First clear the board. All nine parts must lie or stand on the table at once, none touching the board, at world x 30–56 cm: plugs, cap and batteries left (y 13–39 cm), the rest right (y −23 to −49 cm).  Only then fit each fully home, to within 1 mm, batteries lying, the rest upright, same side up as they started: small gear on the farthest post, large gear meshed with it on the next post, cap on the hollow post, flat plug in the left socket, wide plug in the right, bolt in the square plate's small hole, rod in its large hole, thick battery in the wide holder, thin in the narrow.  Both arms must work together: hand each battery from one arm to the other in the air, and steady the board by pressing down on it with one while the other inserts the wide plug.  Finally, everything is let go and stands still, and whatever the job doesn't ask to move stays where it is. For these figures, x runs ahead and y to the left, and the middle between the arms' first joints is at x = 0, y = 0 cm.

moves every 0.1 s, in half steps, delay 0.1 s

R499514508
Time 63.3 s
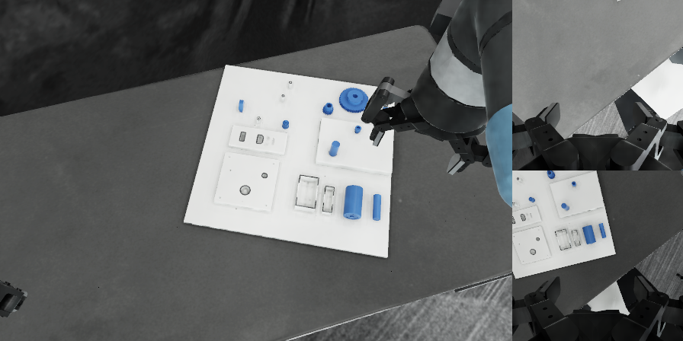C564 R548615313502600503591500460085 L428617273502600500591498459085

R495526517500496500500
R491558537498492499500
R486582550497488501500
R483612569497486501500
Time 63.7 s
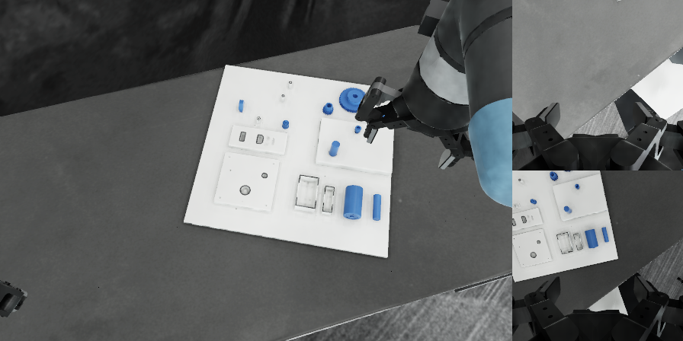C564 R547623319502600503593499463085 L428617273502600500591498459085

R479624576497486501500
R476638583496484500500
R476642585495482502500
R476642585495482502500
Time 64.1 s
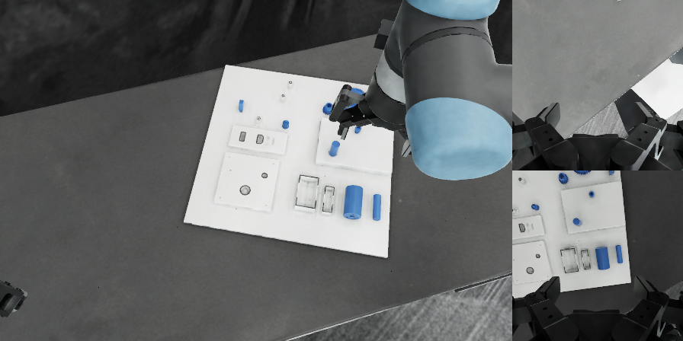C564 R543645335501600502596500472085 L428617273502600500591498459085

R477638581496484500500
R479622571496486500500
R482606564497486501500
R486576544497490501500
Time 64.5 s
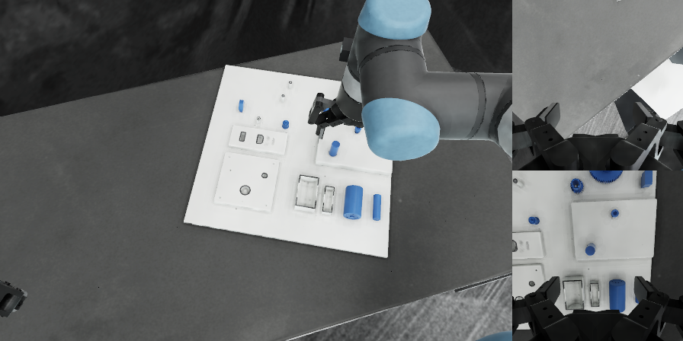C564 R539667349500600501598500481085 L428617273502600500591498459085

R490554530498492499500
R495526513
R498512506
hold
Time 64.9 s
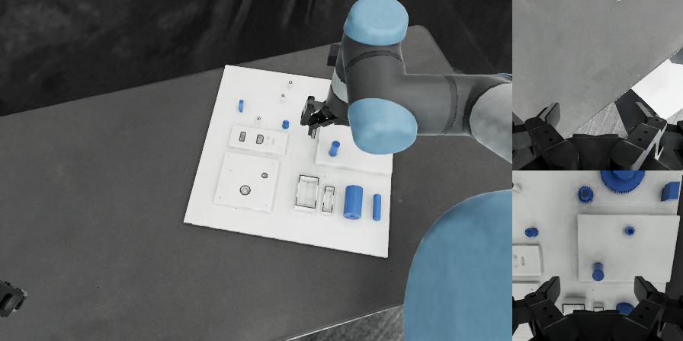C564 R538674353500600500599500485085 L428617273502600500591498459085

hold
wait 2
R501508498500500500460
R501514498500500500460
R503526497500500500460
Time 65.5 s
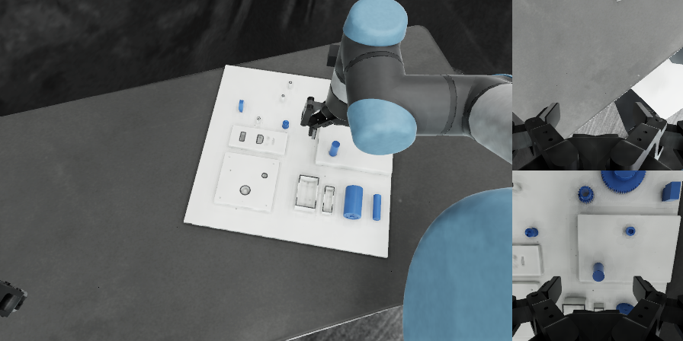C564 R538675353500600500599500485067 L428617273502600500591498459085

R503532497499500502461
R502536496499500502477
R501534498500500500488
R502528496
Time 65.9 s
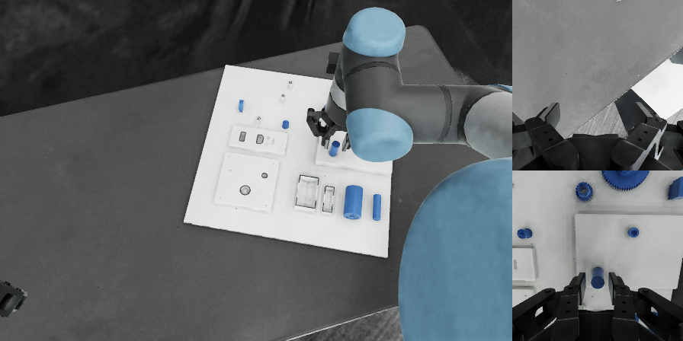C564 R539681354500600501599500485028 L428617273502600500591498459085

R502522496
R500514496
R500510496
R500504496
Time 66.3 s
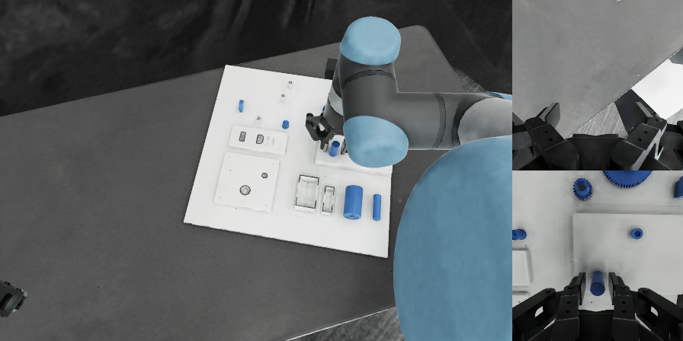C564 R539683353500600501599500485028 L428617273502600500591498459085

R500504496
R502502496
hold
R501500498497500501472
R501500498498500499472
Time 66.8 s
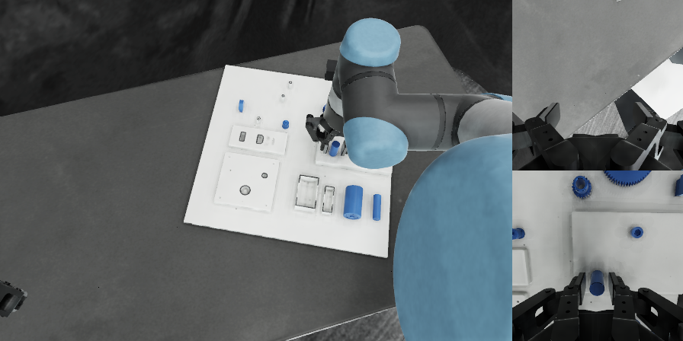C564 R539683353500600500599500485026 L428617273502600500591498459085

R500498500500500500474
R500498500500502500485
R500496500500500500485
R500494500500500500485
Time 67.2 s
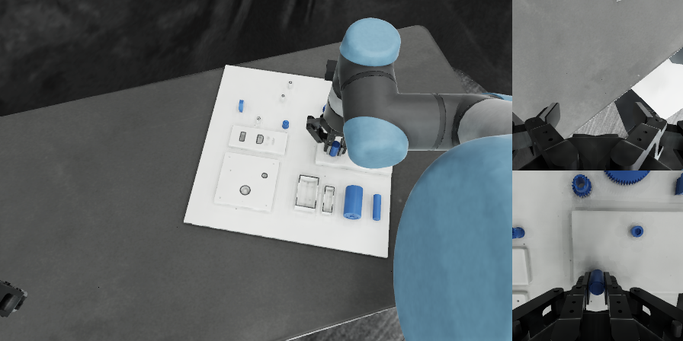C564 R539683353500600499599500485015 L428617273502600500591498459085

R499492502
R499490502
R499490502
R501488503
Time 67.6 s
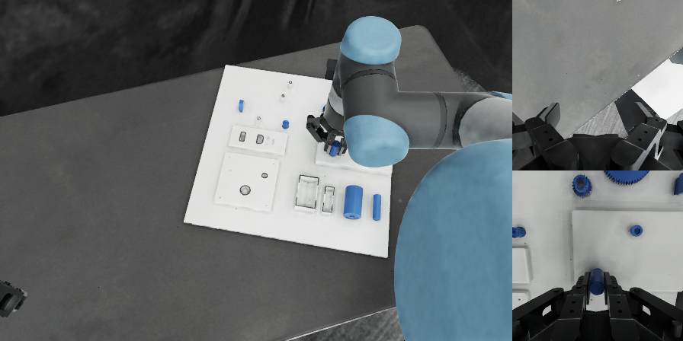C564 R539682353500600500599500485015 L428617273502600500591498459085

R499488502
R499488502
R499488502
R501488503
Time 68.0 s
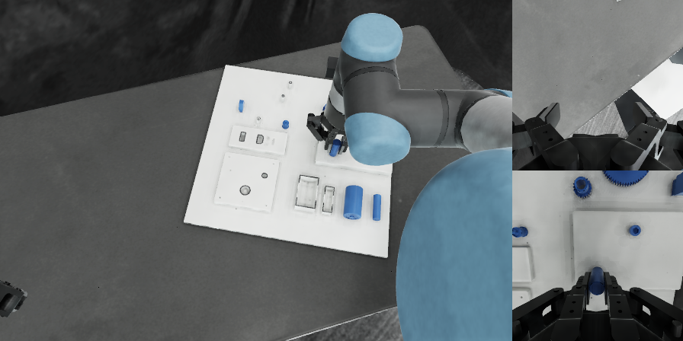C564 R539681353500600500599500485015 L428617273502600500591498459085

R501486503
R499486502
R499484502
R501484503
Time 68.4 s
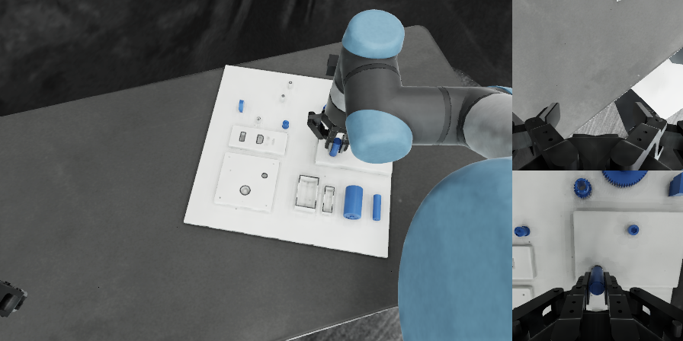C564 R539679352500600499599500485015 L428617273502600500591498459085

R500482504
R500480504
R500480504
R500482504
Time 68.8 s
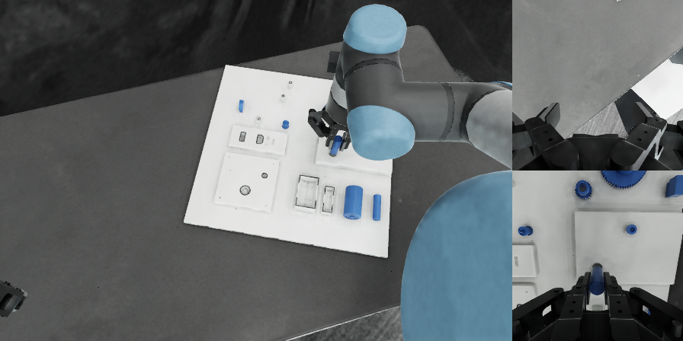C564 R539677352500600499599500485015 L428617273502600500591498459085

R500488504
R500490504
R500494504
R498494504
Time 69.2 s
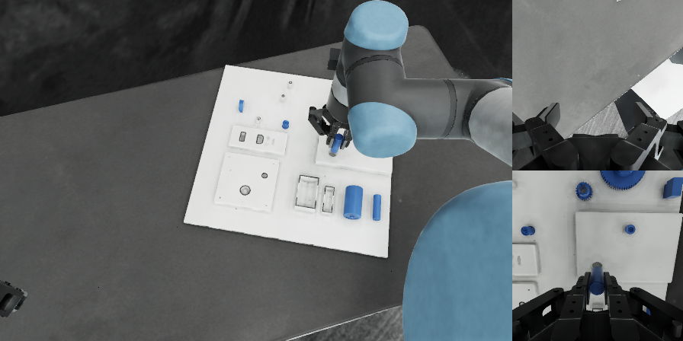C564 R539675353500600500599500485015 L428617273502600500591498459085

R498496504
R500496504
R501496503
hold
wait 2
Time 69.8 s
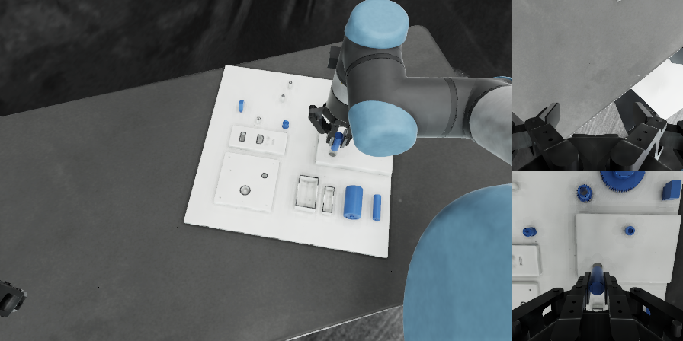C564 R539675353500600500599500485015 L428617273502600500591498459085

hold
R516488504 L506504507
R534476507 L512508513
R569468517 L526520530500498500500
R592470523 L539528542
R616482528 L555540562500494500500
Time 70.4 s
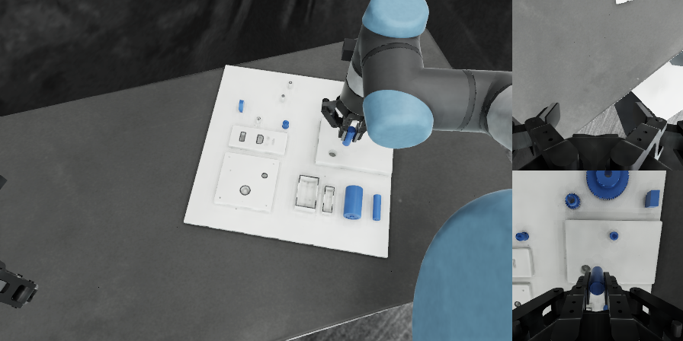C564 R551670356500600500599500485015 L433620279502600500592498460085

R622492529 L564546570500494500500
R620512530 L575556585500492500500
R610526528 L584560591500494500500
R580552520 L594566604499492502500
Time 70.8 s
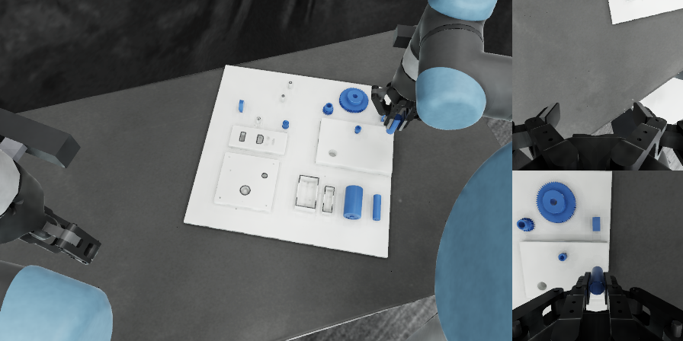C564 R572672361500600500599500485015 L446631294502600500593498464085

R556564512 L599568610499492502500
R524562504 L605574617502490501500
R509552499 L606576620502492501500
R500530496 L611578624502490501500
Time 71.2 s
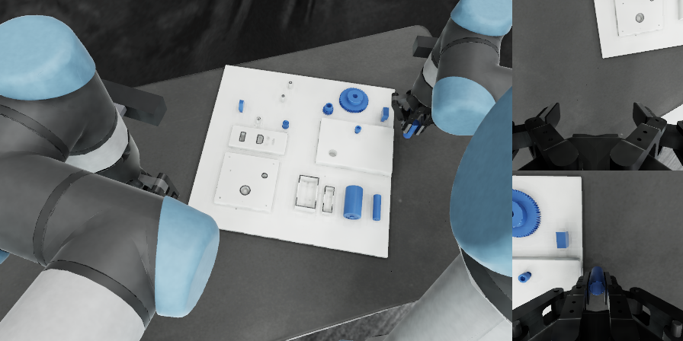C564 R577680363500600501599500485015 L463643312501600500595499469085

R500518496 L612576626500492500500
R500506496 L613578625500490500500
R498506495 L612576622500492500500
R498506495 L609576619500490500500
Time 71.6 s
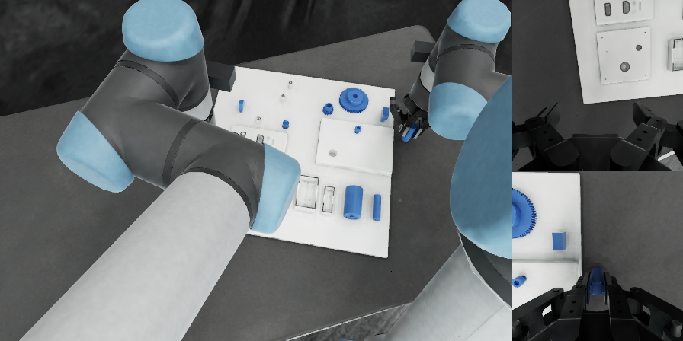C564 R577682363500600501599500485015 L482657334501600499597499475085

R500506496 L605572617502492501500
R499504497 L598568610502492501500
L594564604502492501500
L584558591500492500500
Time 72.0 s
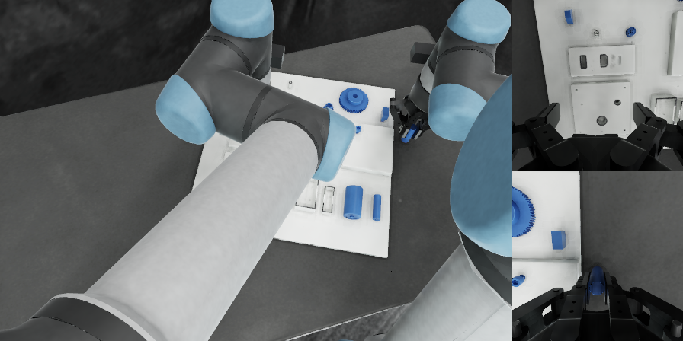C564 R577683362500600500599500485015 L502671356500600500598500481085

L578554584500494500500
L563544567
L554538557500496500500
L539526538
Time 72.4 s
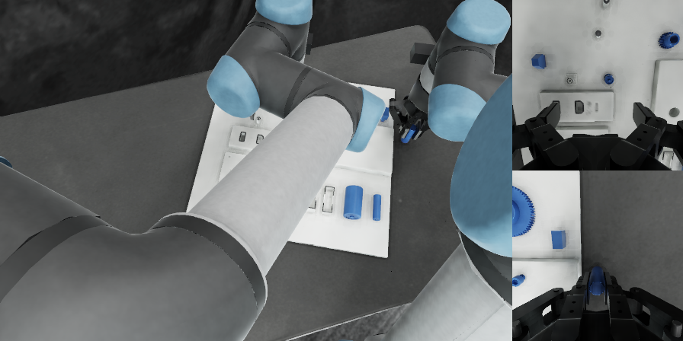C564 R577683362500600500599500485015 L512678367500600500599500483085

L528520527
L514510512
L508504506
L504500502
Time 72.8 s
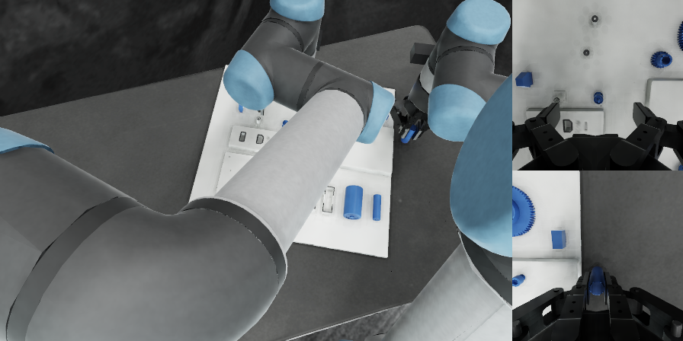C564 R577683362500600500599500485015 L515681371500600500599500484085

hold
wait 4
L502506501500500500460
R500502500 L503510499500500500460
R500506500 L503520499500500500460
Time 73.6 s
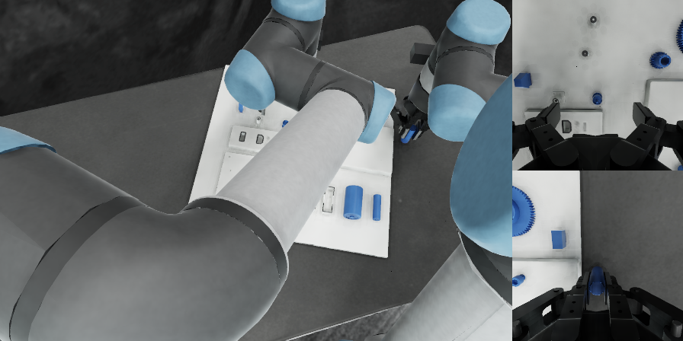C564 R577683362500600500599500485015 L515681371500600500599500484070

R500508500 L501524498500500500460
R500508500 L500526500500500500468
R500506500 L500524500500500500481
L500522500500500500494
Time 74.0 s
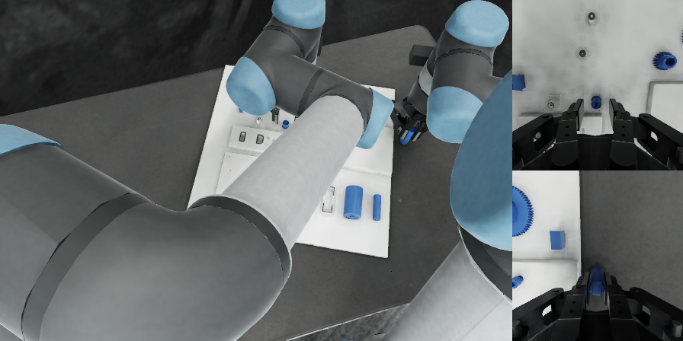C564 R577684362500600500599500485015 L516685371500600500599500484025

L498518499
R500500500500502500514 L499512497
R500500500500502500510 L499506497
R500498500500500500510 L498504499
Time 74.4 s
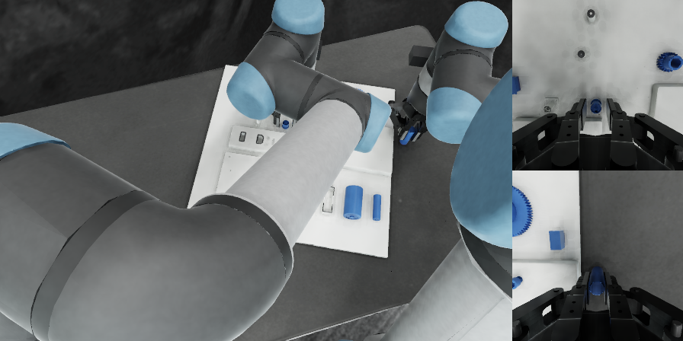C564 R577684362500600500599500484024 L516687371500600500599500484025

hold
R500490500
R499482502
R501468503 L500500500500500500475
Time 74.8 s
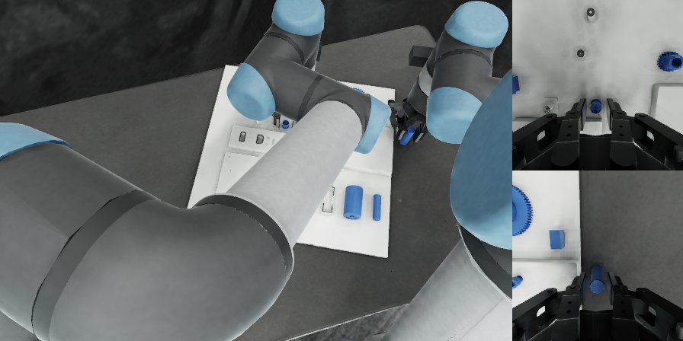C564 R577683362500600500599500485025 L516688371500600500599500484025

R501460503 L500500500500500500475
R503460503 L500498500500500500476
R503468503 L500498500500500500488
R502480505 L500490500500500500488
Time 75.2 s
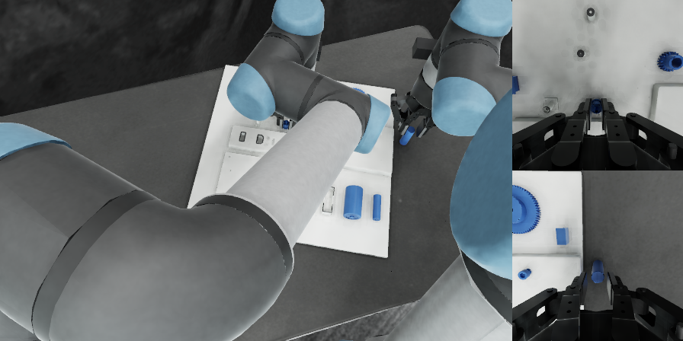C564 R577678362500600499599500485025 L516688371500600500599500484011

R502488505 L500482500500500500488
R502492505 L500468500
R502492505 L499456502
R502492505 L501454503
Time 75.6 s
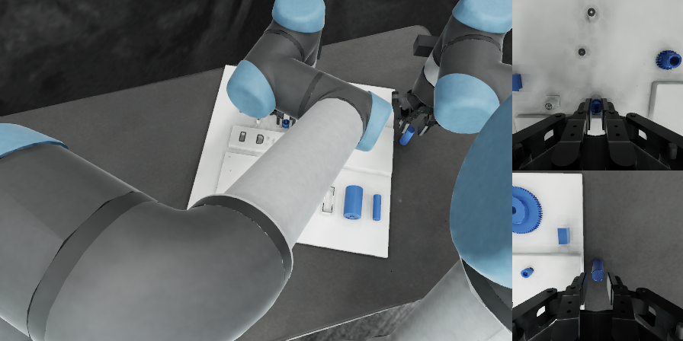C564 R577677362500600500599500485025 L515683370500600499599500484011

R503496503 L501460503
R502498501 L501474503
L501482503
L501488503
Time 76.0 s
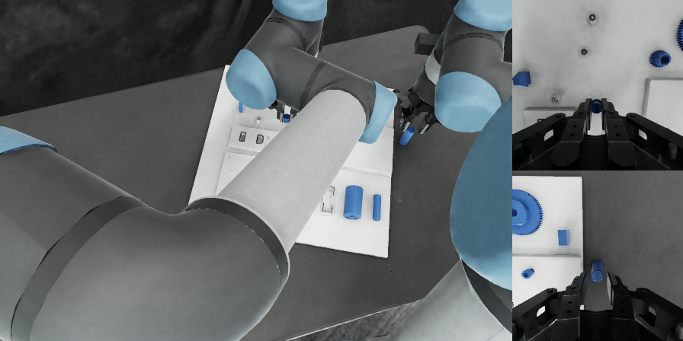C564 R577677362500600500599500485025 L515681370500600499599500484011

L501488503
L501492503
L499496502
hold
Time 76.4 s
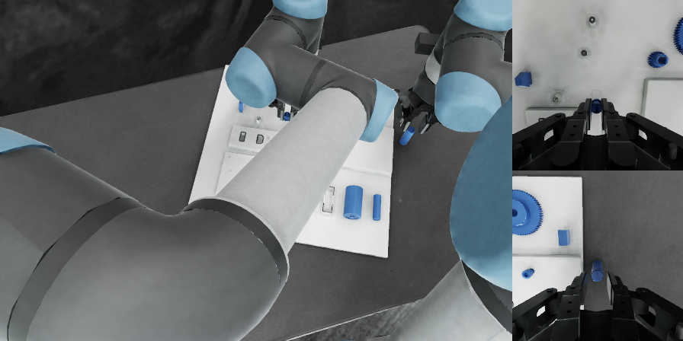C564 R577677362500600500599500485025 L516680371500600500599500484011

hold
hold
hold
R497486497497500501518 L490498494
R494474493497500501518 L479496487
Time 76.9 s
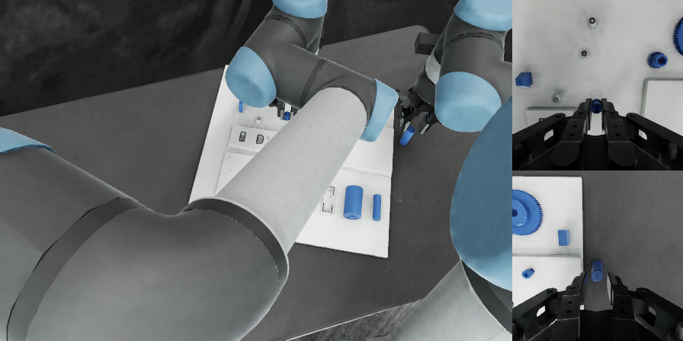C564 R577675362500600499599500485033 L515679370500600500599500484011

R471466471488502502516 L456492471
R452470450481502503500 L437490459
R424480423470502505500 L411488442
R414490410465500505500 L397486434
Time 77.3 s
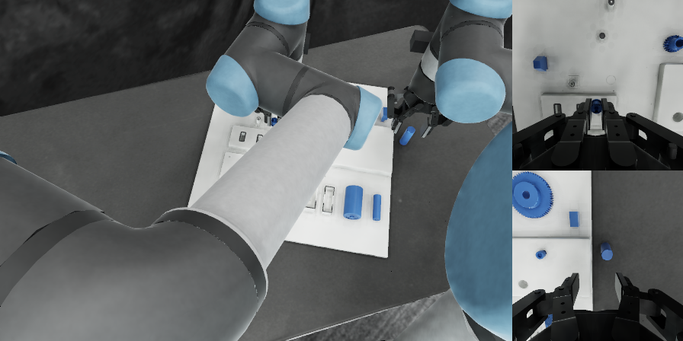C564 R570671354498599489599501484043 L505678364500600500599500484011

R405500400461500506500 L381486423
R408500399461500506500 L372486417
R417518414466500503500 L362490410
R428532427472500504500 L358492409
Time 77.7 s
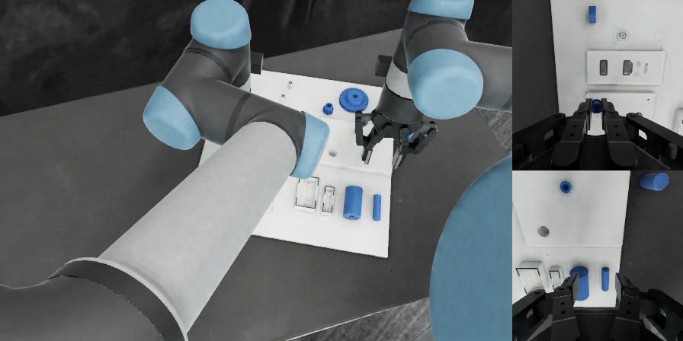C564 R551672335494593464599500483043 L479675347500600500599500484011

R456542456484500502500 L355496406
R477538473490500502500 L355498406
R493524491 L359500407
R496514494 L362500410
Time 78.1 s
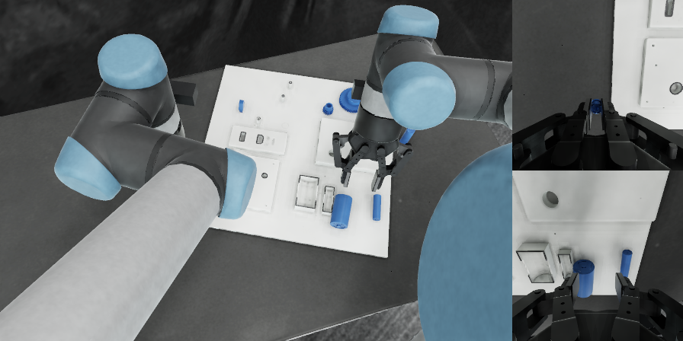C564 R547677331493591459599500483043 L456674332500600500599500484011

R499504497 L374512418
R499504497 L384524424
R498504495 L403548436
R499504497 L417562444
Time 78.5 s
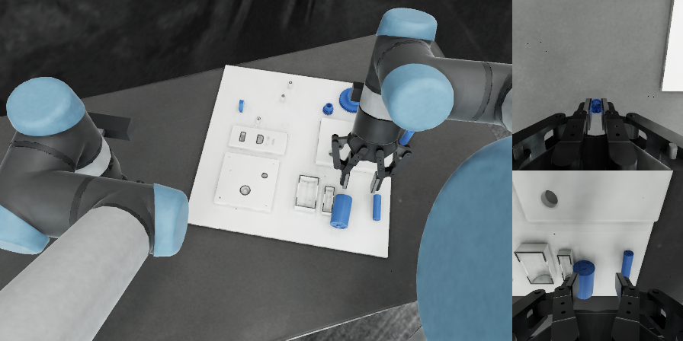C564 R547678330493591458599500483043 L433679317500600500599500484011

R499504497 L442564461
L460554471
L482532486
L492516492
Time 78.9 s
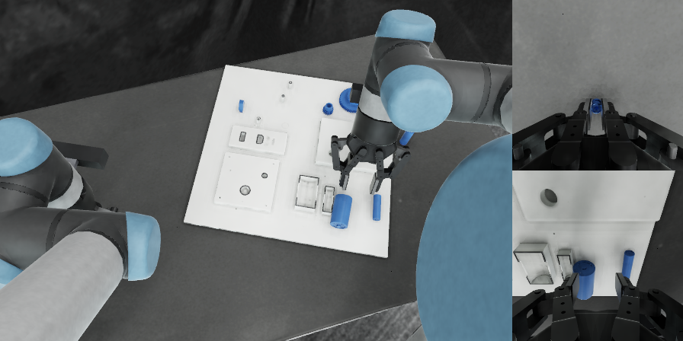C564 R547678330493591458599500484043 L426686313500600500599500484011

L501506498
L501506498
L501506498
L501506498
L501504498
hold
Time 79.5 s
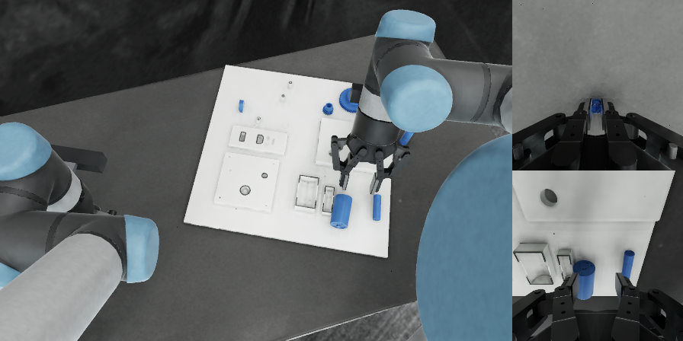C564 R547678330493591458599500484043 L426687312500600500599500484011

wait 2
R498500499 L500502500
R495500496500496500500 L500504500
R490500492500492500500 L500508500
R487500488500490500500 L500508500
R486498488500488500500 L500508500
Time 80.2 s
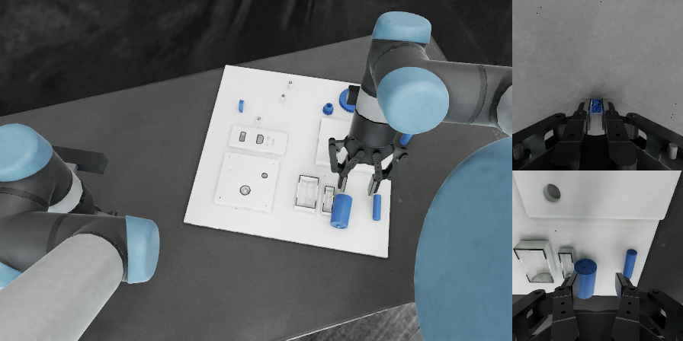C564 R546678329495590458599500487043 L426688312500600500599500484011

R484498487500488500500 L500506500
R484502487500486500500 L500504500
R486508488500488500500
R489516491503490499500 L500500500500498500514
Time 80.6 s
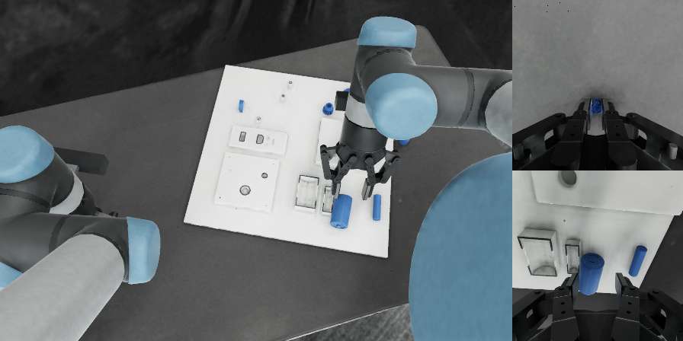C564 R543679326498590457600500495043 L426689312500600500599500484011

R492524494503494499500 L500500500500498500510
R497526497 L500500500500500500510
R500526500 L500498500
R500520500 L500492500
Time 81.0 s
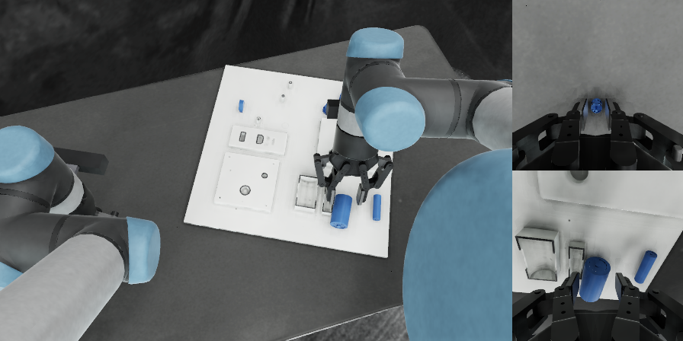C564 R542683326499591458600500497043 L426689312500600500599500484022

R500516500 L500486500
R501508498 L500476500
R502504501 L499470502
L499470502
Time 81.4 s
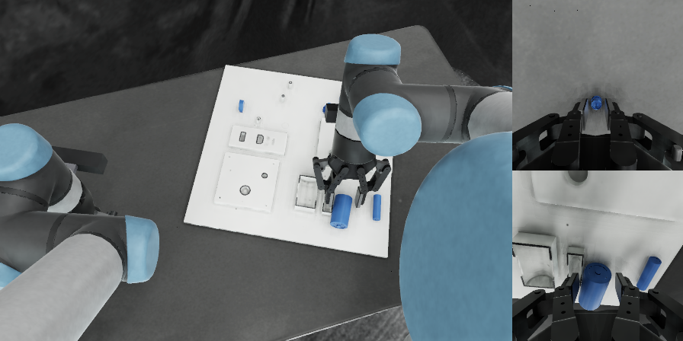C564 R541686326499591458600500498043 L426685312500600499599500484022

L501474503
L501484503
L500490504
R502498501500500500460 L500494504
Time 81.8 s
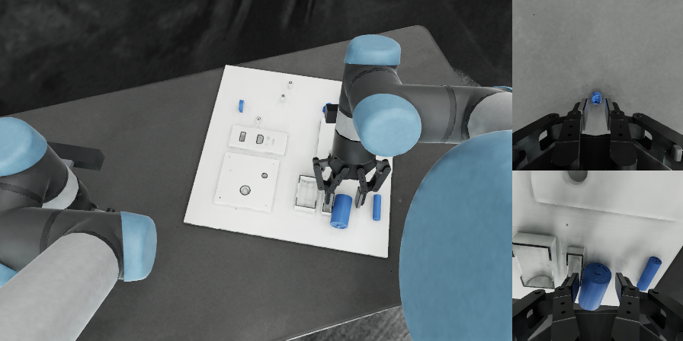C564 R542686326499591458600499498043 L426684312500600499599500484022

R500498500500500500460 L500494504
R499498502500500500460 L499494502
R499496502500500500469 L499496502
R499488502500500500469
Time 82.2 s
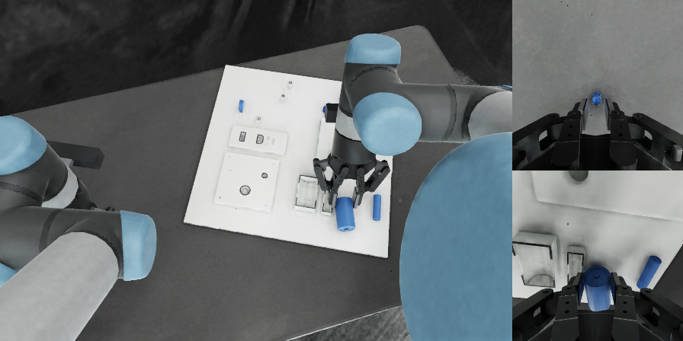C564 R541685326499591458600500498031 L426683312500600500599500484022

R500478500500500500469
R499468502
R499460502
R500462504
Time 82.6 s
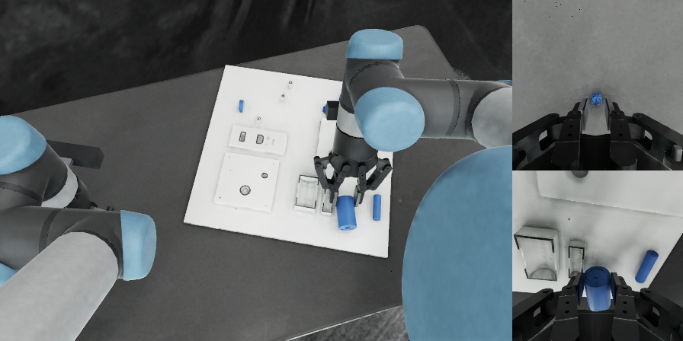C564 R541680325499590457600500498031 L426683312500600500599500484022

R501468503
R498482504
R499488502
R498496504
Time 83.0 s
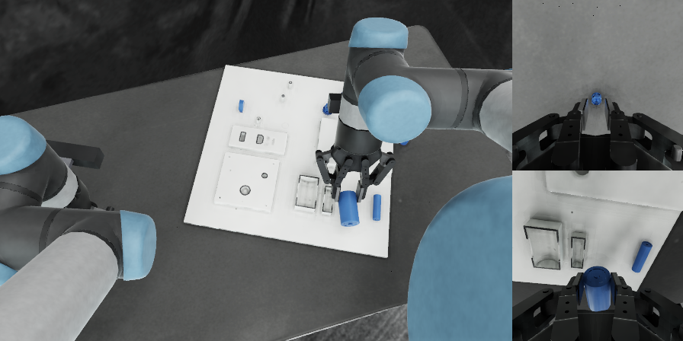C564 R541677325499590457600500498031 L426683312500600500599500484022

R499496502
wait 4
R482494501 L515482500504500500526
R465490501500504500490 L532464500507502499526
R426480502500512500490 L566430501517504496526
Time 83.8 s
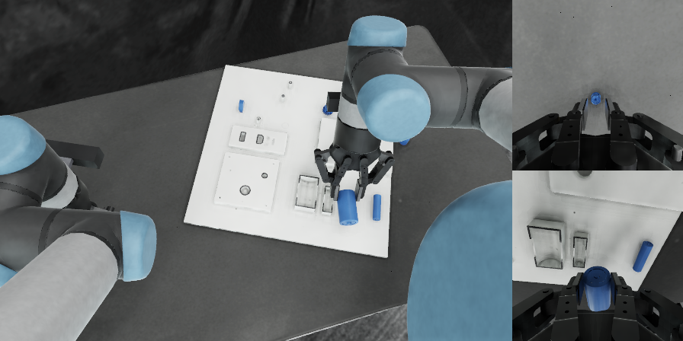C564 R537676326499591458600500496031 L430678312501600503599500484039

R399474504500518500490 L592410503521506496514
R366468505500522500490 L622400503528508494500
R353468504500522500490 L633406503529510493500
R345474503500524500490 L643438500532512491500
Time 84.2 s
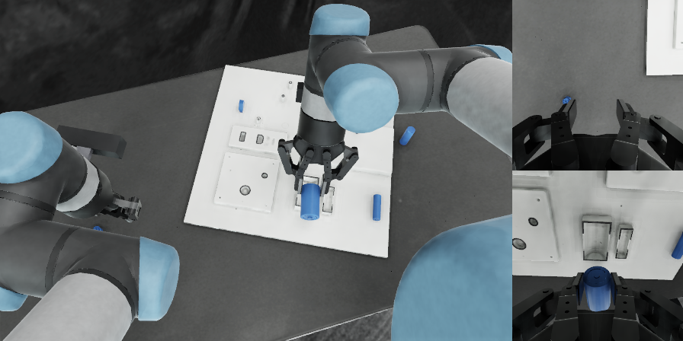C564 R514670327493591459599500483031 L451661313505598520598499479048

R345480503500524500490 L642466502532512491500
R358490502498522499490 L629492501528510494500
R371496503498520499490 L617498501526508495500
R406502502500514500490 L585502498519506497500
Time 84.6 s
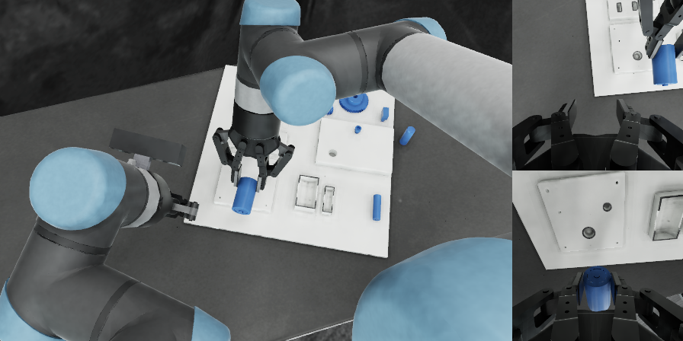C564 R489668327488591460595499470031 L473658314511592537596500473048

R432504502500512500490 L564502498514504497500
R470504500 L530502500505502498500
R487504501 L513504499
L503506499
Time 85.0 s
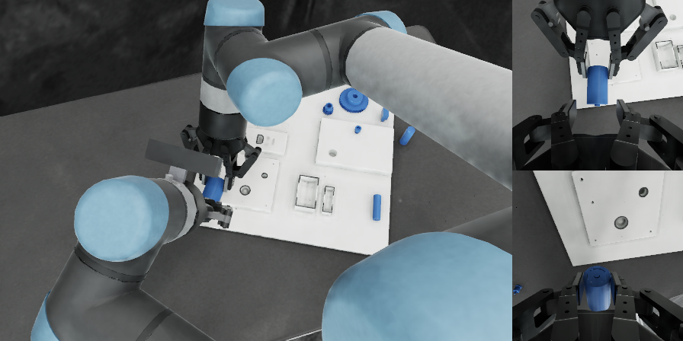C564 R483668327486591460594499466031 L479658314513591541596500471048

L501506498
L501506498
L501506498
L501504498
hold
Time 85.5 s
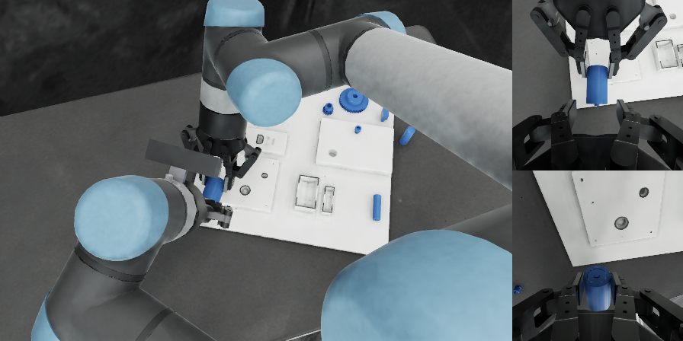C564 R483668327486591460594499466031 L479659314512591540596500471048

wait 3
L503506503
L503514508
L504524512
L505530515
L505532515
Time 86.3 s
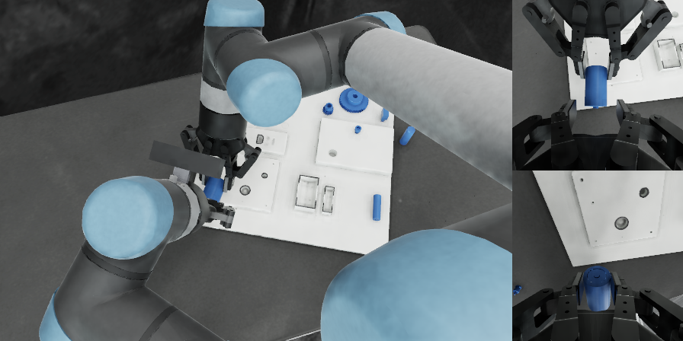C564 R483668327486591460594499466031 L480662315512591540596500471048

L503530514
L500524511
L501518509
L500510506
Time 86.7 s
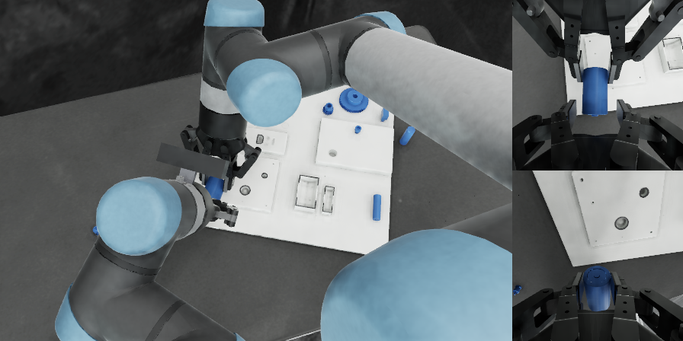C564 R483668327486591460594499466031 L480667317512591540596500471048

L498506504
L498502504500500500460
L499500502500500500460
L499498502500500500460
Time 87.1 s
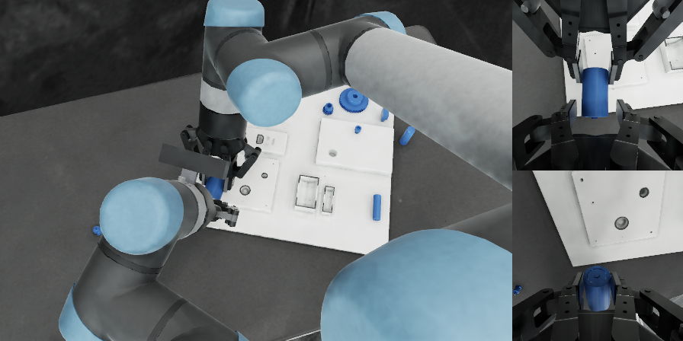C564 R483668327486591460594499466031 L480668318512591540596500471033

L499498502500500500467
L500498500500500500469
L500498500500500500469
R498498499499500502519 L500498500501500498469
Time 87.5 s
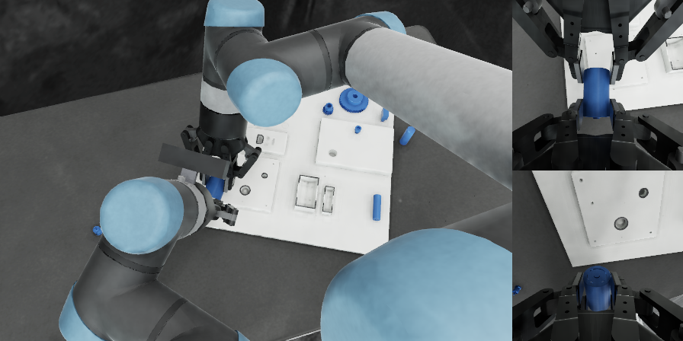C564 R483668327486591460594499466031 L480668318512591540596500471031

R500498500500500500519
R500498500500500500519
R500498500500500500511
R502480510
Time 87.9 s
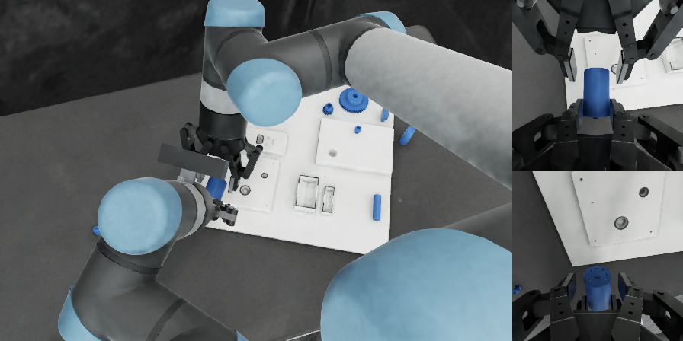C564 R483668327486590460594499466050 L480668318513591540596499471031

R507464516
R514450523 L483500499
R519446523 L466500499500498500490
R546462515503496499477 L426500495500496500490
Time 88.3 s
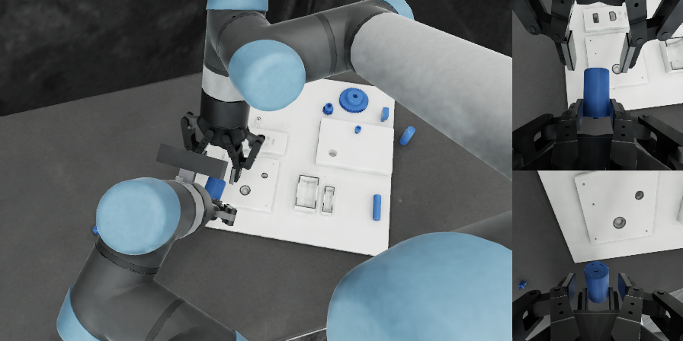C564 R484661330486590459594499466050 L478668317513591540596499471031

R571482506503494499477 L401498494500494500490
R609498497500490500479 L363500491502492501490
R629498497500490500495 L350500490502490501490
R654506494500488500500 L336500489500490500490
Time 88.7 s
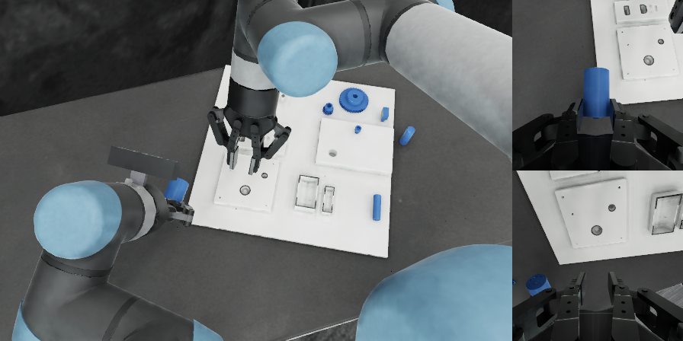C564 R504659331488591459596500472027 L453668316510590541597500477031

R665518493501488498500 L334500488500490500490
R672540491498488499500 L339518487500490500490
R671554490500488500500 L349536488499490502490
R662568491500488500500 L376564490500492500490
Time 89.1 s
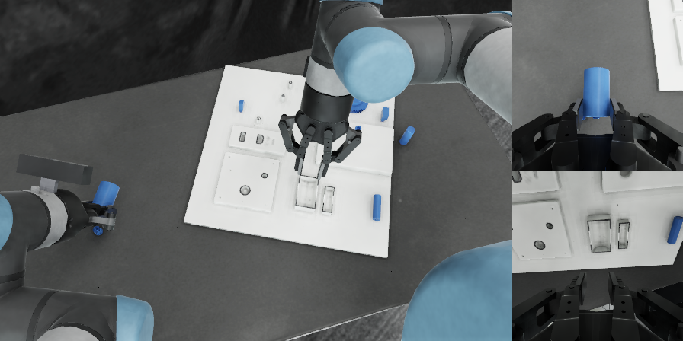C564 R534666330491591459598500479027 L425671314507591542598500483031

R651572491500488500500 L396580494500494500490
R622570492498490499500 L439578496
R601568492498492499500 L465562496
R561552495 L490532498
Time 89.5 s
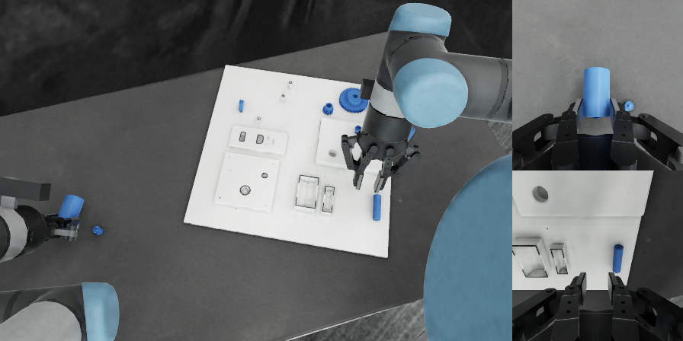C564 R554677329493591458599500484027 L414683314507590542599500484031

R535540495 L494516498
R510518496 L499504497
R504510495 L499504497
R502502496 L499504497
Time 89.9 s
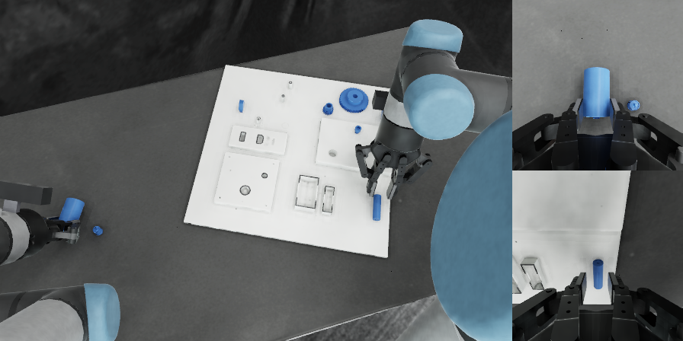C564 R558682329494591458599500485027 L413684313507590542599500484031

R502502496
R502502496
R502502496
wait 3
R499506497
R499510497 L500504500
R501518498 L500506500
R501522498 L500508500
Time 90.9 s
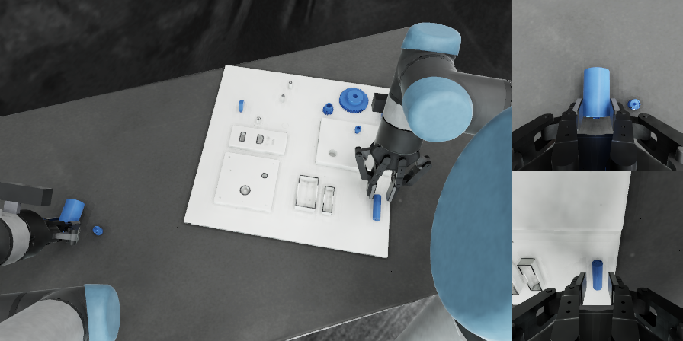C564 R558684329494590458599500485027 L413685313507590542599500484031

R500522500 L500506500
R500518500 L500506500
R500510500
R498506499
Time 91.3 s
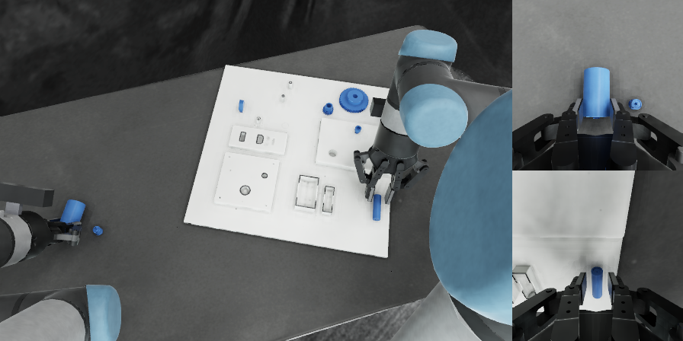C564 R559687329494590458599500485027 L413686313507590542599500484031

L500500500500500500514
L500500500500500500510
L500498500500500500510
L500498500500500500506
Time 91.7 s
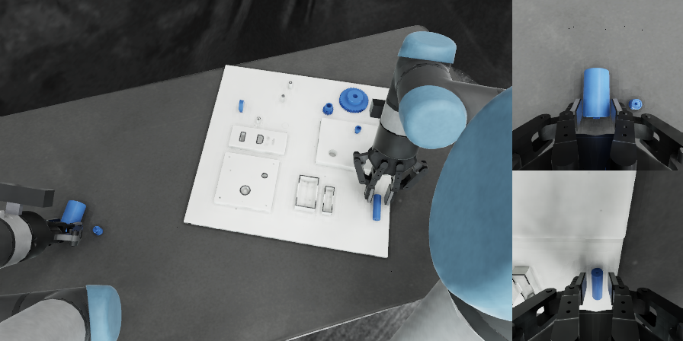C564 R558687329494590458599500485027 L413686313507590542599500484041

R500500500500498500473 L500492500
R500500500500498500473 L500484500
R500498500500500500476 L500472500
R500498500500500500487 L499464502
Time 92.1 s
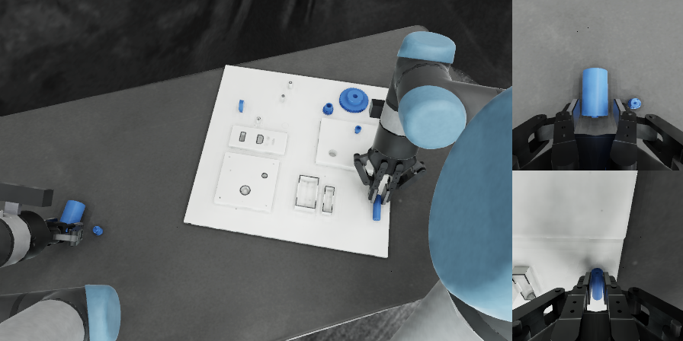C564 R558687329494590458599500486014 L413684313507591542599500484041

R500490500500500500487 L499466502
R500482500502500501487 L500470504
R499468502 L501482503
R501460503 L500488504
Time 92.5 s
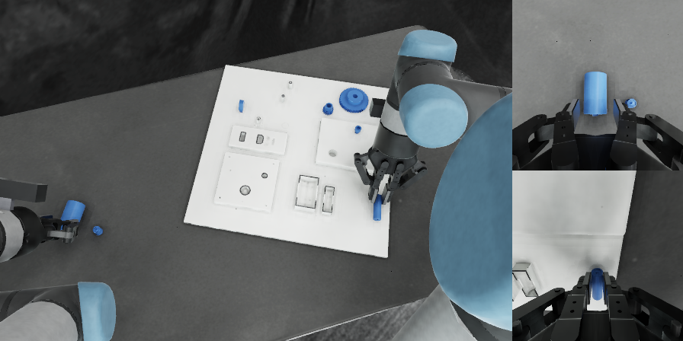C564 R558684328494590458599500485014 L413680313507591542599500485041

R501462503 L501496503
R501468503 L501496503
R500480504 L501496503
R502488505 L501496503
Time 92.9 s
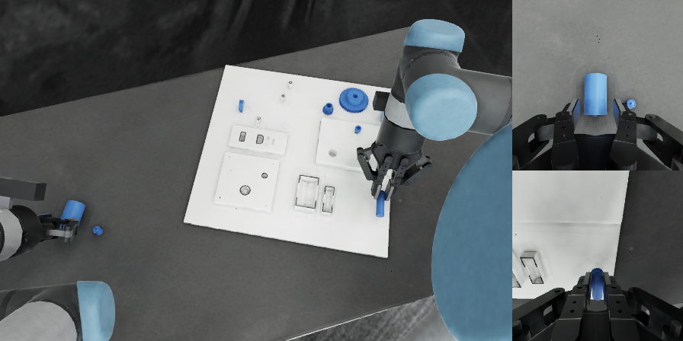C564 R558679328494590458599500485014 L413679313507591542599500485041

R502494505
R502496505
R500496504
R500496504
R500496504
hold
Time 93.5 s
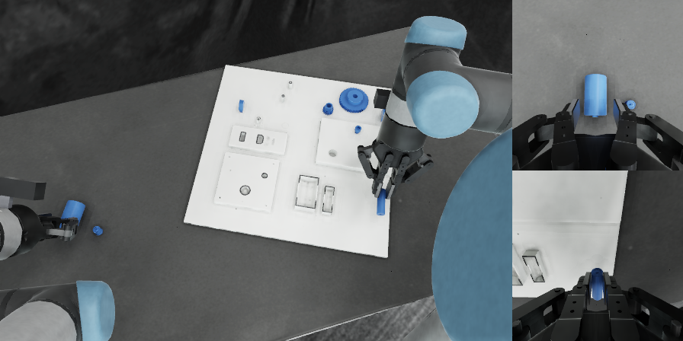C564 R558679328494591458599500485014 L413679313507590542599500485041

hold
hold
hold
R483494499 L515482500500500500490
R466488499 L528464501500502500490
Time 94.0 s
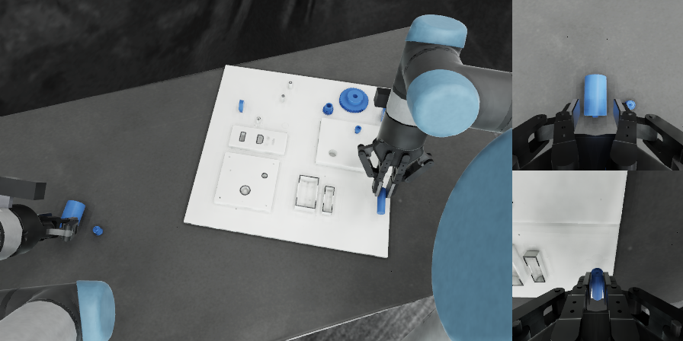C564 R557678329494591458599500485014 L415677313507590542599500484036

R426478495500504500490 L562436502500504500490
R400472496500506500490 L586424501
R364466494500508500490 L618428501500506500500
R348466496500508500490 L632444500500508500500
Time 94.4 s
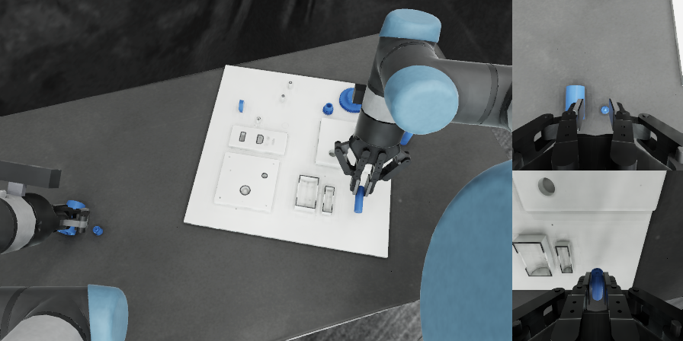C564 R542674328493591458598500482014 L428666314508590542598500482031

R330472493500510500490 L646474502500510500500
R326478493500510500490 L651490502500510500500
R326490491500508500490 L649504501498508499500
R332498493498508499490 L643502500498508499500
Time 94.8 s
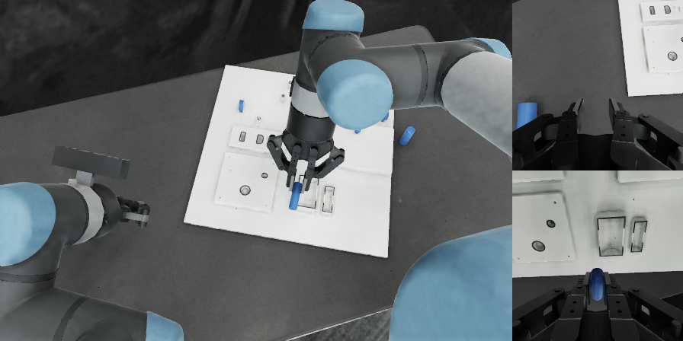C564 R510669327490591459597500476014 L455662315510590542597500476031

R352504493498508499490 L626504500500508500500
R368502495498508499490 L612502501499508502500
R406502496 L580504500
R432504498 L558504500
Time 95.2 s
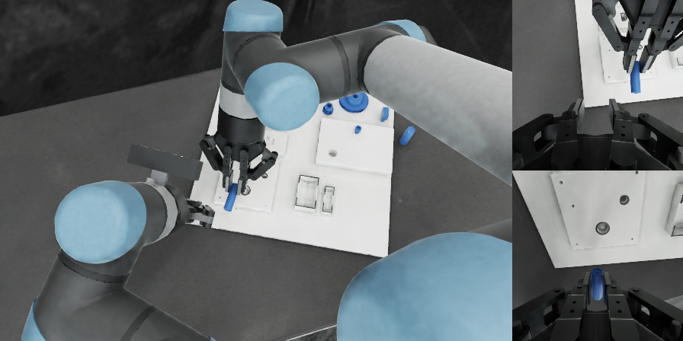C564 R485669326488591459596500472014 L477662315512591541596500472031

R470504499 L524506499
R487504499 L511504500
hold
hold
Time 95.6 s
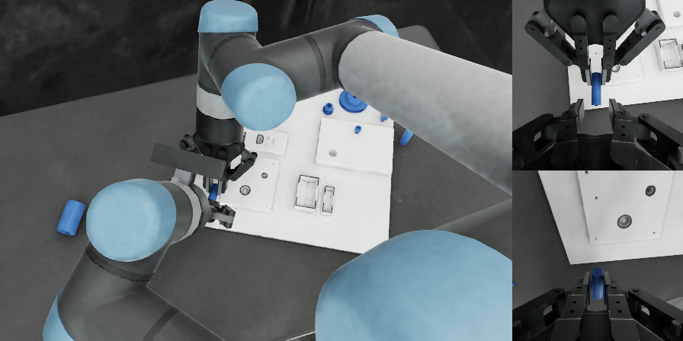C564 R482670326488591459596500472014 L479662315512591541596500472031

L498504499
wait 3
L499506502
L500510504
L501518507
L501522507
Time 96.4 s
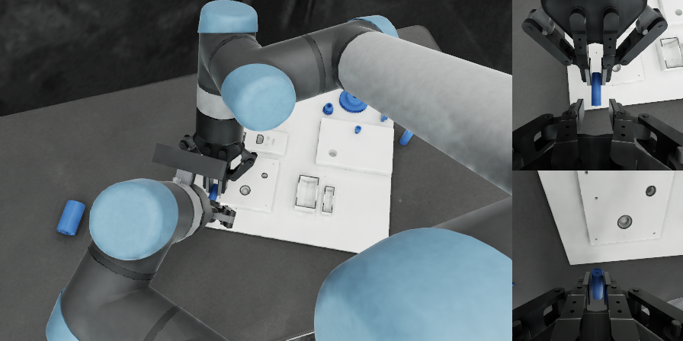C564 R482670326489590459596500472014 L480664315512591540596500472031

L501524509
L501524509
L501518509
L501514507
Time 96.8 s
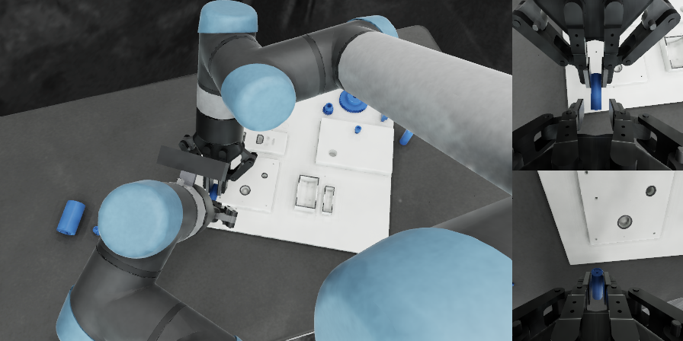C564 R482670326489590459596500472014 L480668317512591540596500472031

L500506504
L499504502
L499500502501502498469
L499500502501502498469
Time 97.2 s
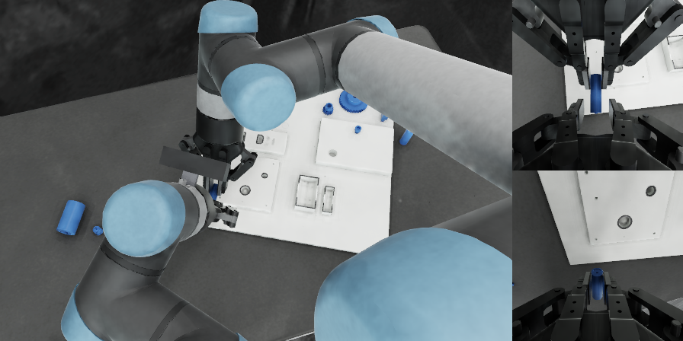C564 R482670326489590459596500472014 L480669317512591540596500471023

L500500500500500500470
L500500500500500500484
L500500500500500500487
L500500500500500500487
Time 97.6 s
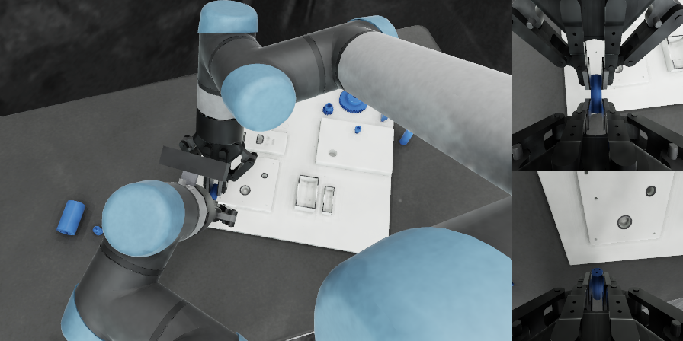C564 R482670326489590459596499472014 L480669317512591540596500471013

L500498500500500500487
hold
hold
hold
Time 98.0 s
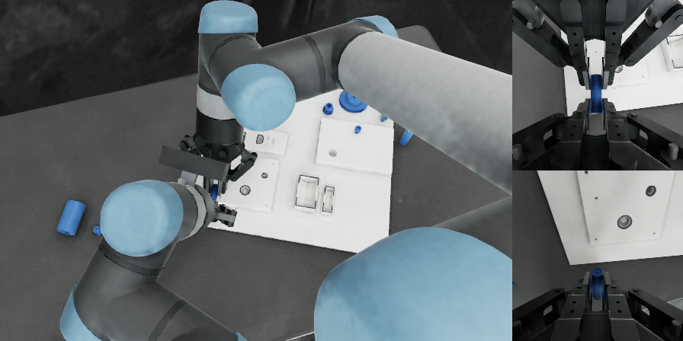C564 R482670326489590459596499472014 L480669317512591540596500471013

hold
R500500500500502500519
R500498500502502501519
R500498500502502501519
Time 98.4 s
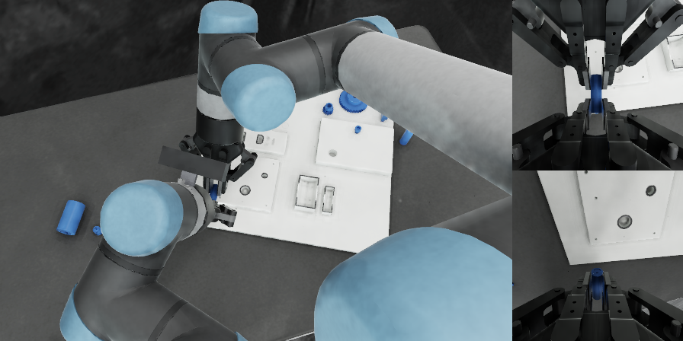C564 R482670326488590459596499471024 L480669317512591540596500471013

R499496502500500500509
R503484508
R505468515
R508452523 L487500495
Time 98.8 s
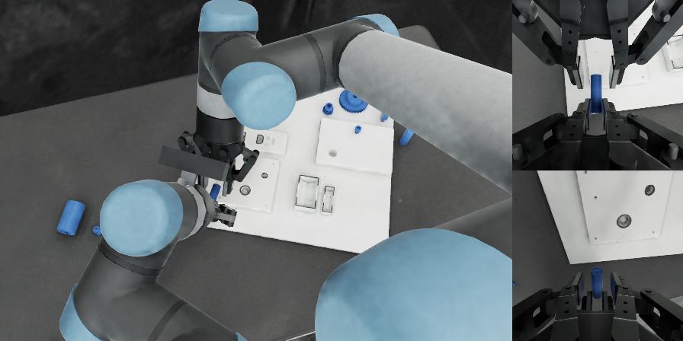C564 R483668326488590459596499472032 L480669317512591540596500471013

R510446528 L473500491500498500490
R529460534507498499492 L440502477500496500490
R546478536512498498492 L417502470500494500490
R575492544516496498493 L386502457500492500490
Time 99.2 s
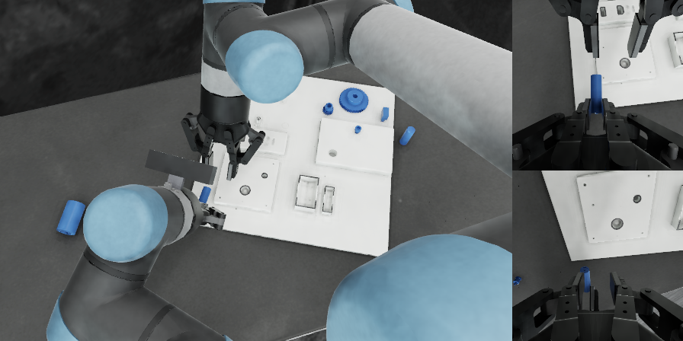C564 R487661331490591461596499473024 L471669314512591540596500473013

R592496551517496496500 L375500453500492500490
R616496561521494496500 L358502446500492500490
R626498567524494495500 L356504445500492500490
R637504572526492495500 L356526445500490500490
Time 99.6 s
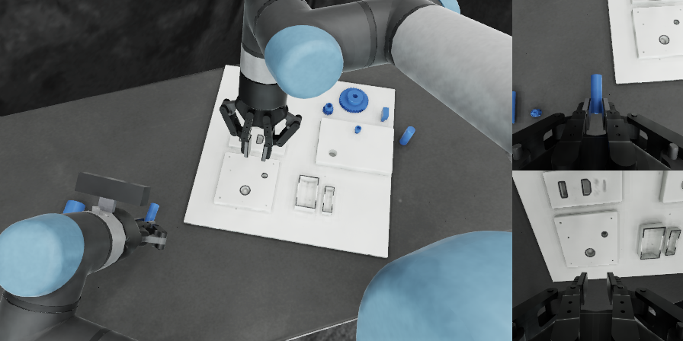C564 R506661341493596472597500476024 L447669305509591541598500478013

R640510575526492495500 L362546447500490500490
R639526572526492495500 L377570451500492500490
R637538572524494495500 L390580457
R625554564522494494500 L422574468500496500490
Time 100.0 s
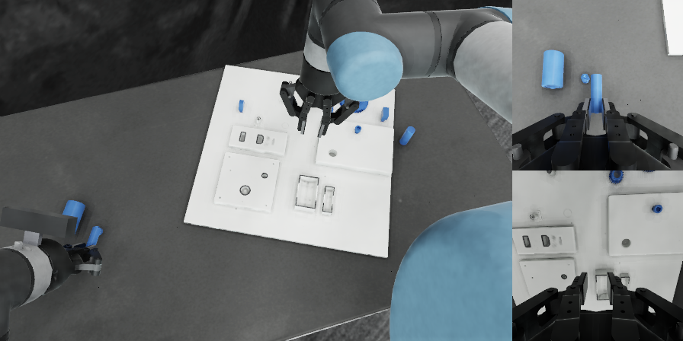C564 R531665355497599487598501481024 L424679297507590542599500483013

R615560558519494495500 L445558475
R591562546517494496500 L476532486
R575560538514496497500 L489516491
R543546522507498499500 L500504496
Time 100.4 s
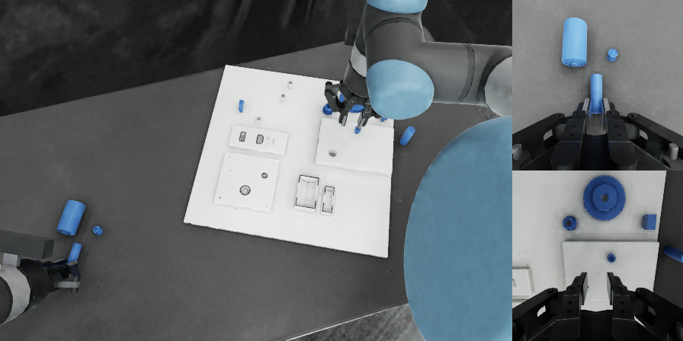C564 R549676364500600498599500485024 L418686295507590542599500484013

R522534509 L500504496
R506516502 L500504496
R504508502 L499504497
hold
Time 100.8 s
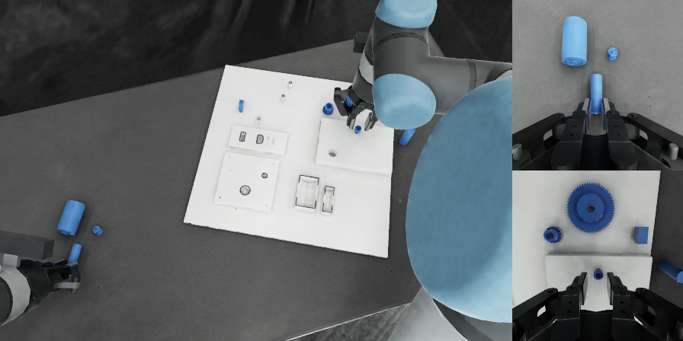C564 R552680365500600499599500485024 L418686294507590542599500484013

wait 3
R500504500 L500502500
R500510500 L500504500
R500516500 L500506500
R500520500 L500508500
R500518500 L500508500
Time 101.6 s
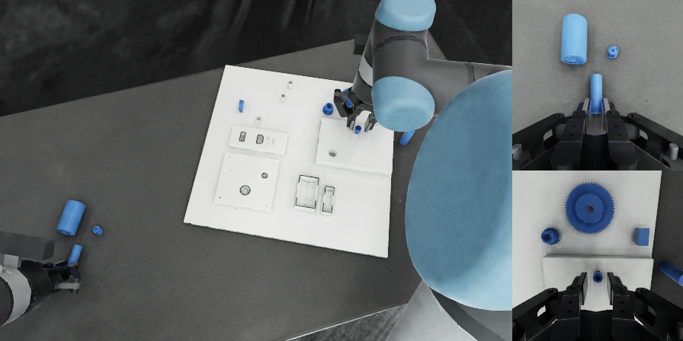C564 R552682366500600499599500485024 L417687294507590542599500484013

R501516498 L501506498
R501510498 L501504498
R501506498
L500502500500500500514
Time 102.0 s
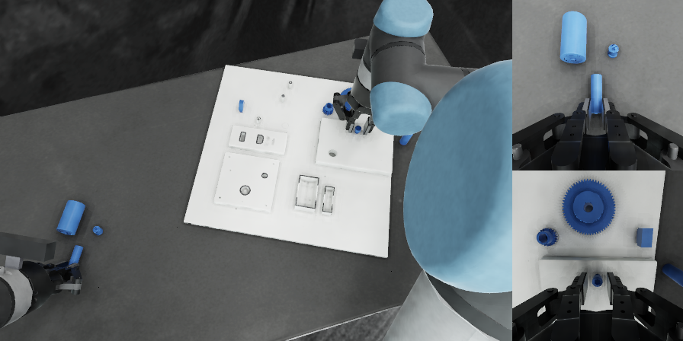C564 R552684366500600499599500485024 L417688294507590542599500484013

L500502500498500499510
L501500498498500499510
hold
R500500500501500498476 L500492500
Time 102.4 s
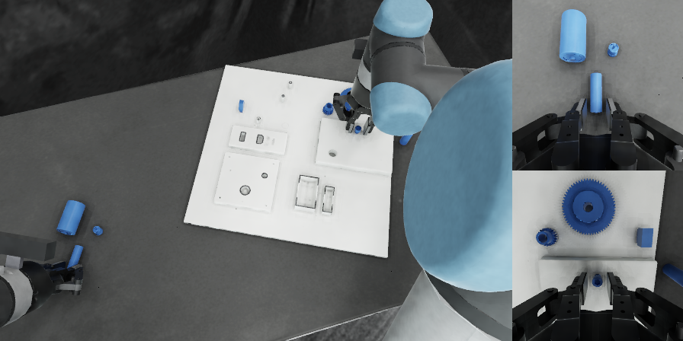C564 R552684366500600499599500485024 L417688294507591541599499484023

R500498500501500498476 L499488502
R500498500500500500478 L501482503
R498498499500500500489 L501478503
R498496499500500500489 L501478503
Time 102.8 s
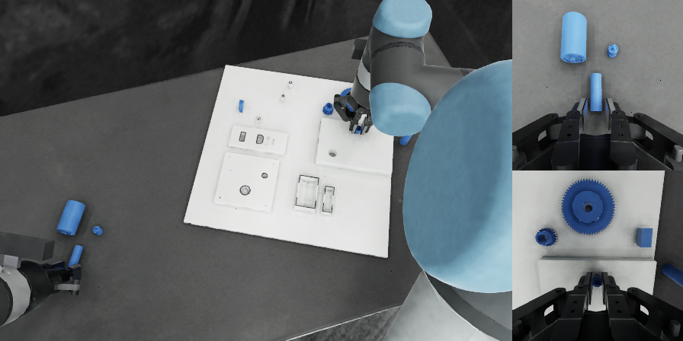C564 R552684366500600499599499485012 L418686294507591541599499484023

R500494500500500500489 L499480502
R500492500 L498488504
R499490502 L500492504
R499488502 L500496504
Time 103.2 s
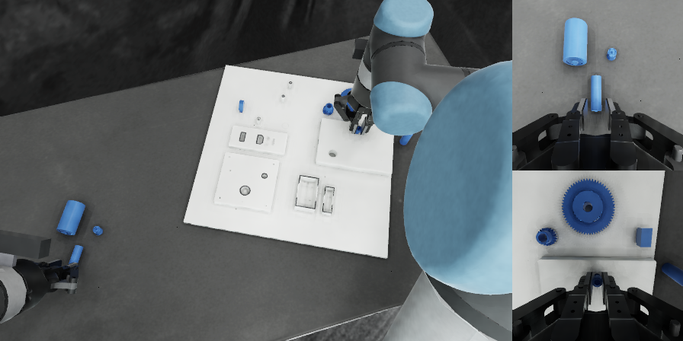C564 R552683365500600499599500485012 L417684294507591541599499484023

R499486502
R499486502
R499486502
R498486504
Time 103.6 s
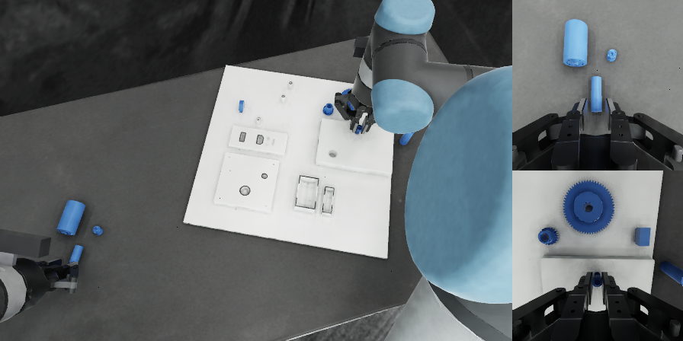C564 R552682365500600499599500485012 L417684294507591542599500484023

R498486504
R498486504
R500484504
R500482504
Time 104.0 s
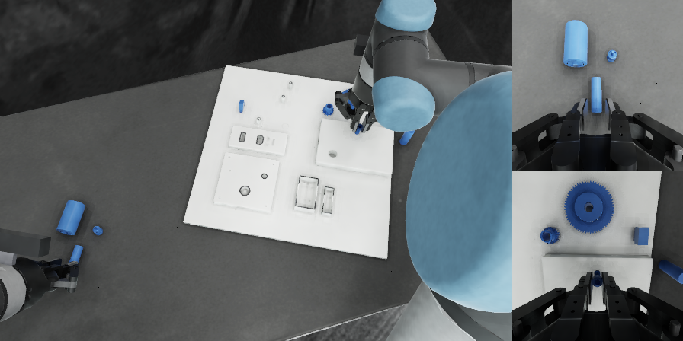C564 R552681365500600499599500485012 L417684294507591542599500484023

R500480504
R500480504
R500478506
R500478506
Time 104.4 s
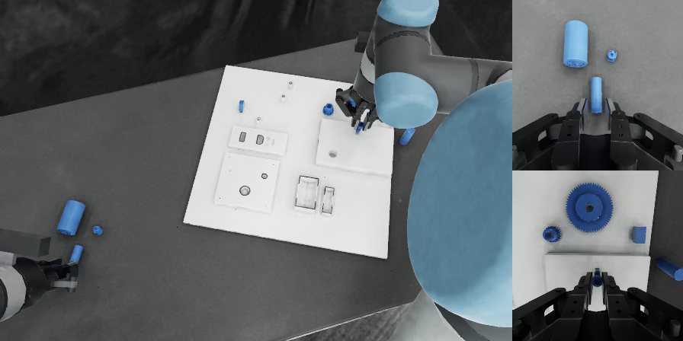C564 R552678365500600499599500485012 L417684294507591542599500484023

R500480506
R500486504
R500490504
R500492504
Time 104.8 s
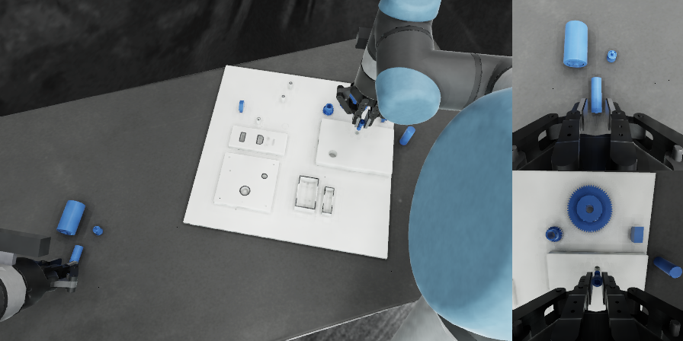C564 R552677365500600499599500485012 L417683294507591542599500484023

R498492504
R498494504
R498496504
hold
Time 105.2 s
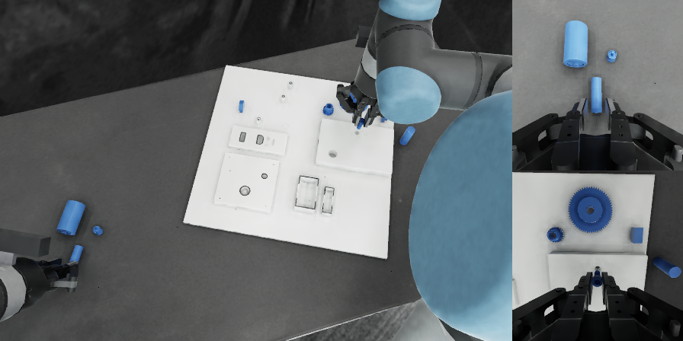C564 R552676365500600499599500485012 L417683294507591542599500484023

hold
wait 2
R521490491 L508492508
R540480482 L515482517497498501500
R577464465 L535464540495498502500
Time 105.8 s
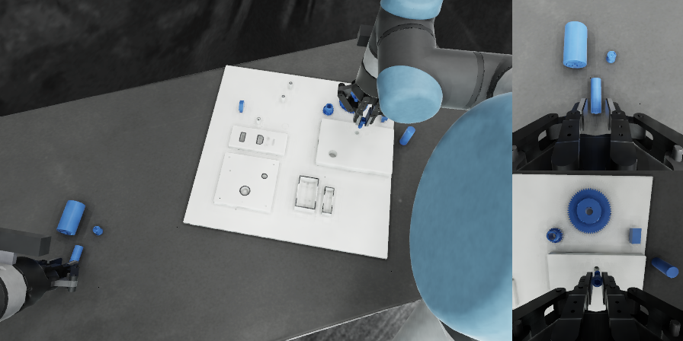C564 R555674364500600500599500485012 L419682295507591541599499484023

R597458454 L548454557493498501500
R608480447 L569452580488498502500
R600506451 L577458590487498501500
R568550465 L594476608484498502500
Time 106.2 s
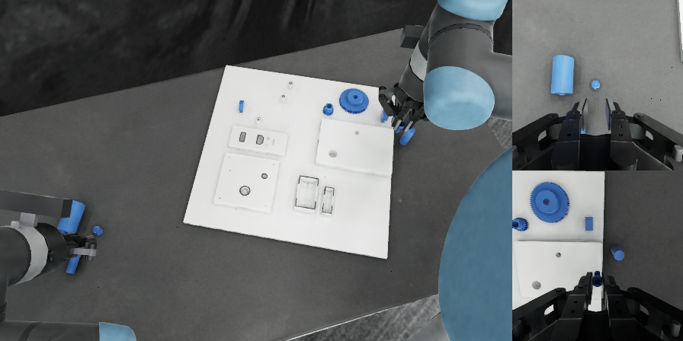C564 R572670357500600500599500485012 L429674308505593535599500486023

R539572479 L600490615484498502500
R511578489 L609502625481496503500
R505564493 L613502631481496503500
R500536496 L616506634481496503500
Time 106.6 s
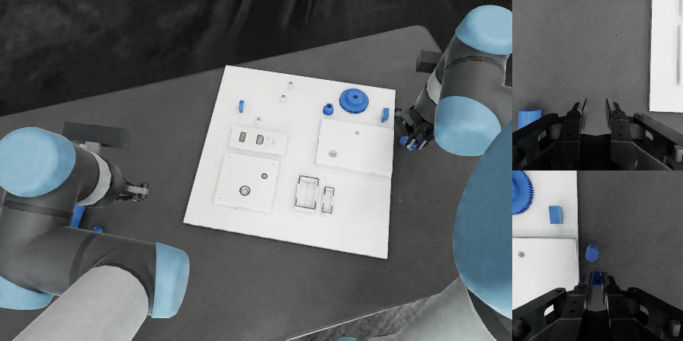C564 R577681355500600500599500485012 L448672330504597525599499488023

R500518496 L617506635481498503500
R500506494 L614506632480498502500
R500506494 L613506629480498502500
R500504496 L606508621482496501500
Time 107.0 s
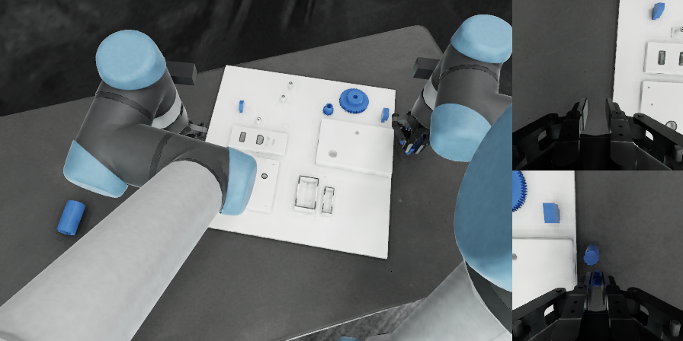C564 R577683354500600500599500485012 L471672358502599512599499489023

L601508613484496502500
L587516599484498502500
L580524589486498503500
L562536569488498502500
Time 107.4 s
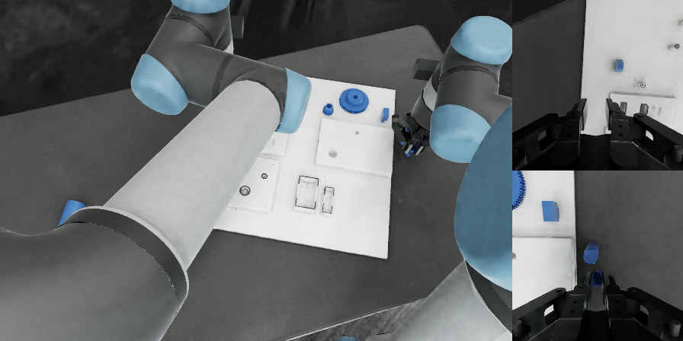C564 R577683354500600499599500485012 L485673374501600504600500491023

L551540554491498501500
L528538527
L516532513
L504522502
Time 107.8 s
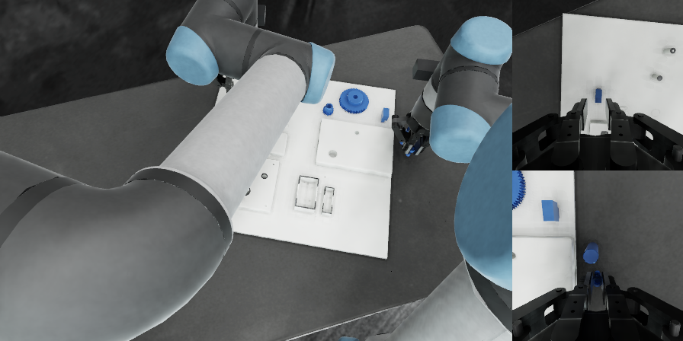C564 R577683354500600499599500485012 L492678381501600501600499492023

L504516502
L503510499
L503508499
L503508499
L503508499
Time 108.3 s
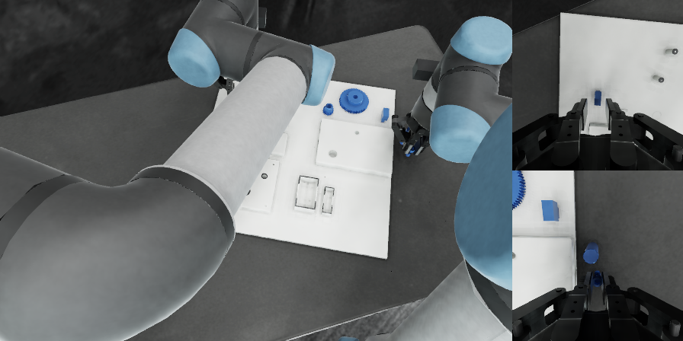C564 R577683354500600499599500485012 L492679381501600500600499492023

L501506498
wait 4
R500502500 L500502500500502500500
R500504500 L500502500500504500500
R500506500 L500506500500508500500
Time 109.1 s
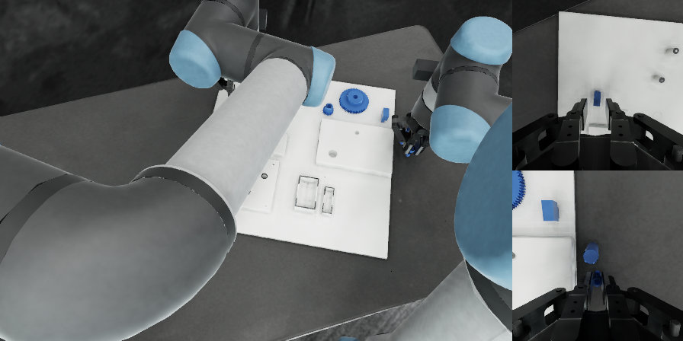C564 R577684354500600499599500485012 L492680381501600500600499490023

R500508500 L500512500499510502500
R500506500 L500520500499510502500
R500506500 L502522501500508500500
L502520501
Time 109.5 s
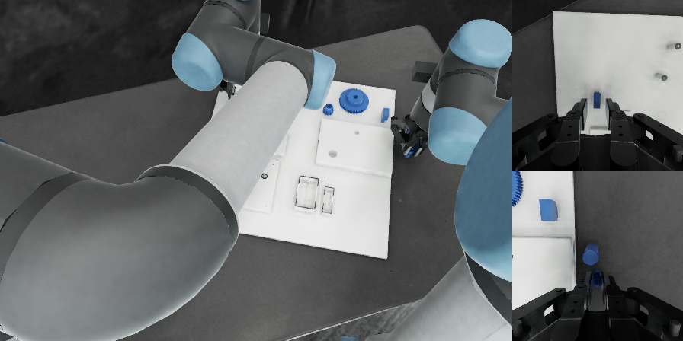C564 R577685354500600499599500485012 L492683381500600500599500486023

L500518500
R500500500500502500514 L498512499
R500500500500502500510 L498506499
R500498500500500500510
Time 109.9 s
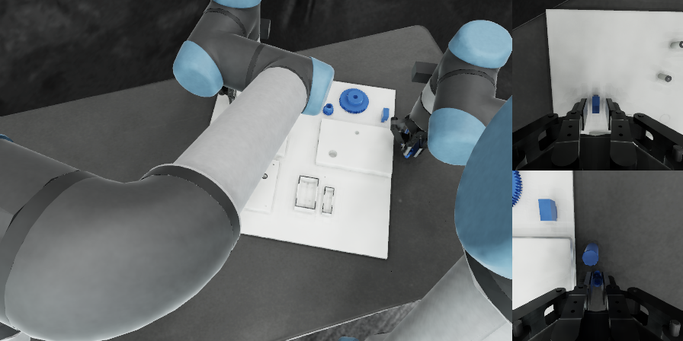C564 R577685354500600499599500484021 L492685381500600500599500485023

hold
R500494500
R502490501
R501484503 L500500500500500500477
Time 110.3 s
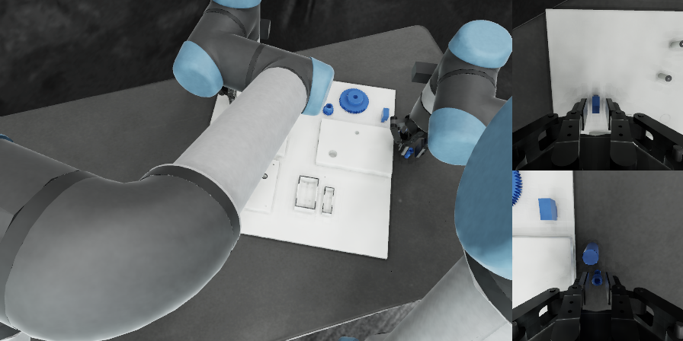C564 R577685353500600499599500484021 L492685381500600500599500484023

R501480503 L500500500500500500477
R500480504 L500500500500500500478
R500482504 L499498502500500500491
R502488505 L500490500500500500492
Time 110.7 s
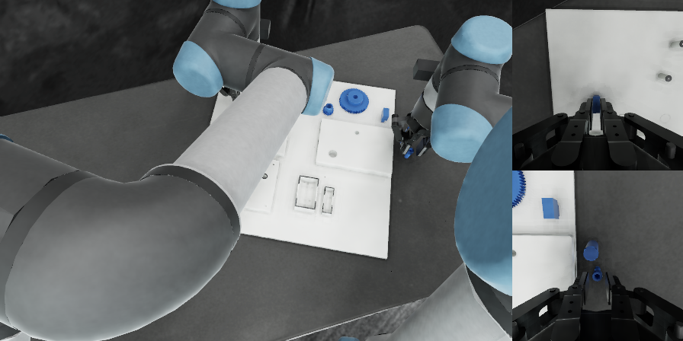C564 R577683353500600499599500484021 L492685381500600500599500484008

R502492505 L500482500500500500492
R500494504 L500468500
R500494504 L499456502
R500494504 L499454502
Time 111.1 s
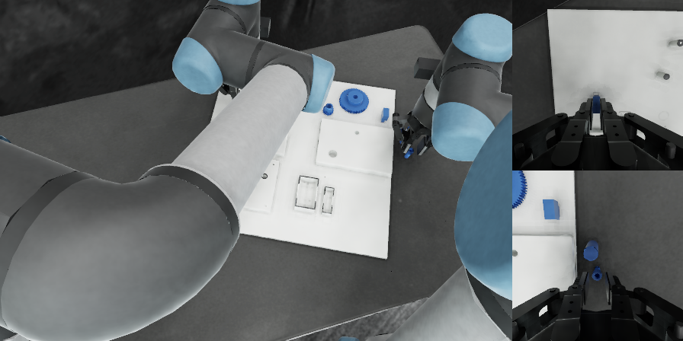C564 R577682354500600499599500484021 L492682381500600499599500484008

R501496503 L501460503
L501472503
L500480504
L500486504
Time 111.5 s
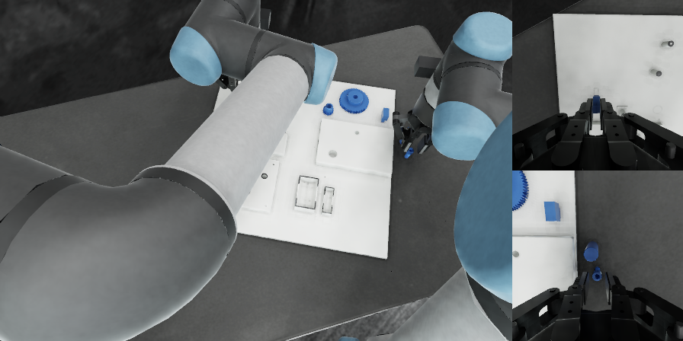C564 R577682354500600499599500484021 L492679381500600499599500484008

L501486503
L499488502
L499488502
L499492502
L499494502
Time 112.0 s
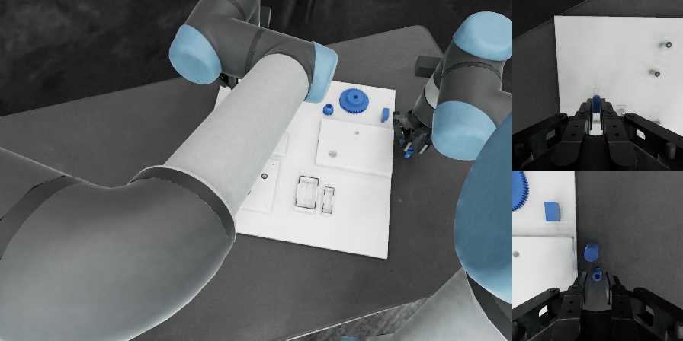C564 R577681354500600499599500484021 L492678381500600500599500484008

L500496500
hold
hold
hold
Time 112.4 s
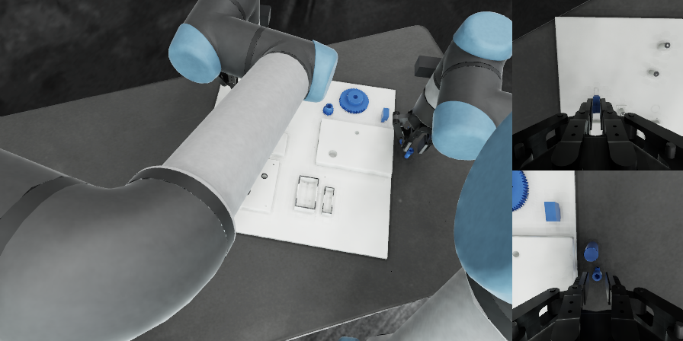C564 R577681354500600499599500484021 L492677381500600500599500484008

hold
R500484500 L493498491
R500468500 L484496481
R498450504 L464492457
R496444505 L451490441
R480460528500500500523 L431488415
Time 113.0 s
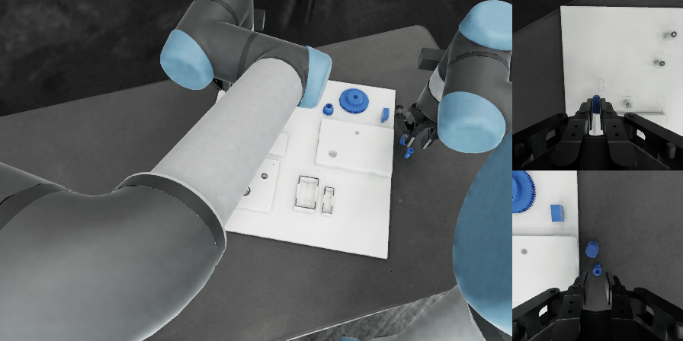C564 R577674354500600499599500484021 L487676375500600500599500485008

R462480549500500500523 L422486405
R439498581500500500521 L408486386
R428502591500500500508 L403486380
R421510604 L396488370
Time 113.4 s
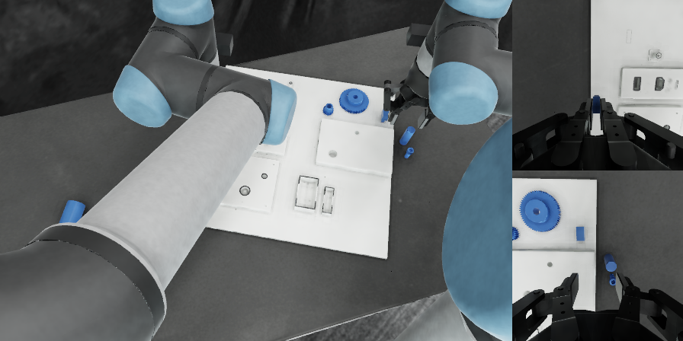C564 R568671367500600500599500485044 L472673355500600500599500485008

R421518604 L392490369
R430538590 L393494367
R438556576 L393498367
R462558545 L398500374
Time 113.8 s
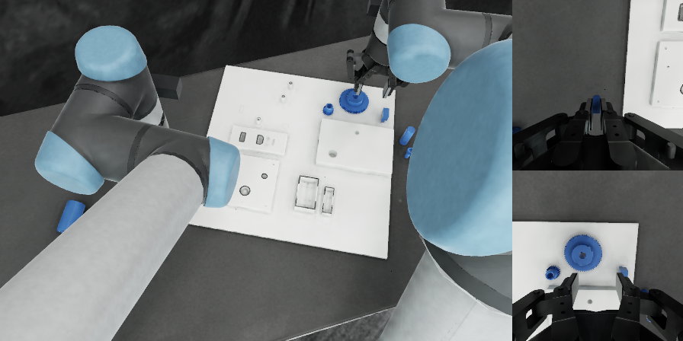C564 R555676384500600500599500485044 L452672331500600500599500485008

R479550524 L403502380
R494530504 L414512393
R497516501 L423522403
R499506497 L440546425
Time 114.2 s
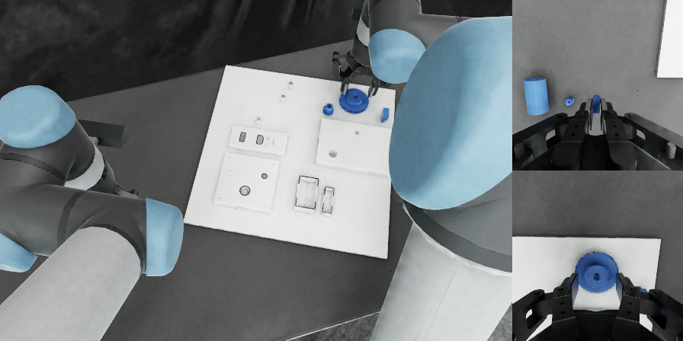C564 R553681387500600500599500485044 L434674310500600500599500485008

R499506497 L452562439
R499506497 L473564467
R499506497 L486552481
R499504497 L496530494
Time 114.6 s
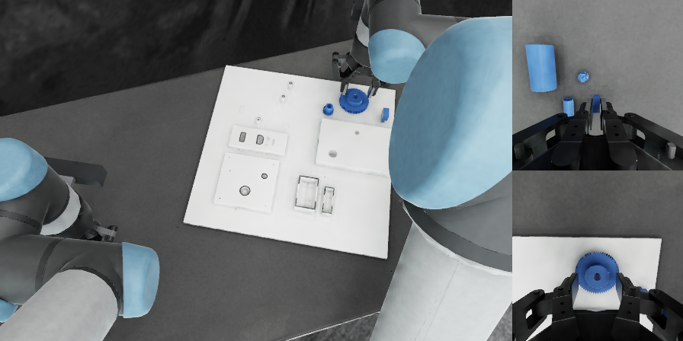C564 R553682387500600500599500485044 L430683304500600501599500485008

R499504497 L498516495
L499506497
L499506497
L499506497
L501504498
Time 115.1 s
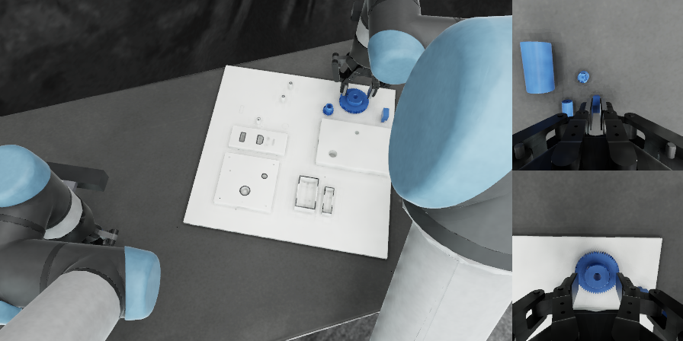C564 R553682387500600500599500485044 L429684303500600500599500484008

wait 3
R500504500 L500502500
R500508500 L500504500
R500516500 L500506500
R500518500 L500508500
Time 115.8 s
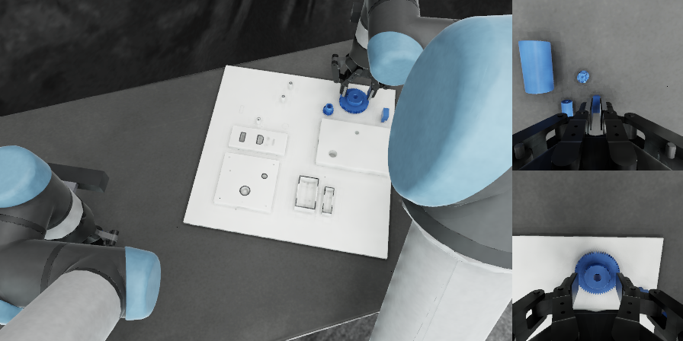C564 R553684387500600500599500485044 L429685303500600500599500484008

R500518500 L500508500
R500514500 L500506500
R500508500
R500504500 L500502500
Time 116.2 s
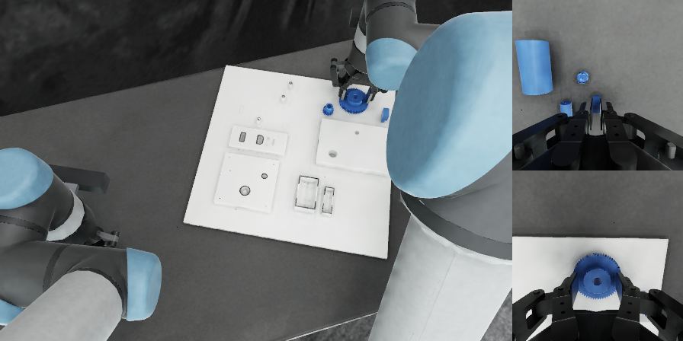C564 R553686387500600500599500485044 L429686303500600500599500484008

L500500500500500500514
L500500500500500500510
L500498500500500500510
hold
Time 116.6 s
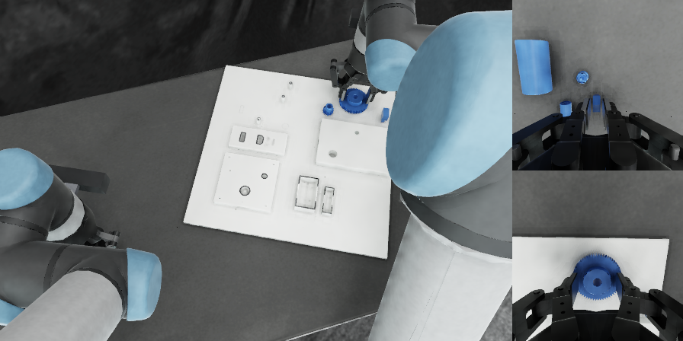C564 R553686387500600500599500485044 L429686303500600500599500484019

R500500500500500500460 L500494500
R500498500500500500460 L500488500
R500498500500500500460 L502482501
R500498500500500500469 L501476503
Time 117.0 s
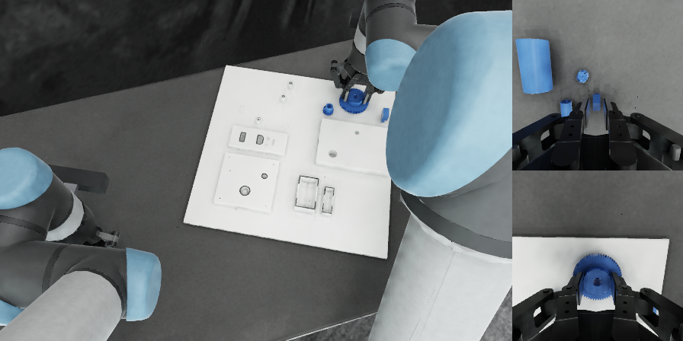C564 R553686386500600499599500485031 L429685303500600500599500485018

R500490500500500500469 L501478503
R500482500500500500469 L501480503
R499468502 L501488503
R500458504 L501492503
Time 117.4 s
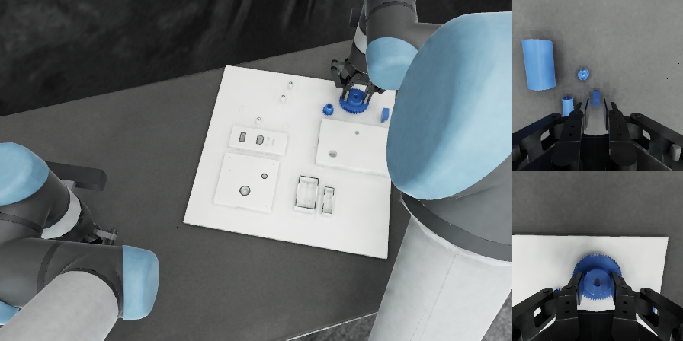C564 R553684386500600499599500485031 L429682303500600500599500484018

R500458504 L501496503
R500464504 L501496503
R500476504 L501496503
R502484505 L501496503
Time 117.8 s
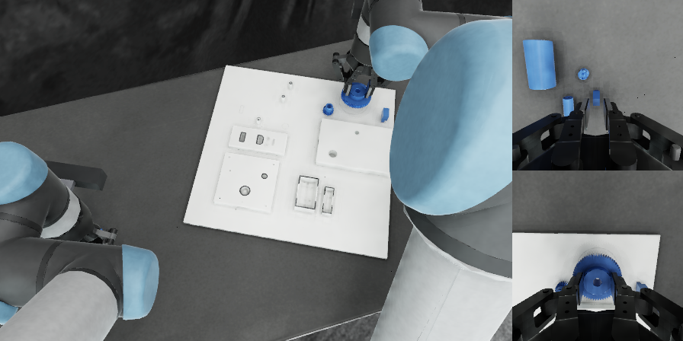C564 R553679386500600499599500485031 L429682303500600500599500484018

R500490504
R500492504
R500492504
R502492505
R500494504
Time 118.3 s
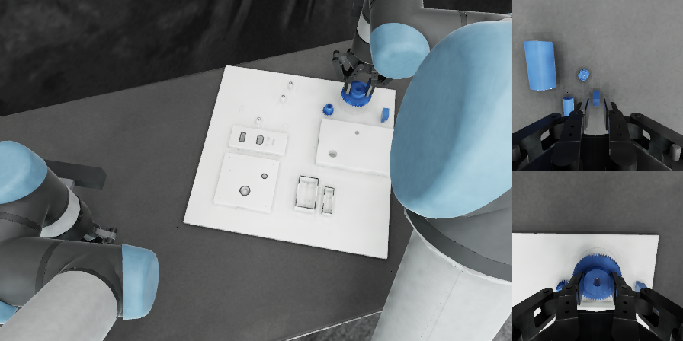C564 R553679386500600499599500485031 L429682303500600500599500485018

R501496503
hold
hold
hold
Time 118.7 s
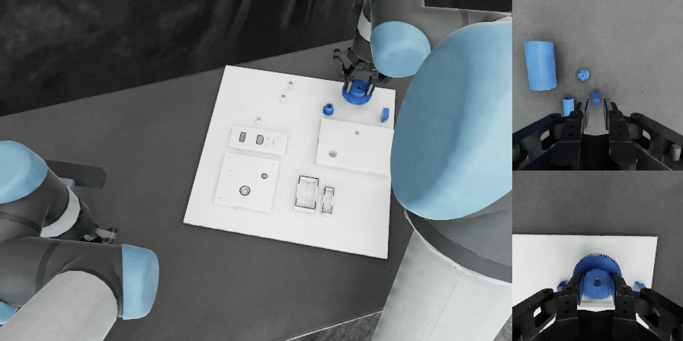C564 R553678387500600499599500485031 L429682303500600500599500485018

hold
R509494493 L508490506500500500506
R519490484 L518480509500500500506
R545480464 L543466522500502500506
R560476449 L559460531
R585468431 L585466546
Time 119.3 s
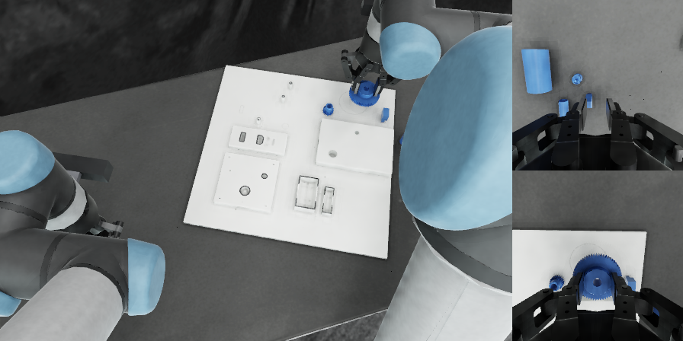C564 R561674380500600500599500485031 L438676308500600500599500484024

R595468422 L598478551
R612470408 L619492562
R618474402 L630500567
R625490396 L644504575
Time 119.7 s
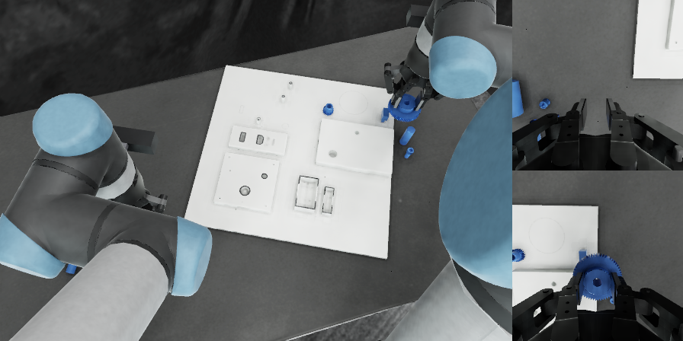C564 R581668364500600500599500485031 L459673319501600501599499484024

R628502395 L652504578499502502500
R628520395 L662504584
R625528396 L667506588
R615536405 L671508590
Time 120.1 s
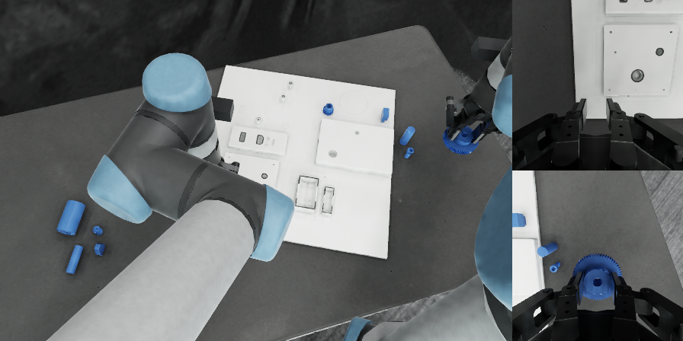C564 R605671346500600500599500485031 L489673335500600501599500483024

R606538410 L671508590498502499500
R592536423 L671508588
R579532433 L670508587
R554524453 L664508585499502502500
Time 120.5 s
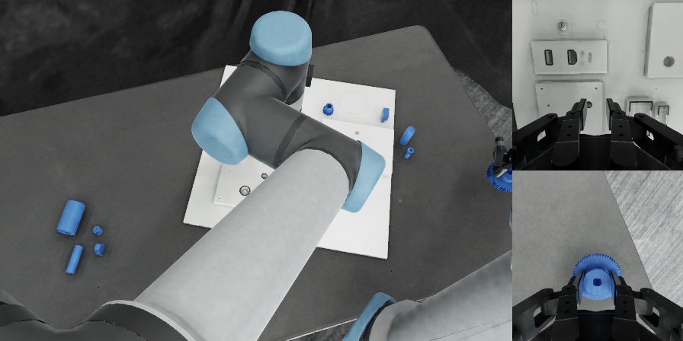C564 R621676333501600500599499485031 L520673351501600500598499482024

R536520465 L660508583
R514512482 L650508577
R504508491 L643510574
R497506497 L625510564
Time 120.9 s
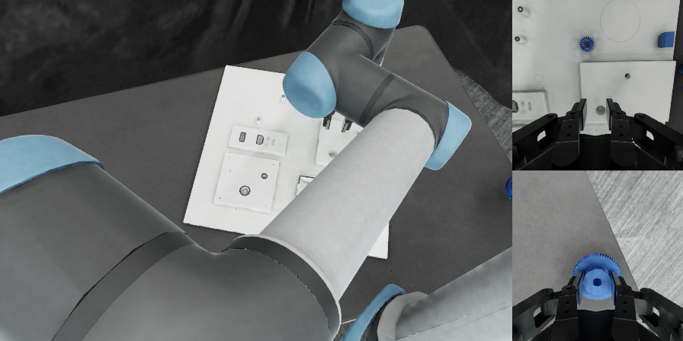C564 R625678330501600500599499485031 L545673364501600500598500481024

R497506497 L614512560499502502500
R497506497 L592522549
R496504498 L579534544
L551544528
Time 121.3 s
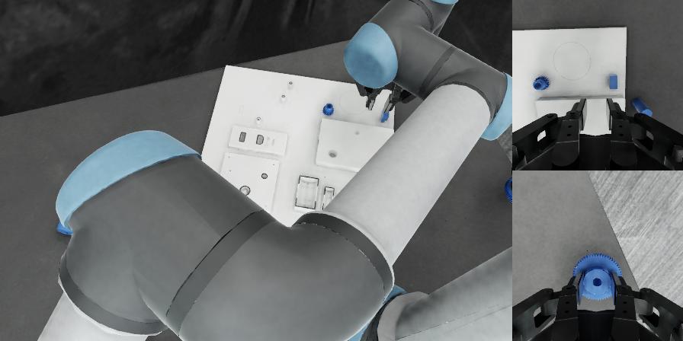C564 R624678330500600500599500485031 L563674374500600500598500480024

L535544519
L513532505
L506520502
L498512499
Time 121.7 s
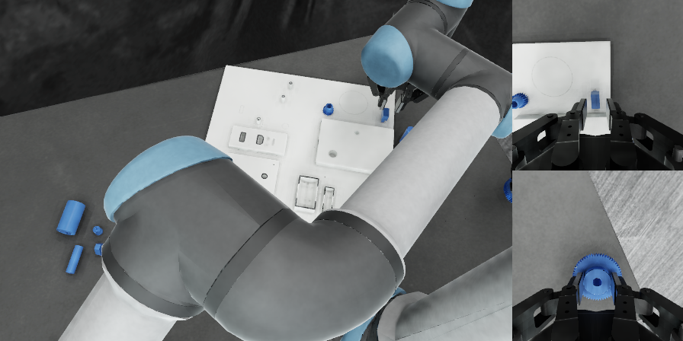C564 R624678330500600500599500485031 L568679376500600500598500480024

L498510499
L498510499
L498510499
L500506500
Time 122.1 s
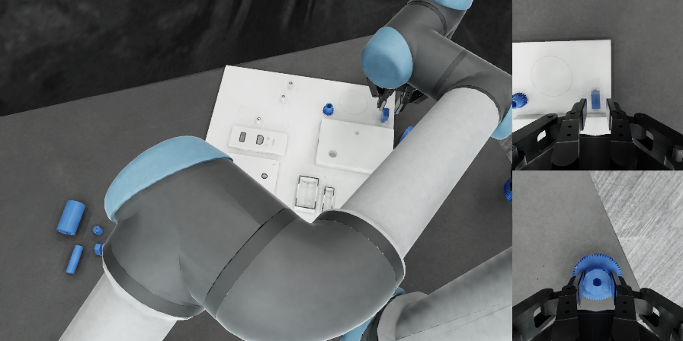C564 R624678330500600500599500485031 L568679376500600500598500480024

L498506499
hold
hold
hold
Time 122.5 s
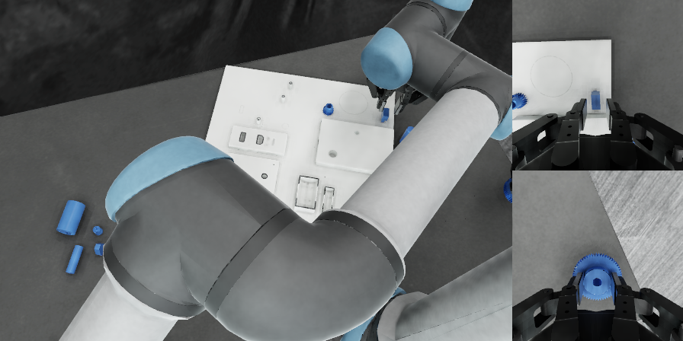C564 R624678330500600500599500485031 L568680376500600500598500480024

hold
L500506500500498500500
L499512502500494500500
L497518501500492500500
L497522501498492499500
L497522501
L497520501
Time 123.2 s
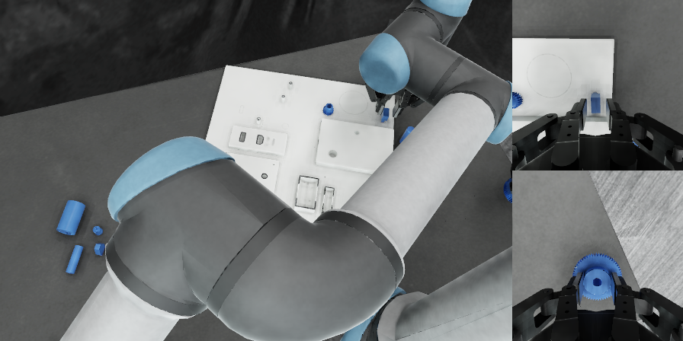C564 R624678330500600500599500485031 L568684376500600499599500485024

L497512501
L497506501
hold
hold
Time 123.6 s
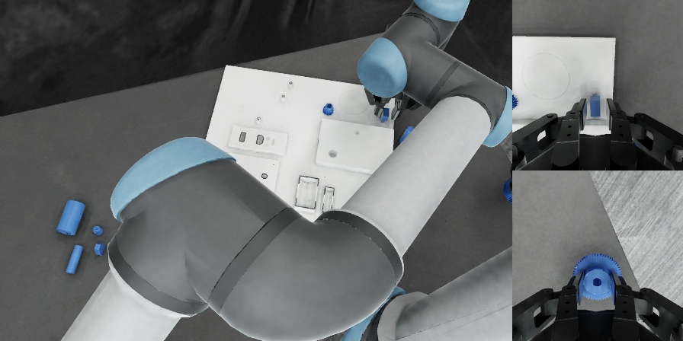C564 R624678330500600500599500485031 L568685376500600499599500485024

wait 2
L499500502500498500476
L499498502500498500476
L499498502500500500476
L497498501500500500489
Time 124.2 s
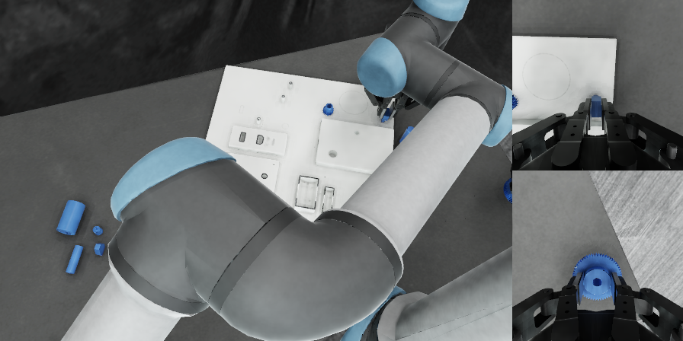C564 R624678330500600500599500485031 L568685376500600499599500485011

L500490500500500500489
L500482500500500500489
L500466500
L502454501
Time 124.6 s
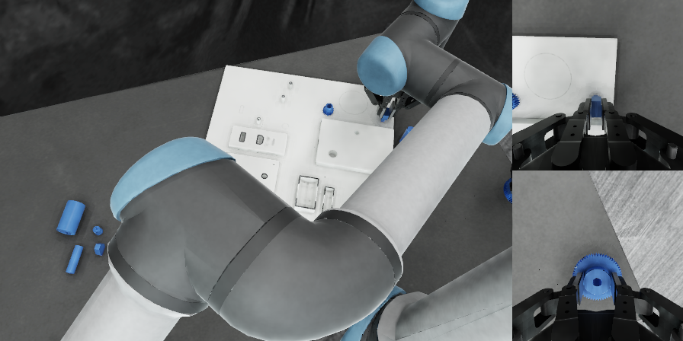C564 R624678330500600500599500485031 L567684376500600499599500485011

L502452501
L502460501
L502472501
L501480503
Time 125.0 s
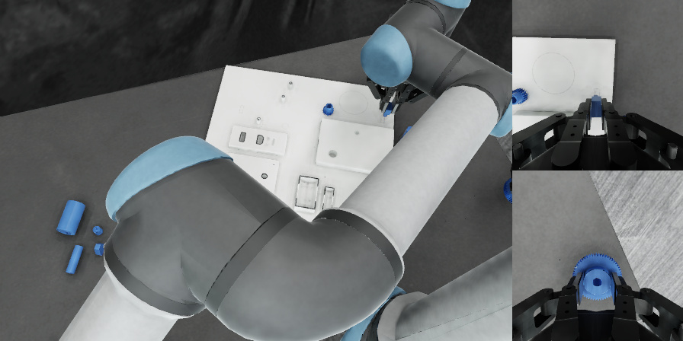C564 R624678330500600500599500485031 L567679376500600499599500485011

L502484501
L502486501
L502486501
L502490501
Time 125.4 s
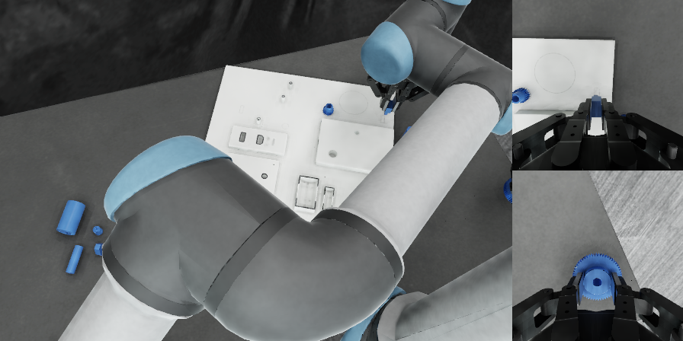C564 R624678330500600500599500485031 L568678376500600499599500485011

L502494501
L502496501
hold
hold
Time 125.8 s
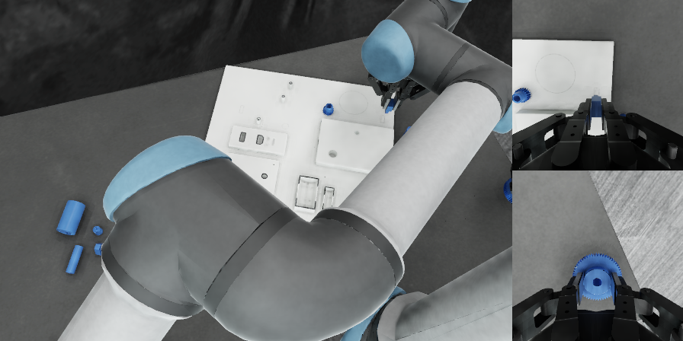C564 R624678330500600500599500485031 L568677376500600499599500485011

hold
L492498494
L485496489
R485500505 L464492477
R468500509 L449490470
R433500516 L425488456
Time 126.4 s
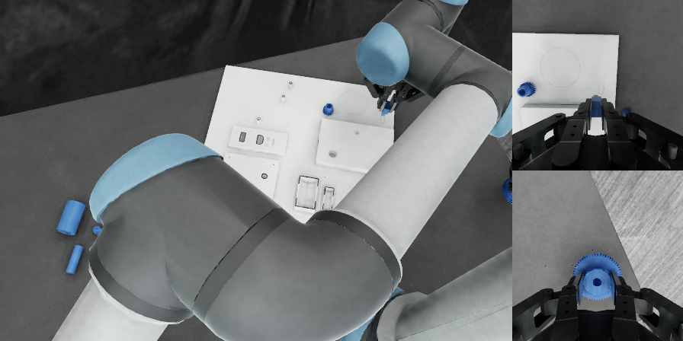C564 R620679331500600499599500485031 L561676371500600499599500485011

R409498521 L414486452
R382498529 L395484439
R371498534 L385484433
R367500534 L370488422
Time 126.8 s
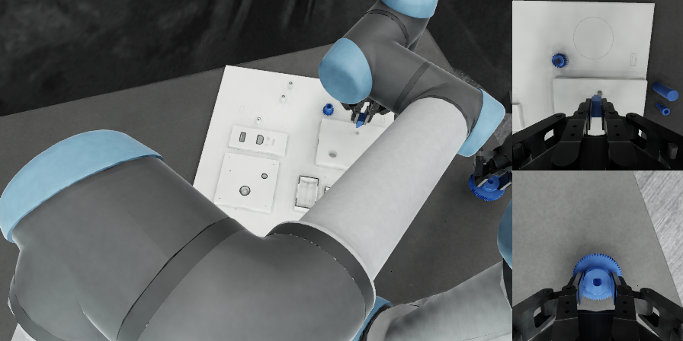C564 R603679335500600499599500485031 L545673362500600499599500485011

R372500532 L364490420
R392516527 L354496414
R410532524 L351498410
R448538515 L344500405
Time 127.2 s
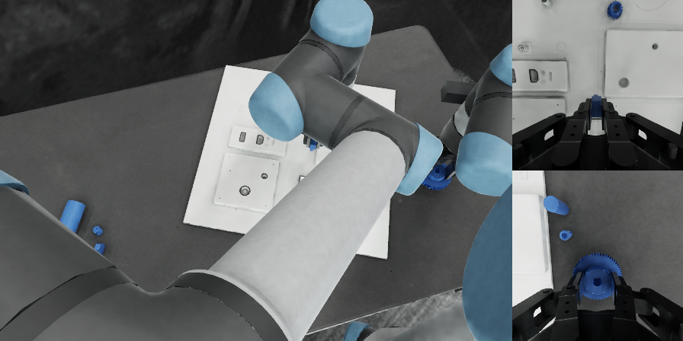C564 R581682341500600499599500485031 L517672344500600499599500485011

R473534508 L342500405
R496520500 L339502403
R498508499 L339502403
L342502407
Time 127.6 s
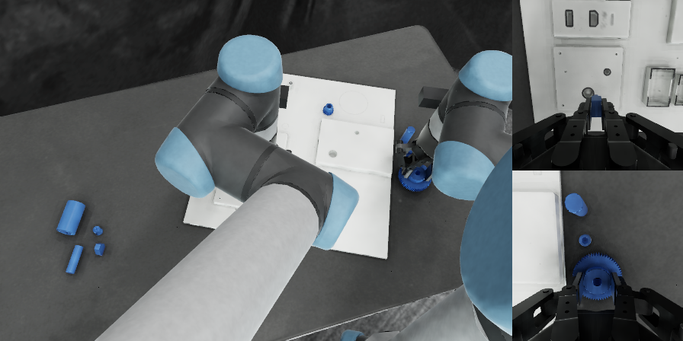C564 R579686341500600499599500485031 L488671326500600499599500485011

L345502408
L353502411
L356502413
L367508419
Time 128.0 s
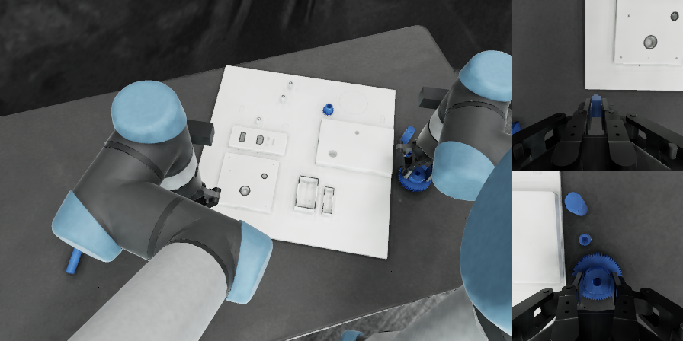C564 R579686341500600499599500485031 L464671312500600499599500485011

L373516424
L387534432500502500490
L399544436
L417552449
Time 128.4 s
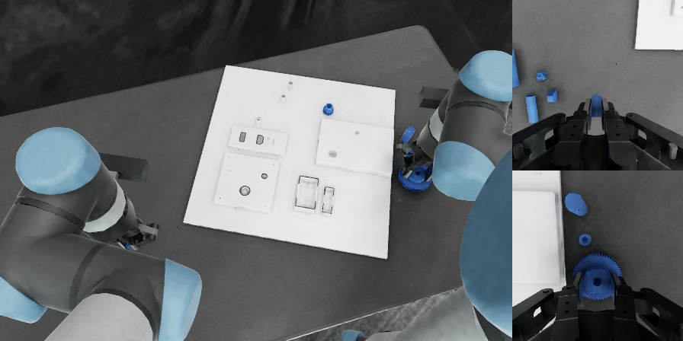C564 R579686341500600499599500485031 L444676299500600500599500484011

L430552456
L452544469
L466534477
L483518489
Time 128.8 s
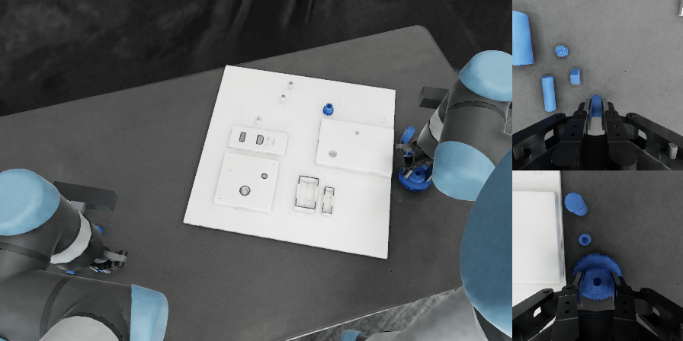C564 R579686341500600499599500485031 L434683294500600500599500484011

L492512494
L497506497
L497506497
L497506497
L499506497
L499504497
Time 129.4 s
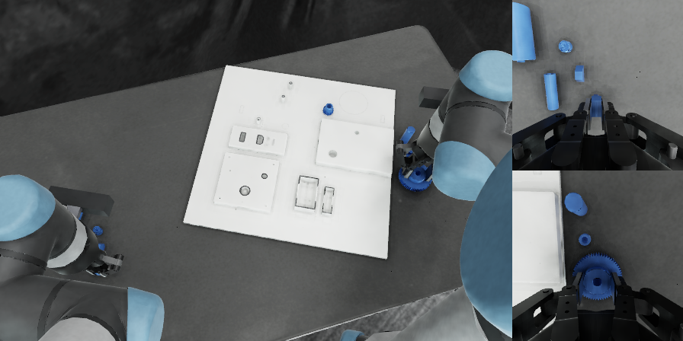C564 R579686341500600499599500485031 L433684293500600500599500484011

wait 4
R499502502
R499504502 L500504500
R500506500 L500506500
R500508500 L500508500
R498510499 L500506500
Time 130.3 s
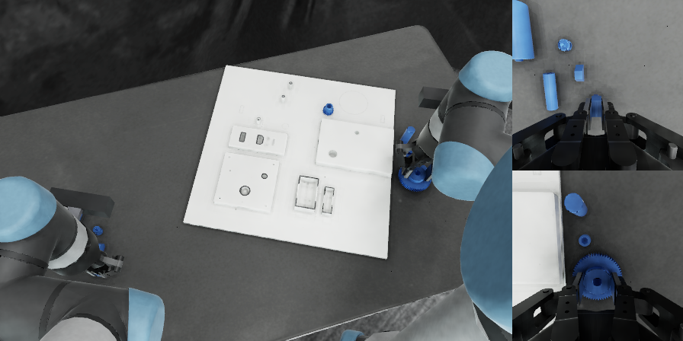C564 R579686341500600500599500485031 L433685293500600499599500484011

R498510499 L500506500
R498506499 L500504500
R498506499
R498504499500502500514 L500500500500500500514
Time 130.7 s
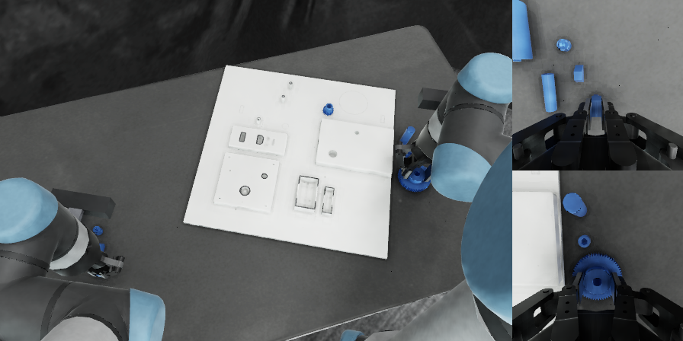C564 R579687341500600500599500485031 L433686293500600499599500484011

R498502499500502500510 L500500500500500500510
R499500497500500500510 L500500500500500500510
L500498500
R500496500 L500494500
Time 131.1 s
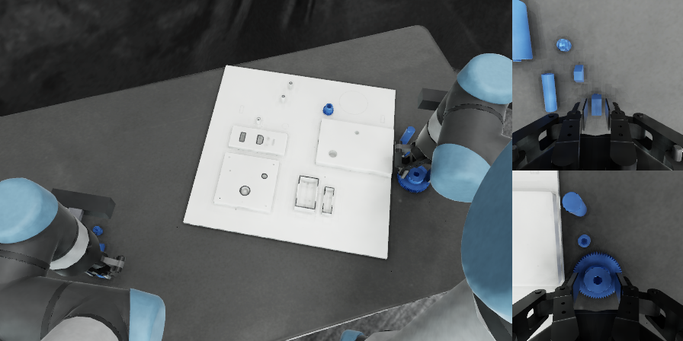C564 R579687341500600500599500484041 L433686293500600499599500484021

R500494500 L500490500
R500488500 L500482500
R499482502 L501476503
R499482502 L501478503
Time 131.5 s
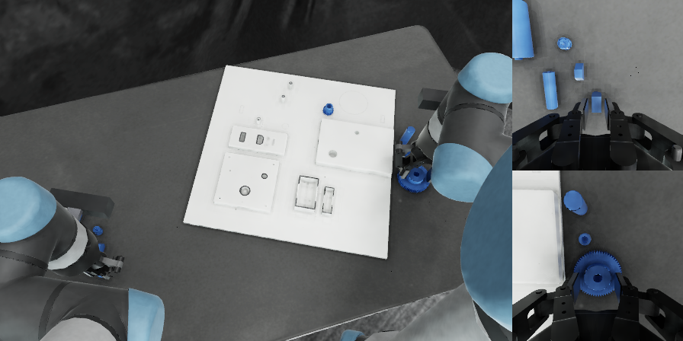C564 R578685341500600499599500484041 L433683292500600499599500484021

R501484503 L501482503
R501492503 L501488503
R501494503 L500492504
R500496504 L500494504
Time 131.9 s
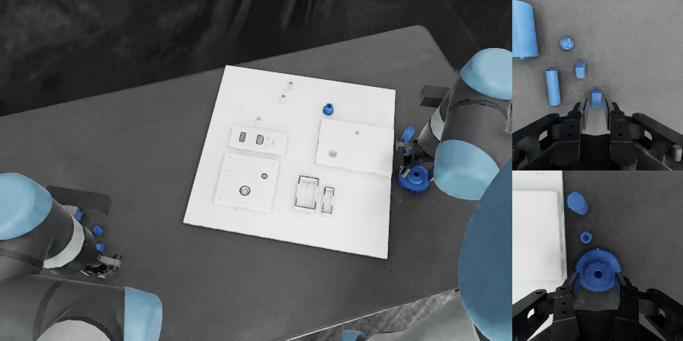C564 R578684341500600500599500484041 L433682292500600499599500484021

R501496503 L501496503
R501498503 L501496503
L501496503
L501498503
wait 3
R498484506 L494490504500500500505
R495470507 L489482506500500500505
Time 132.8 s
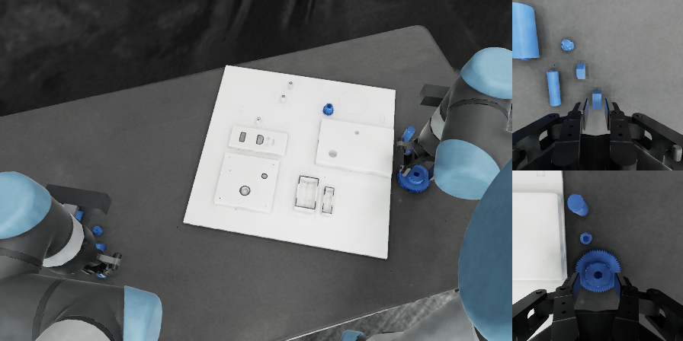C564 R578684341500600500599500484041 L433681293500600499599500484021

R473456528500500500486 L458482517502500501505
R454454544500500500486 L433490526
R426468573500500500488 L422506531
R413488585 L433520526
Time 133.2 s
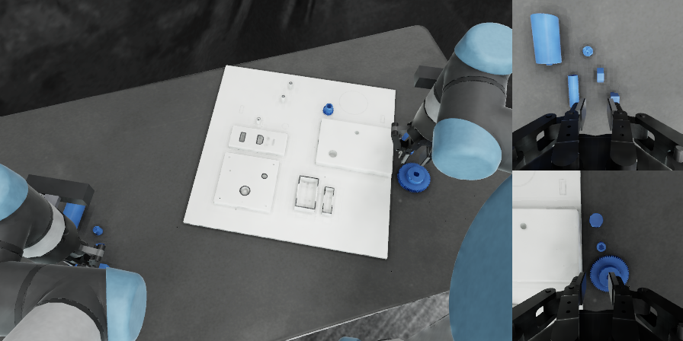C564 R569676350500600500599500484027 L422679298500600500599500484026

R398502601 L462532514
R392502605 L482534506
R393502603 L498524499
R398504596 L499512497
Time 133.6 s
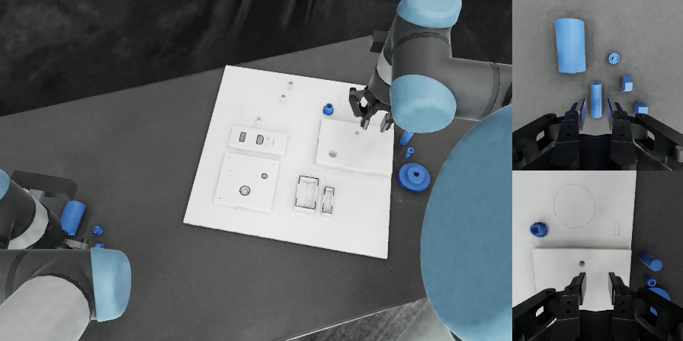C564 R552676367500600500599500484027 L418684299500600501599500484026

R415516580 L499504497
R429528566 L500504496
R459536537 L500504496
R476534521 L499504497
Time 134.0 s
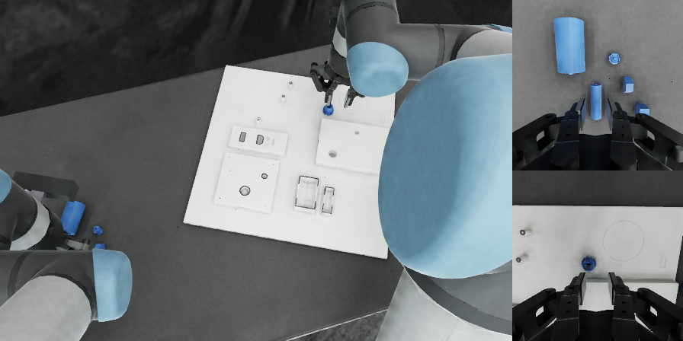C564 R539680380500600500599500484027 L418684299500600500599500484026

R494522504
R497512501
hold
hold
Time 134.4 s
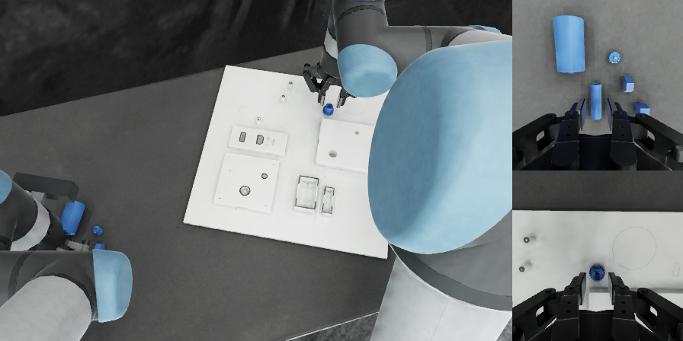C564 R539682381500600500599500484027 L418684299500600500599500484026

hold
R500508500
R500512500
R500516500
R499518497
R499520497
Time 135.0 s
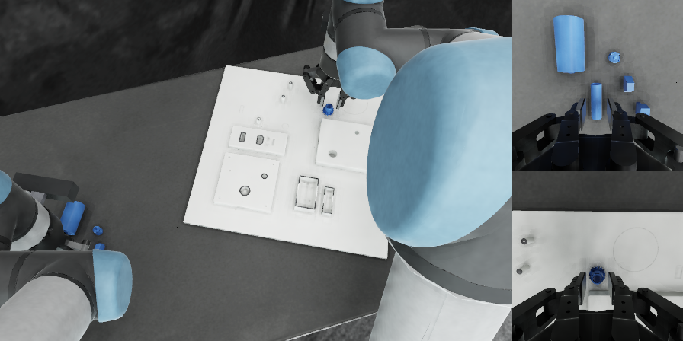C564 R539684381500600500599500484027 L418684299500600500599500484026

R499518497
R501512498
R499508497
R499506497
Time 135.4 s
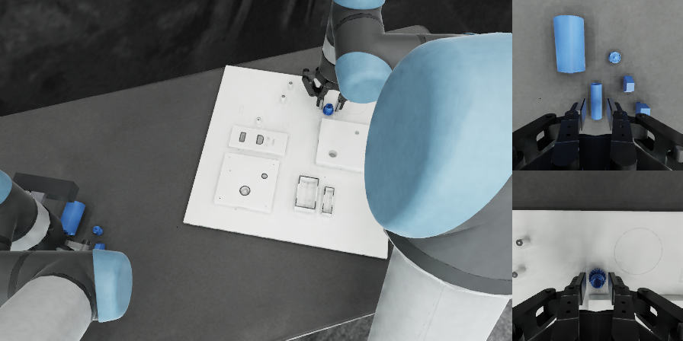C564 R538686381500600500599500484027 L418684299500600500599500484026

R499504497
R501502498
hold
R501502498500500500473
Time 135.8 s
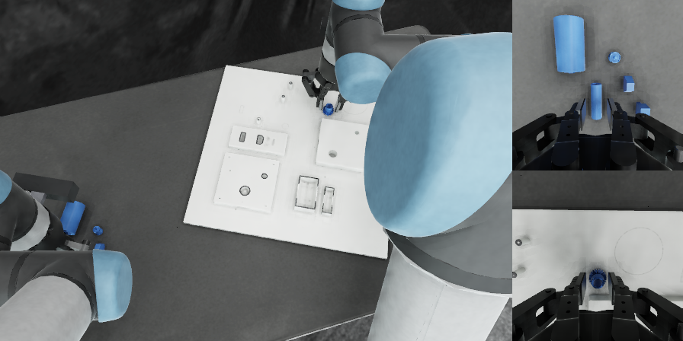C564 R538686381500600500599500484026 L418684299500600500599500484026

R501500498500500500473
R501500498500500500475
R500498500500500500487
R500490500500500500486
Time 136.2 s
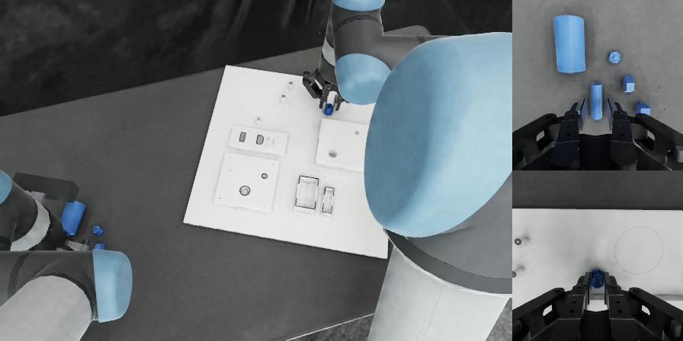C564 R538686380500600500599500484014 L418684299500600500599500484026

R500482500500500500486
R500468500
R501458503
R500456504
R500462504
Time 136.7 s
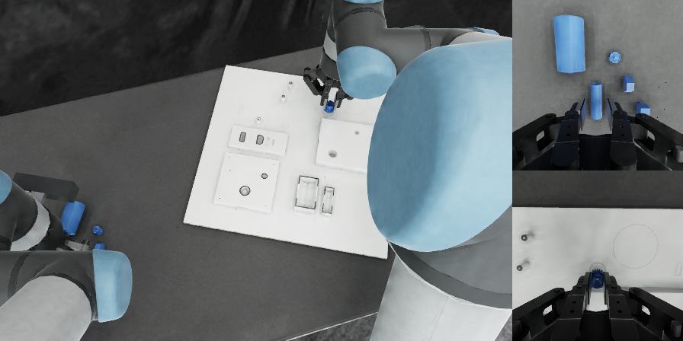C564 R538681380500600499599499484014 L418684299500600500599500484026

R500476504
R500486504
R500492506
R500492506
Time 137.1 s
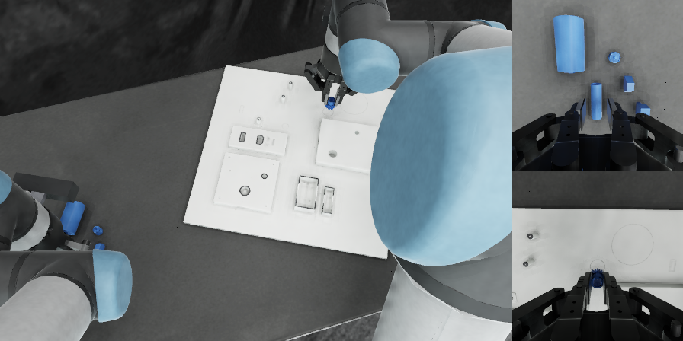C564 R538679380500600499599500484014 L418684299500600500599500484026

R500494504
hold
hold
hold
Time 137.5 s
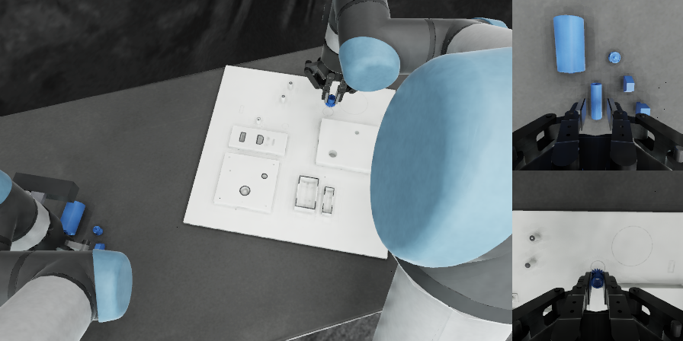C564 R538678380500600500599500484014 L418684299500600500599500484026

hold
R511492485
R519486469
R542476435
R557474413
R576482384
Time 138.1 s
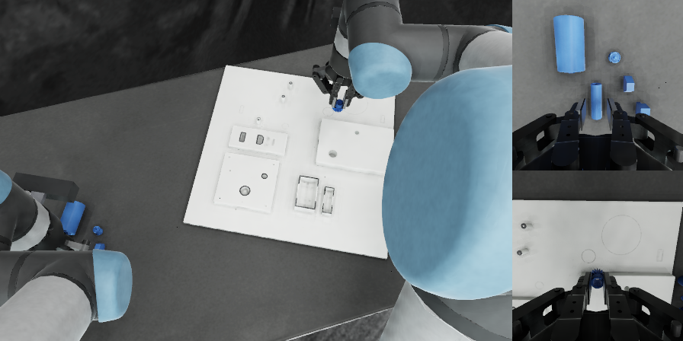C564 R545674371500600500599500484014 L418684299500600500599500484026

R582492374
R589502364
R588502365
R580510375
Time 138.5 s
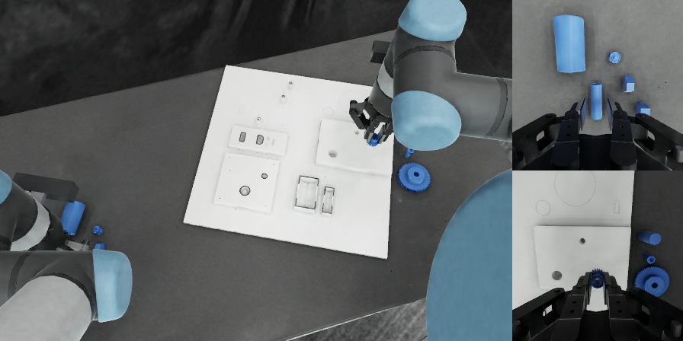C564 R562673345500600500599500484014 L418684299500600500599500484026

R573516387
R553542418
R538562440
R517568470
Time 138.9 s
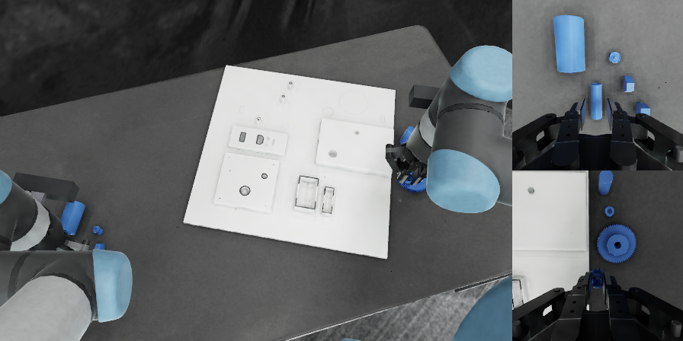C564 R571678332501600500599499484014 L418684299500600500599500484026

R507558483
R498536495
R498520495
R498510495
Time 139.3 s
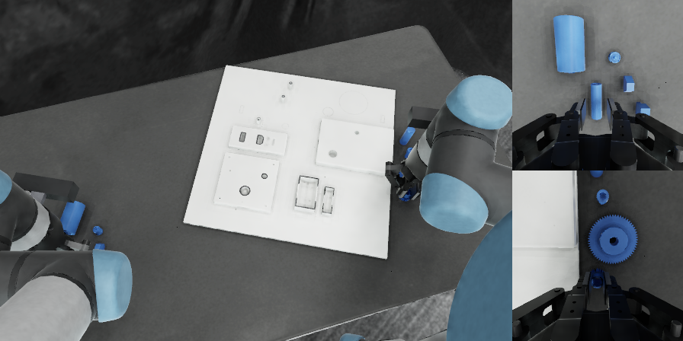C564 R572685331501600501599499484014 L418684299500600500599500484026

R498514495
R498514495
R498512495
R498510495
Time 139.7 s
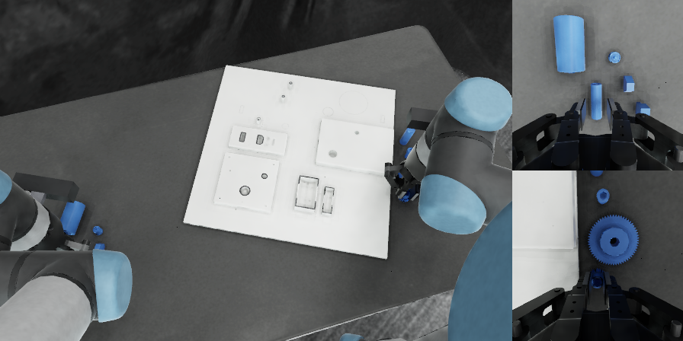C564 R572686331501600501599499484014 L418684299500600500599500484026

R499508493
R499506493497500501514
R499504493497500501510
R498504495500500500510
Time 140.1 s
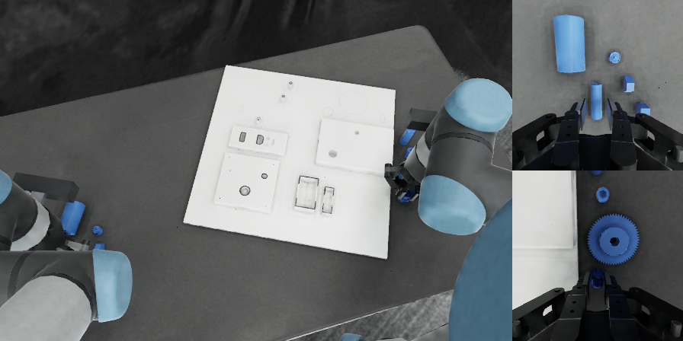C564 R572687330500600500599500484024 L418684299500600500599500484026

hold
R498498499
R498492499
R500486500
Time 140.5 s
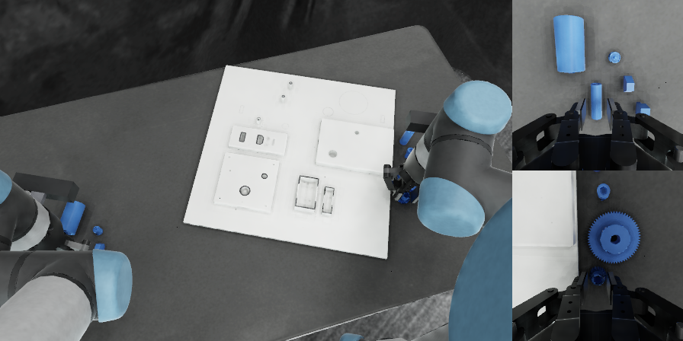C564 R572687330500600500599500484024 L418684299500600500599500484026

R500482500
R501482503
R500486504
R500490504
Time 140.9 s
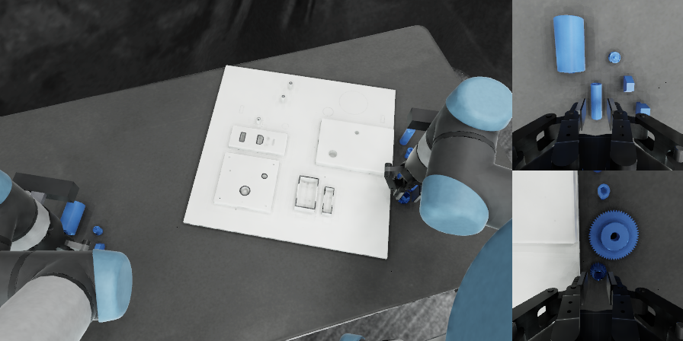C564 R572684330500600500599500484024 L418684299500600500599500484026

R501494503
R501496503
R501498503
R501498503
hold
R501502503 L500504500
R503506503 L500508500
R503514503 L500516500
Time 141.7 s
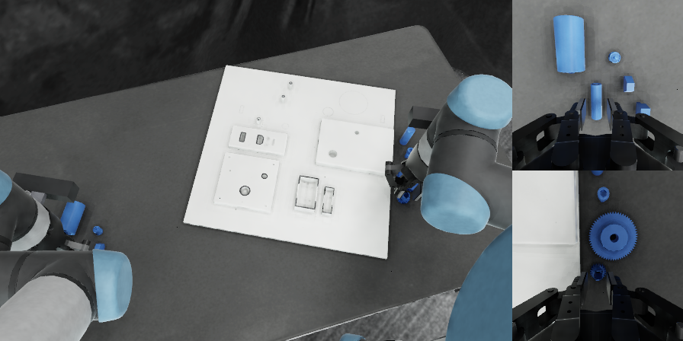C564 R572684330501600500599500484024 L418685299500600500599500484026

R503518503 L498518499
R502518501 L499518497
R501516498 L501514498
R500512496 L501510498
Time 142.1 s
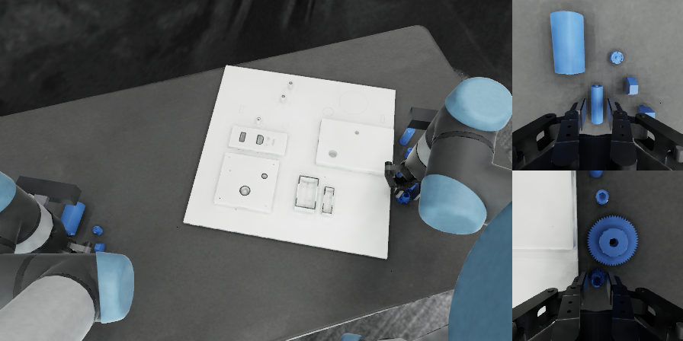C564 R572686331501600501599499484024 L418688299500600500599500484026

R500508496 L500506500
R500506496
R500504496
R500504496
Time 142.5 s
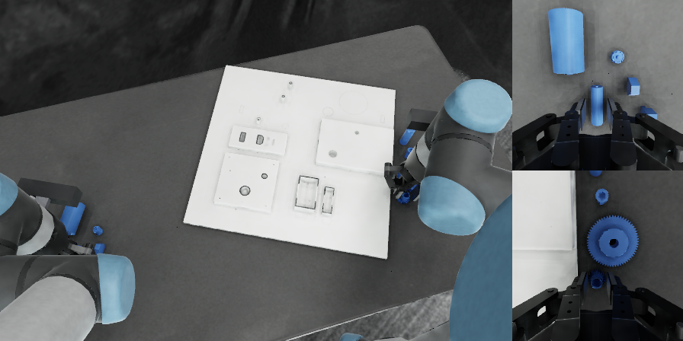C564 R572687331501600501599499484024 L418689299500600500599500484026

R500504496
R499502497497500501476 L502500501500498500474
R499500497497500501476 L502500501500498500474
R500498500500500500479 L502498501500498500474
R500498500500500500486 L500498500498500499487
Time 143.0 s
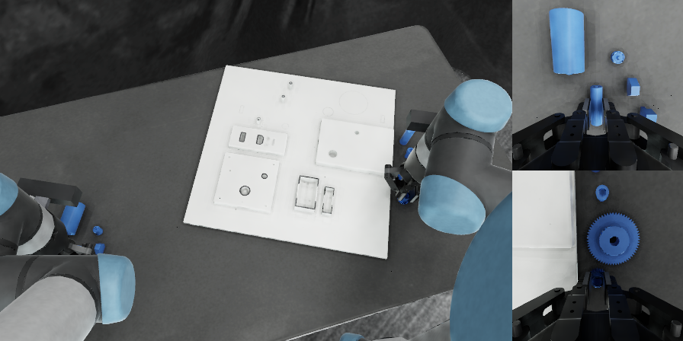C564 R572687330500600500599500484014 L418689299500600500599500485013

R499490502500500500486 L500490500498500499487
R500482500500500500486 L500482500500500500487
R501468503 L500468500
R501460503 L501460503
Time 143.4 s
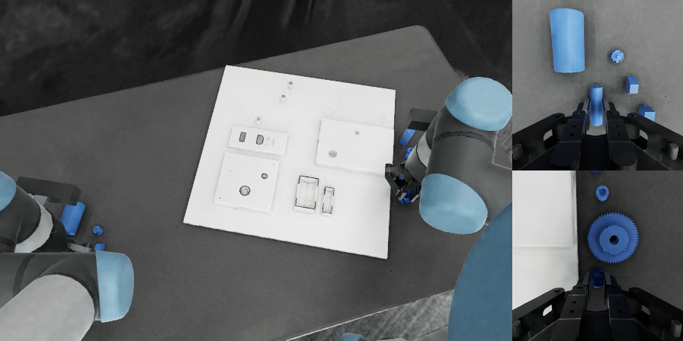C564 R572685330500600500599500484014 L418686298500600500599500485013

R501462503 L501460503
R501468503 L501468503
R501482503 L501480503
R500490504 L501490503
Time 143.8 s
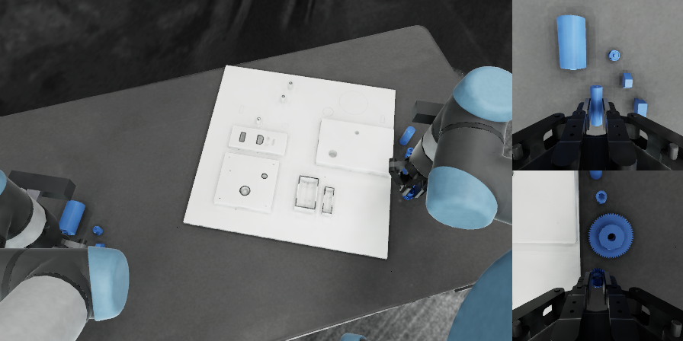C564 R572680330500600500599500484014 L418681298500600499599500485013

R500496504 L500494504
R501496503 L501496503
R501498503 L501496503
L499496502
L499496502
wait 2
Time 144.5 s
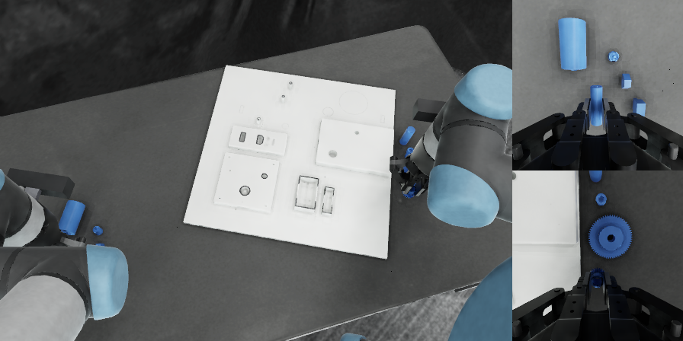C564 R572679330500600500599500484014 L418680299500600500599500485013

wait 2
R500482500 L512486503
R500466500 L524470505
R500440500 L553462513
R500426500 L574464520
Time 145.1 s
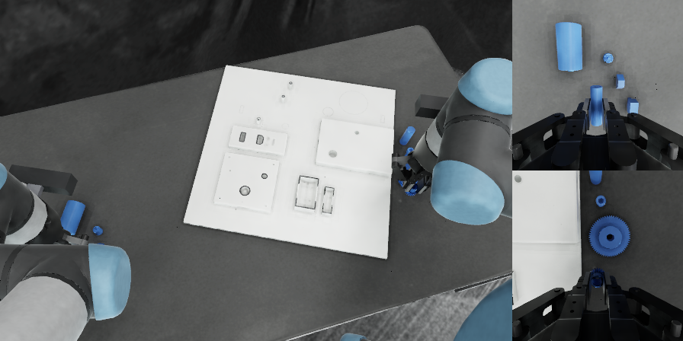C564 R572674330500600500599500484014 L422676299500600500599500485013

R500428500 L606480526
R500444500 L621490531
R500472500 L645500536
R500488500 L656500541500502500490
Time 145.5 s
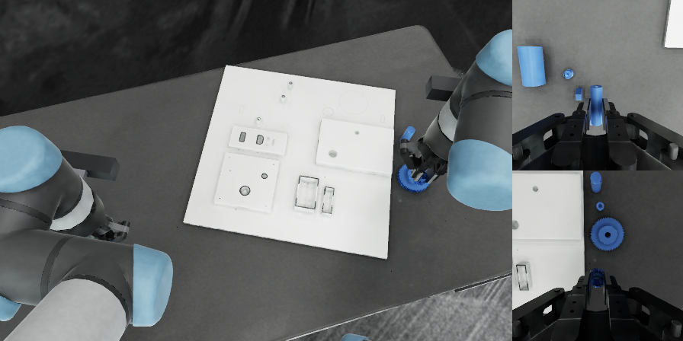C564 R572663330500600500599500484014 L443674305500600500599500485013

L671502542
L675502542
L680502542
L681504544
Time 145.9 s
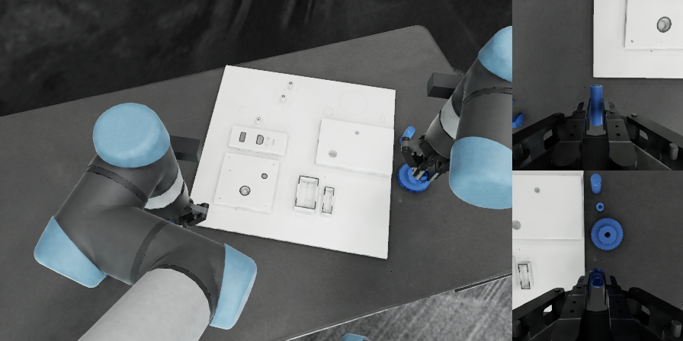C564 R572663330500600500599500484014 L474673313500600500599500484013

L679504544
L675506542498502499490
L664504537
L656504536
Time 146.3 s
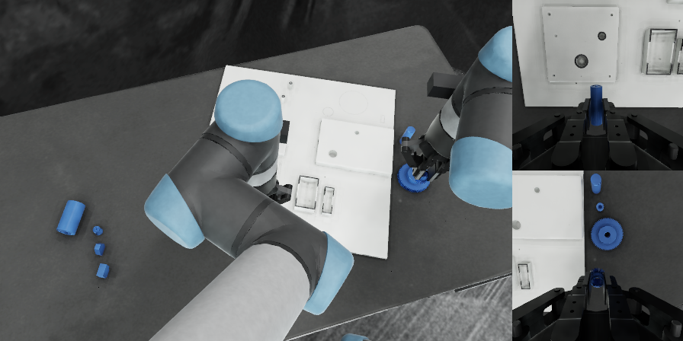C564 R572663330500600500599500484014 L506673321501600500599499483013

L636506532
L624510530
L595530522
L577546517
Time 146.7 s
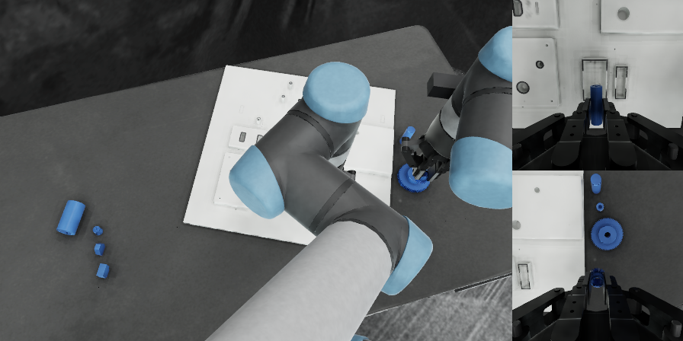C564 R572663330500600500599500484014 L529674326501600500599499483013

L543554507
L524548504
L506530500
L504516500
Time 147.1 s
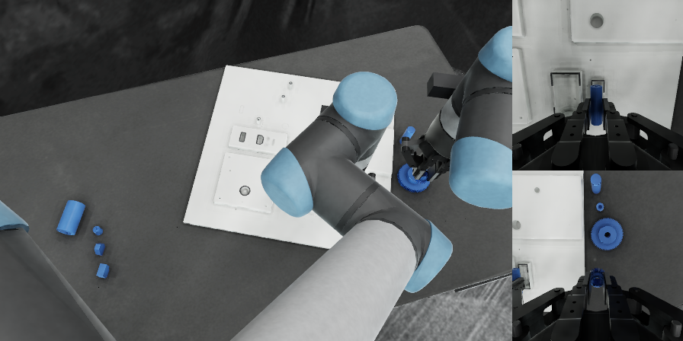C564 R572663330500600500599500484014 L535682328501600500599499483013

L501506498
L501506498
L500504500
hold
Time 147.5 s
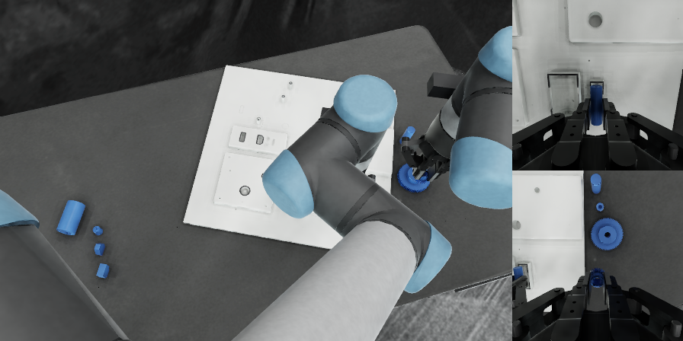C564 R572663330500600500599500484014 L535682327500600500599499483013

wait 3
L500504500
L500506500
L500506500
L498506499
L499508497
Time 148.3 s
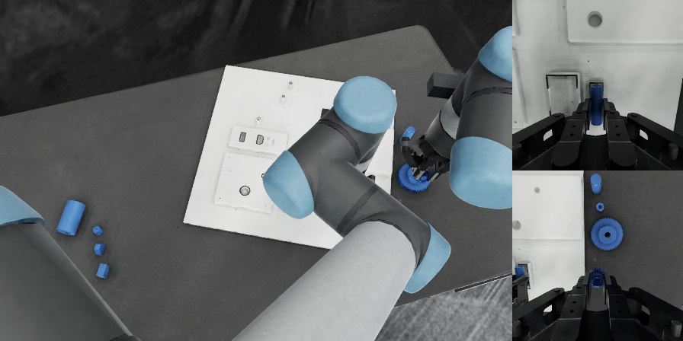C564 R572663330500600500599500484014 L535683328501600500599499483013

L499508497
L500508500
L500506500
L498506499
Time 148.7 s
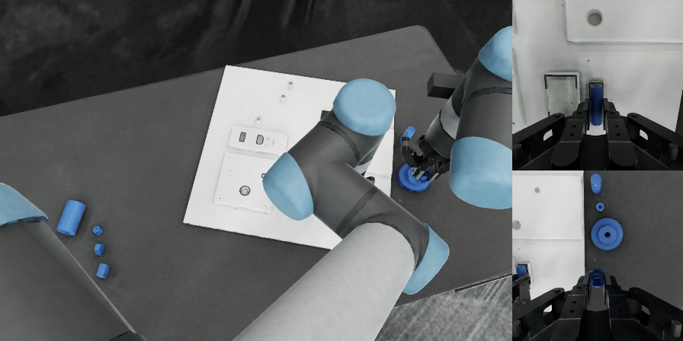C564 R572663330500600500599500484014 L535685327500600500599500483013

hold
L498504499
hold
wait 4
L500500500500502500514
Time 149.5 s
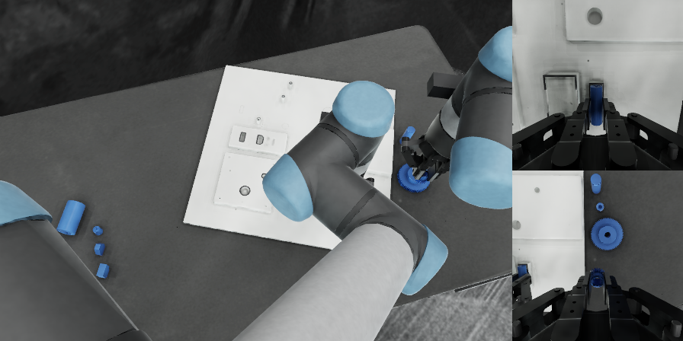C564 R572663330500600500599500484014 L535685327500600500599499483013

L500498500500502500510
L500498500500500500510
hold
L497488501
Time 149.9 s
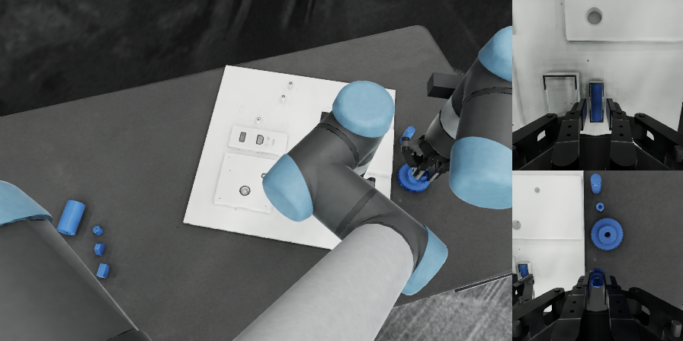C564 R572663330500600500599500484014 L535685327500600500599500483023

L494478500
R491500511 L475460498500500500520
R483500521 L455448499500500500520
R464500546 L424446497502500501519
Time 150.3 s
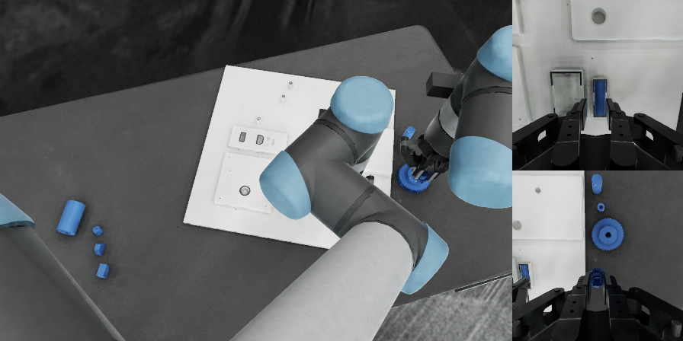C564 R571663332500600500599500484014 L531680327500600499599500483035

R452498564 L403450494502500501508
R433498589 L378468491
R421498602 L363480491
R409500616 L347492489
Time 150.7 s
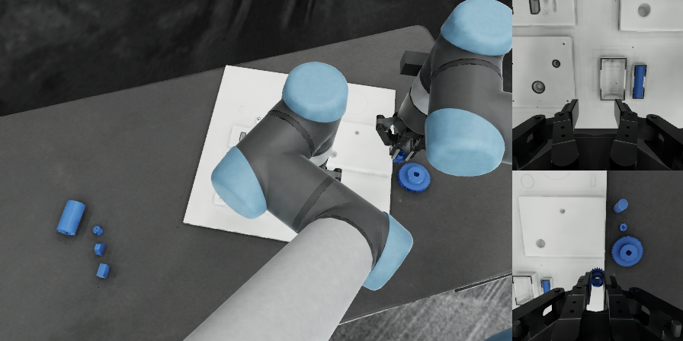C564 R557663348500600500599500484014 L508674325499600499598500483043

R404500623 L336492489
R399502629 L326494487
R399504629 L321494487
R401520626 L320494486
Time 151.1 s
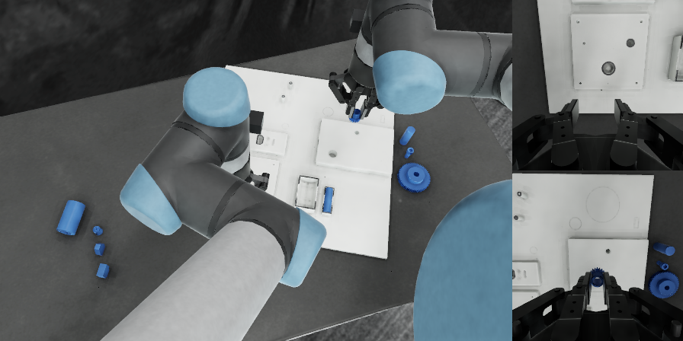C564 R539664370500600500599500484014 L476674322500600499598500483043

R405532621 L319494488501498498500
R414550609 L323494488
R421556602 L328494487
R437558578 L340496488
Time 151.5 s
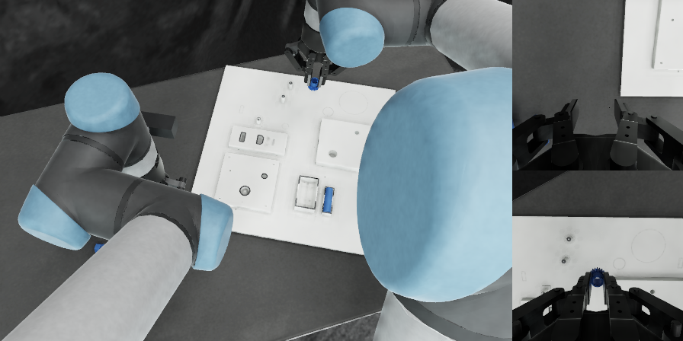C564 R525671387500600500599500484014 L448674320500600499599500483043

R449554566 L349496488
R472542536 L369502492
R486532523 L382508492
R499516508 L409520495
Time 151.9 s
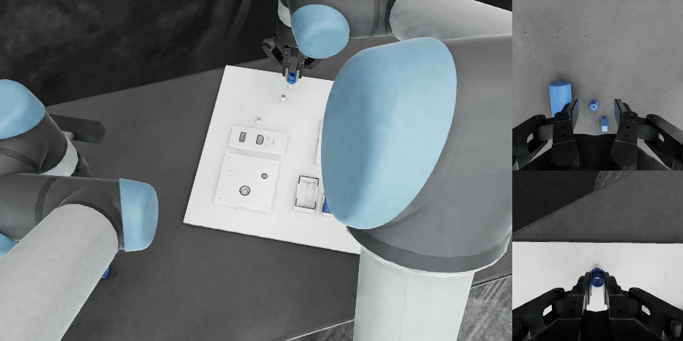C564 R519679395500600500599500484014 L422675318500600499599499484043

R500510506 L426526495
R500502504 L458526498
R500502504 L477522499
L493510501
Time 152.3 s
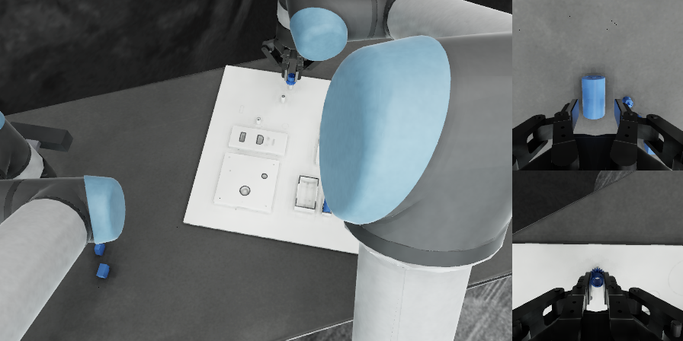C564 R518680396500600500599500484014 L414679317500600500599499483043

L496504500
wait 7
R501502498 L499504502
L499508502
R501504498 L499518502
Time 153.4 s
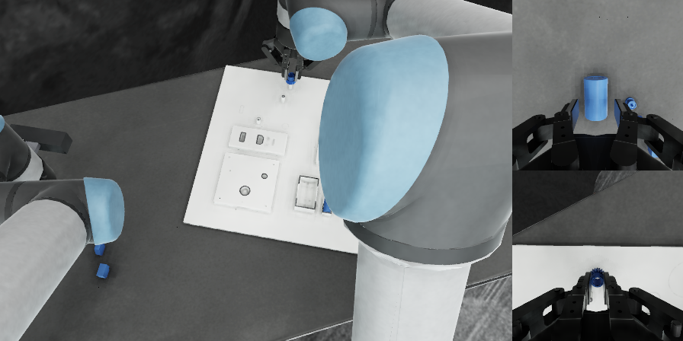C564 R518680396500600500599500484014 L414680318500600500599500484043

R500504496 L500522500
R500506496 L498526499
R502506496 L499524497
R501506498 L499522497
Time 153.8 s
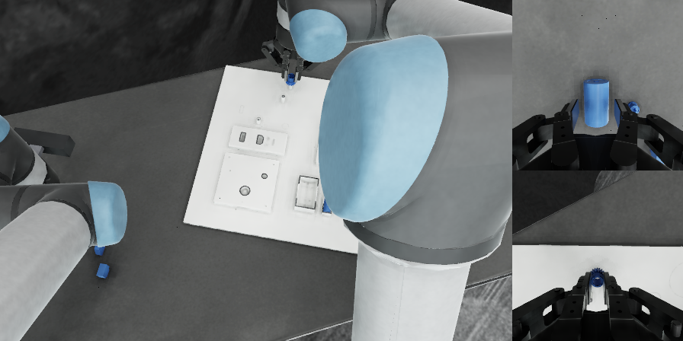C564 R518681396500600500599500484014 L413684318500600500599500484043

R501506498 L501518498
R500508496 L501512498
R500508496 L501506498
R500506496 L501504498
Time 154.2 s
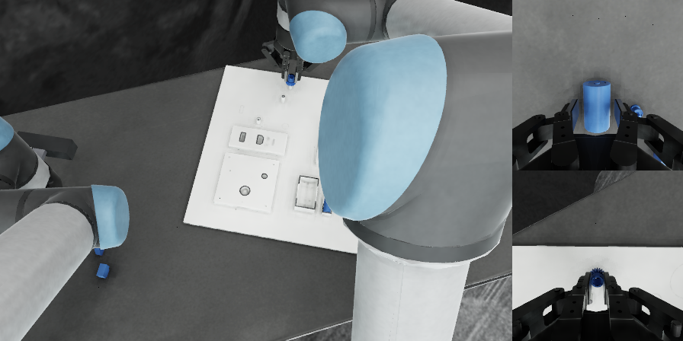C564 R518682396500600501599500484014 L413686318500600500599500484043

R501506498
R501506498
R499506497
R499506497 L501500498500498500460
R501504498 L501500498500498500460
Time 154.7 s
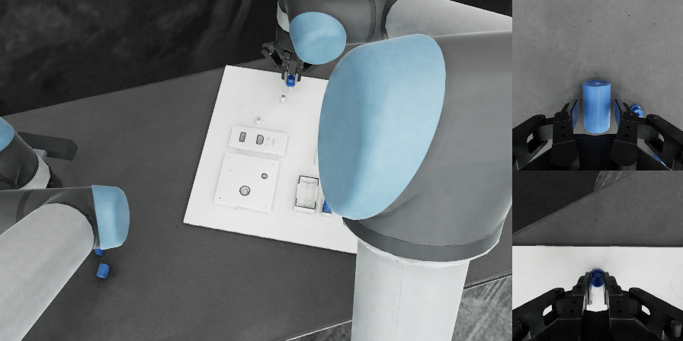C564 R518682396501600500599500484014 L414686318500600500599500484036

R501504498 L501500498500500500460
R499504497 L500498500500500500470
R499504497 L500490500500500500470
R501504498 L500482500500500500470
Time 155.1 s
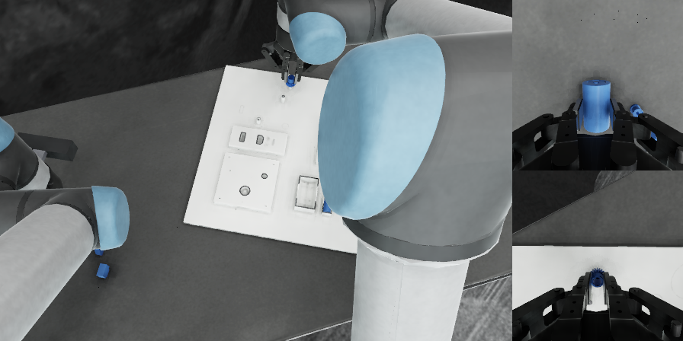C564 R518682396501600500599499484014 L414686317500600500599499484030

R501504498 L502468501
R501504498 L501458503
R501504498 L501458503
R501504498 L500466504
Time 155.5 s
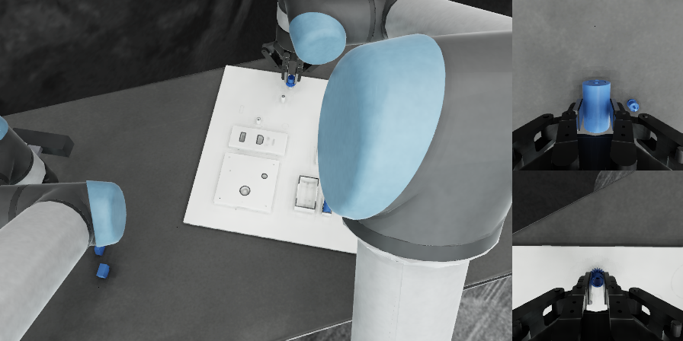C564 R518682396501600500599499484014 L414681317500600499599499484030

R501504498 L501480503
R501504498 L500488504
R501504498 L501494503
L501494503
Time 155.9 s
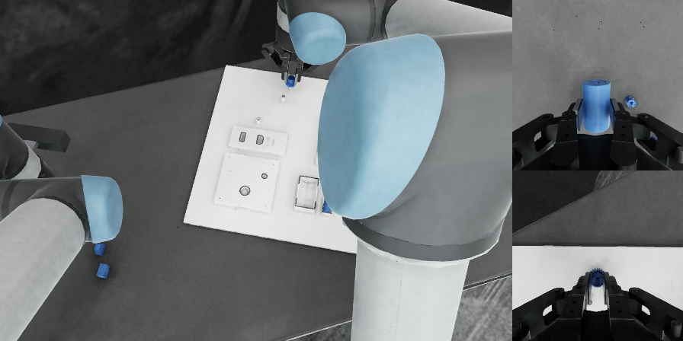C564 R519682396501600500599500484014 L414678317500600500599499484030

L499496502
L499496502
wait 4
R499502497
R499504497
R500506500
R500506500
R500508500
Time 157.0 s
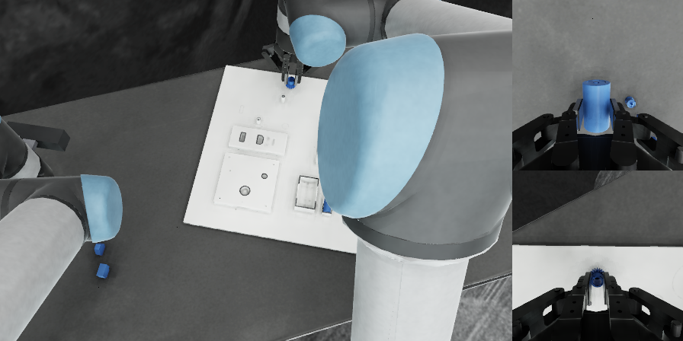C564 R519683396501600500599500484014 L414678318500600500599500484030

R500506500
R500508500
R498506499
R498506499
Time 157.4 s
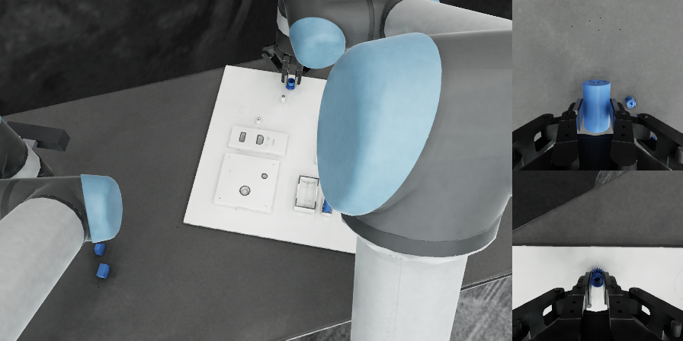C564 R519685396500600500599500484014 L414678318500600500599500484030

R500506500
R500504500
R500504500
hold
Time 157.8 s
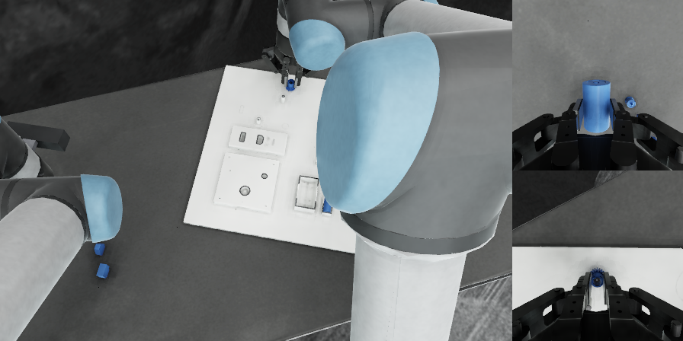C564 R519685396500600500599500484014 L414678318500600500599500484030

hold
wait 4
R498500499500500500514 L513496501
R498500499500500500510 L523492503
R500498500500500500510 L552484506
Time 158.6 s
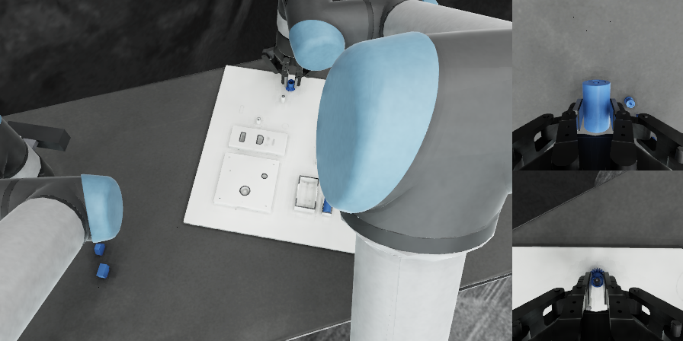C564 R519685396500600500599500484023 L415678318500600500599500484030

L572480508
R503482499 L604476510
R504464495 L619476510
R524444479500500500520 L642482513
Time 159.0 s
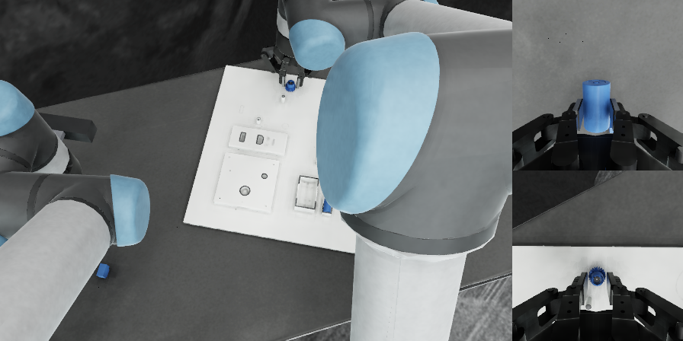C564 R519684395501600500599499484024 L431673320500600500599500484030

R540436465500500500520 L652488515
R569452442500500500518 L664496518
R584472428502500501506 L668500517
R604490411 L674504518
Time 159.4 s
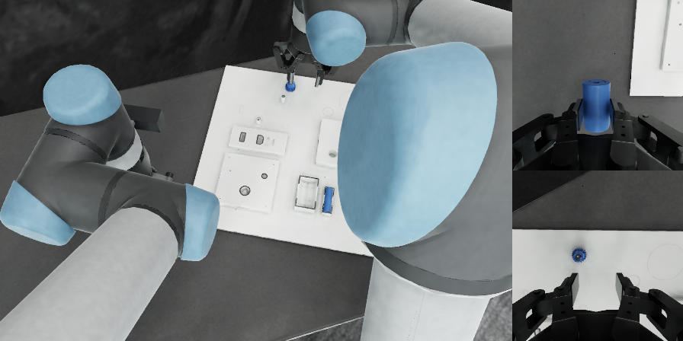C564 R531676384500600500599500484044 L463671324501600500599499484030

R611492403 L676504519
R619492395 L674504518
R622492393 L671506516
R621492394 L659506514
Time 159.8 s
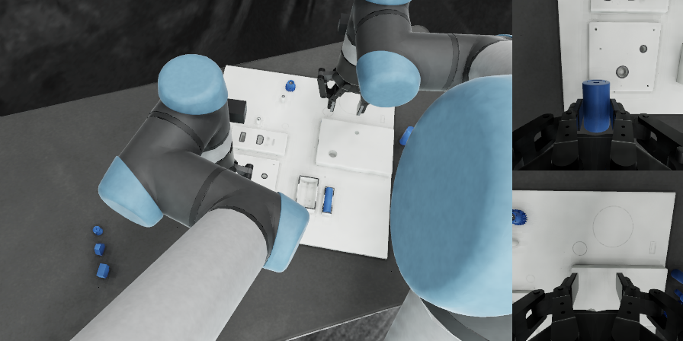C564 R550675367500600500599500484044 L490671327501600500599499484030

R621494396 L650508514
R608496406 L631516513
R599500413 L618524512
R578518433 L590534507
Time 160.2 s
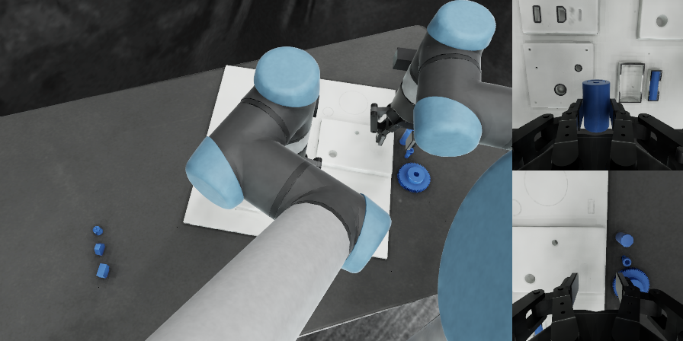C564 R570676349500600500599500484044 L515672330501600500599499484030

R566536445 L574538505499502502490
R538542470 L541536500
R520536482 L524530499
R503520497 L507520499
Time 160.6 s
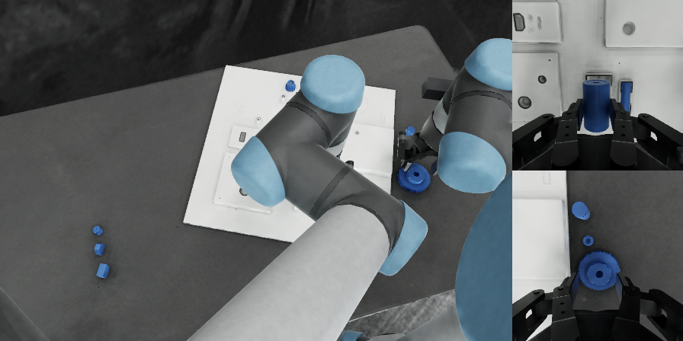C564 R578683342500600500599500484044 L524677331500600500599500483030

R503508499 L505514498
L503508497
L503508497
L503508497
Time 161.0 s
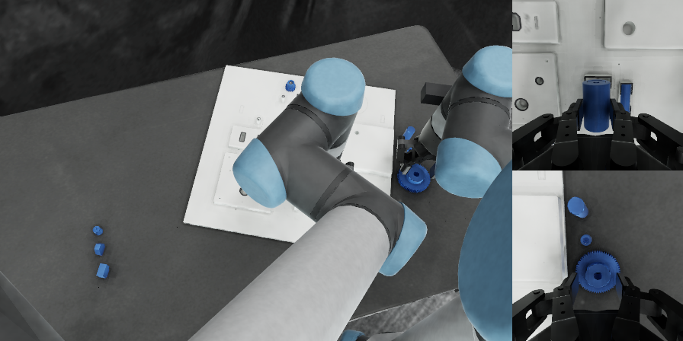C564 R579683341500600500599500484044 L524678331500600500599500483030

L503506497
L501502498
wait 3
R500504500 L498504499
R500508500 L500506500
R500516500 L500508500
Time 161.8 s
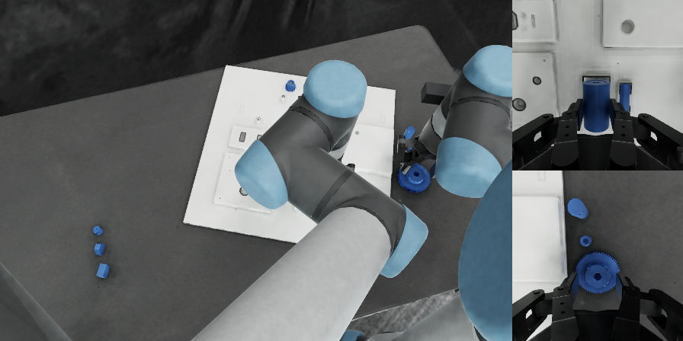C564 R579684342500600501599500484044 L525679330500600500599500483030

R501520498 L500506500
R499522497 L500506500
R499518497 L500506500
R497514497 L500508500
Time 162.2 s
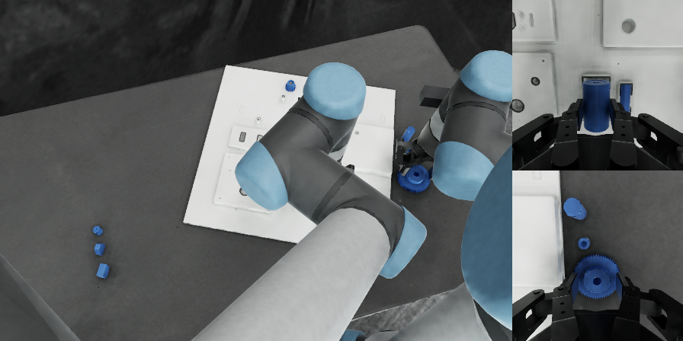C564 R579687342500600501599500484044 L525680330500600500599500483030

R498510495 L498508499
R498506495 L498508499
R497504497 L498506499
R497504497 L500506500
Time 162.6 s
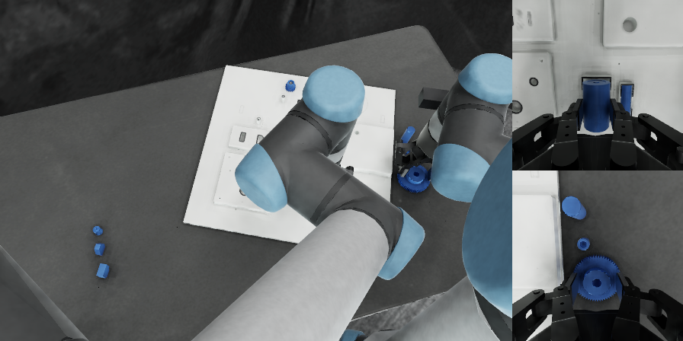C564 R579687342500600501599500484044 L525681330500600500599500483030

R499504497 L500508500
R499502497498500499460 L500508500
R499500497498500499460 L498508499
R500498500500500500460 L498506499
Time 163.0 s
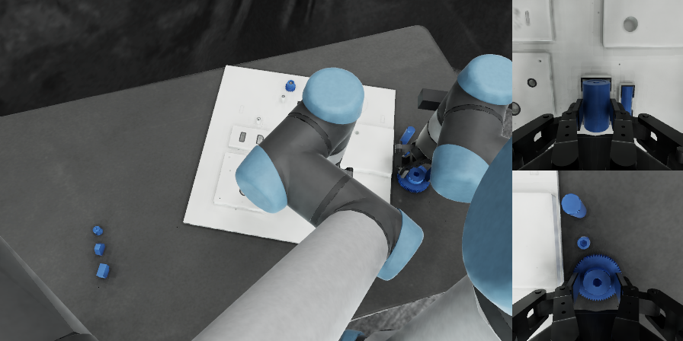C564 R579688341500600500599499484031 L525682330500600500599500483030

R502498501500500500469 L500508500
R500490500500500500469 L500508500
R500482500500500500469 L500508500
R501466503 L500506500
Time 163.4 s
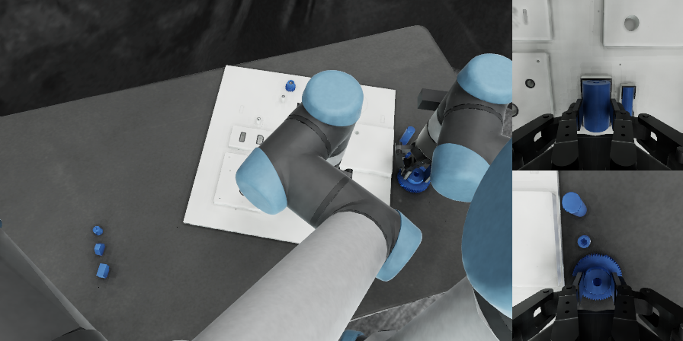C564 R579686341500600500599500484031 L525684330500600500599500483030

R501458503 L500504500
R501460503 L500504500
R501468503
R502482505
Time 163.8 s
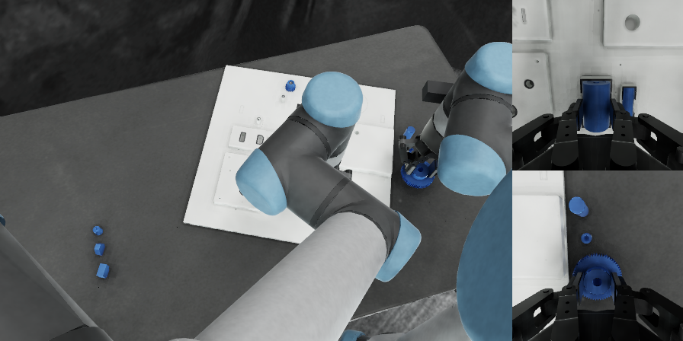C564 R579680341500600500599500484031 L525684330500600500599500483030

R503490503
R501496503
R501496503
R501496503
R501496503
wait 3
L500500500500500500514
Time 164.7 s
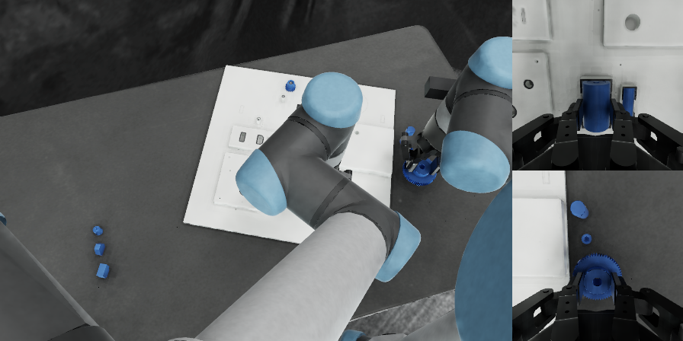C564 R579679341500600500599500484031 L525684330500600500599500483030

L500498500500500500511
R488486508 L500498500500500500511
R476472516 L500498500500500500506
R451458536 L500480500
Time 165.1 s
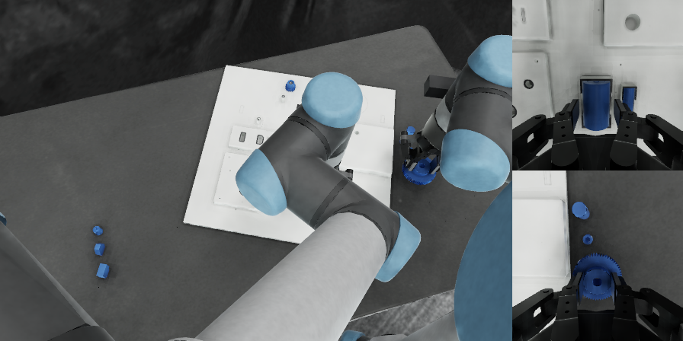C564 R576676343500600500599500484031 L525684330500600500599500483041

R433458548 L500464500
R405472567 L489442500500500500484
R391490574 L479432498501500498484
R377502583 L448444494501500498485
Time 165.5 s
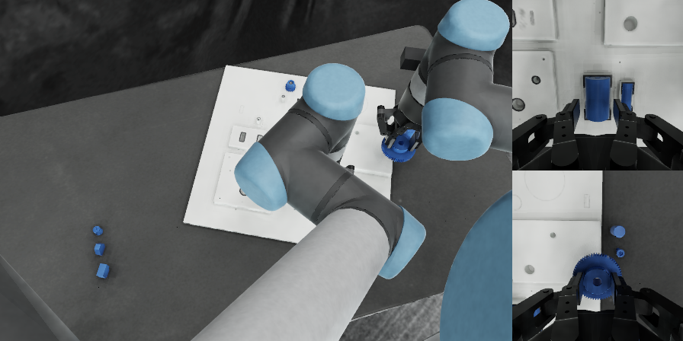C564 R559671356500600501599500484031 L522676330500600500599500483026

R373504588 L427464489
R369504591 L395486483
R369506591 L378490480
R376506585 L357494475
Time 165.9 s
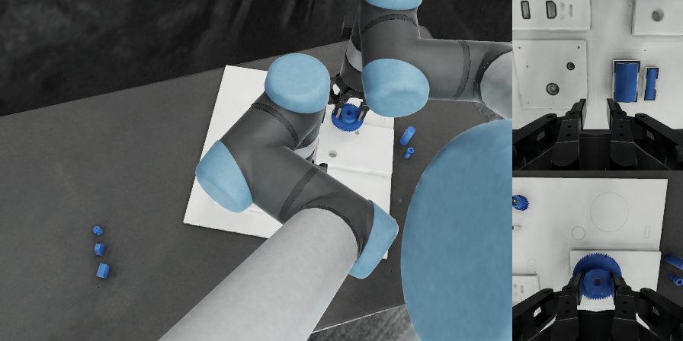C564 R539671370500600501599500484031 L507673327500600499599500483025

R382508581 L346492475
R398518568 L334492473
R413528559 L330492471
R441540538 L328494470
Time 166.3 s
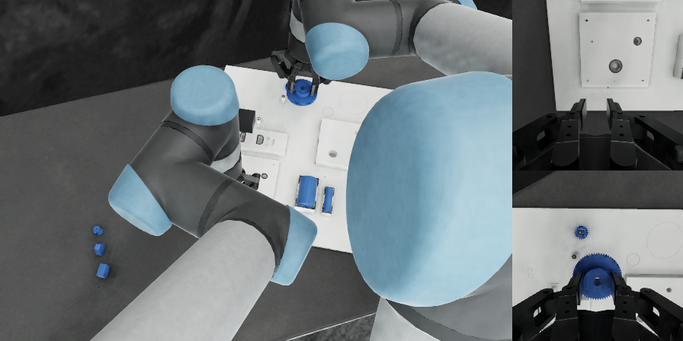C564 R519673384500600501599500484031 L478673322500600499599500483025

R461542527 L330494471
R483538510 L338498472
R491528505 L347500473502498501500
R498518499 L365512477
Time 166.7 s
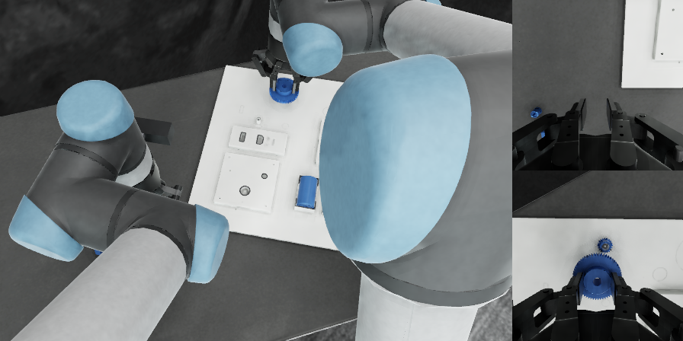C564 R514679387500600501599500484031 L448674316500600499599500483025

R499512497 L377522479
R502508496 L403534484
R502508496 L420540484
R502508496 L454534492
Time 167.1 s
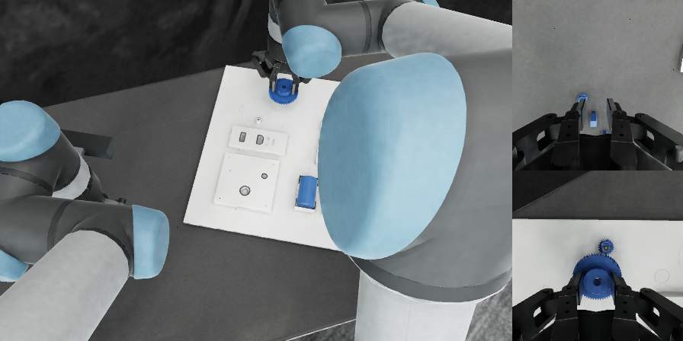C564 R514679387500600501599500484031 L430679313500600500599500484025

R502506496 L474526494
R501504498 L494512500
L496506498
hold
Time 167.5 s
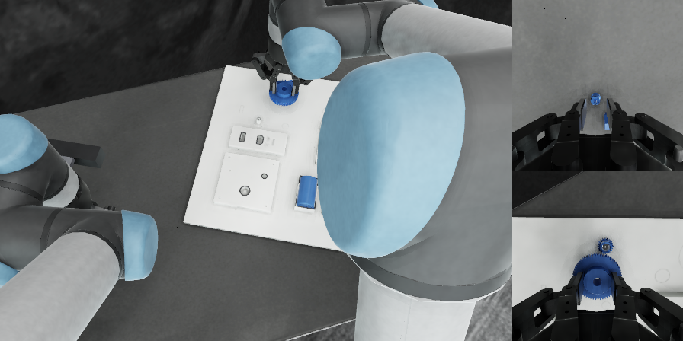C564 R514680387500600500599500484031 L427682312500600500599500484025

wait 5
R500500500 L500506500
R499500497500504500490 L497510501
L498518499
R500502496500506500490 L498524499
R501502498 L500526500
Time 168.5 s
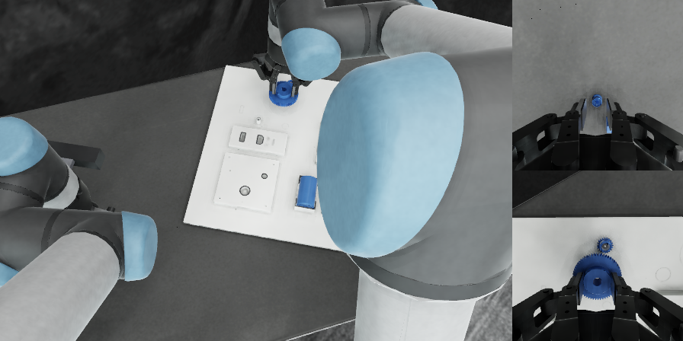C564 R514681387500600500598500482031 L426685312500600500599500484025

R501504498 L500526500
L500520500
R500504500 L501516498
R501504498 L500508500
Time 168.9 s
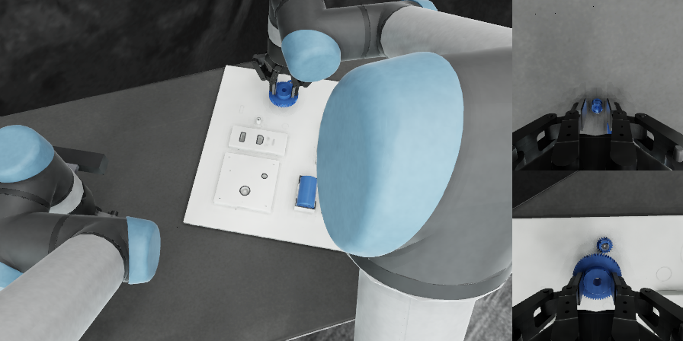C564 R514681387500600500598500481031 L426689313500600500599500484025

R501506498 L501504498
R501506498
R500506500
R501504498
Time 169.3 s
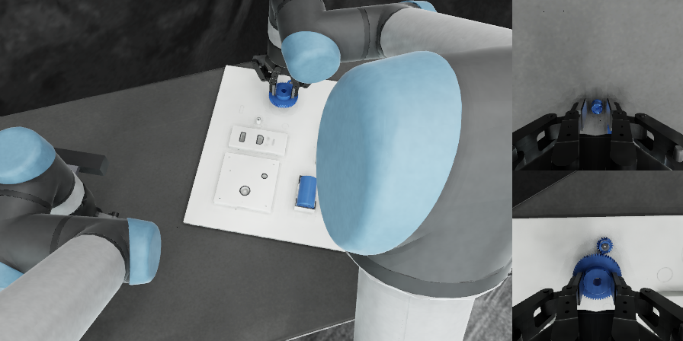C564 R514682387500600500598500481031 L426689312500600500599500484025

R501504498
R501504498 L500500500500500500475
L500500500500500500475
L500498500500500500475
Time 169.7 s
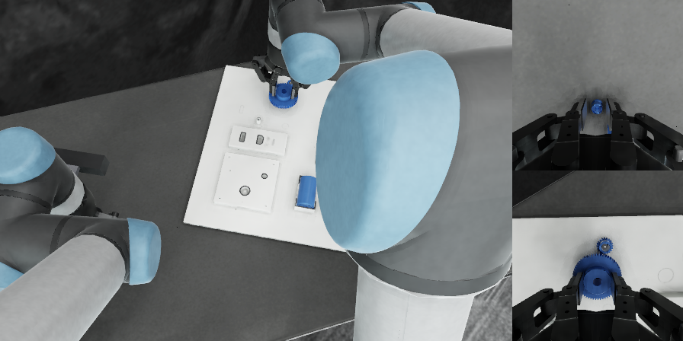C564 R514682387500600500598500481031 L426689312500600500599500484012

L500498500500500500488
L500490500500500500488
L500482500500500500488
L502468501
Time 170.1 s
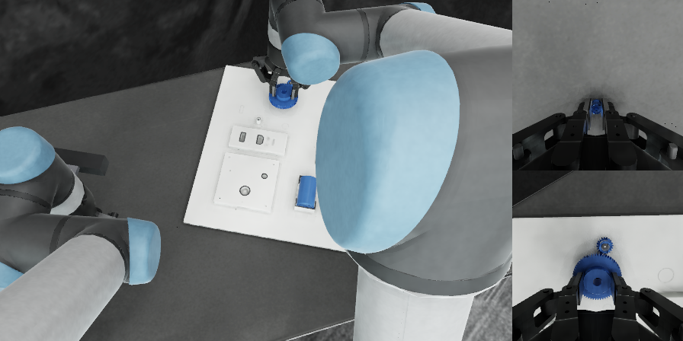C564 R514682387500600500598500481031 L426688312500600500599500484012

L501460503
L501460503
L501468503
L501480503
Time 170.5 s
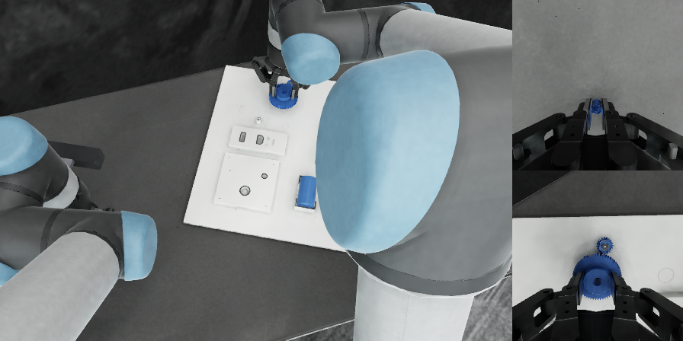C564 R514682387500600500598500481031 L426682312500600500599500484012

L501488503
L501494503
L501496503
L499496502
L499496502
hold
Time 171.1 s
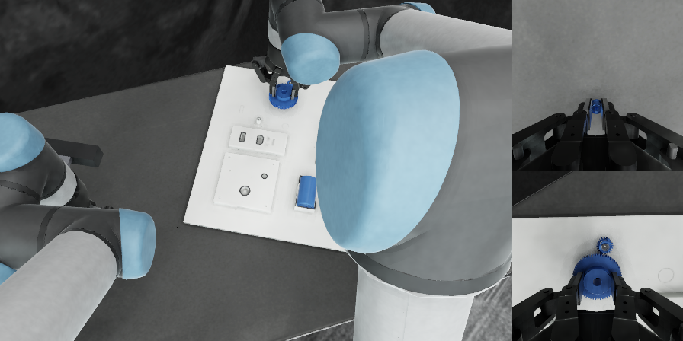C564 R514683387500600500598500481031 L426681312500600500599500484012

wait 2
R500504500
R500506500
R500508500
R500506500
R500508500
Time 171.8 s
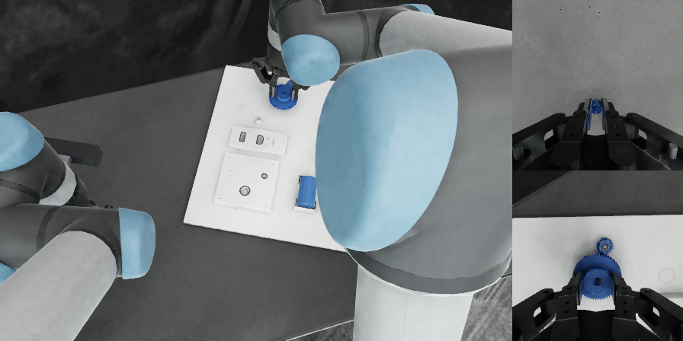C564 R514683387500600500598500481031 L426681312500600500599500484012

R500508500
R500508500
R500508500
R500508500
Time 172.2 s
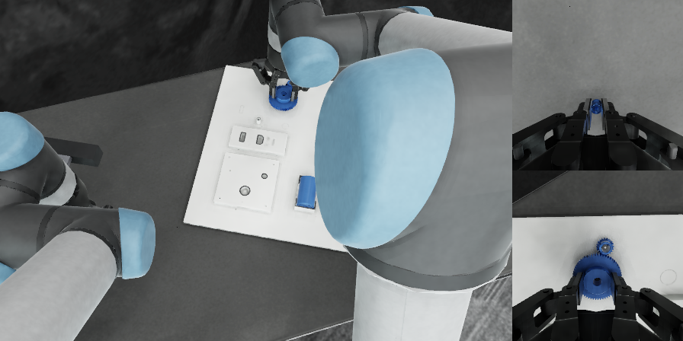C564 R514684387500600500598500481031 L426681312500600500599500484012

R500508500
R500506500
R500506500
R500506500
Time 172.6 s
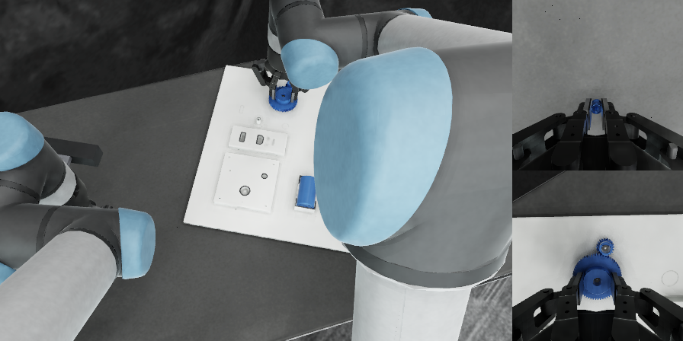C564 R514685387500600500598500481031 L426681312500600500599500484012

R500504500
hold
hold
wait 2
R500500500500500500514 L511492509
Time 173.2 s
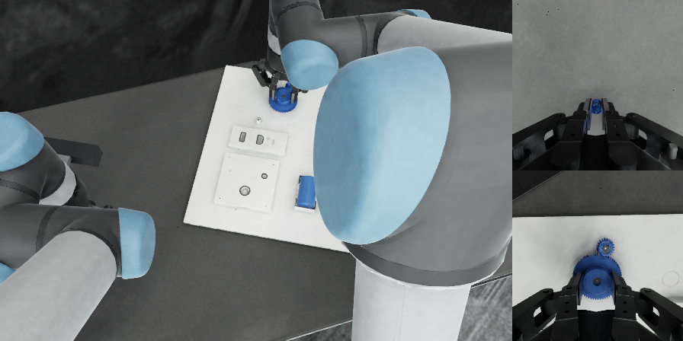C564 R514686387500600500598500481031 L426681313500600500599500484012

R500500500500500500510 L525482519
R500500500500500500510 L552470541
R500498500 L572466556
R503480499 L600474578
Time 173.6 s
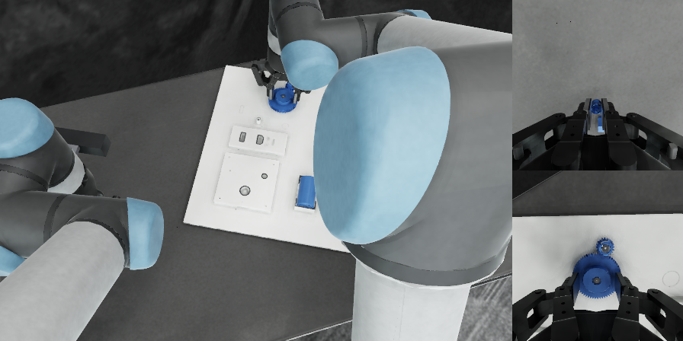C564 R514686386500600500598500481041 L435675320500600500599500484012

R505464498 L613488588
R527436487500498500483 L631500602
R548418479502498501483 L638504607
R580420464502498501485 L646506612
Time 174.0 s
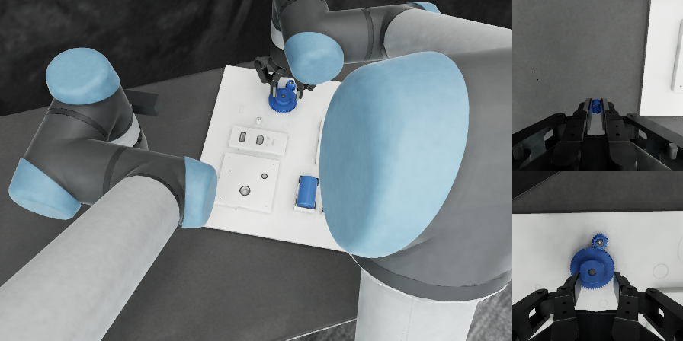C564 R519678384500600499598499482025 L455674336500600501599500484012

R596438455 L648506613
R617466442 L645508610
R627480438 L640508606
R636492433 L625510595
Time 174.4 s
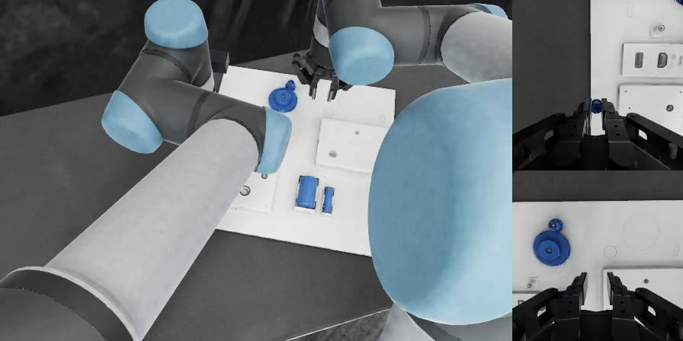C564 R538671373500600499598500482024 L481674357500600501599500484012

R638492434503498499500 L616510587
R633498434 L592526566
R627502438503496499500 L577542554
R609518445 L546552530
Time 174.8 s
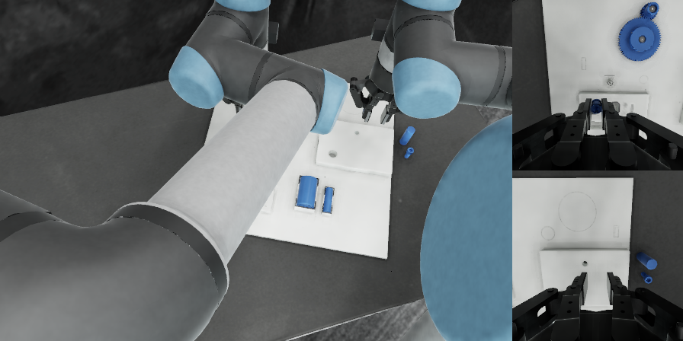C564 R563671361501600499599499483024 L498676371500600501599500484012

R595528453 L526550515
R567538469 L509534499
R546538482 L507520499
R519530495 L506510496
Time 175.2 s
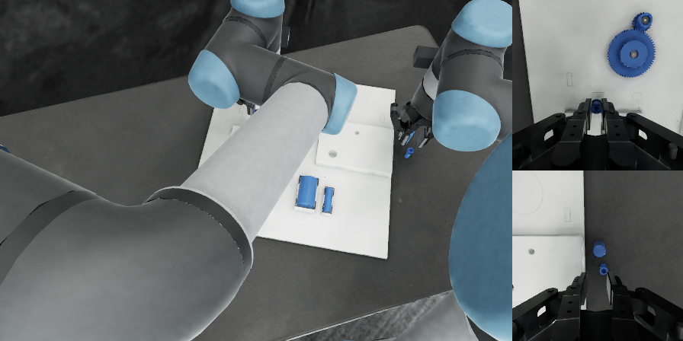C564 R576678354501600499599499484024 L501681373500600501599500484012

R507522499 L505510498
R501508503 L506510496
R501502503 L503510497
R500498504 L503508497
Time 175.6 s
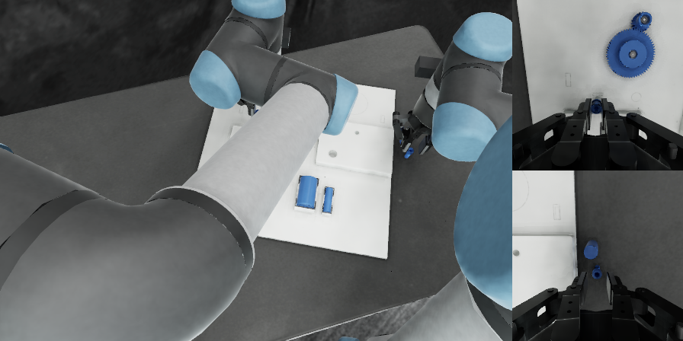C564 R577681353501600500599499484024 L501682373500600500599500484012

R500498504 L501504498
R500498504
R501496503
R499496502
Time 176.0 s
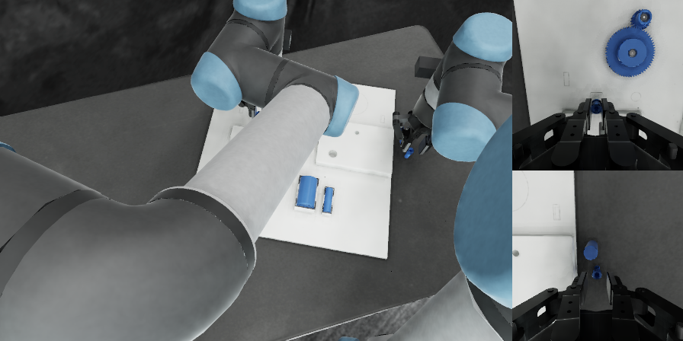C564 R577681354501600500599499484024 L501682373500600500599500484012

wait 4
R501504503 L500502500
R501510503 L500504500
R499516502 L500504500
R500522500 L498504499
R499522497 L498506499
R499522497 L498506499
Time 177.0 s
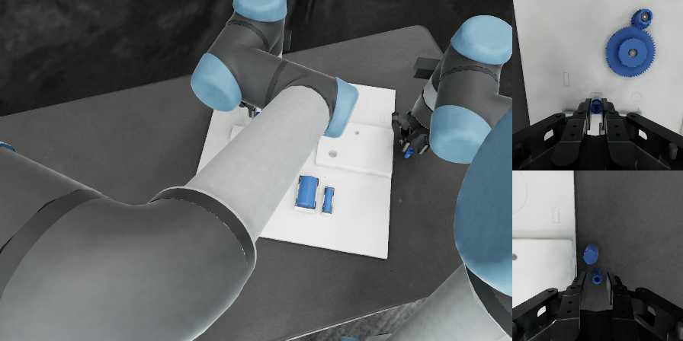C564 R578684354501600501599499484024 L501683372500600500599500484012

R498514495 L500506500
R500512496 L500506500
R498506495 L500508500
R499506497 L498506499
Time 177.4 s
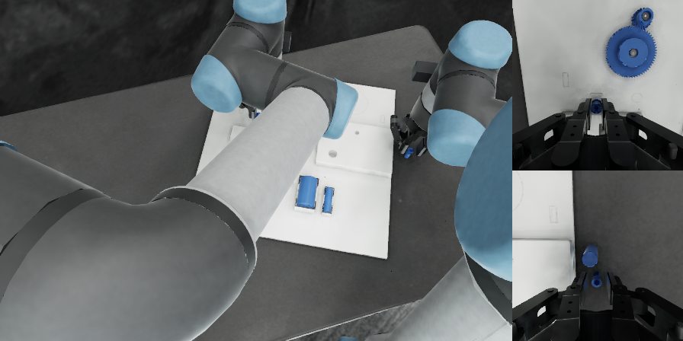C564 R578685354501600501599499484024 L501684373500600500599500484012

R497504497 L498506499
R499504497 L498506499
R499502497499500502476 L498504499
R501500498499500502476
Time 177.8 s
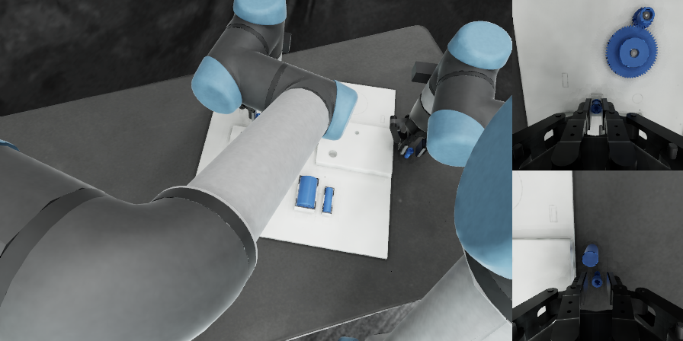C564 R577685354501600500599499484021 L501684373500600500599500484012

R499500497500500500479
R501500498498500499489
R500490500500500500489
R500482500500500500489
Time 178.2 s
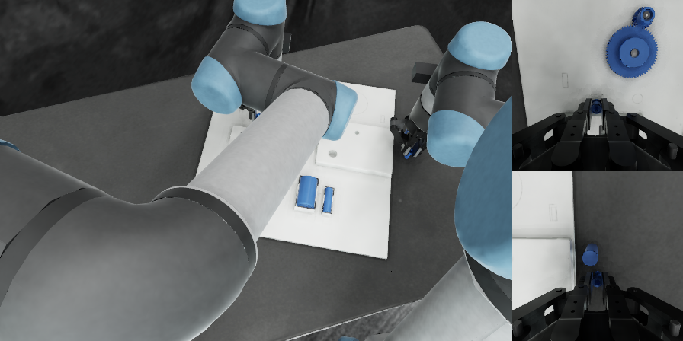C564 R577685354500600500599500484011 L501684373500600500599500484012

R500468500
R502462501
R501462503
R502468505
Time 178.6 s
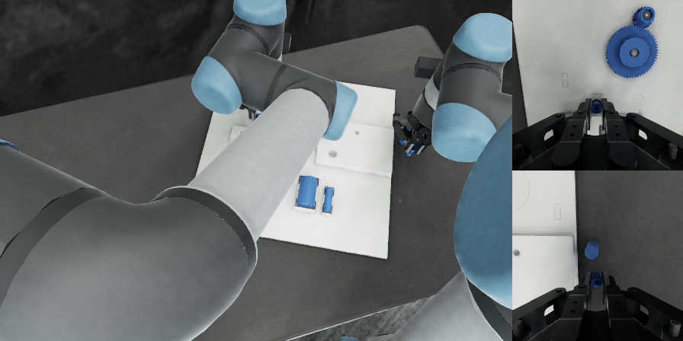C564 R577680353500600500599500484011 L501684373500600500599500484012

R502480505
R502488505
R501494503
R501494503
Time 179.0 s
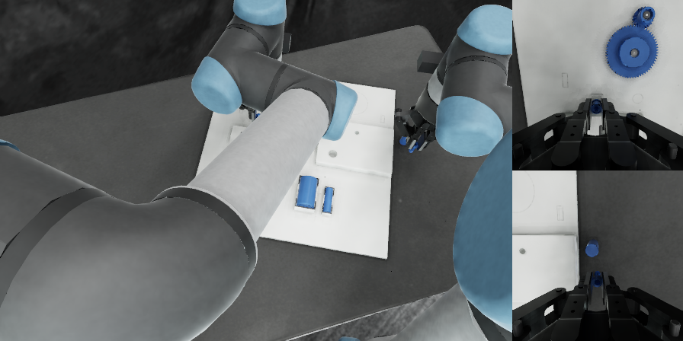C564 R577678354500600500599500484011 L501684373500600500599500484012

R501496503
hold
hold
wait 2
L500500500498500499514
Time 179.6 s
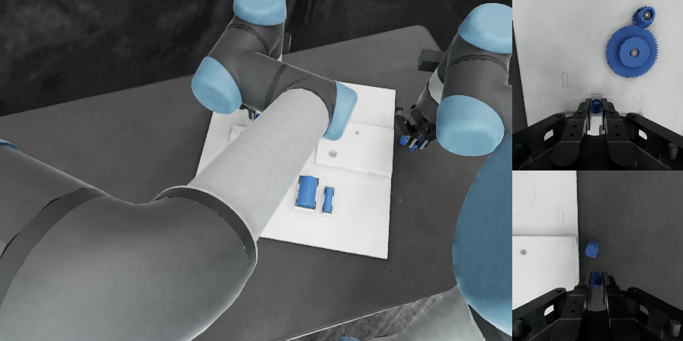C564 R577677354501600500599500484011 L501684372500600500599500484012

L500500500498500499510
R500482500 L500500500500498500510
R500466500 L500498500
R487442499 L502478501
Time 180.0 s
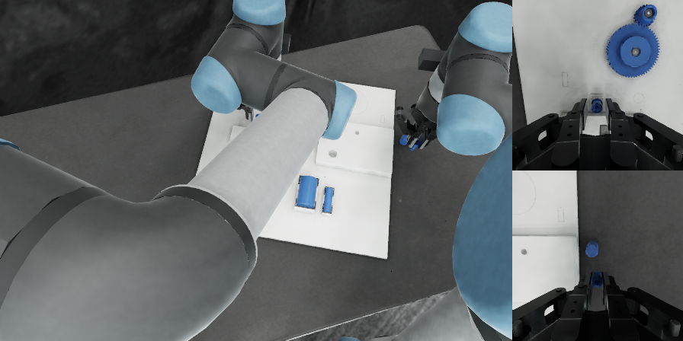C564 R577675354501600500599499484011 L501685372499600500599500485022

R474432496 L504458502
R440444488 L496436494
R416466483 L487426488
R384490478 L466440467
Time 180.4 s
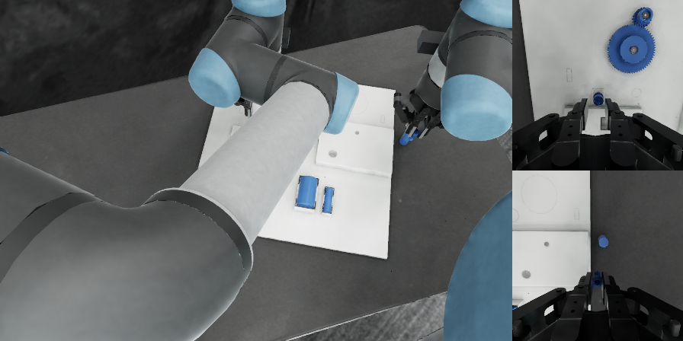C564 R568665353501600501599499484011 L500677371499600499599500484022

R368498474 L448460453
R350504471 L425482430
R344502468 L414484421
R343502467 L397490403503502499500
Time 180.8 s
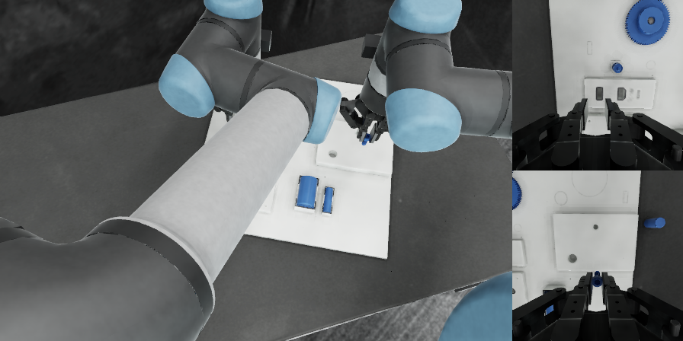C564 R543664348501600501599500484011 L488674359499600499599500484022

R343504467 L389488396
R356522471 L382490388
R366540473 L378490387
R394564478 L378490387
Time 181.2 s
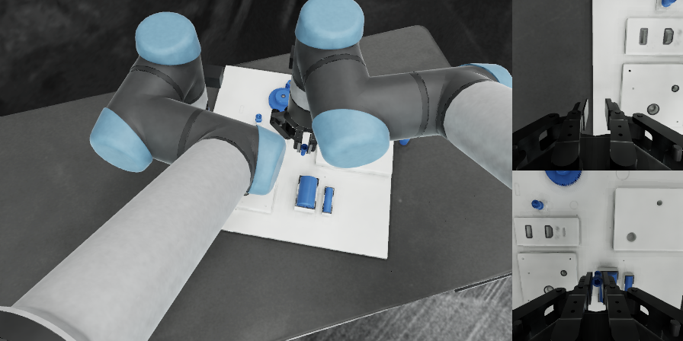C564 R516667343501600501599500484011 L467674339499600499599500483022

R412576483 L378490387
R452572491 L385492392
R475558492 L389496396
R496532494 L404508408
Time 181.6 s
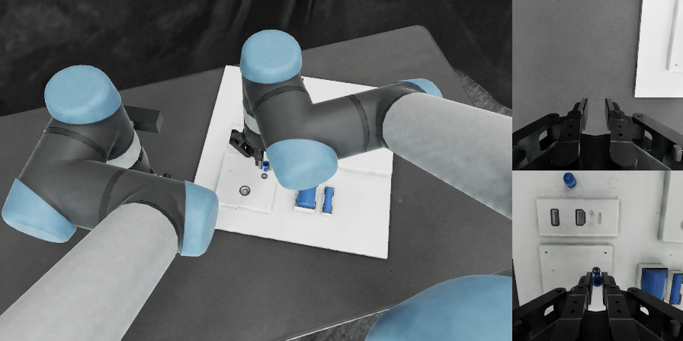C564 R504679341500600501599500484011 L443674316500600499599500483022

R498518495 L411520418
R502506496 L433530438
R502506496 L444534451
R502504496 L469528474
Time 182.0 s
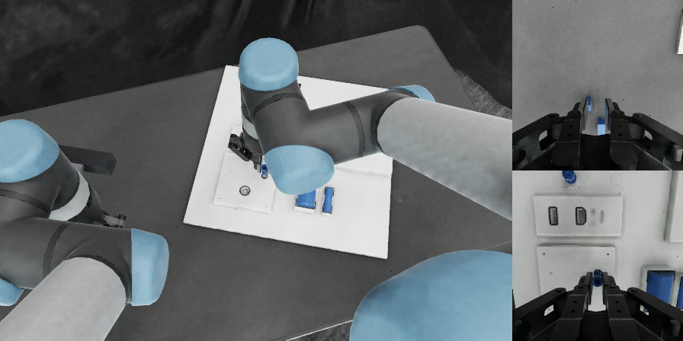C564 R504680341500600501599500484011 L432679305500600499599500483022

R502504496 L483522489
R502504496 L496510498
R502504496
hold
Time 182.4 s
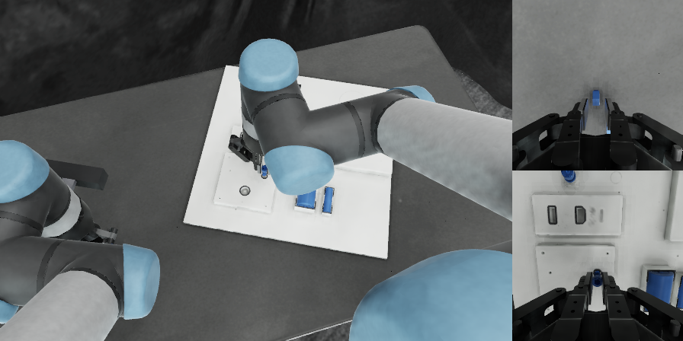C564 R504681341501600500599499484011 L429682303500600500599500483022

L500496504
L500496504
L501496503
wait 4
L499506502
R500502500 L499512502
R500504500 L500520500
R501504498 L500524500498498499500
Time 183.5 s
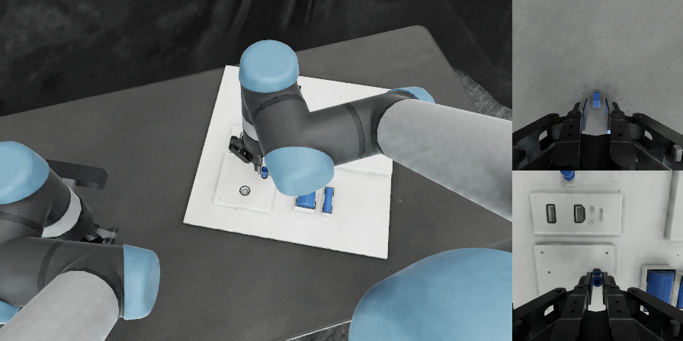C564 R504681341501600500599499484011 L429683304500600501599500484022

R501504498 L499526497
R500504500 L499522497
R499504502 L499516497
R500504500 L501510498
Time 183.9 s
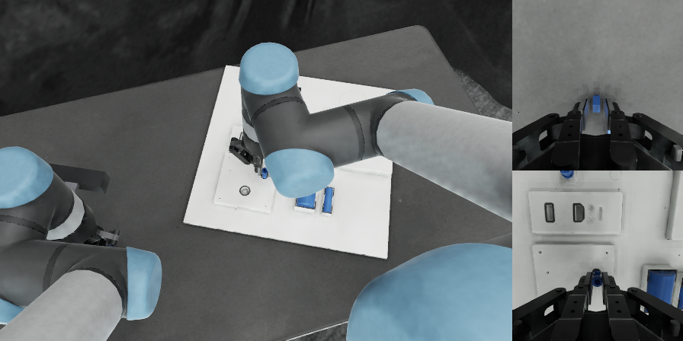C564 R504682340501600500599499484011 L429686304500600500599500484022

R500504500 L499506497
L499504497
R500504500 L499504497
R500504500 L501504498
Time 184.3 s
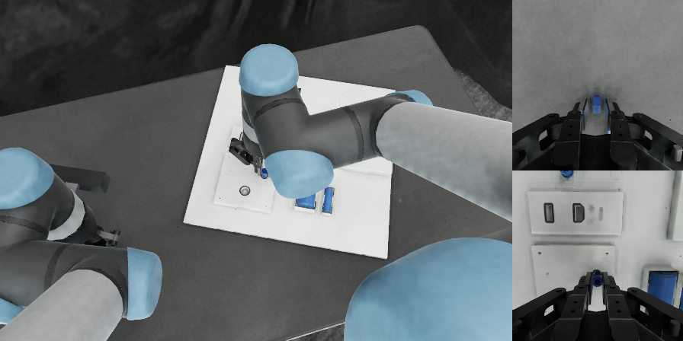C564 R504682340501600500599499484011 L429687304500600500599500485022

R500506500 L501502498500500500478
R500506500 L501502498500500500478
R500506500 L500500500500500500479
R500504500 L500498500500500500492
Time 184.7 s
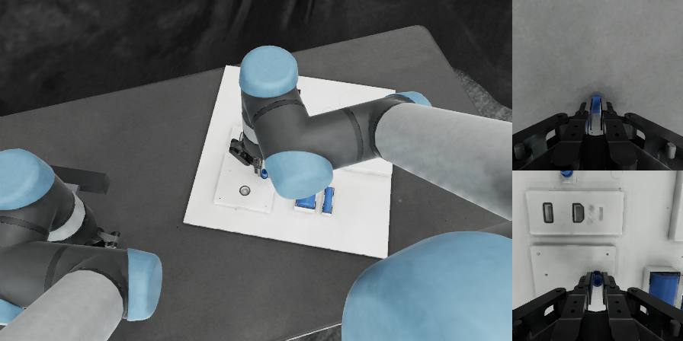C564 R504684341501600500599499484011 L429687303500600500599500485008

R500504500 L500490500500500500492
L500482500500500500492
L502468501
L501460503
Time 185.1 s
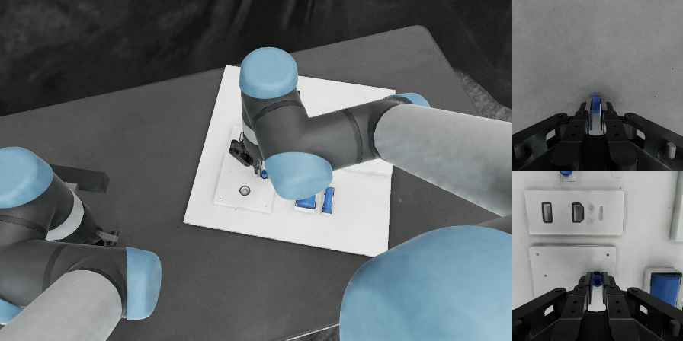C564 R504684341501600500599499484011 L429684303500600499599500485008

L501462503
L501468503
L499482502
L500488504
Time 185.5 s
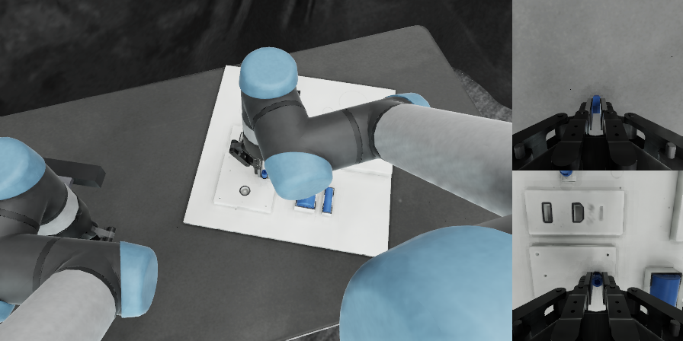C564 R504684341501600500599499484011 L429679303500600499599500485008

L500494504
L501496503
hold
L499496502
L499496502
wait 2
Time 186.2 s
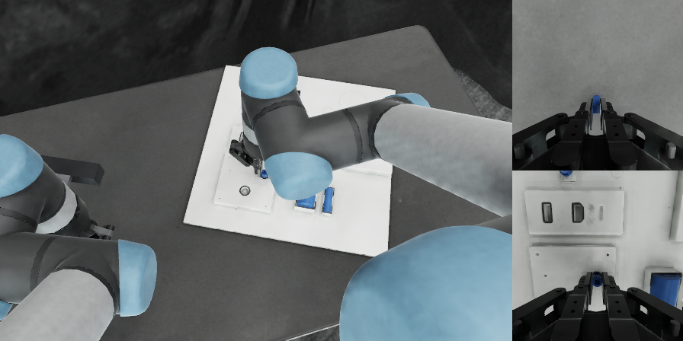C564 R504684341501600500599499484011 L429679303500600500599500485008

hold
R500500500499500502514 L510498508
R500498500499500502510 L520496519
R501498498500500500510 L544492540
L561490556
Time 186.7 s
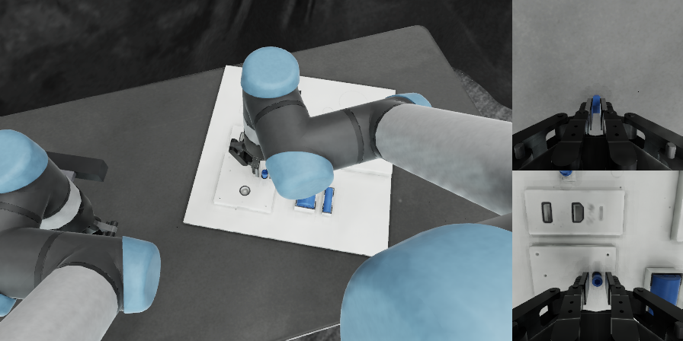C564 R504684340500600500599500484022 L432678306500600500599500485008

R504478502 L585488576
R507456503 L596488587
R536430513500500500507 L610486601
R563418521500500500507 L616488606
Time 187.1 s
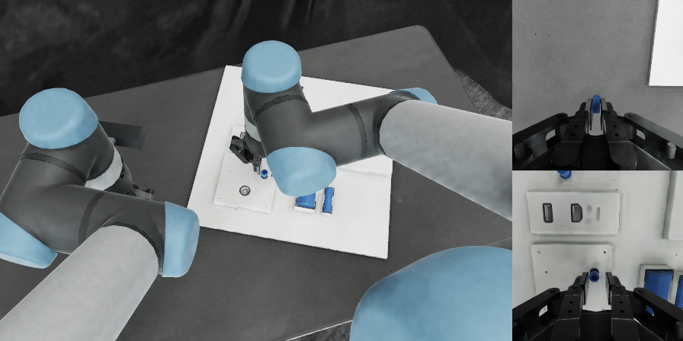C564 R506678340501600500599499484022 L449675322500600500599500485008

R604436536502500501506 L623490611500502500492
R623460542 L625492612
R649486548 L620496608
R659492550 L617500605
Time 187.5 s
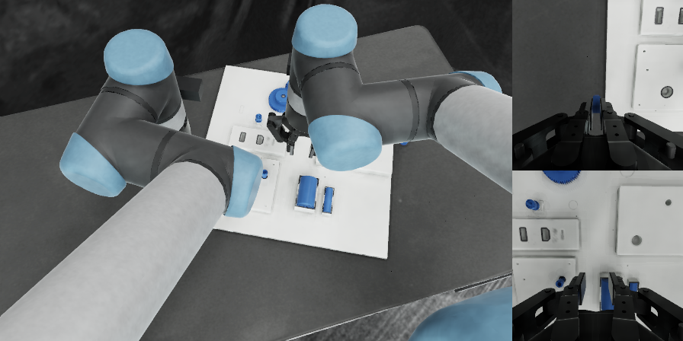C564 R527670347500600500599500484028 L471672343501600501599499484008

R667498552 L604508593
R667498552 L597514585
R655498549 L575536565
R645498547 L560554553
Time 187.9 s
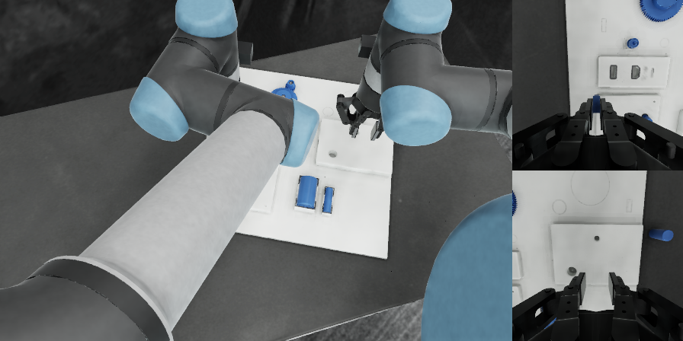C564 R558670356500600500599500484028 L488673359501600501599499484008

R618510540 L535558530
R599522532 L519550517
R557532519 L506530502
R531532513 L504518500
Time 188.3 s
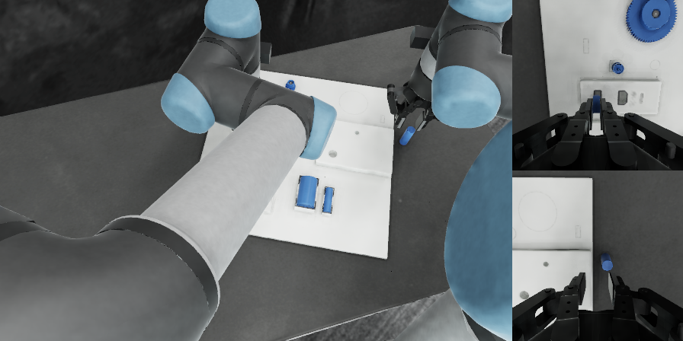C564 R576674362500600500599500484028 L493681363501600501599499484008

R508520508 L503508499
R505508504 L501508498
L501508498
L501508498
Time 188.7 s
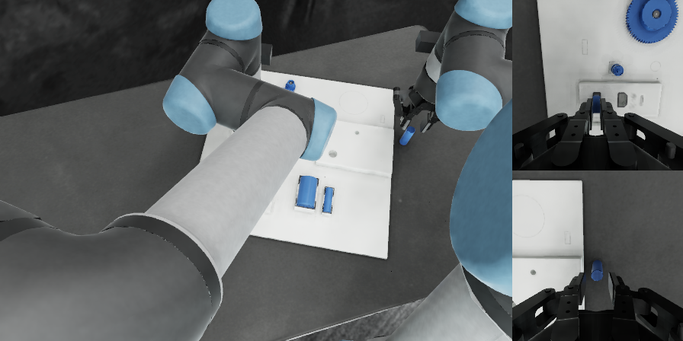C564 R577676362500600500599500484028 L493681363501600501599499484008

L501506498
hold
hold
hold
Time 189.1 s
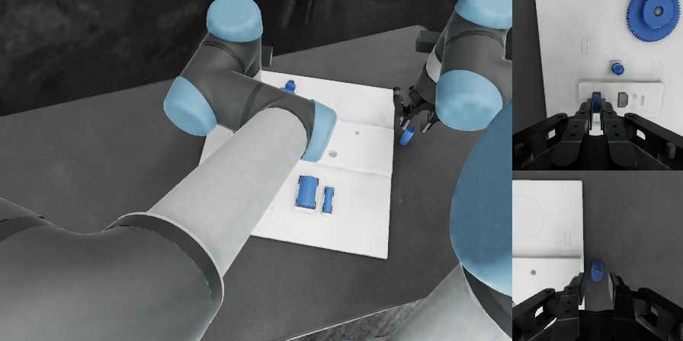C564 R577676363500600500599500484028 L493682363500600500599500484008

hold
R500506500
R499514502 L500502500
R499524502 L500504500
R500532500 L500506500
R499534497 L500506500
R499534497 L500506500
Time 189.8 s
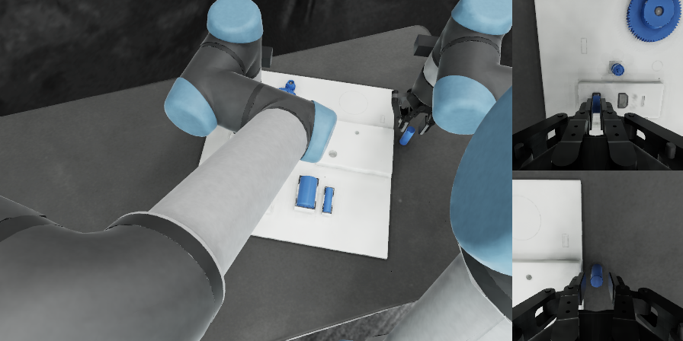C564 R577681363500600501599500484028 L493683363500600500599500484008

R499528497 L500504500
R497524497 L501504498
R497514497 L499504497
R497510497 L498506499
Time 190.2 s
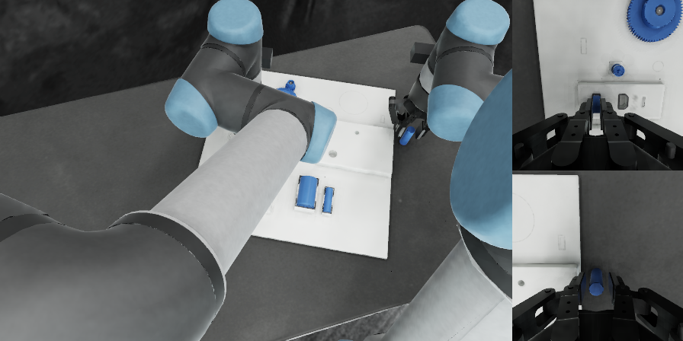C564 R577684363500600501599500484028 L493684363500600500599500484008

R499504497 L500506500
R499504497 L500506500
R497504497 L500504500
R499502497 L500506500
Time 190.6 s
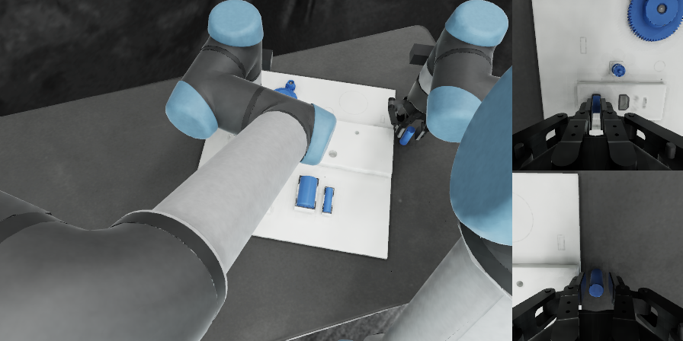C564 R577684363500600501599500484028 L493684363500600500599500484008

R499502497498500499472 L500506500
R499500497498500499472 L498506499
R500498500500500500475
R500498500500500500485
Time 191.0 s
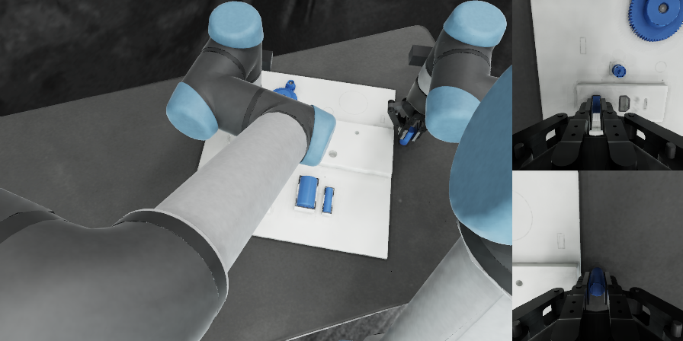C564 R577685363500600500599500484015 L493685363500600500599500484008

R500490500500500500485
R500482500500500500485
R501466503
R501458503
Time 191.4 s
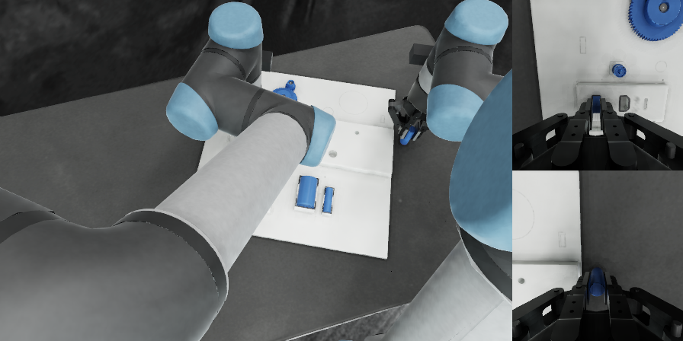C564 R577681362500600499599500484015 L493685363500600500599500484008

R501460503
R501468503
R500480504
R502488505
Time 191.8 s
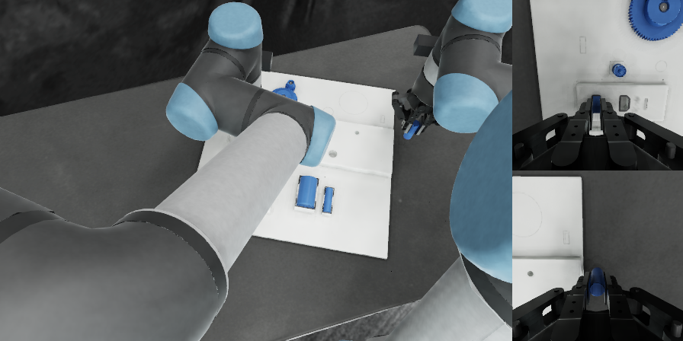C564 R577677362500600499599500484015 L493685362500600500599500484008

R503494503
R501494503
R501496503
R501496503
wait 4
L500500500500502500514
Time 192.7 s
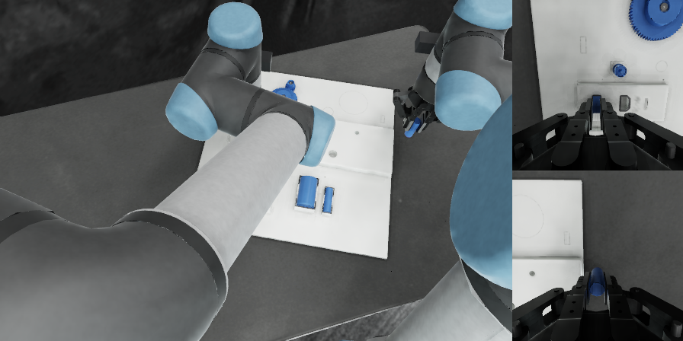C564 R577676363500600500599500484015 L493685362500600500599500484008

L500500500500502500510
R487484495 L500498500500502500510
R473468491
R443448481 L500488500
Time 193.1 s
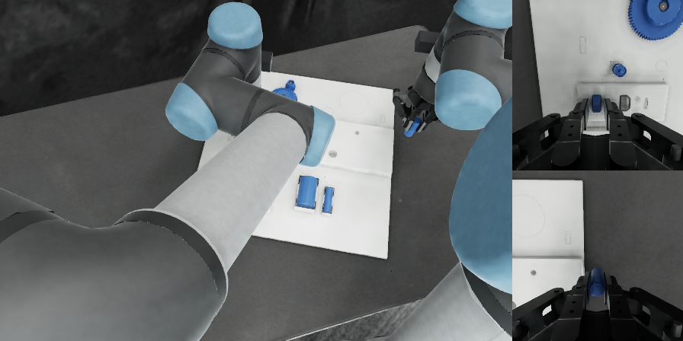C564 R574673362500600500599500484015 L493685362500600500599500483018

R423444472 L500478500
R391460459 L493460491500500500506
R376482453 L484448481500500500506
R356500445 L462444456500500500506
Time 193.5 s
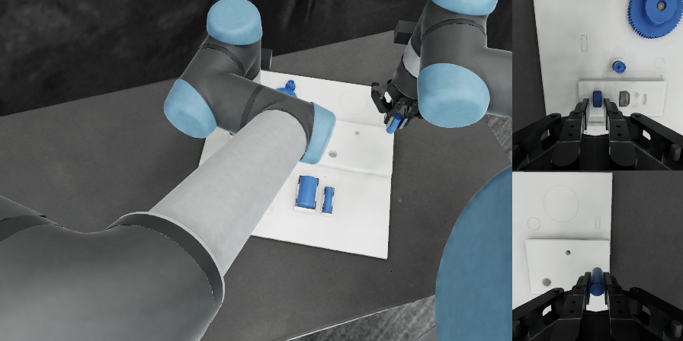C564 R558666356500600500599500484015 L492681361500600500599500483024

R351502443 L443452438
R342504437 L422468411
R342504437 L412480399
R344504438 L399490383
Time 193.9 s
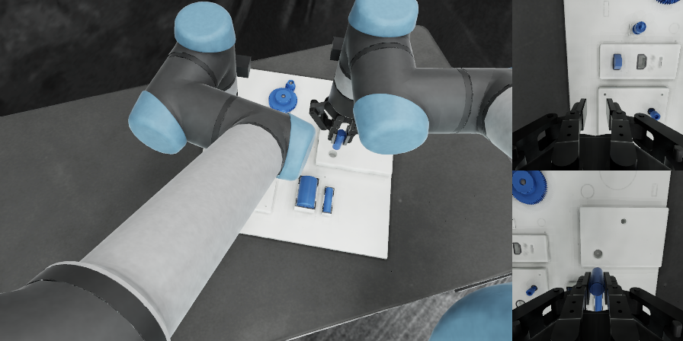C564 R530666346500600500599500484015 L479676346500600499599500483024

R351504441 L393490378
R366516447 L387492371
R379528452 L387490371
R405552463 L390492374
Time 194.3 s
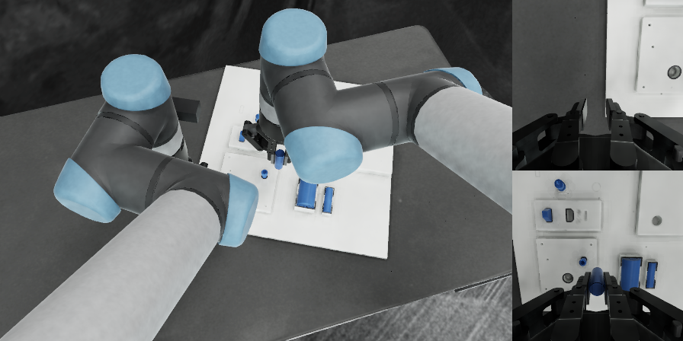C564 R505668337500600500599500484015 L459676323500600499599500483024

R422566470 L393492378
R456566482 L403500389
R477554486 L412508399
R497532492 L431520422
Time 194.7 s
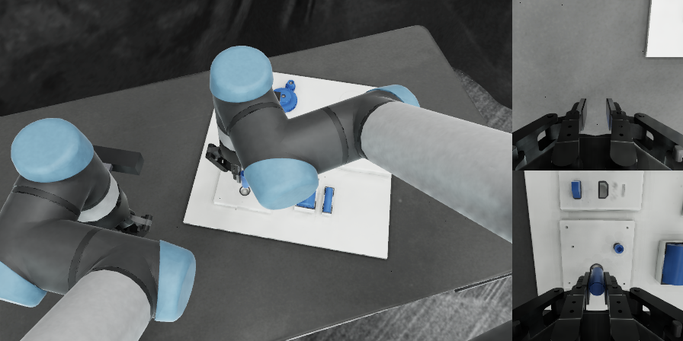C564 R495678333500600501599500484015 L439677300500600499599500483024

R499518493 L442526437
R500508494 L467524465
R502508494 L483518482
R502508494 L497508497
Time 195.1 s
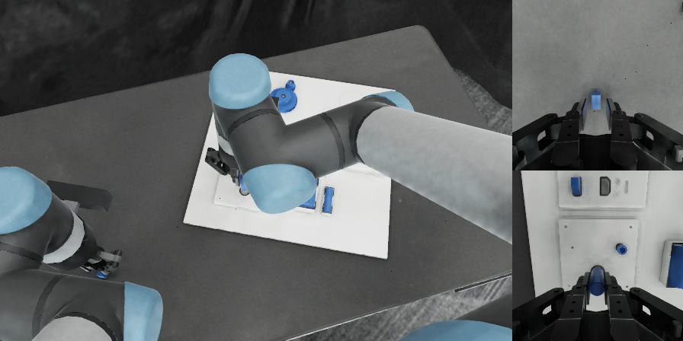C564 R495679333500600500599500484015 L433681293500600500599500483024

R502504496
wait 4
R500502500 L501504503
R500504500 L502510501
R500504500 L500518500
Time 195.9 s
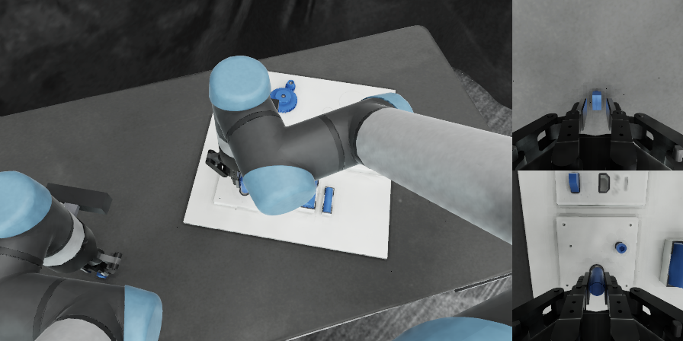C564 R495680333500600500599500484015 L433682293500600500599500483024

R501504498 L501524498
R500504500 L500524500
R500506500 L501520498
R500504500 L500512500
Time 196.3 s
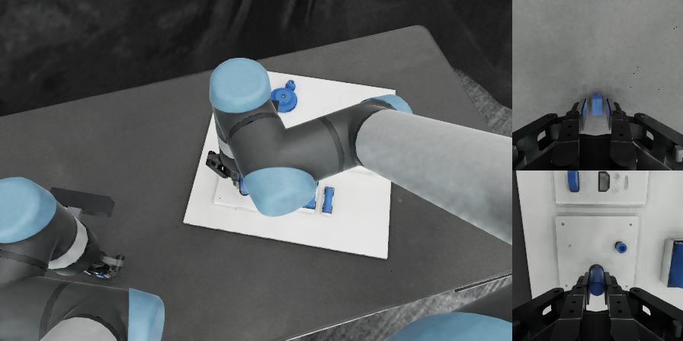C564 R495681332500600500599500484015 L433686293500600500599500483024

R500504500 L501508498
R500504500 L502504501
R499504502
R500504500
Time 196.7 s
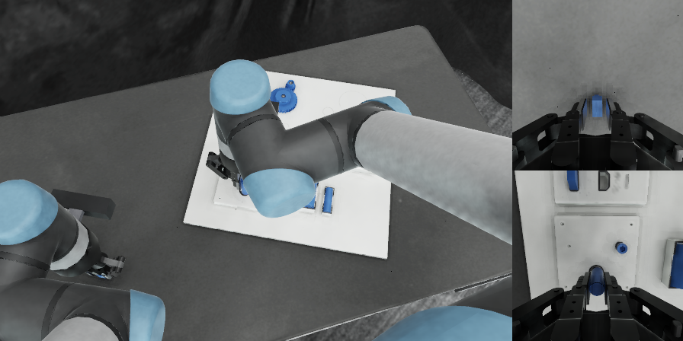C564 R495681333500600500599500484015 L433686293500600500599500483024

R500506500
R500506500 L502500501500500500476
R500506500 L502500501500500500476
R500504500 L502500501500500500476
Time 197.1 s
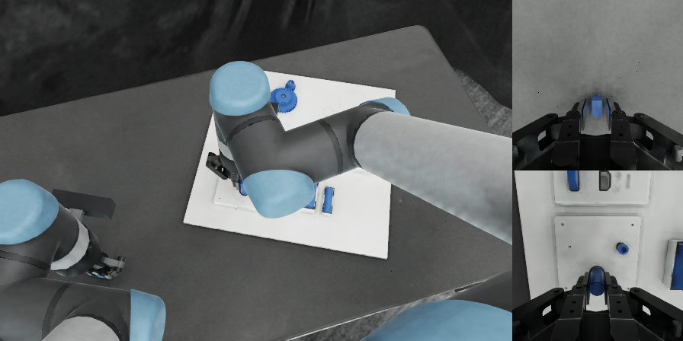C564 R495682333500600500599500484015 L433687293500600500599500483011

R500504500 L500498500500500500489
R500504500 L500490500500500500489
R500504500 L500482500500500500489
L500468500
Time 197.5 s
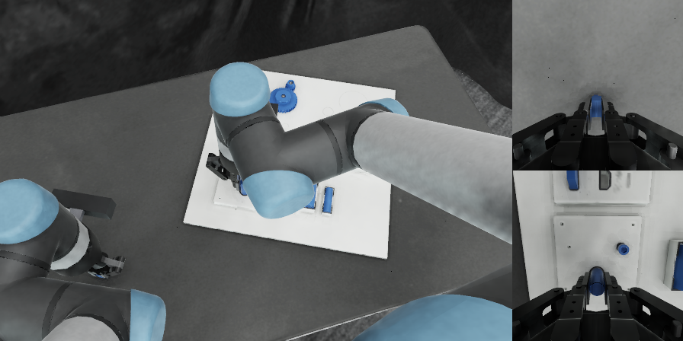C564 R495682333500600500599500484015 L433685293500600500599500483011

L500460500
L499462502
L501470503
L499482502
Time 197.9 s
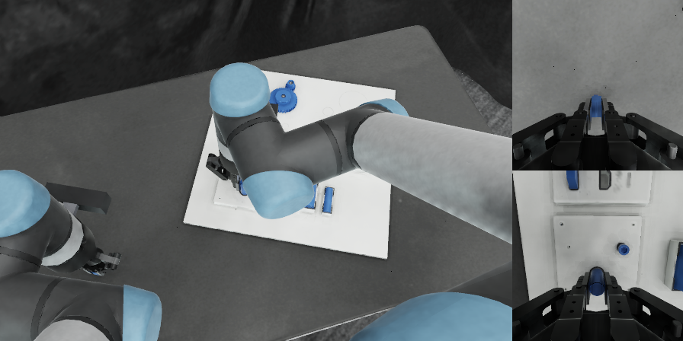C564 R495683333500600500599500484015 L433679293500600500599500483011

L500490500
hold
hold
hold
R500500500500500500514
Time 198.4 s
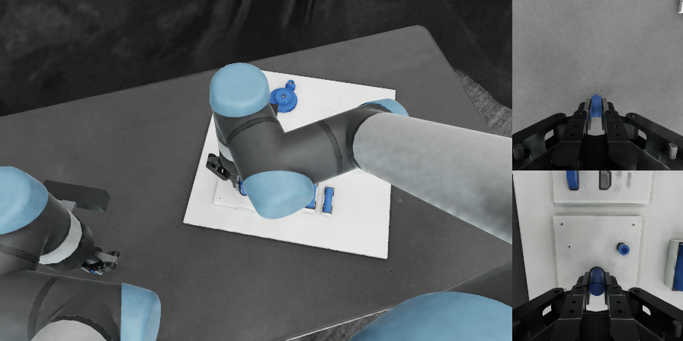C564 R495683333500600500599500484015 L433679293500600500599500483011

R500500500500500500510
R500498500500500500510
hold
R500480500 L511498511
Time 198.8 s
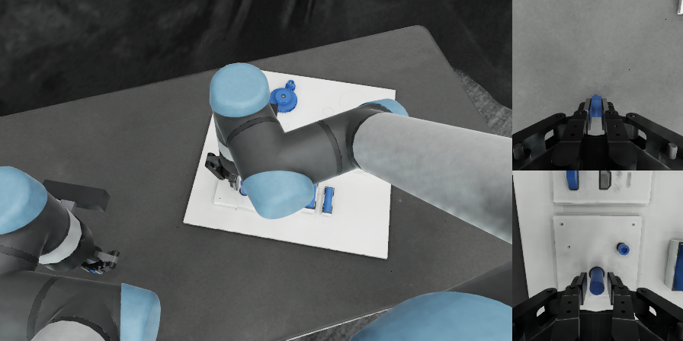C564 R495683332500600500599500484025 L433678293500600500599500483011

R500460500 L520496519
R503434503 L546490545
R504420506 L565486563
R524434525502500501525 L591482589
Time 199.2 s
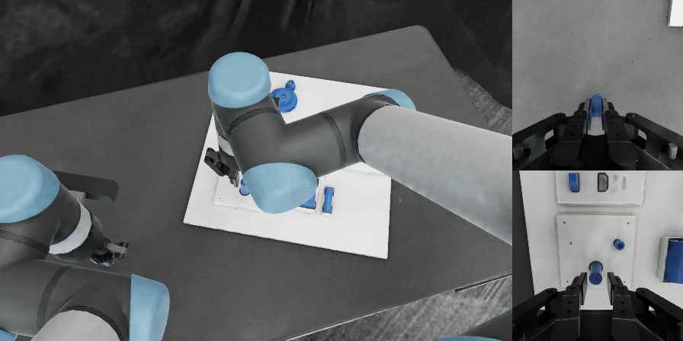C564 R495674332501600499599499484025 L440676300500600500599500483011

R544456540502500501525 L603482601
R575482565502500501523 L619482616
R590488576500500500510 L627482622
R611494593 L633486628
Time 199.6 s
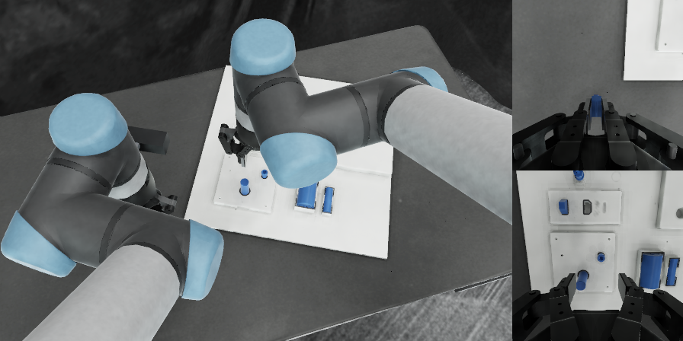C564 R507669341501600500599499484050 L460672320500600500599500483011

R621494600 L633488628
R633494609 L630494625
R635494612 L627498622
R634500610 L615506610
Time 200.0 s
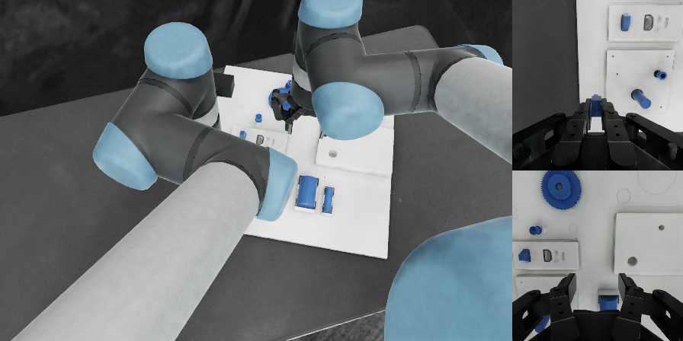C564 R529669360501600499599499484050 L483670343500600500599500483011

R631504606 L606512600
R620532597 L583536577
R612554591 L569556563
R589580572 L539564536
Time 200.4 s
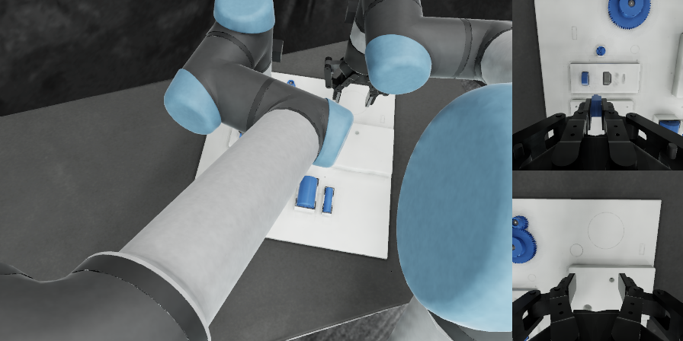C564 R554676379500600499599499484050 L500676360500600500599500483011

R574586561 L524556521
R542574535 L507534505
R523556523 L504518502
R508526508 L503506499
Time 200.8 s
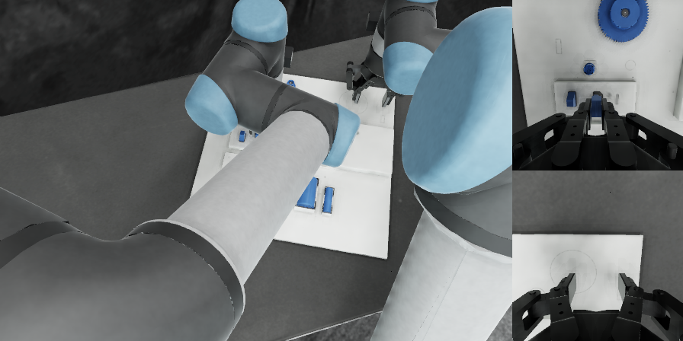C564 R561688385500600499599499484050 L502681361500600500599500483011

R505514504 L503506499
R503502503 L503506499
hold
R501502503
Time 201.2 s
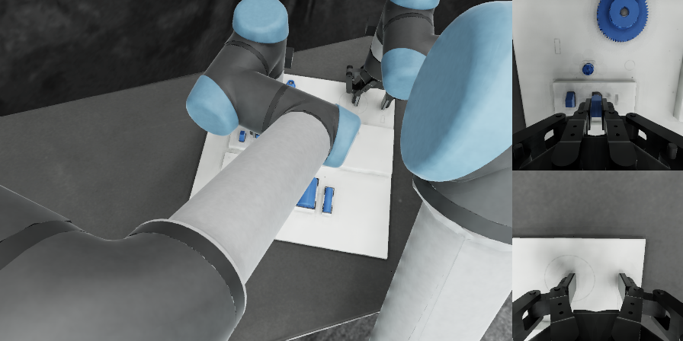C564 R561690385500600499599499484050 L502681361500600500599500483011

R502502501
R502504501
R502504501
R502504501
R502504501
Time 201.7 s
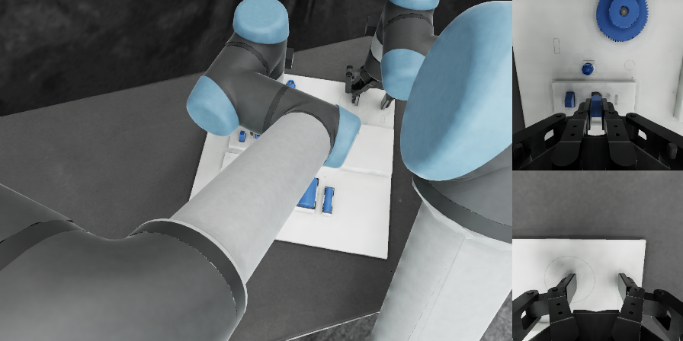C564 R561690385501600500599499484050 L502682361500600500599500483011

R502504501
R502504501
R502504501
R502504501
R502504501
R502504501
R502504501
R502504501
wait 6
L500502500
L500504500
L500504500
L500504500
L500504500
L498504499
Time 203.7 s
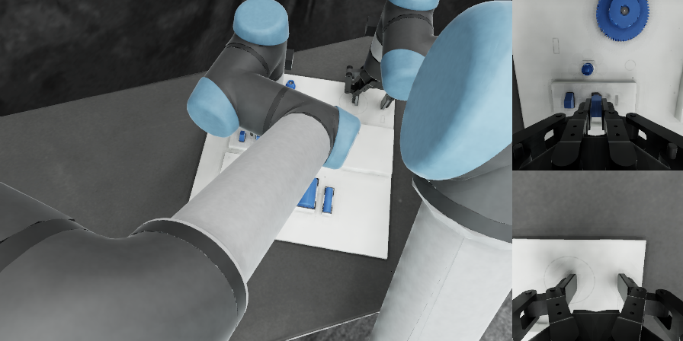C564 R561690385501600500599499484050 L502683361500600500599500483011

L498504499
L500504500
L500504500
L500504500
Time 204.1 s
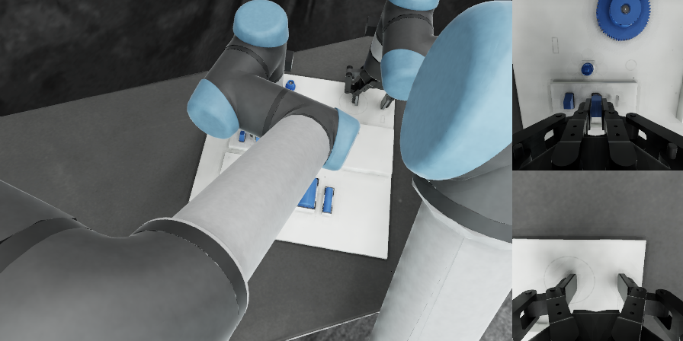C564 R561690385501600500599499484050 L502683361500600500599500483011

L500504500
L500504500
L500504500
L500506500
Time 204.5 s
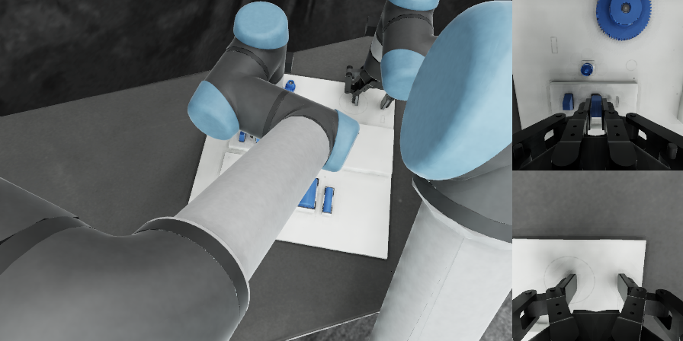C564 R561690385501600500599499484050 L502684361500600500599500483011

L500508500
L500506500
L500504500
hold
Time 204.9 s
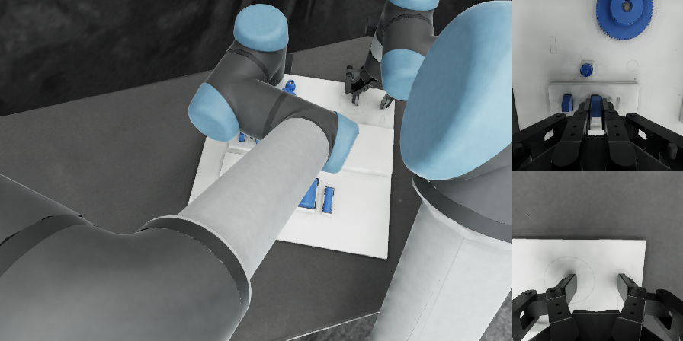C564 R561690385501600500599499484050 L502685361500600500599500483011

L500502500
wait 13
L500500500500500500514
L500500500500500500510
L500498500500500500510
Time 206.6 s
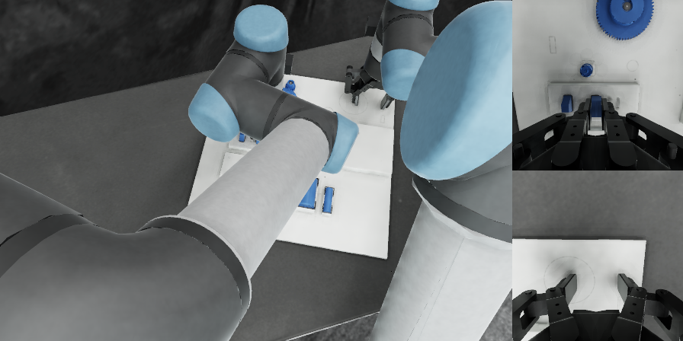C564 R561690385501600500599499484050 L502685361500600500599500483018

hold
L500480500
L500460500
R502490501 L491422490
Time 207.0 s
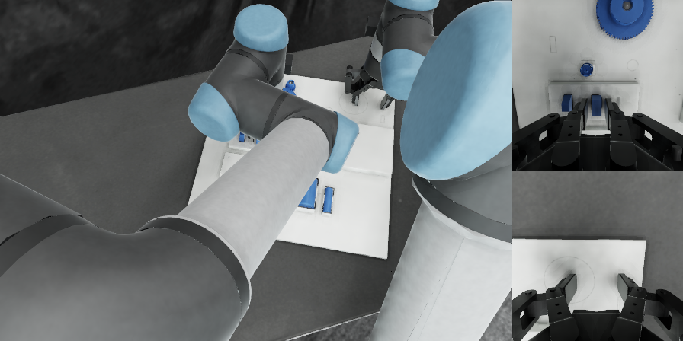C564 R561690385501600500599499484050 L502682360500600499599500483021

R502478501 L484398481
R500450496 L469388459501500498540
R498430495 L458394446501498498540
R493408486502500501535 L447426435500498500540
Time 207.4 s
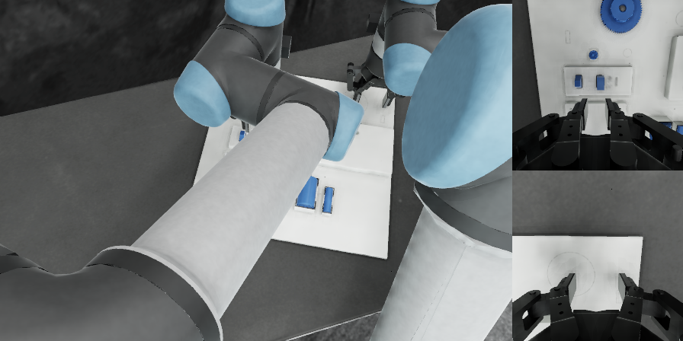C564 R561682384500600499599499484051 L497665353500600499599499483039

R490402483502500501535 L447454435502498501540
R486402477502500501533 L457482448502498501540
R486408477502500501521 L466488462503498499529
R488428482502500501508 L483492484501500498518
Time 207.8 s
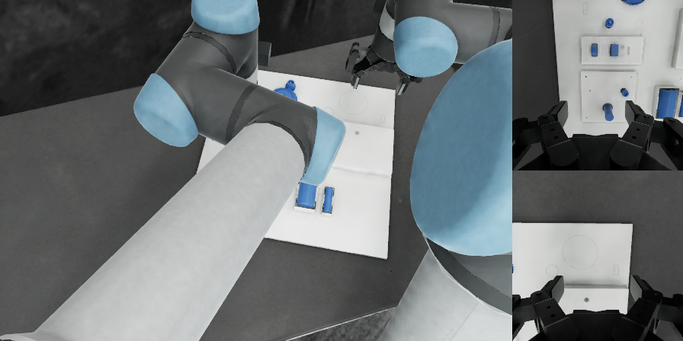C564 R559668379500600499599500484085 L490661344500600499599500484078

R492446488 L490492494501500498506
R495470496 L497492501
R497482501 L496492500
R498492504 L497492503
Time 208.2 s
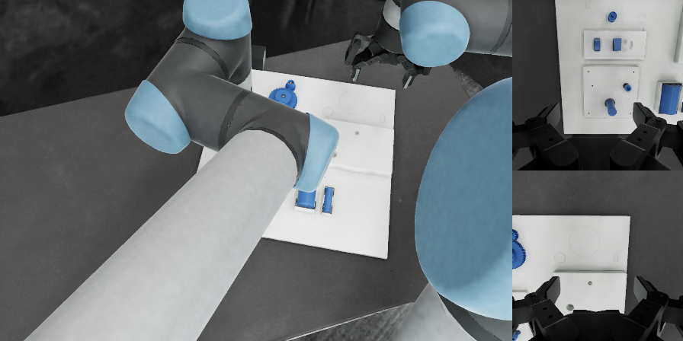C564 R558662377500600499599500484085 L490661343500600499599499484085

R498492504 L497494503
R498492504 L497496501
R498494504
hold
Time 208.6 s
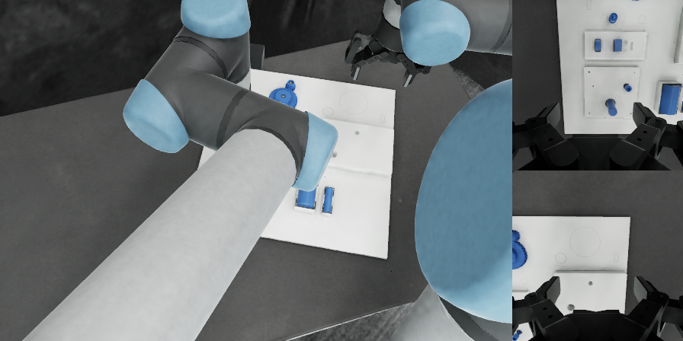C564 R558661378500600500599500484085 L489661343501600500599499484085

hold
hold
hold
hold
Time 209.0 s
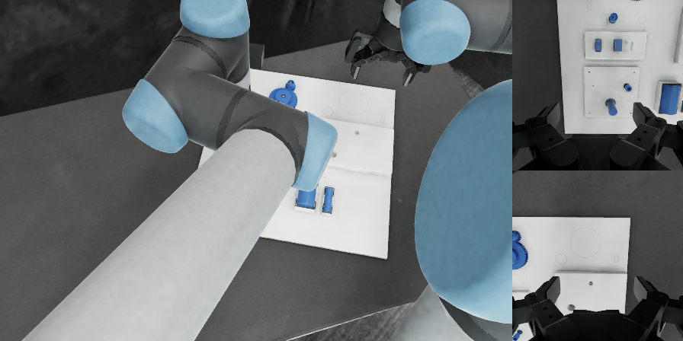C564 R558661378500600500599500484085 L489661343501600500599499484085

hold
hold
hold
hold
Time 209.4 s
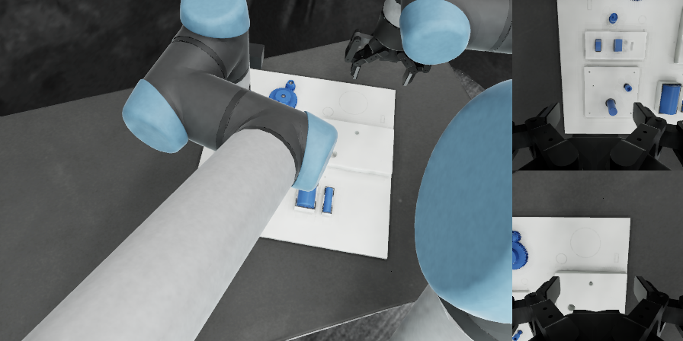C564 R558661378500600500599500484085 L489661343501600500599499484085

hold
hold
hold
hold
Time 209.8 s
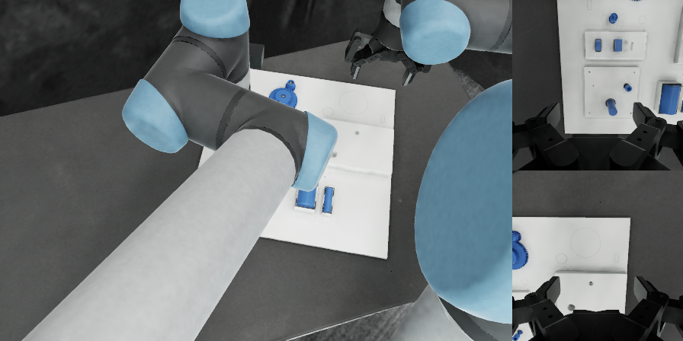C564 R558661378500600500599500484085 L489661343501600500599499484085

done
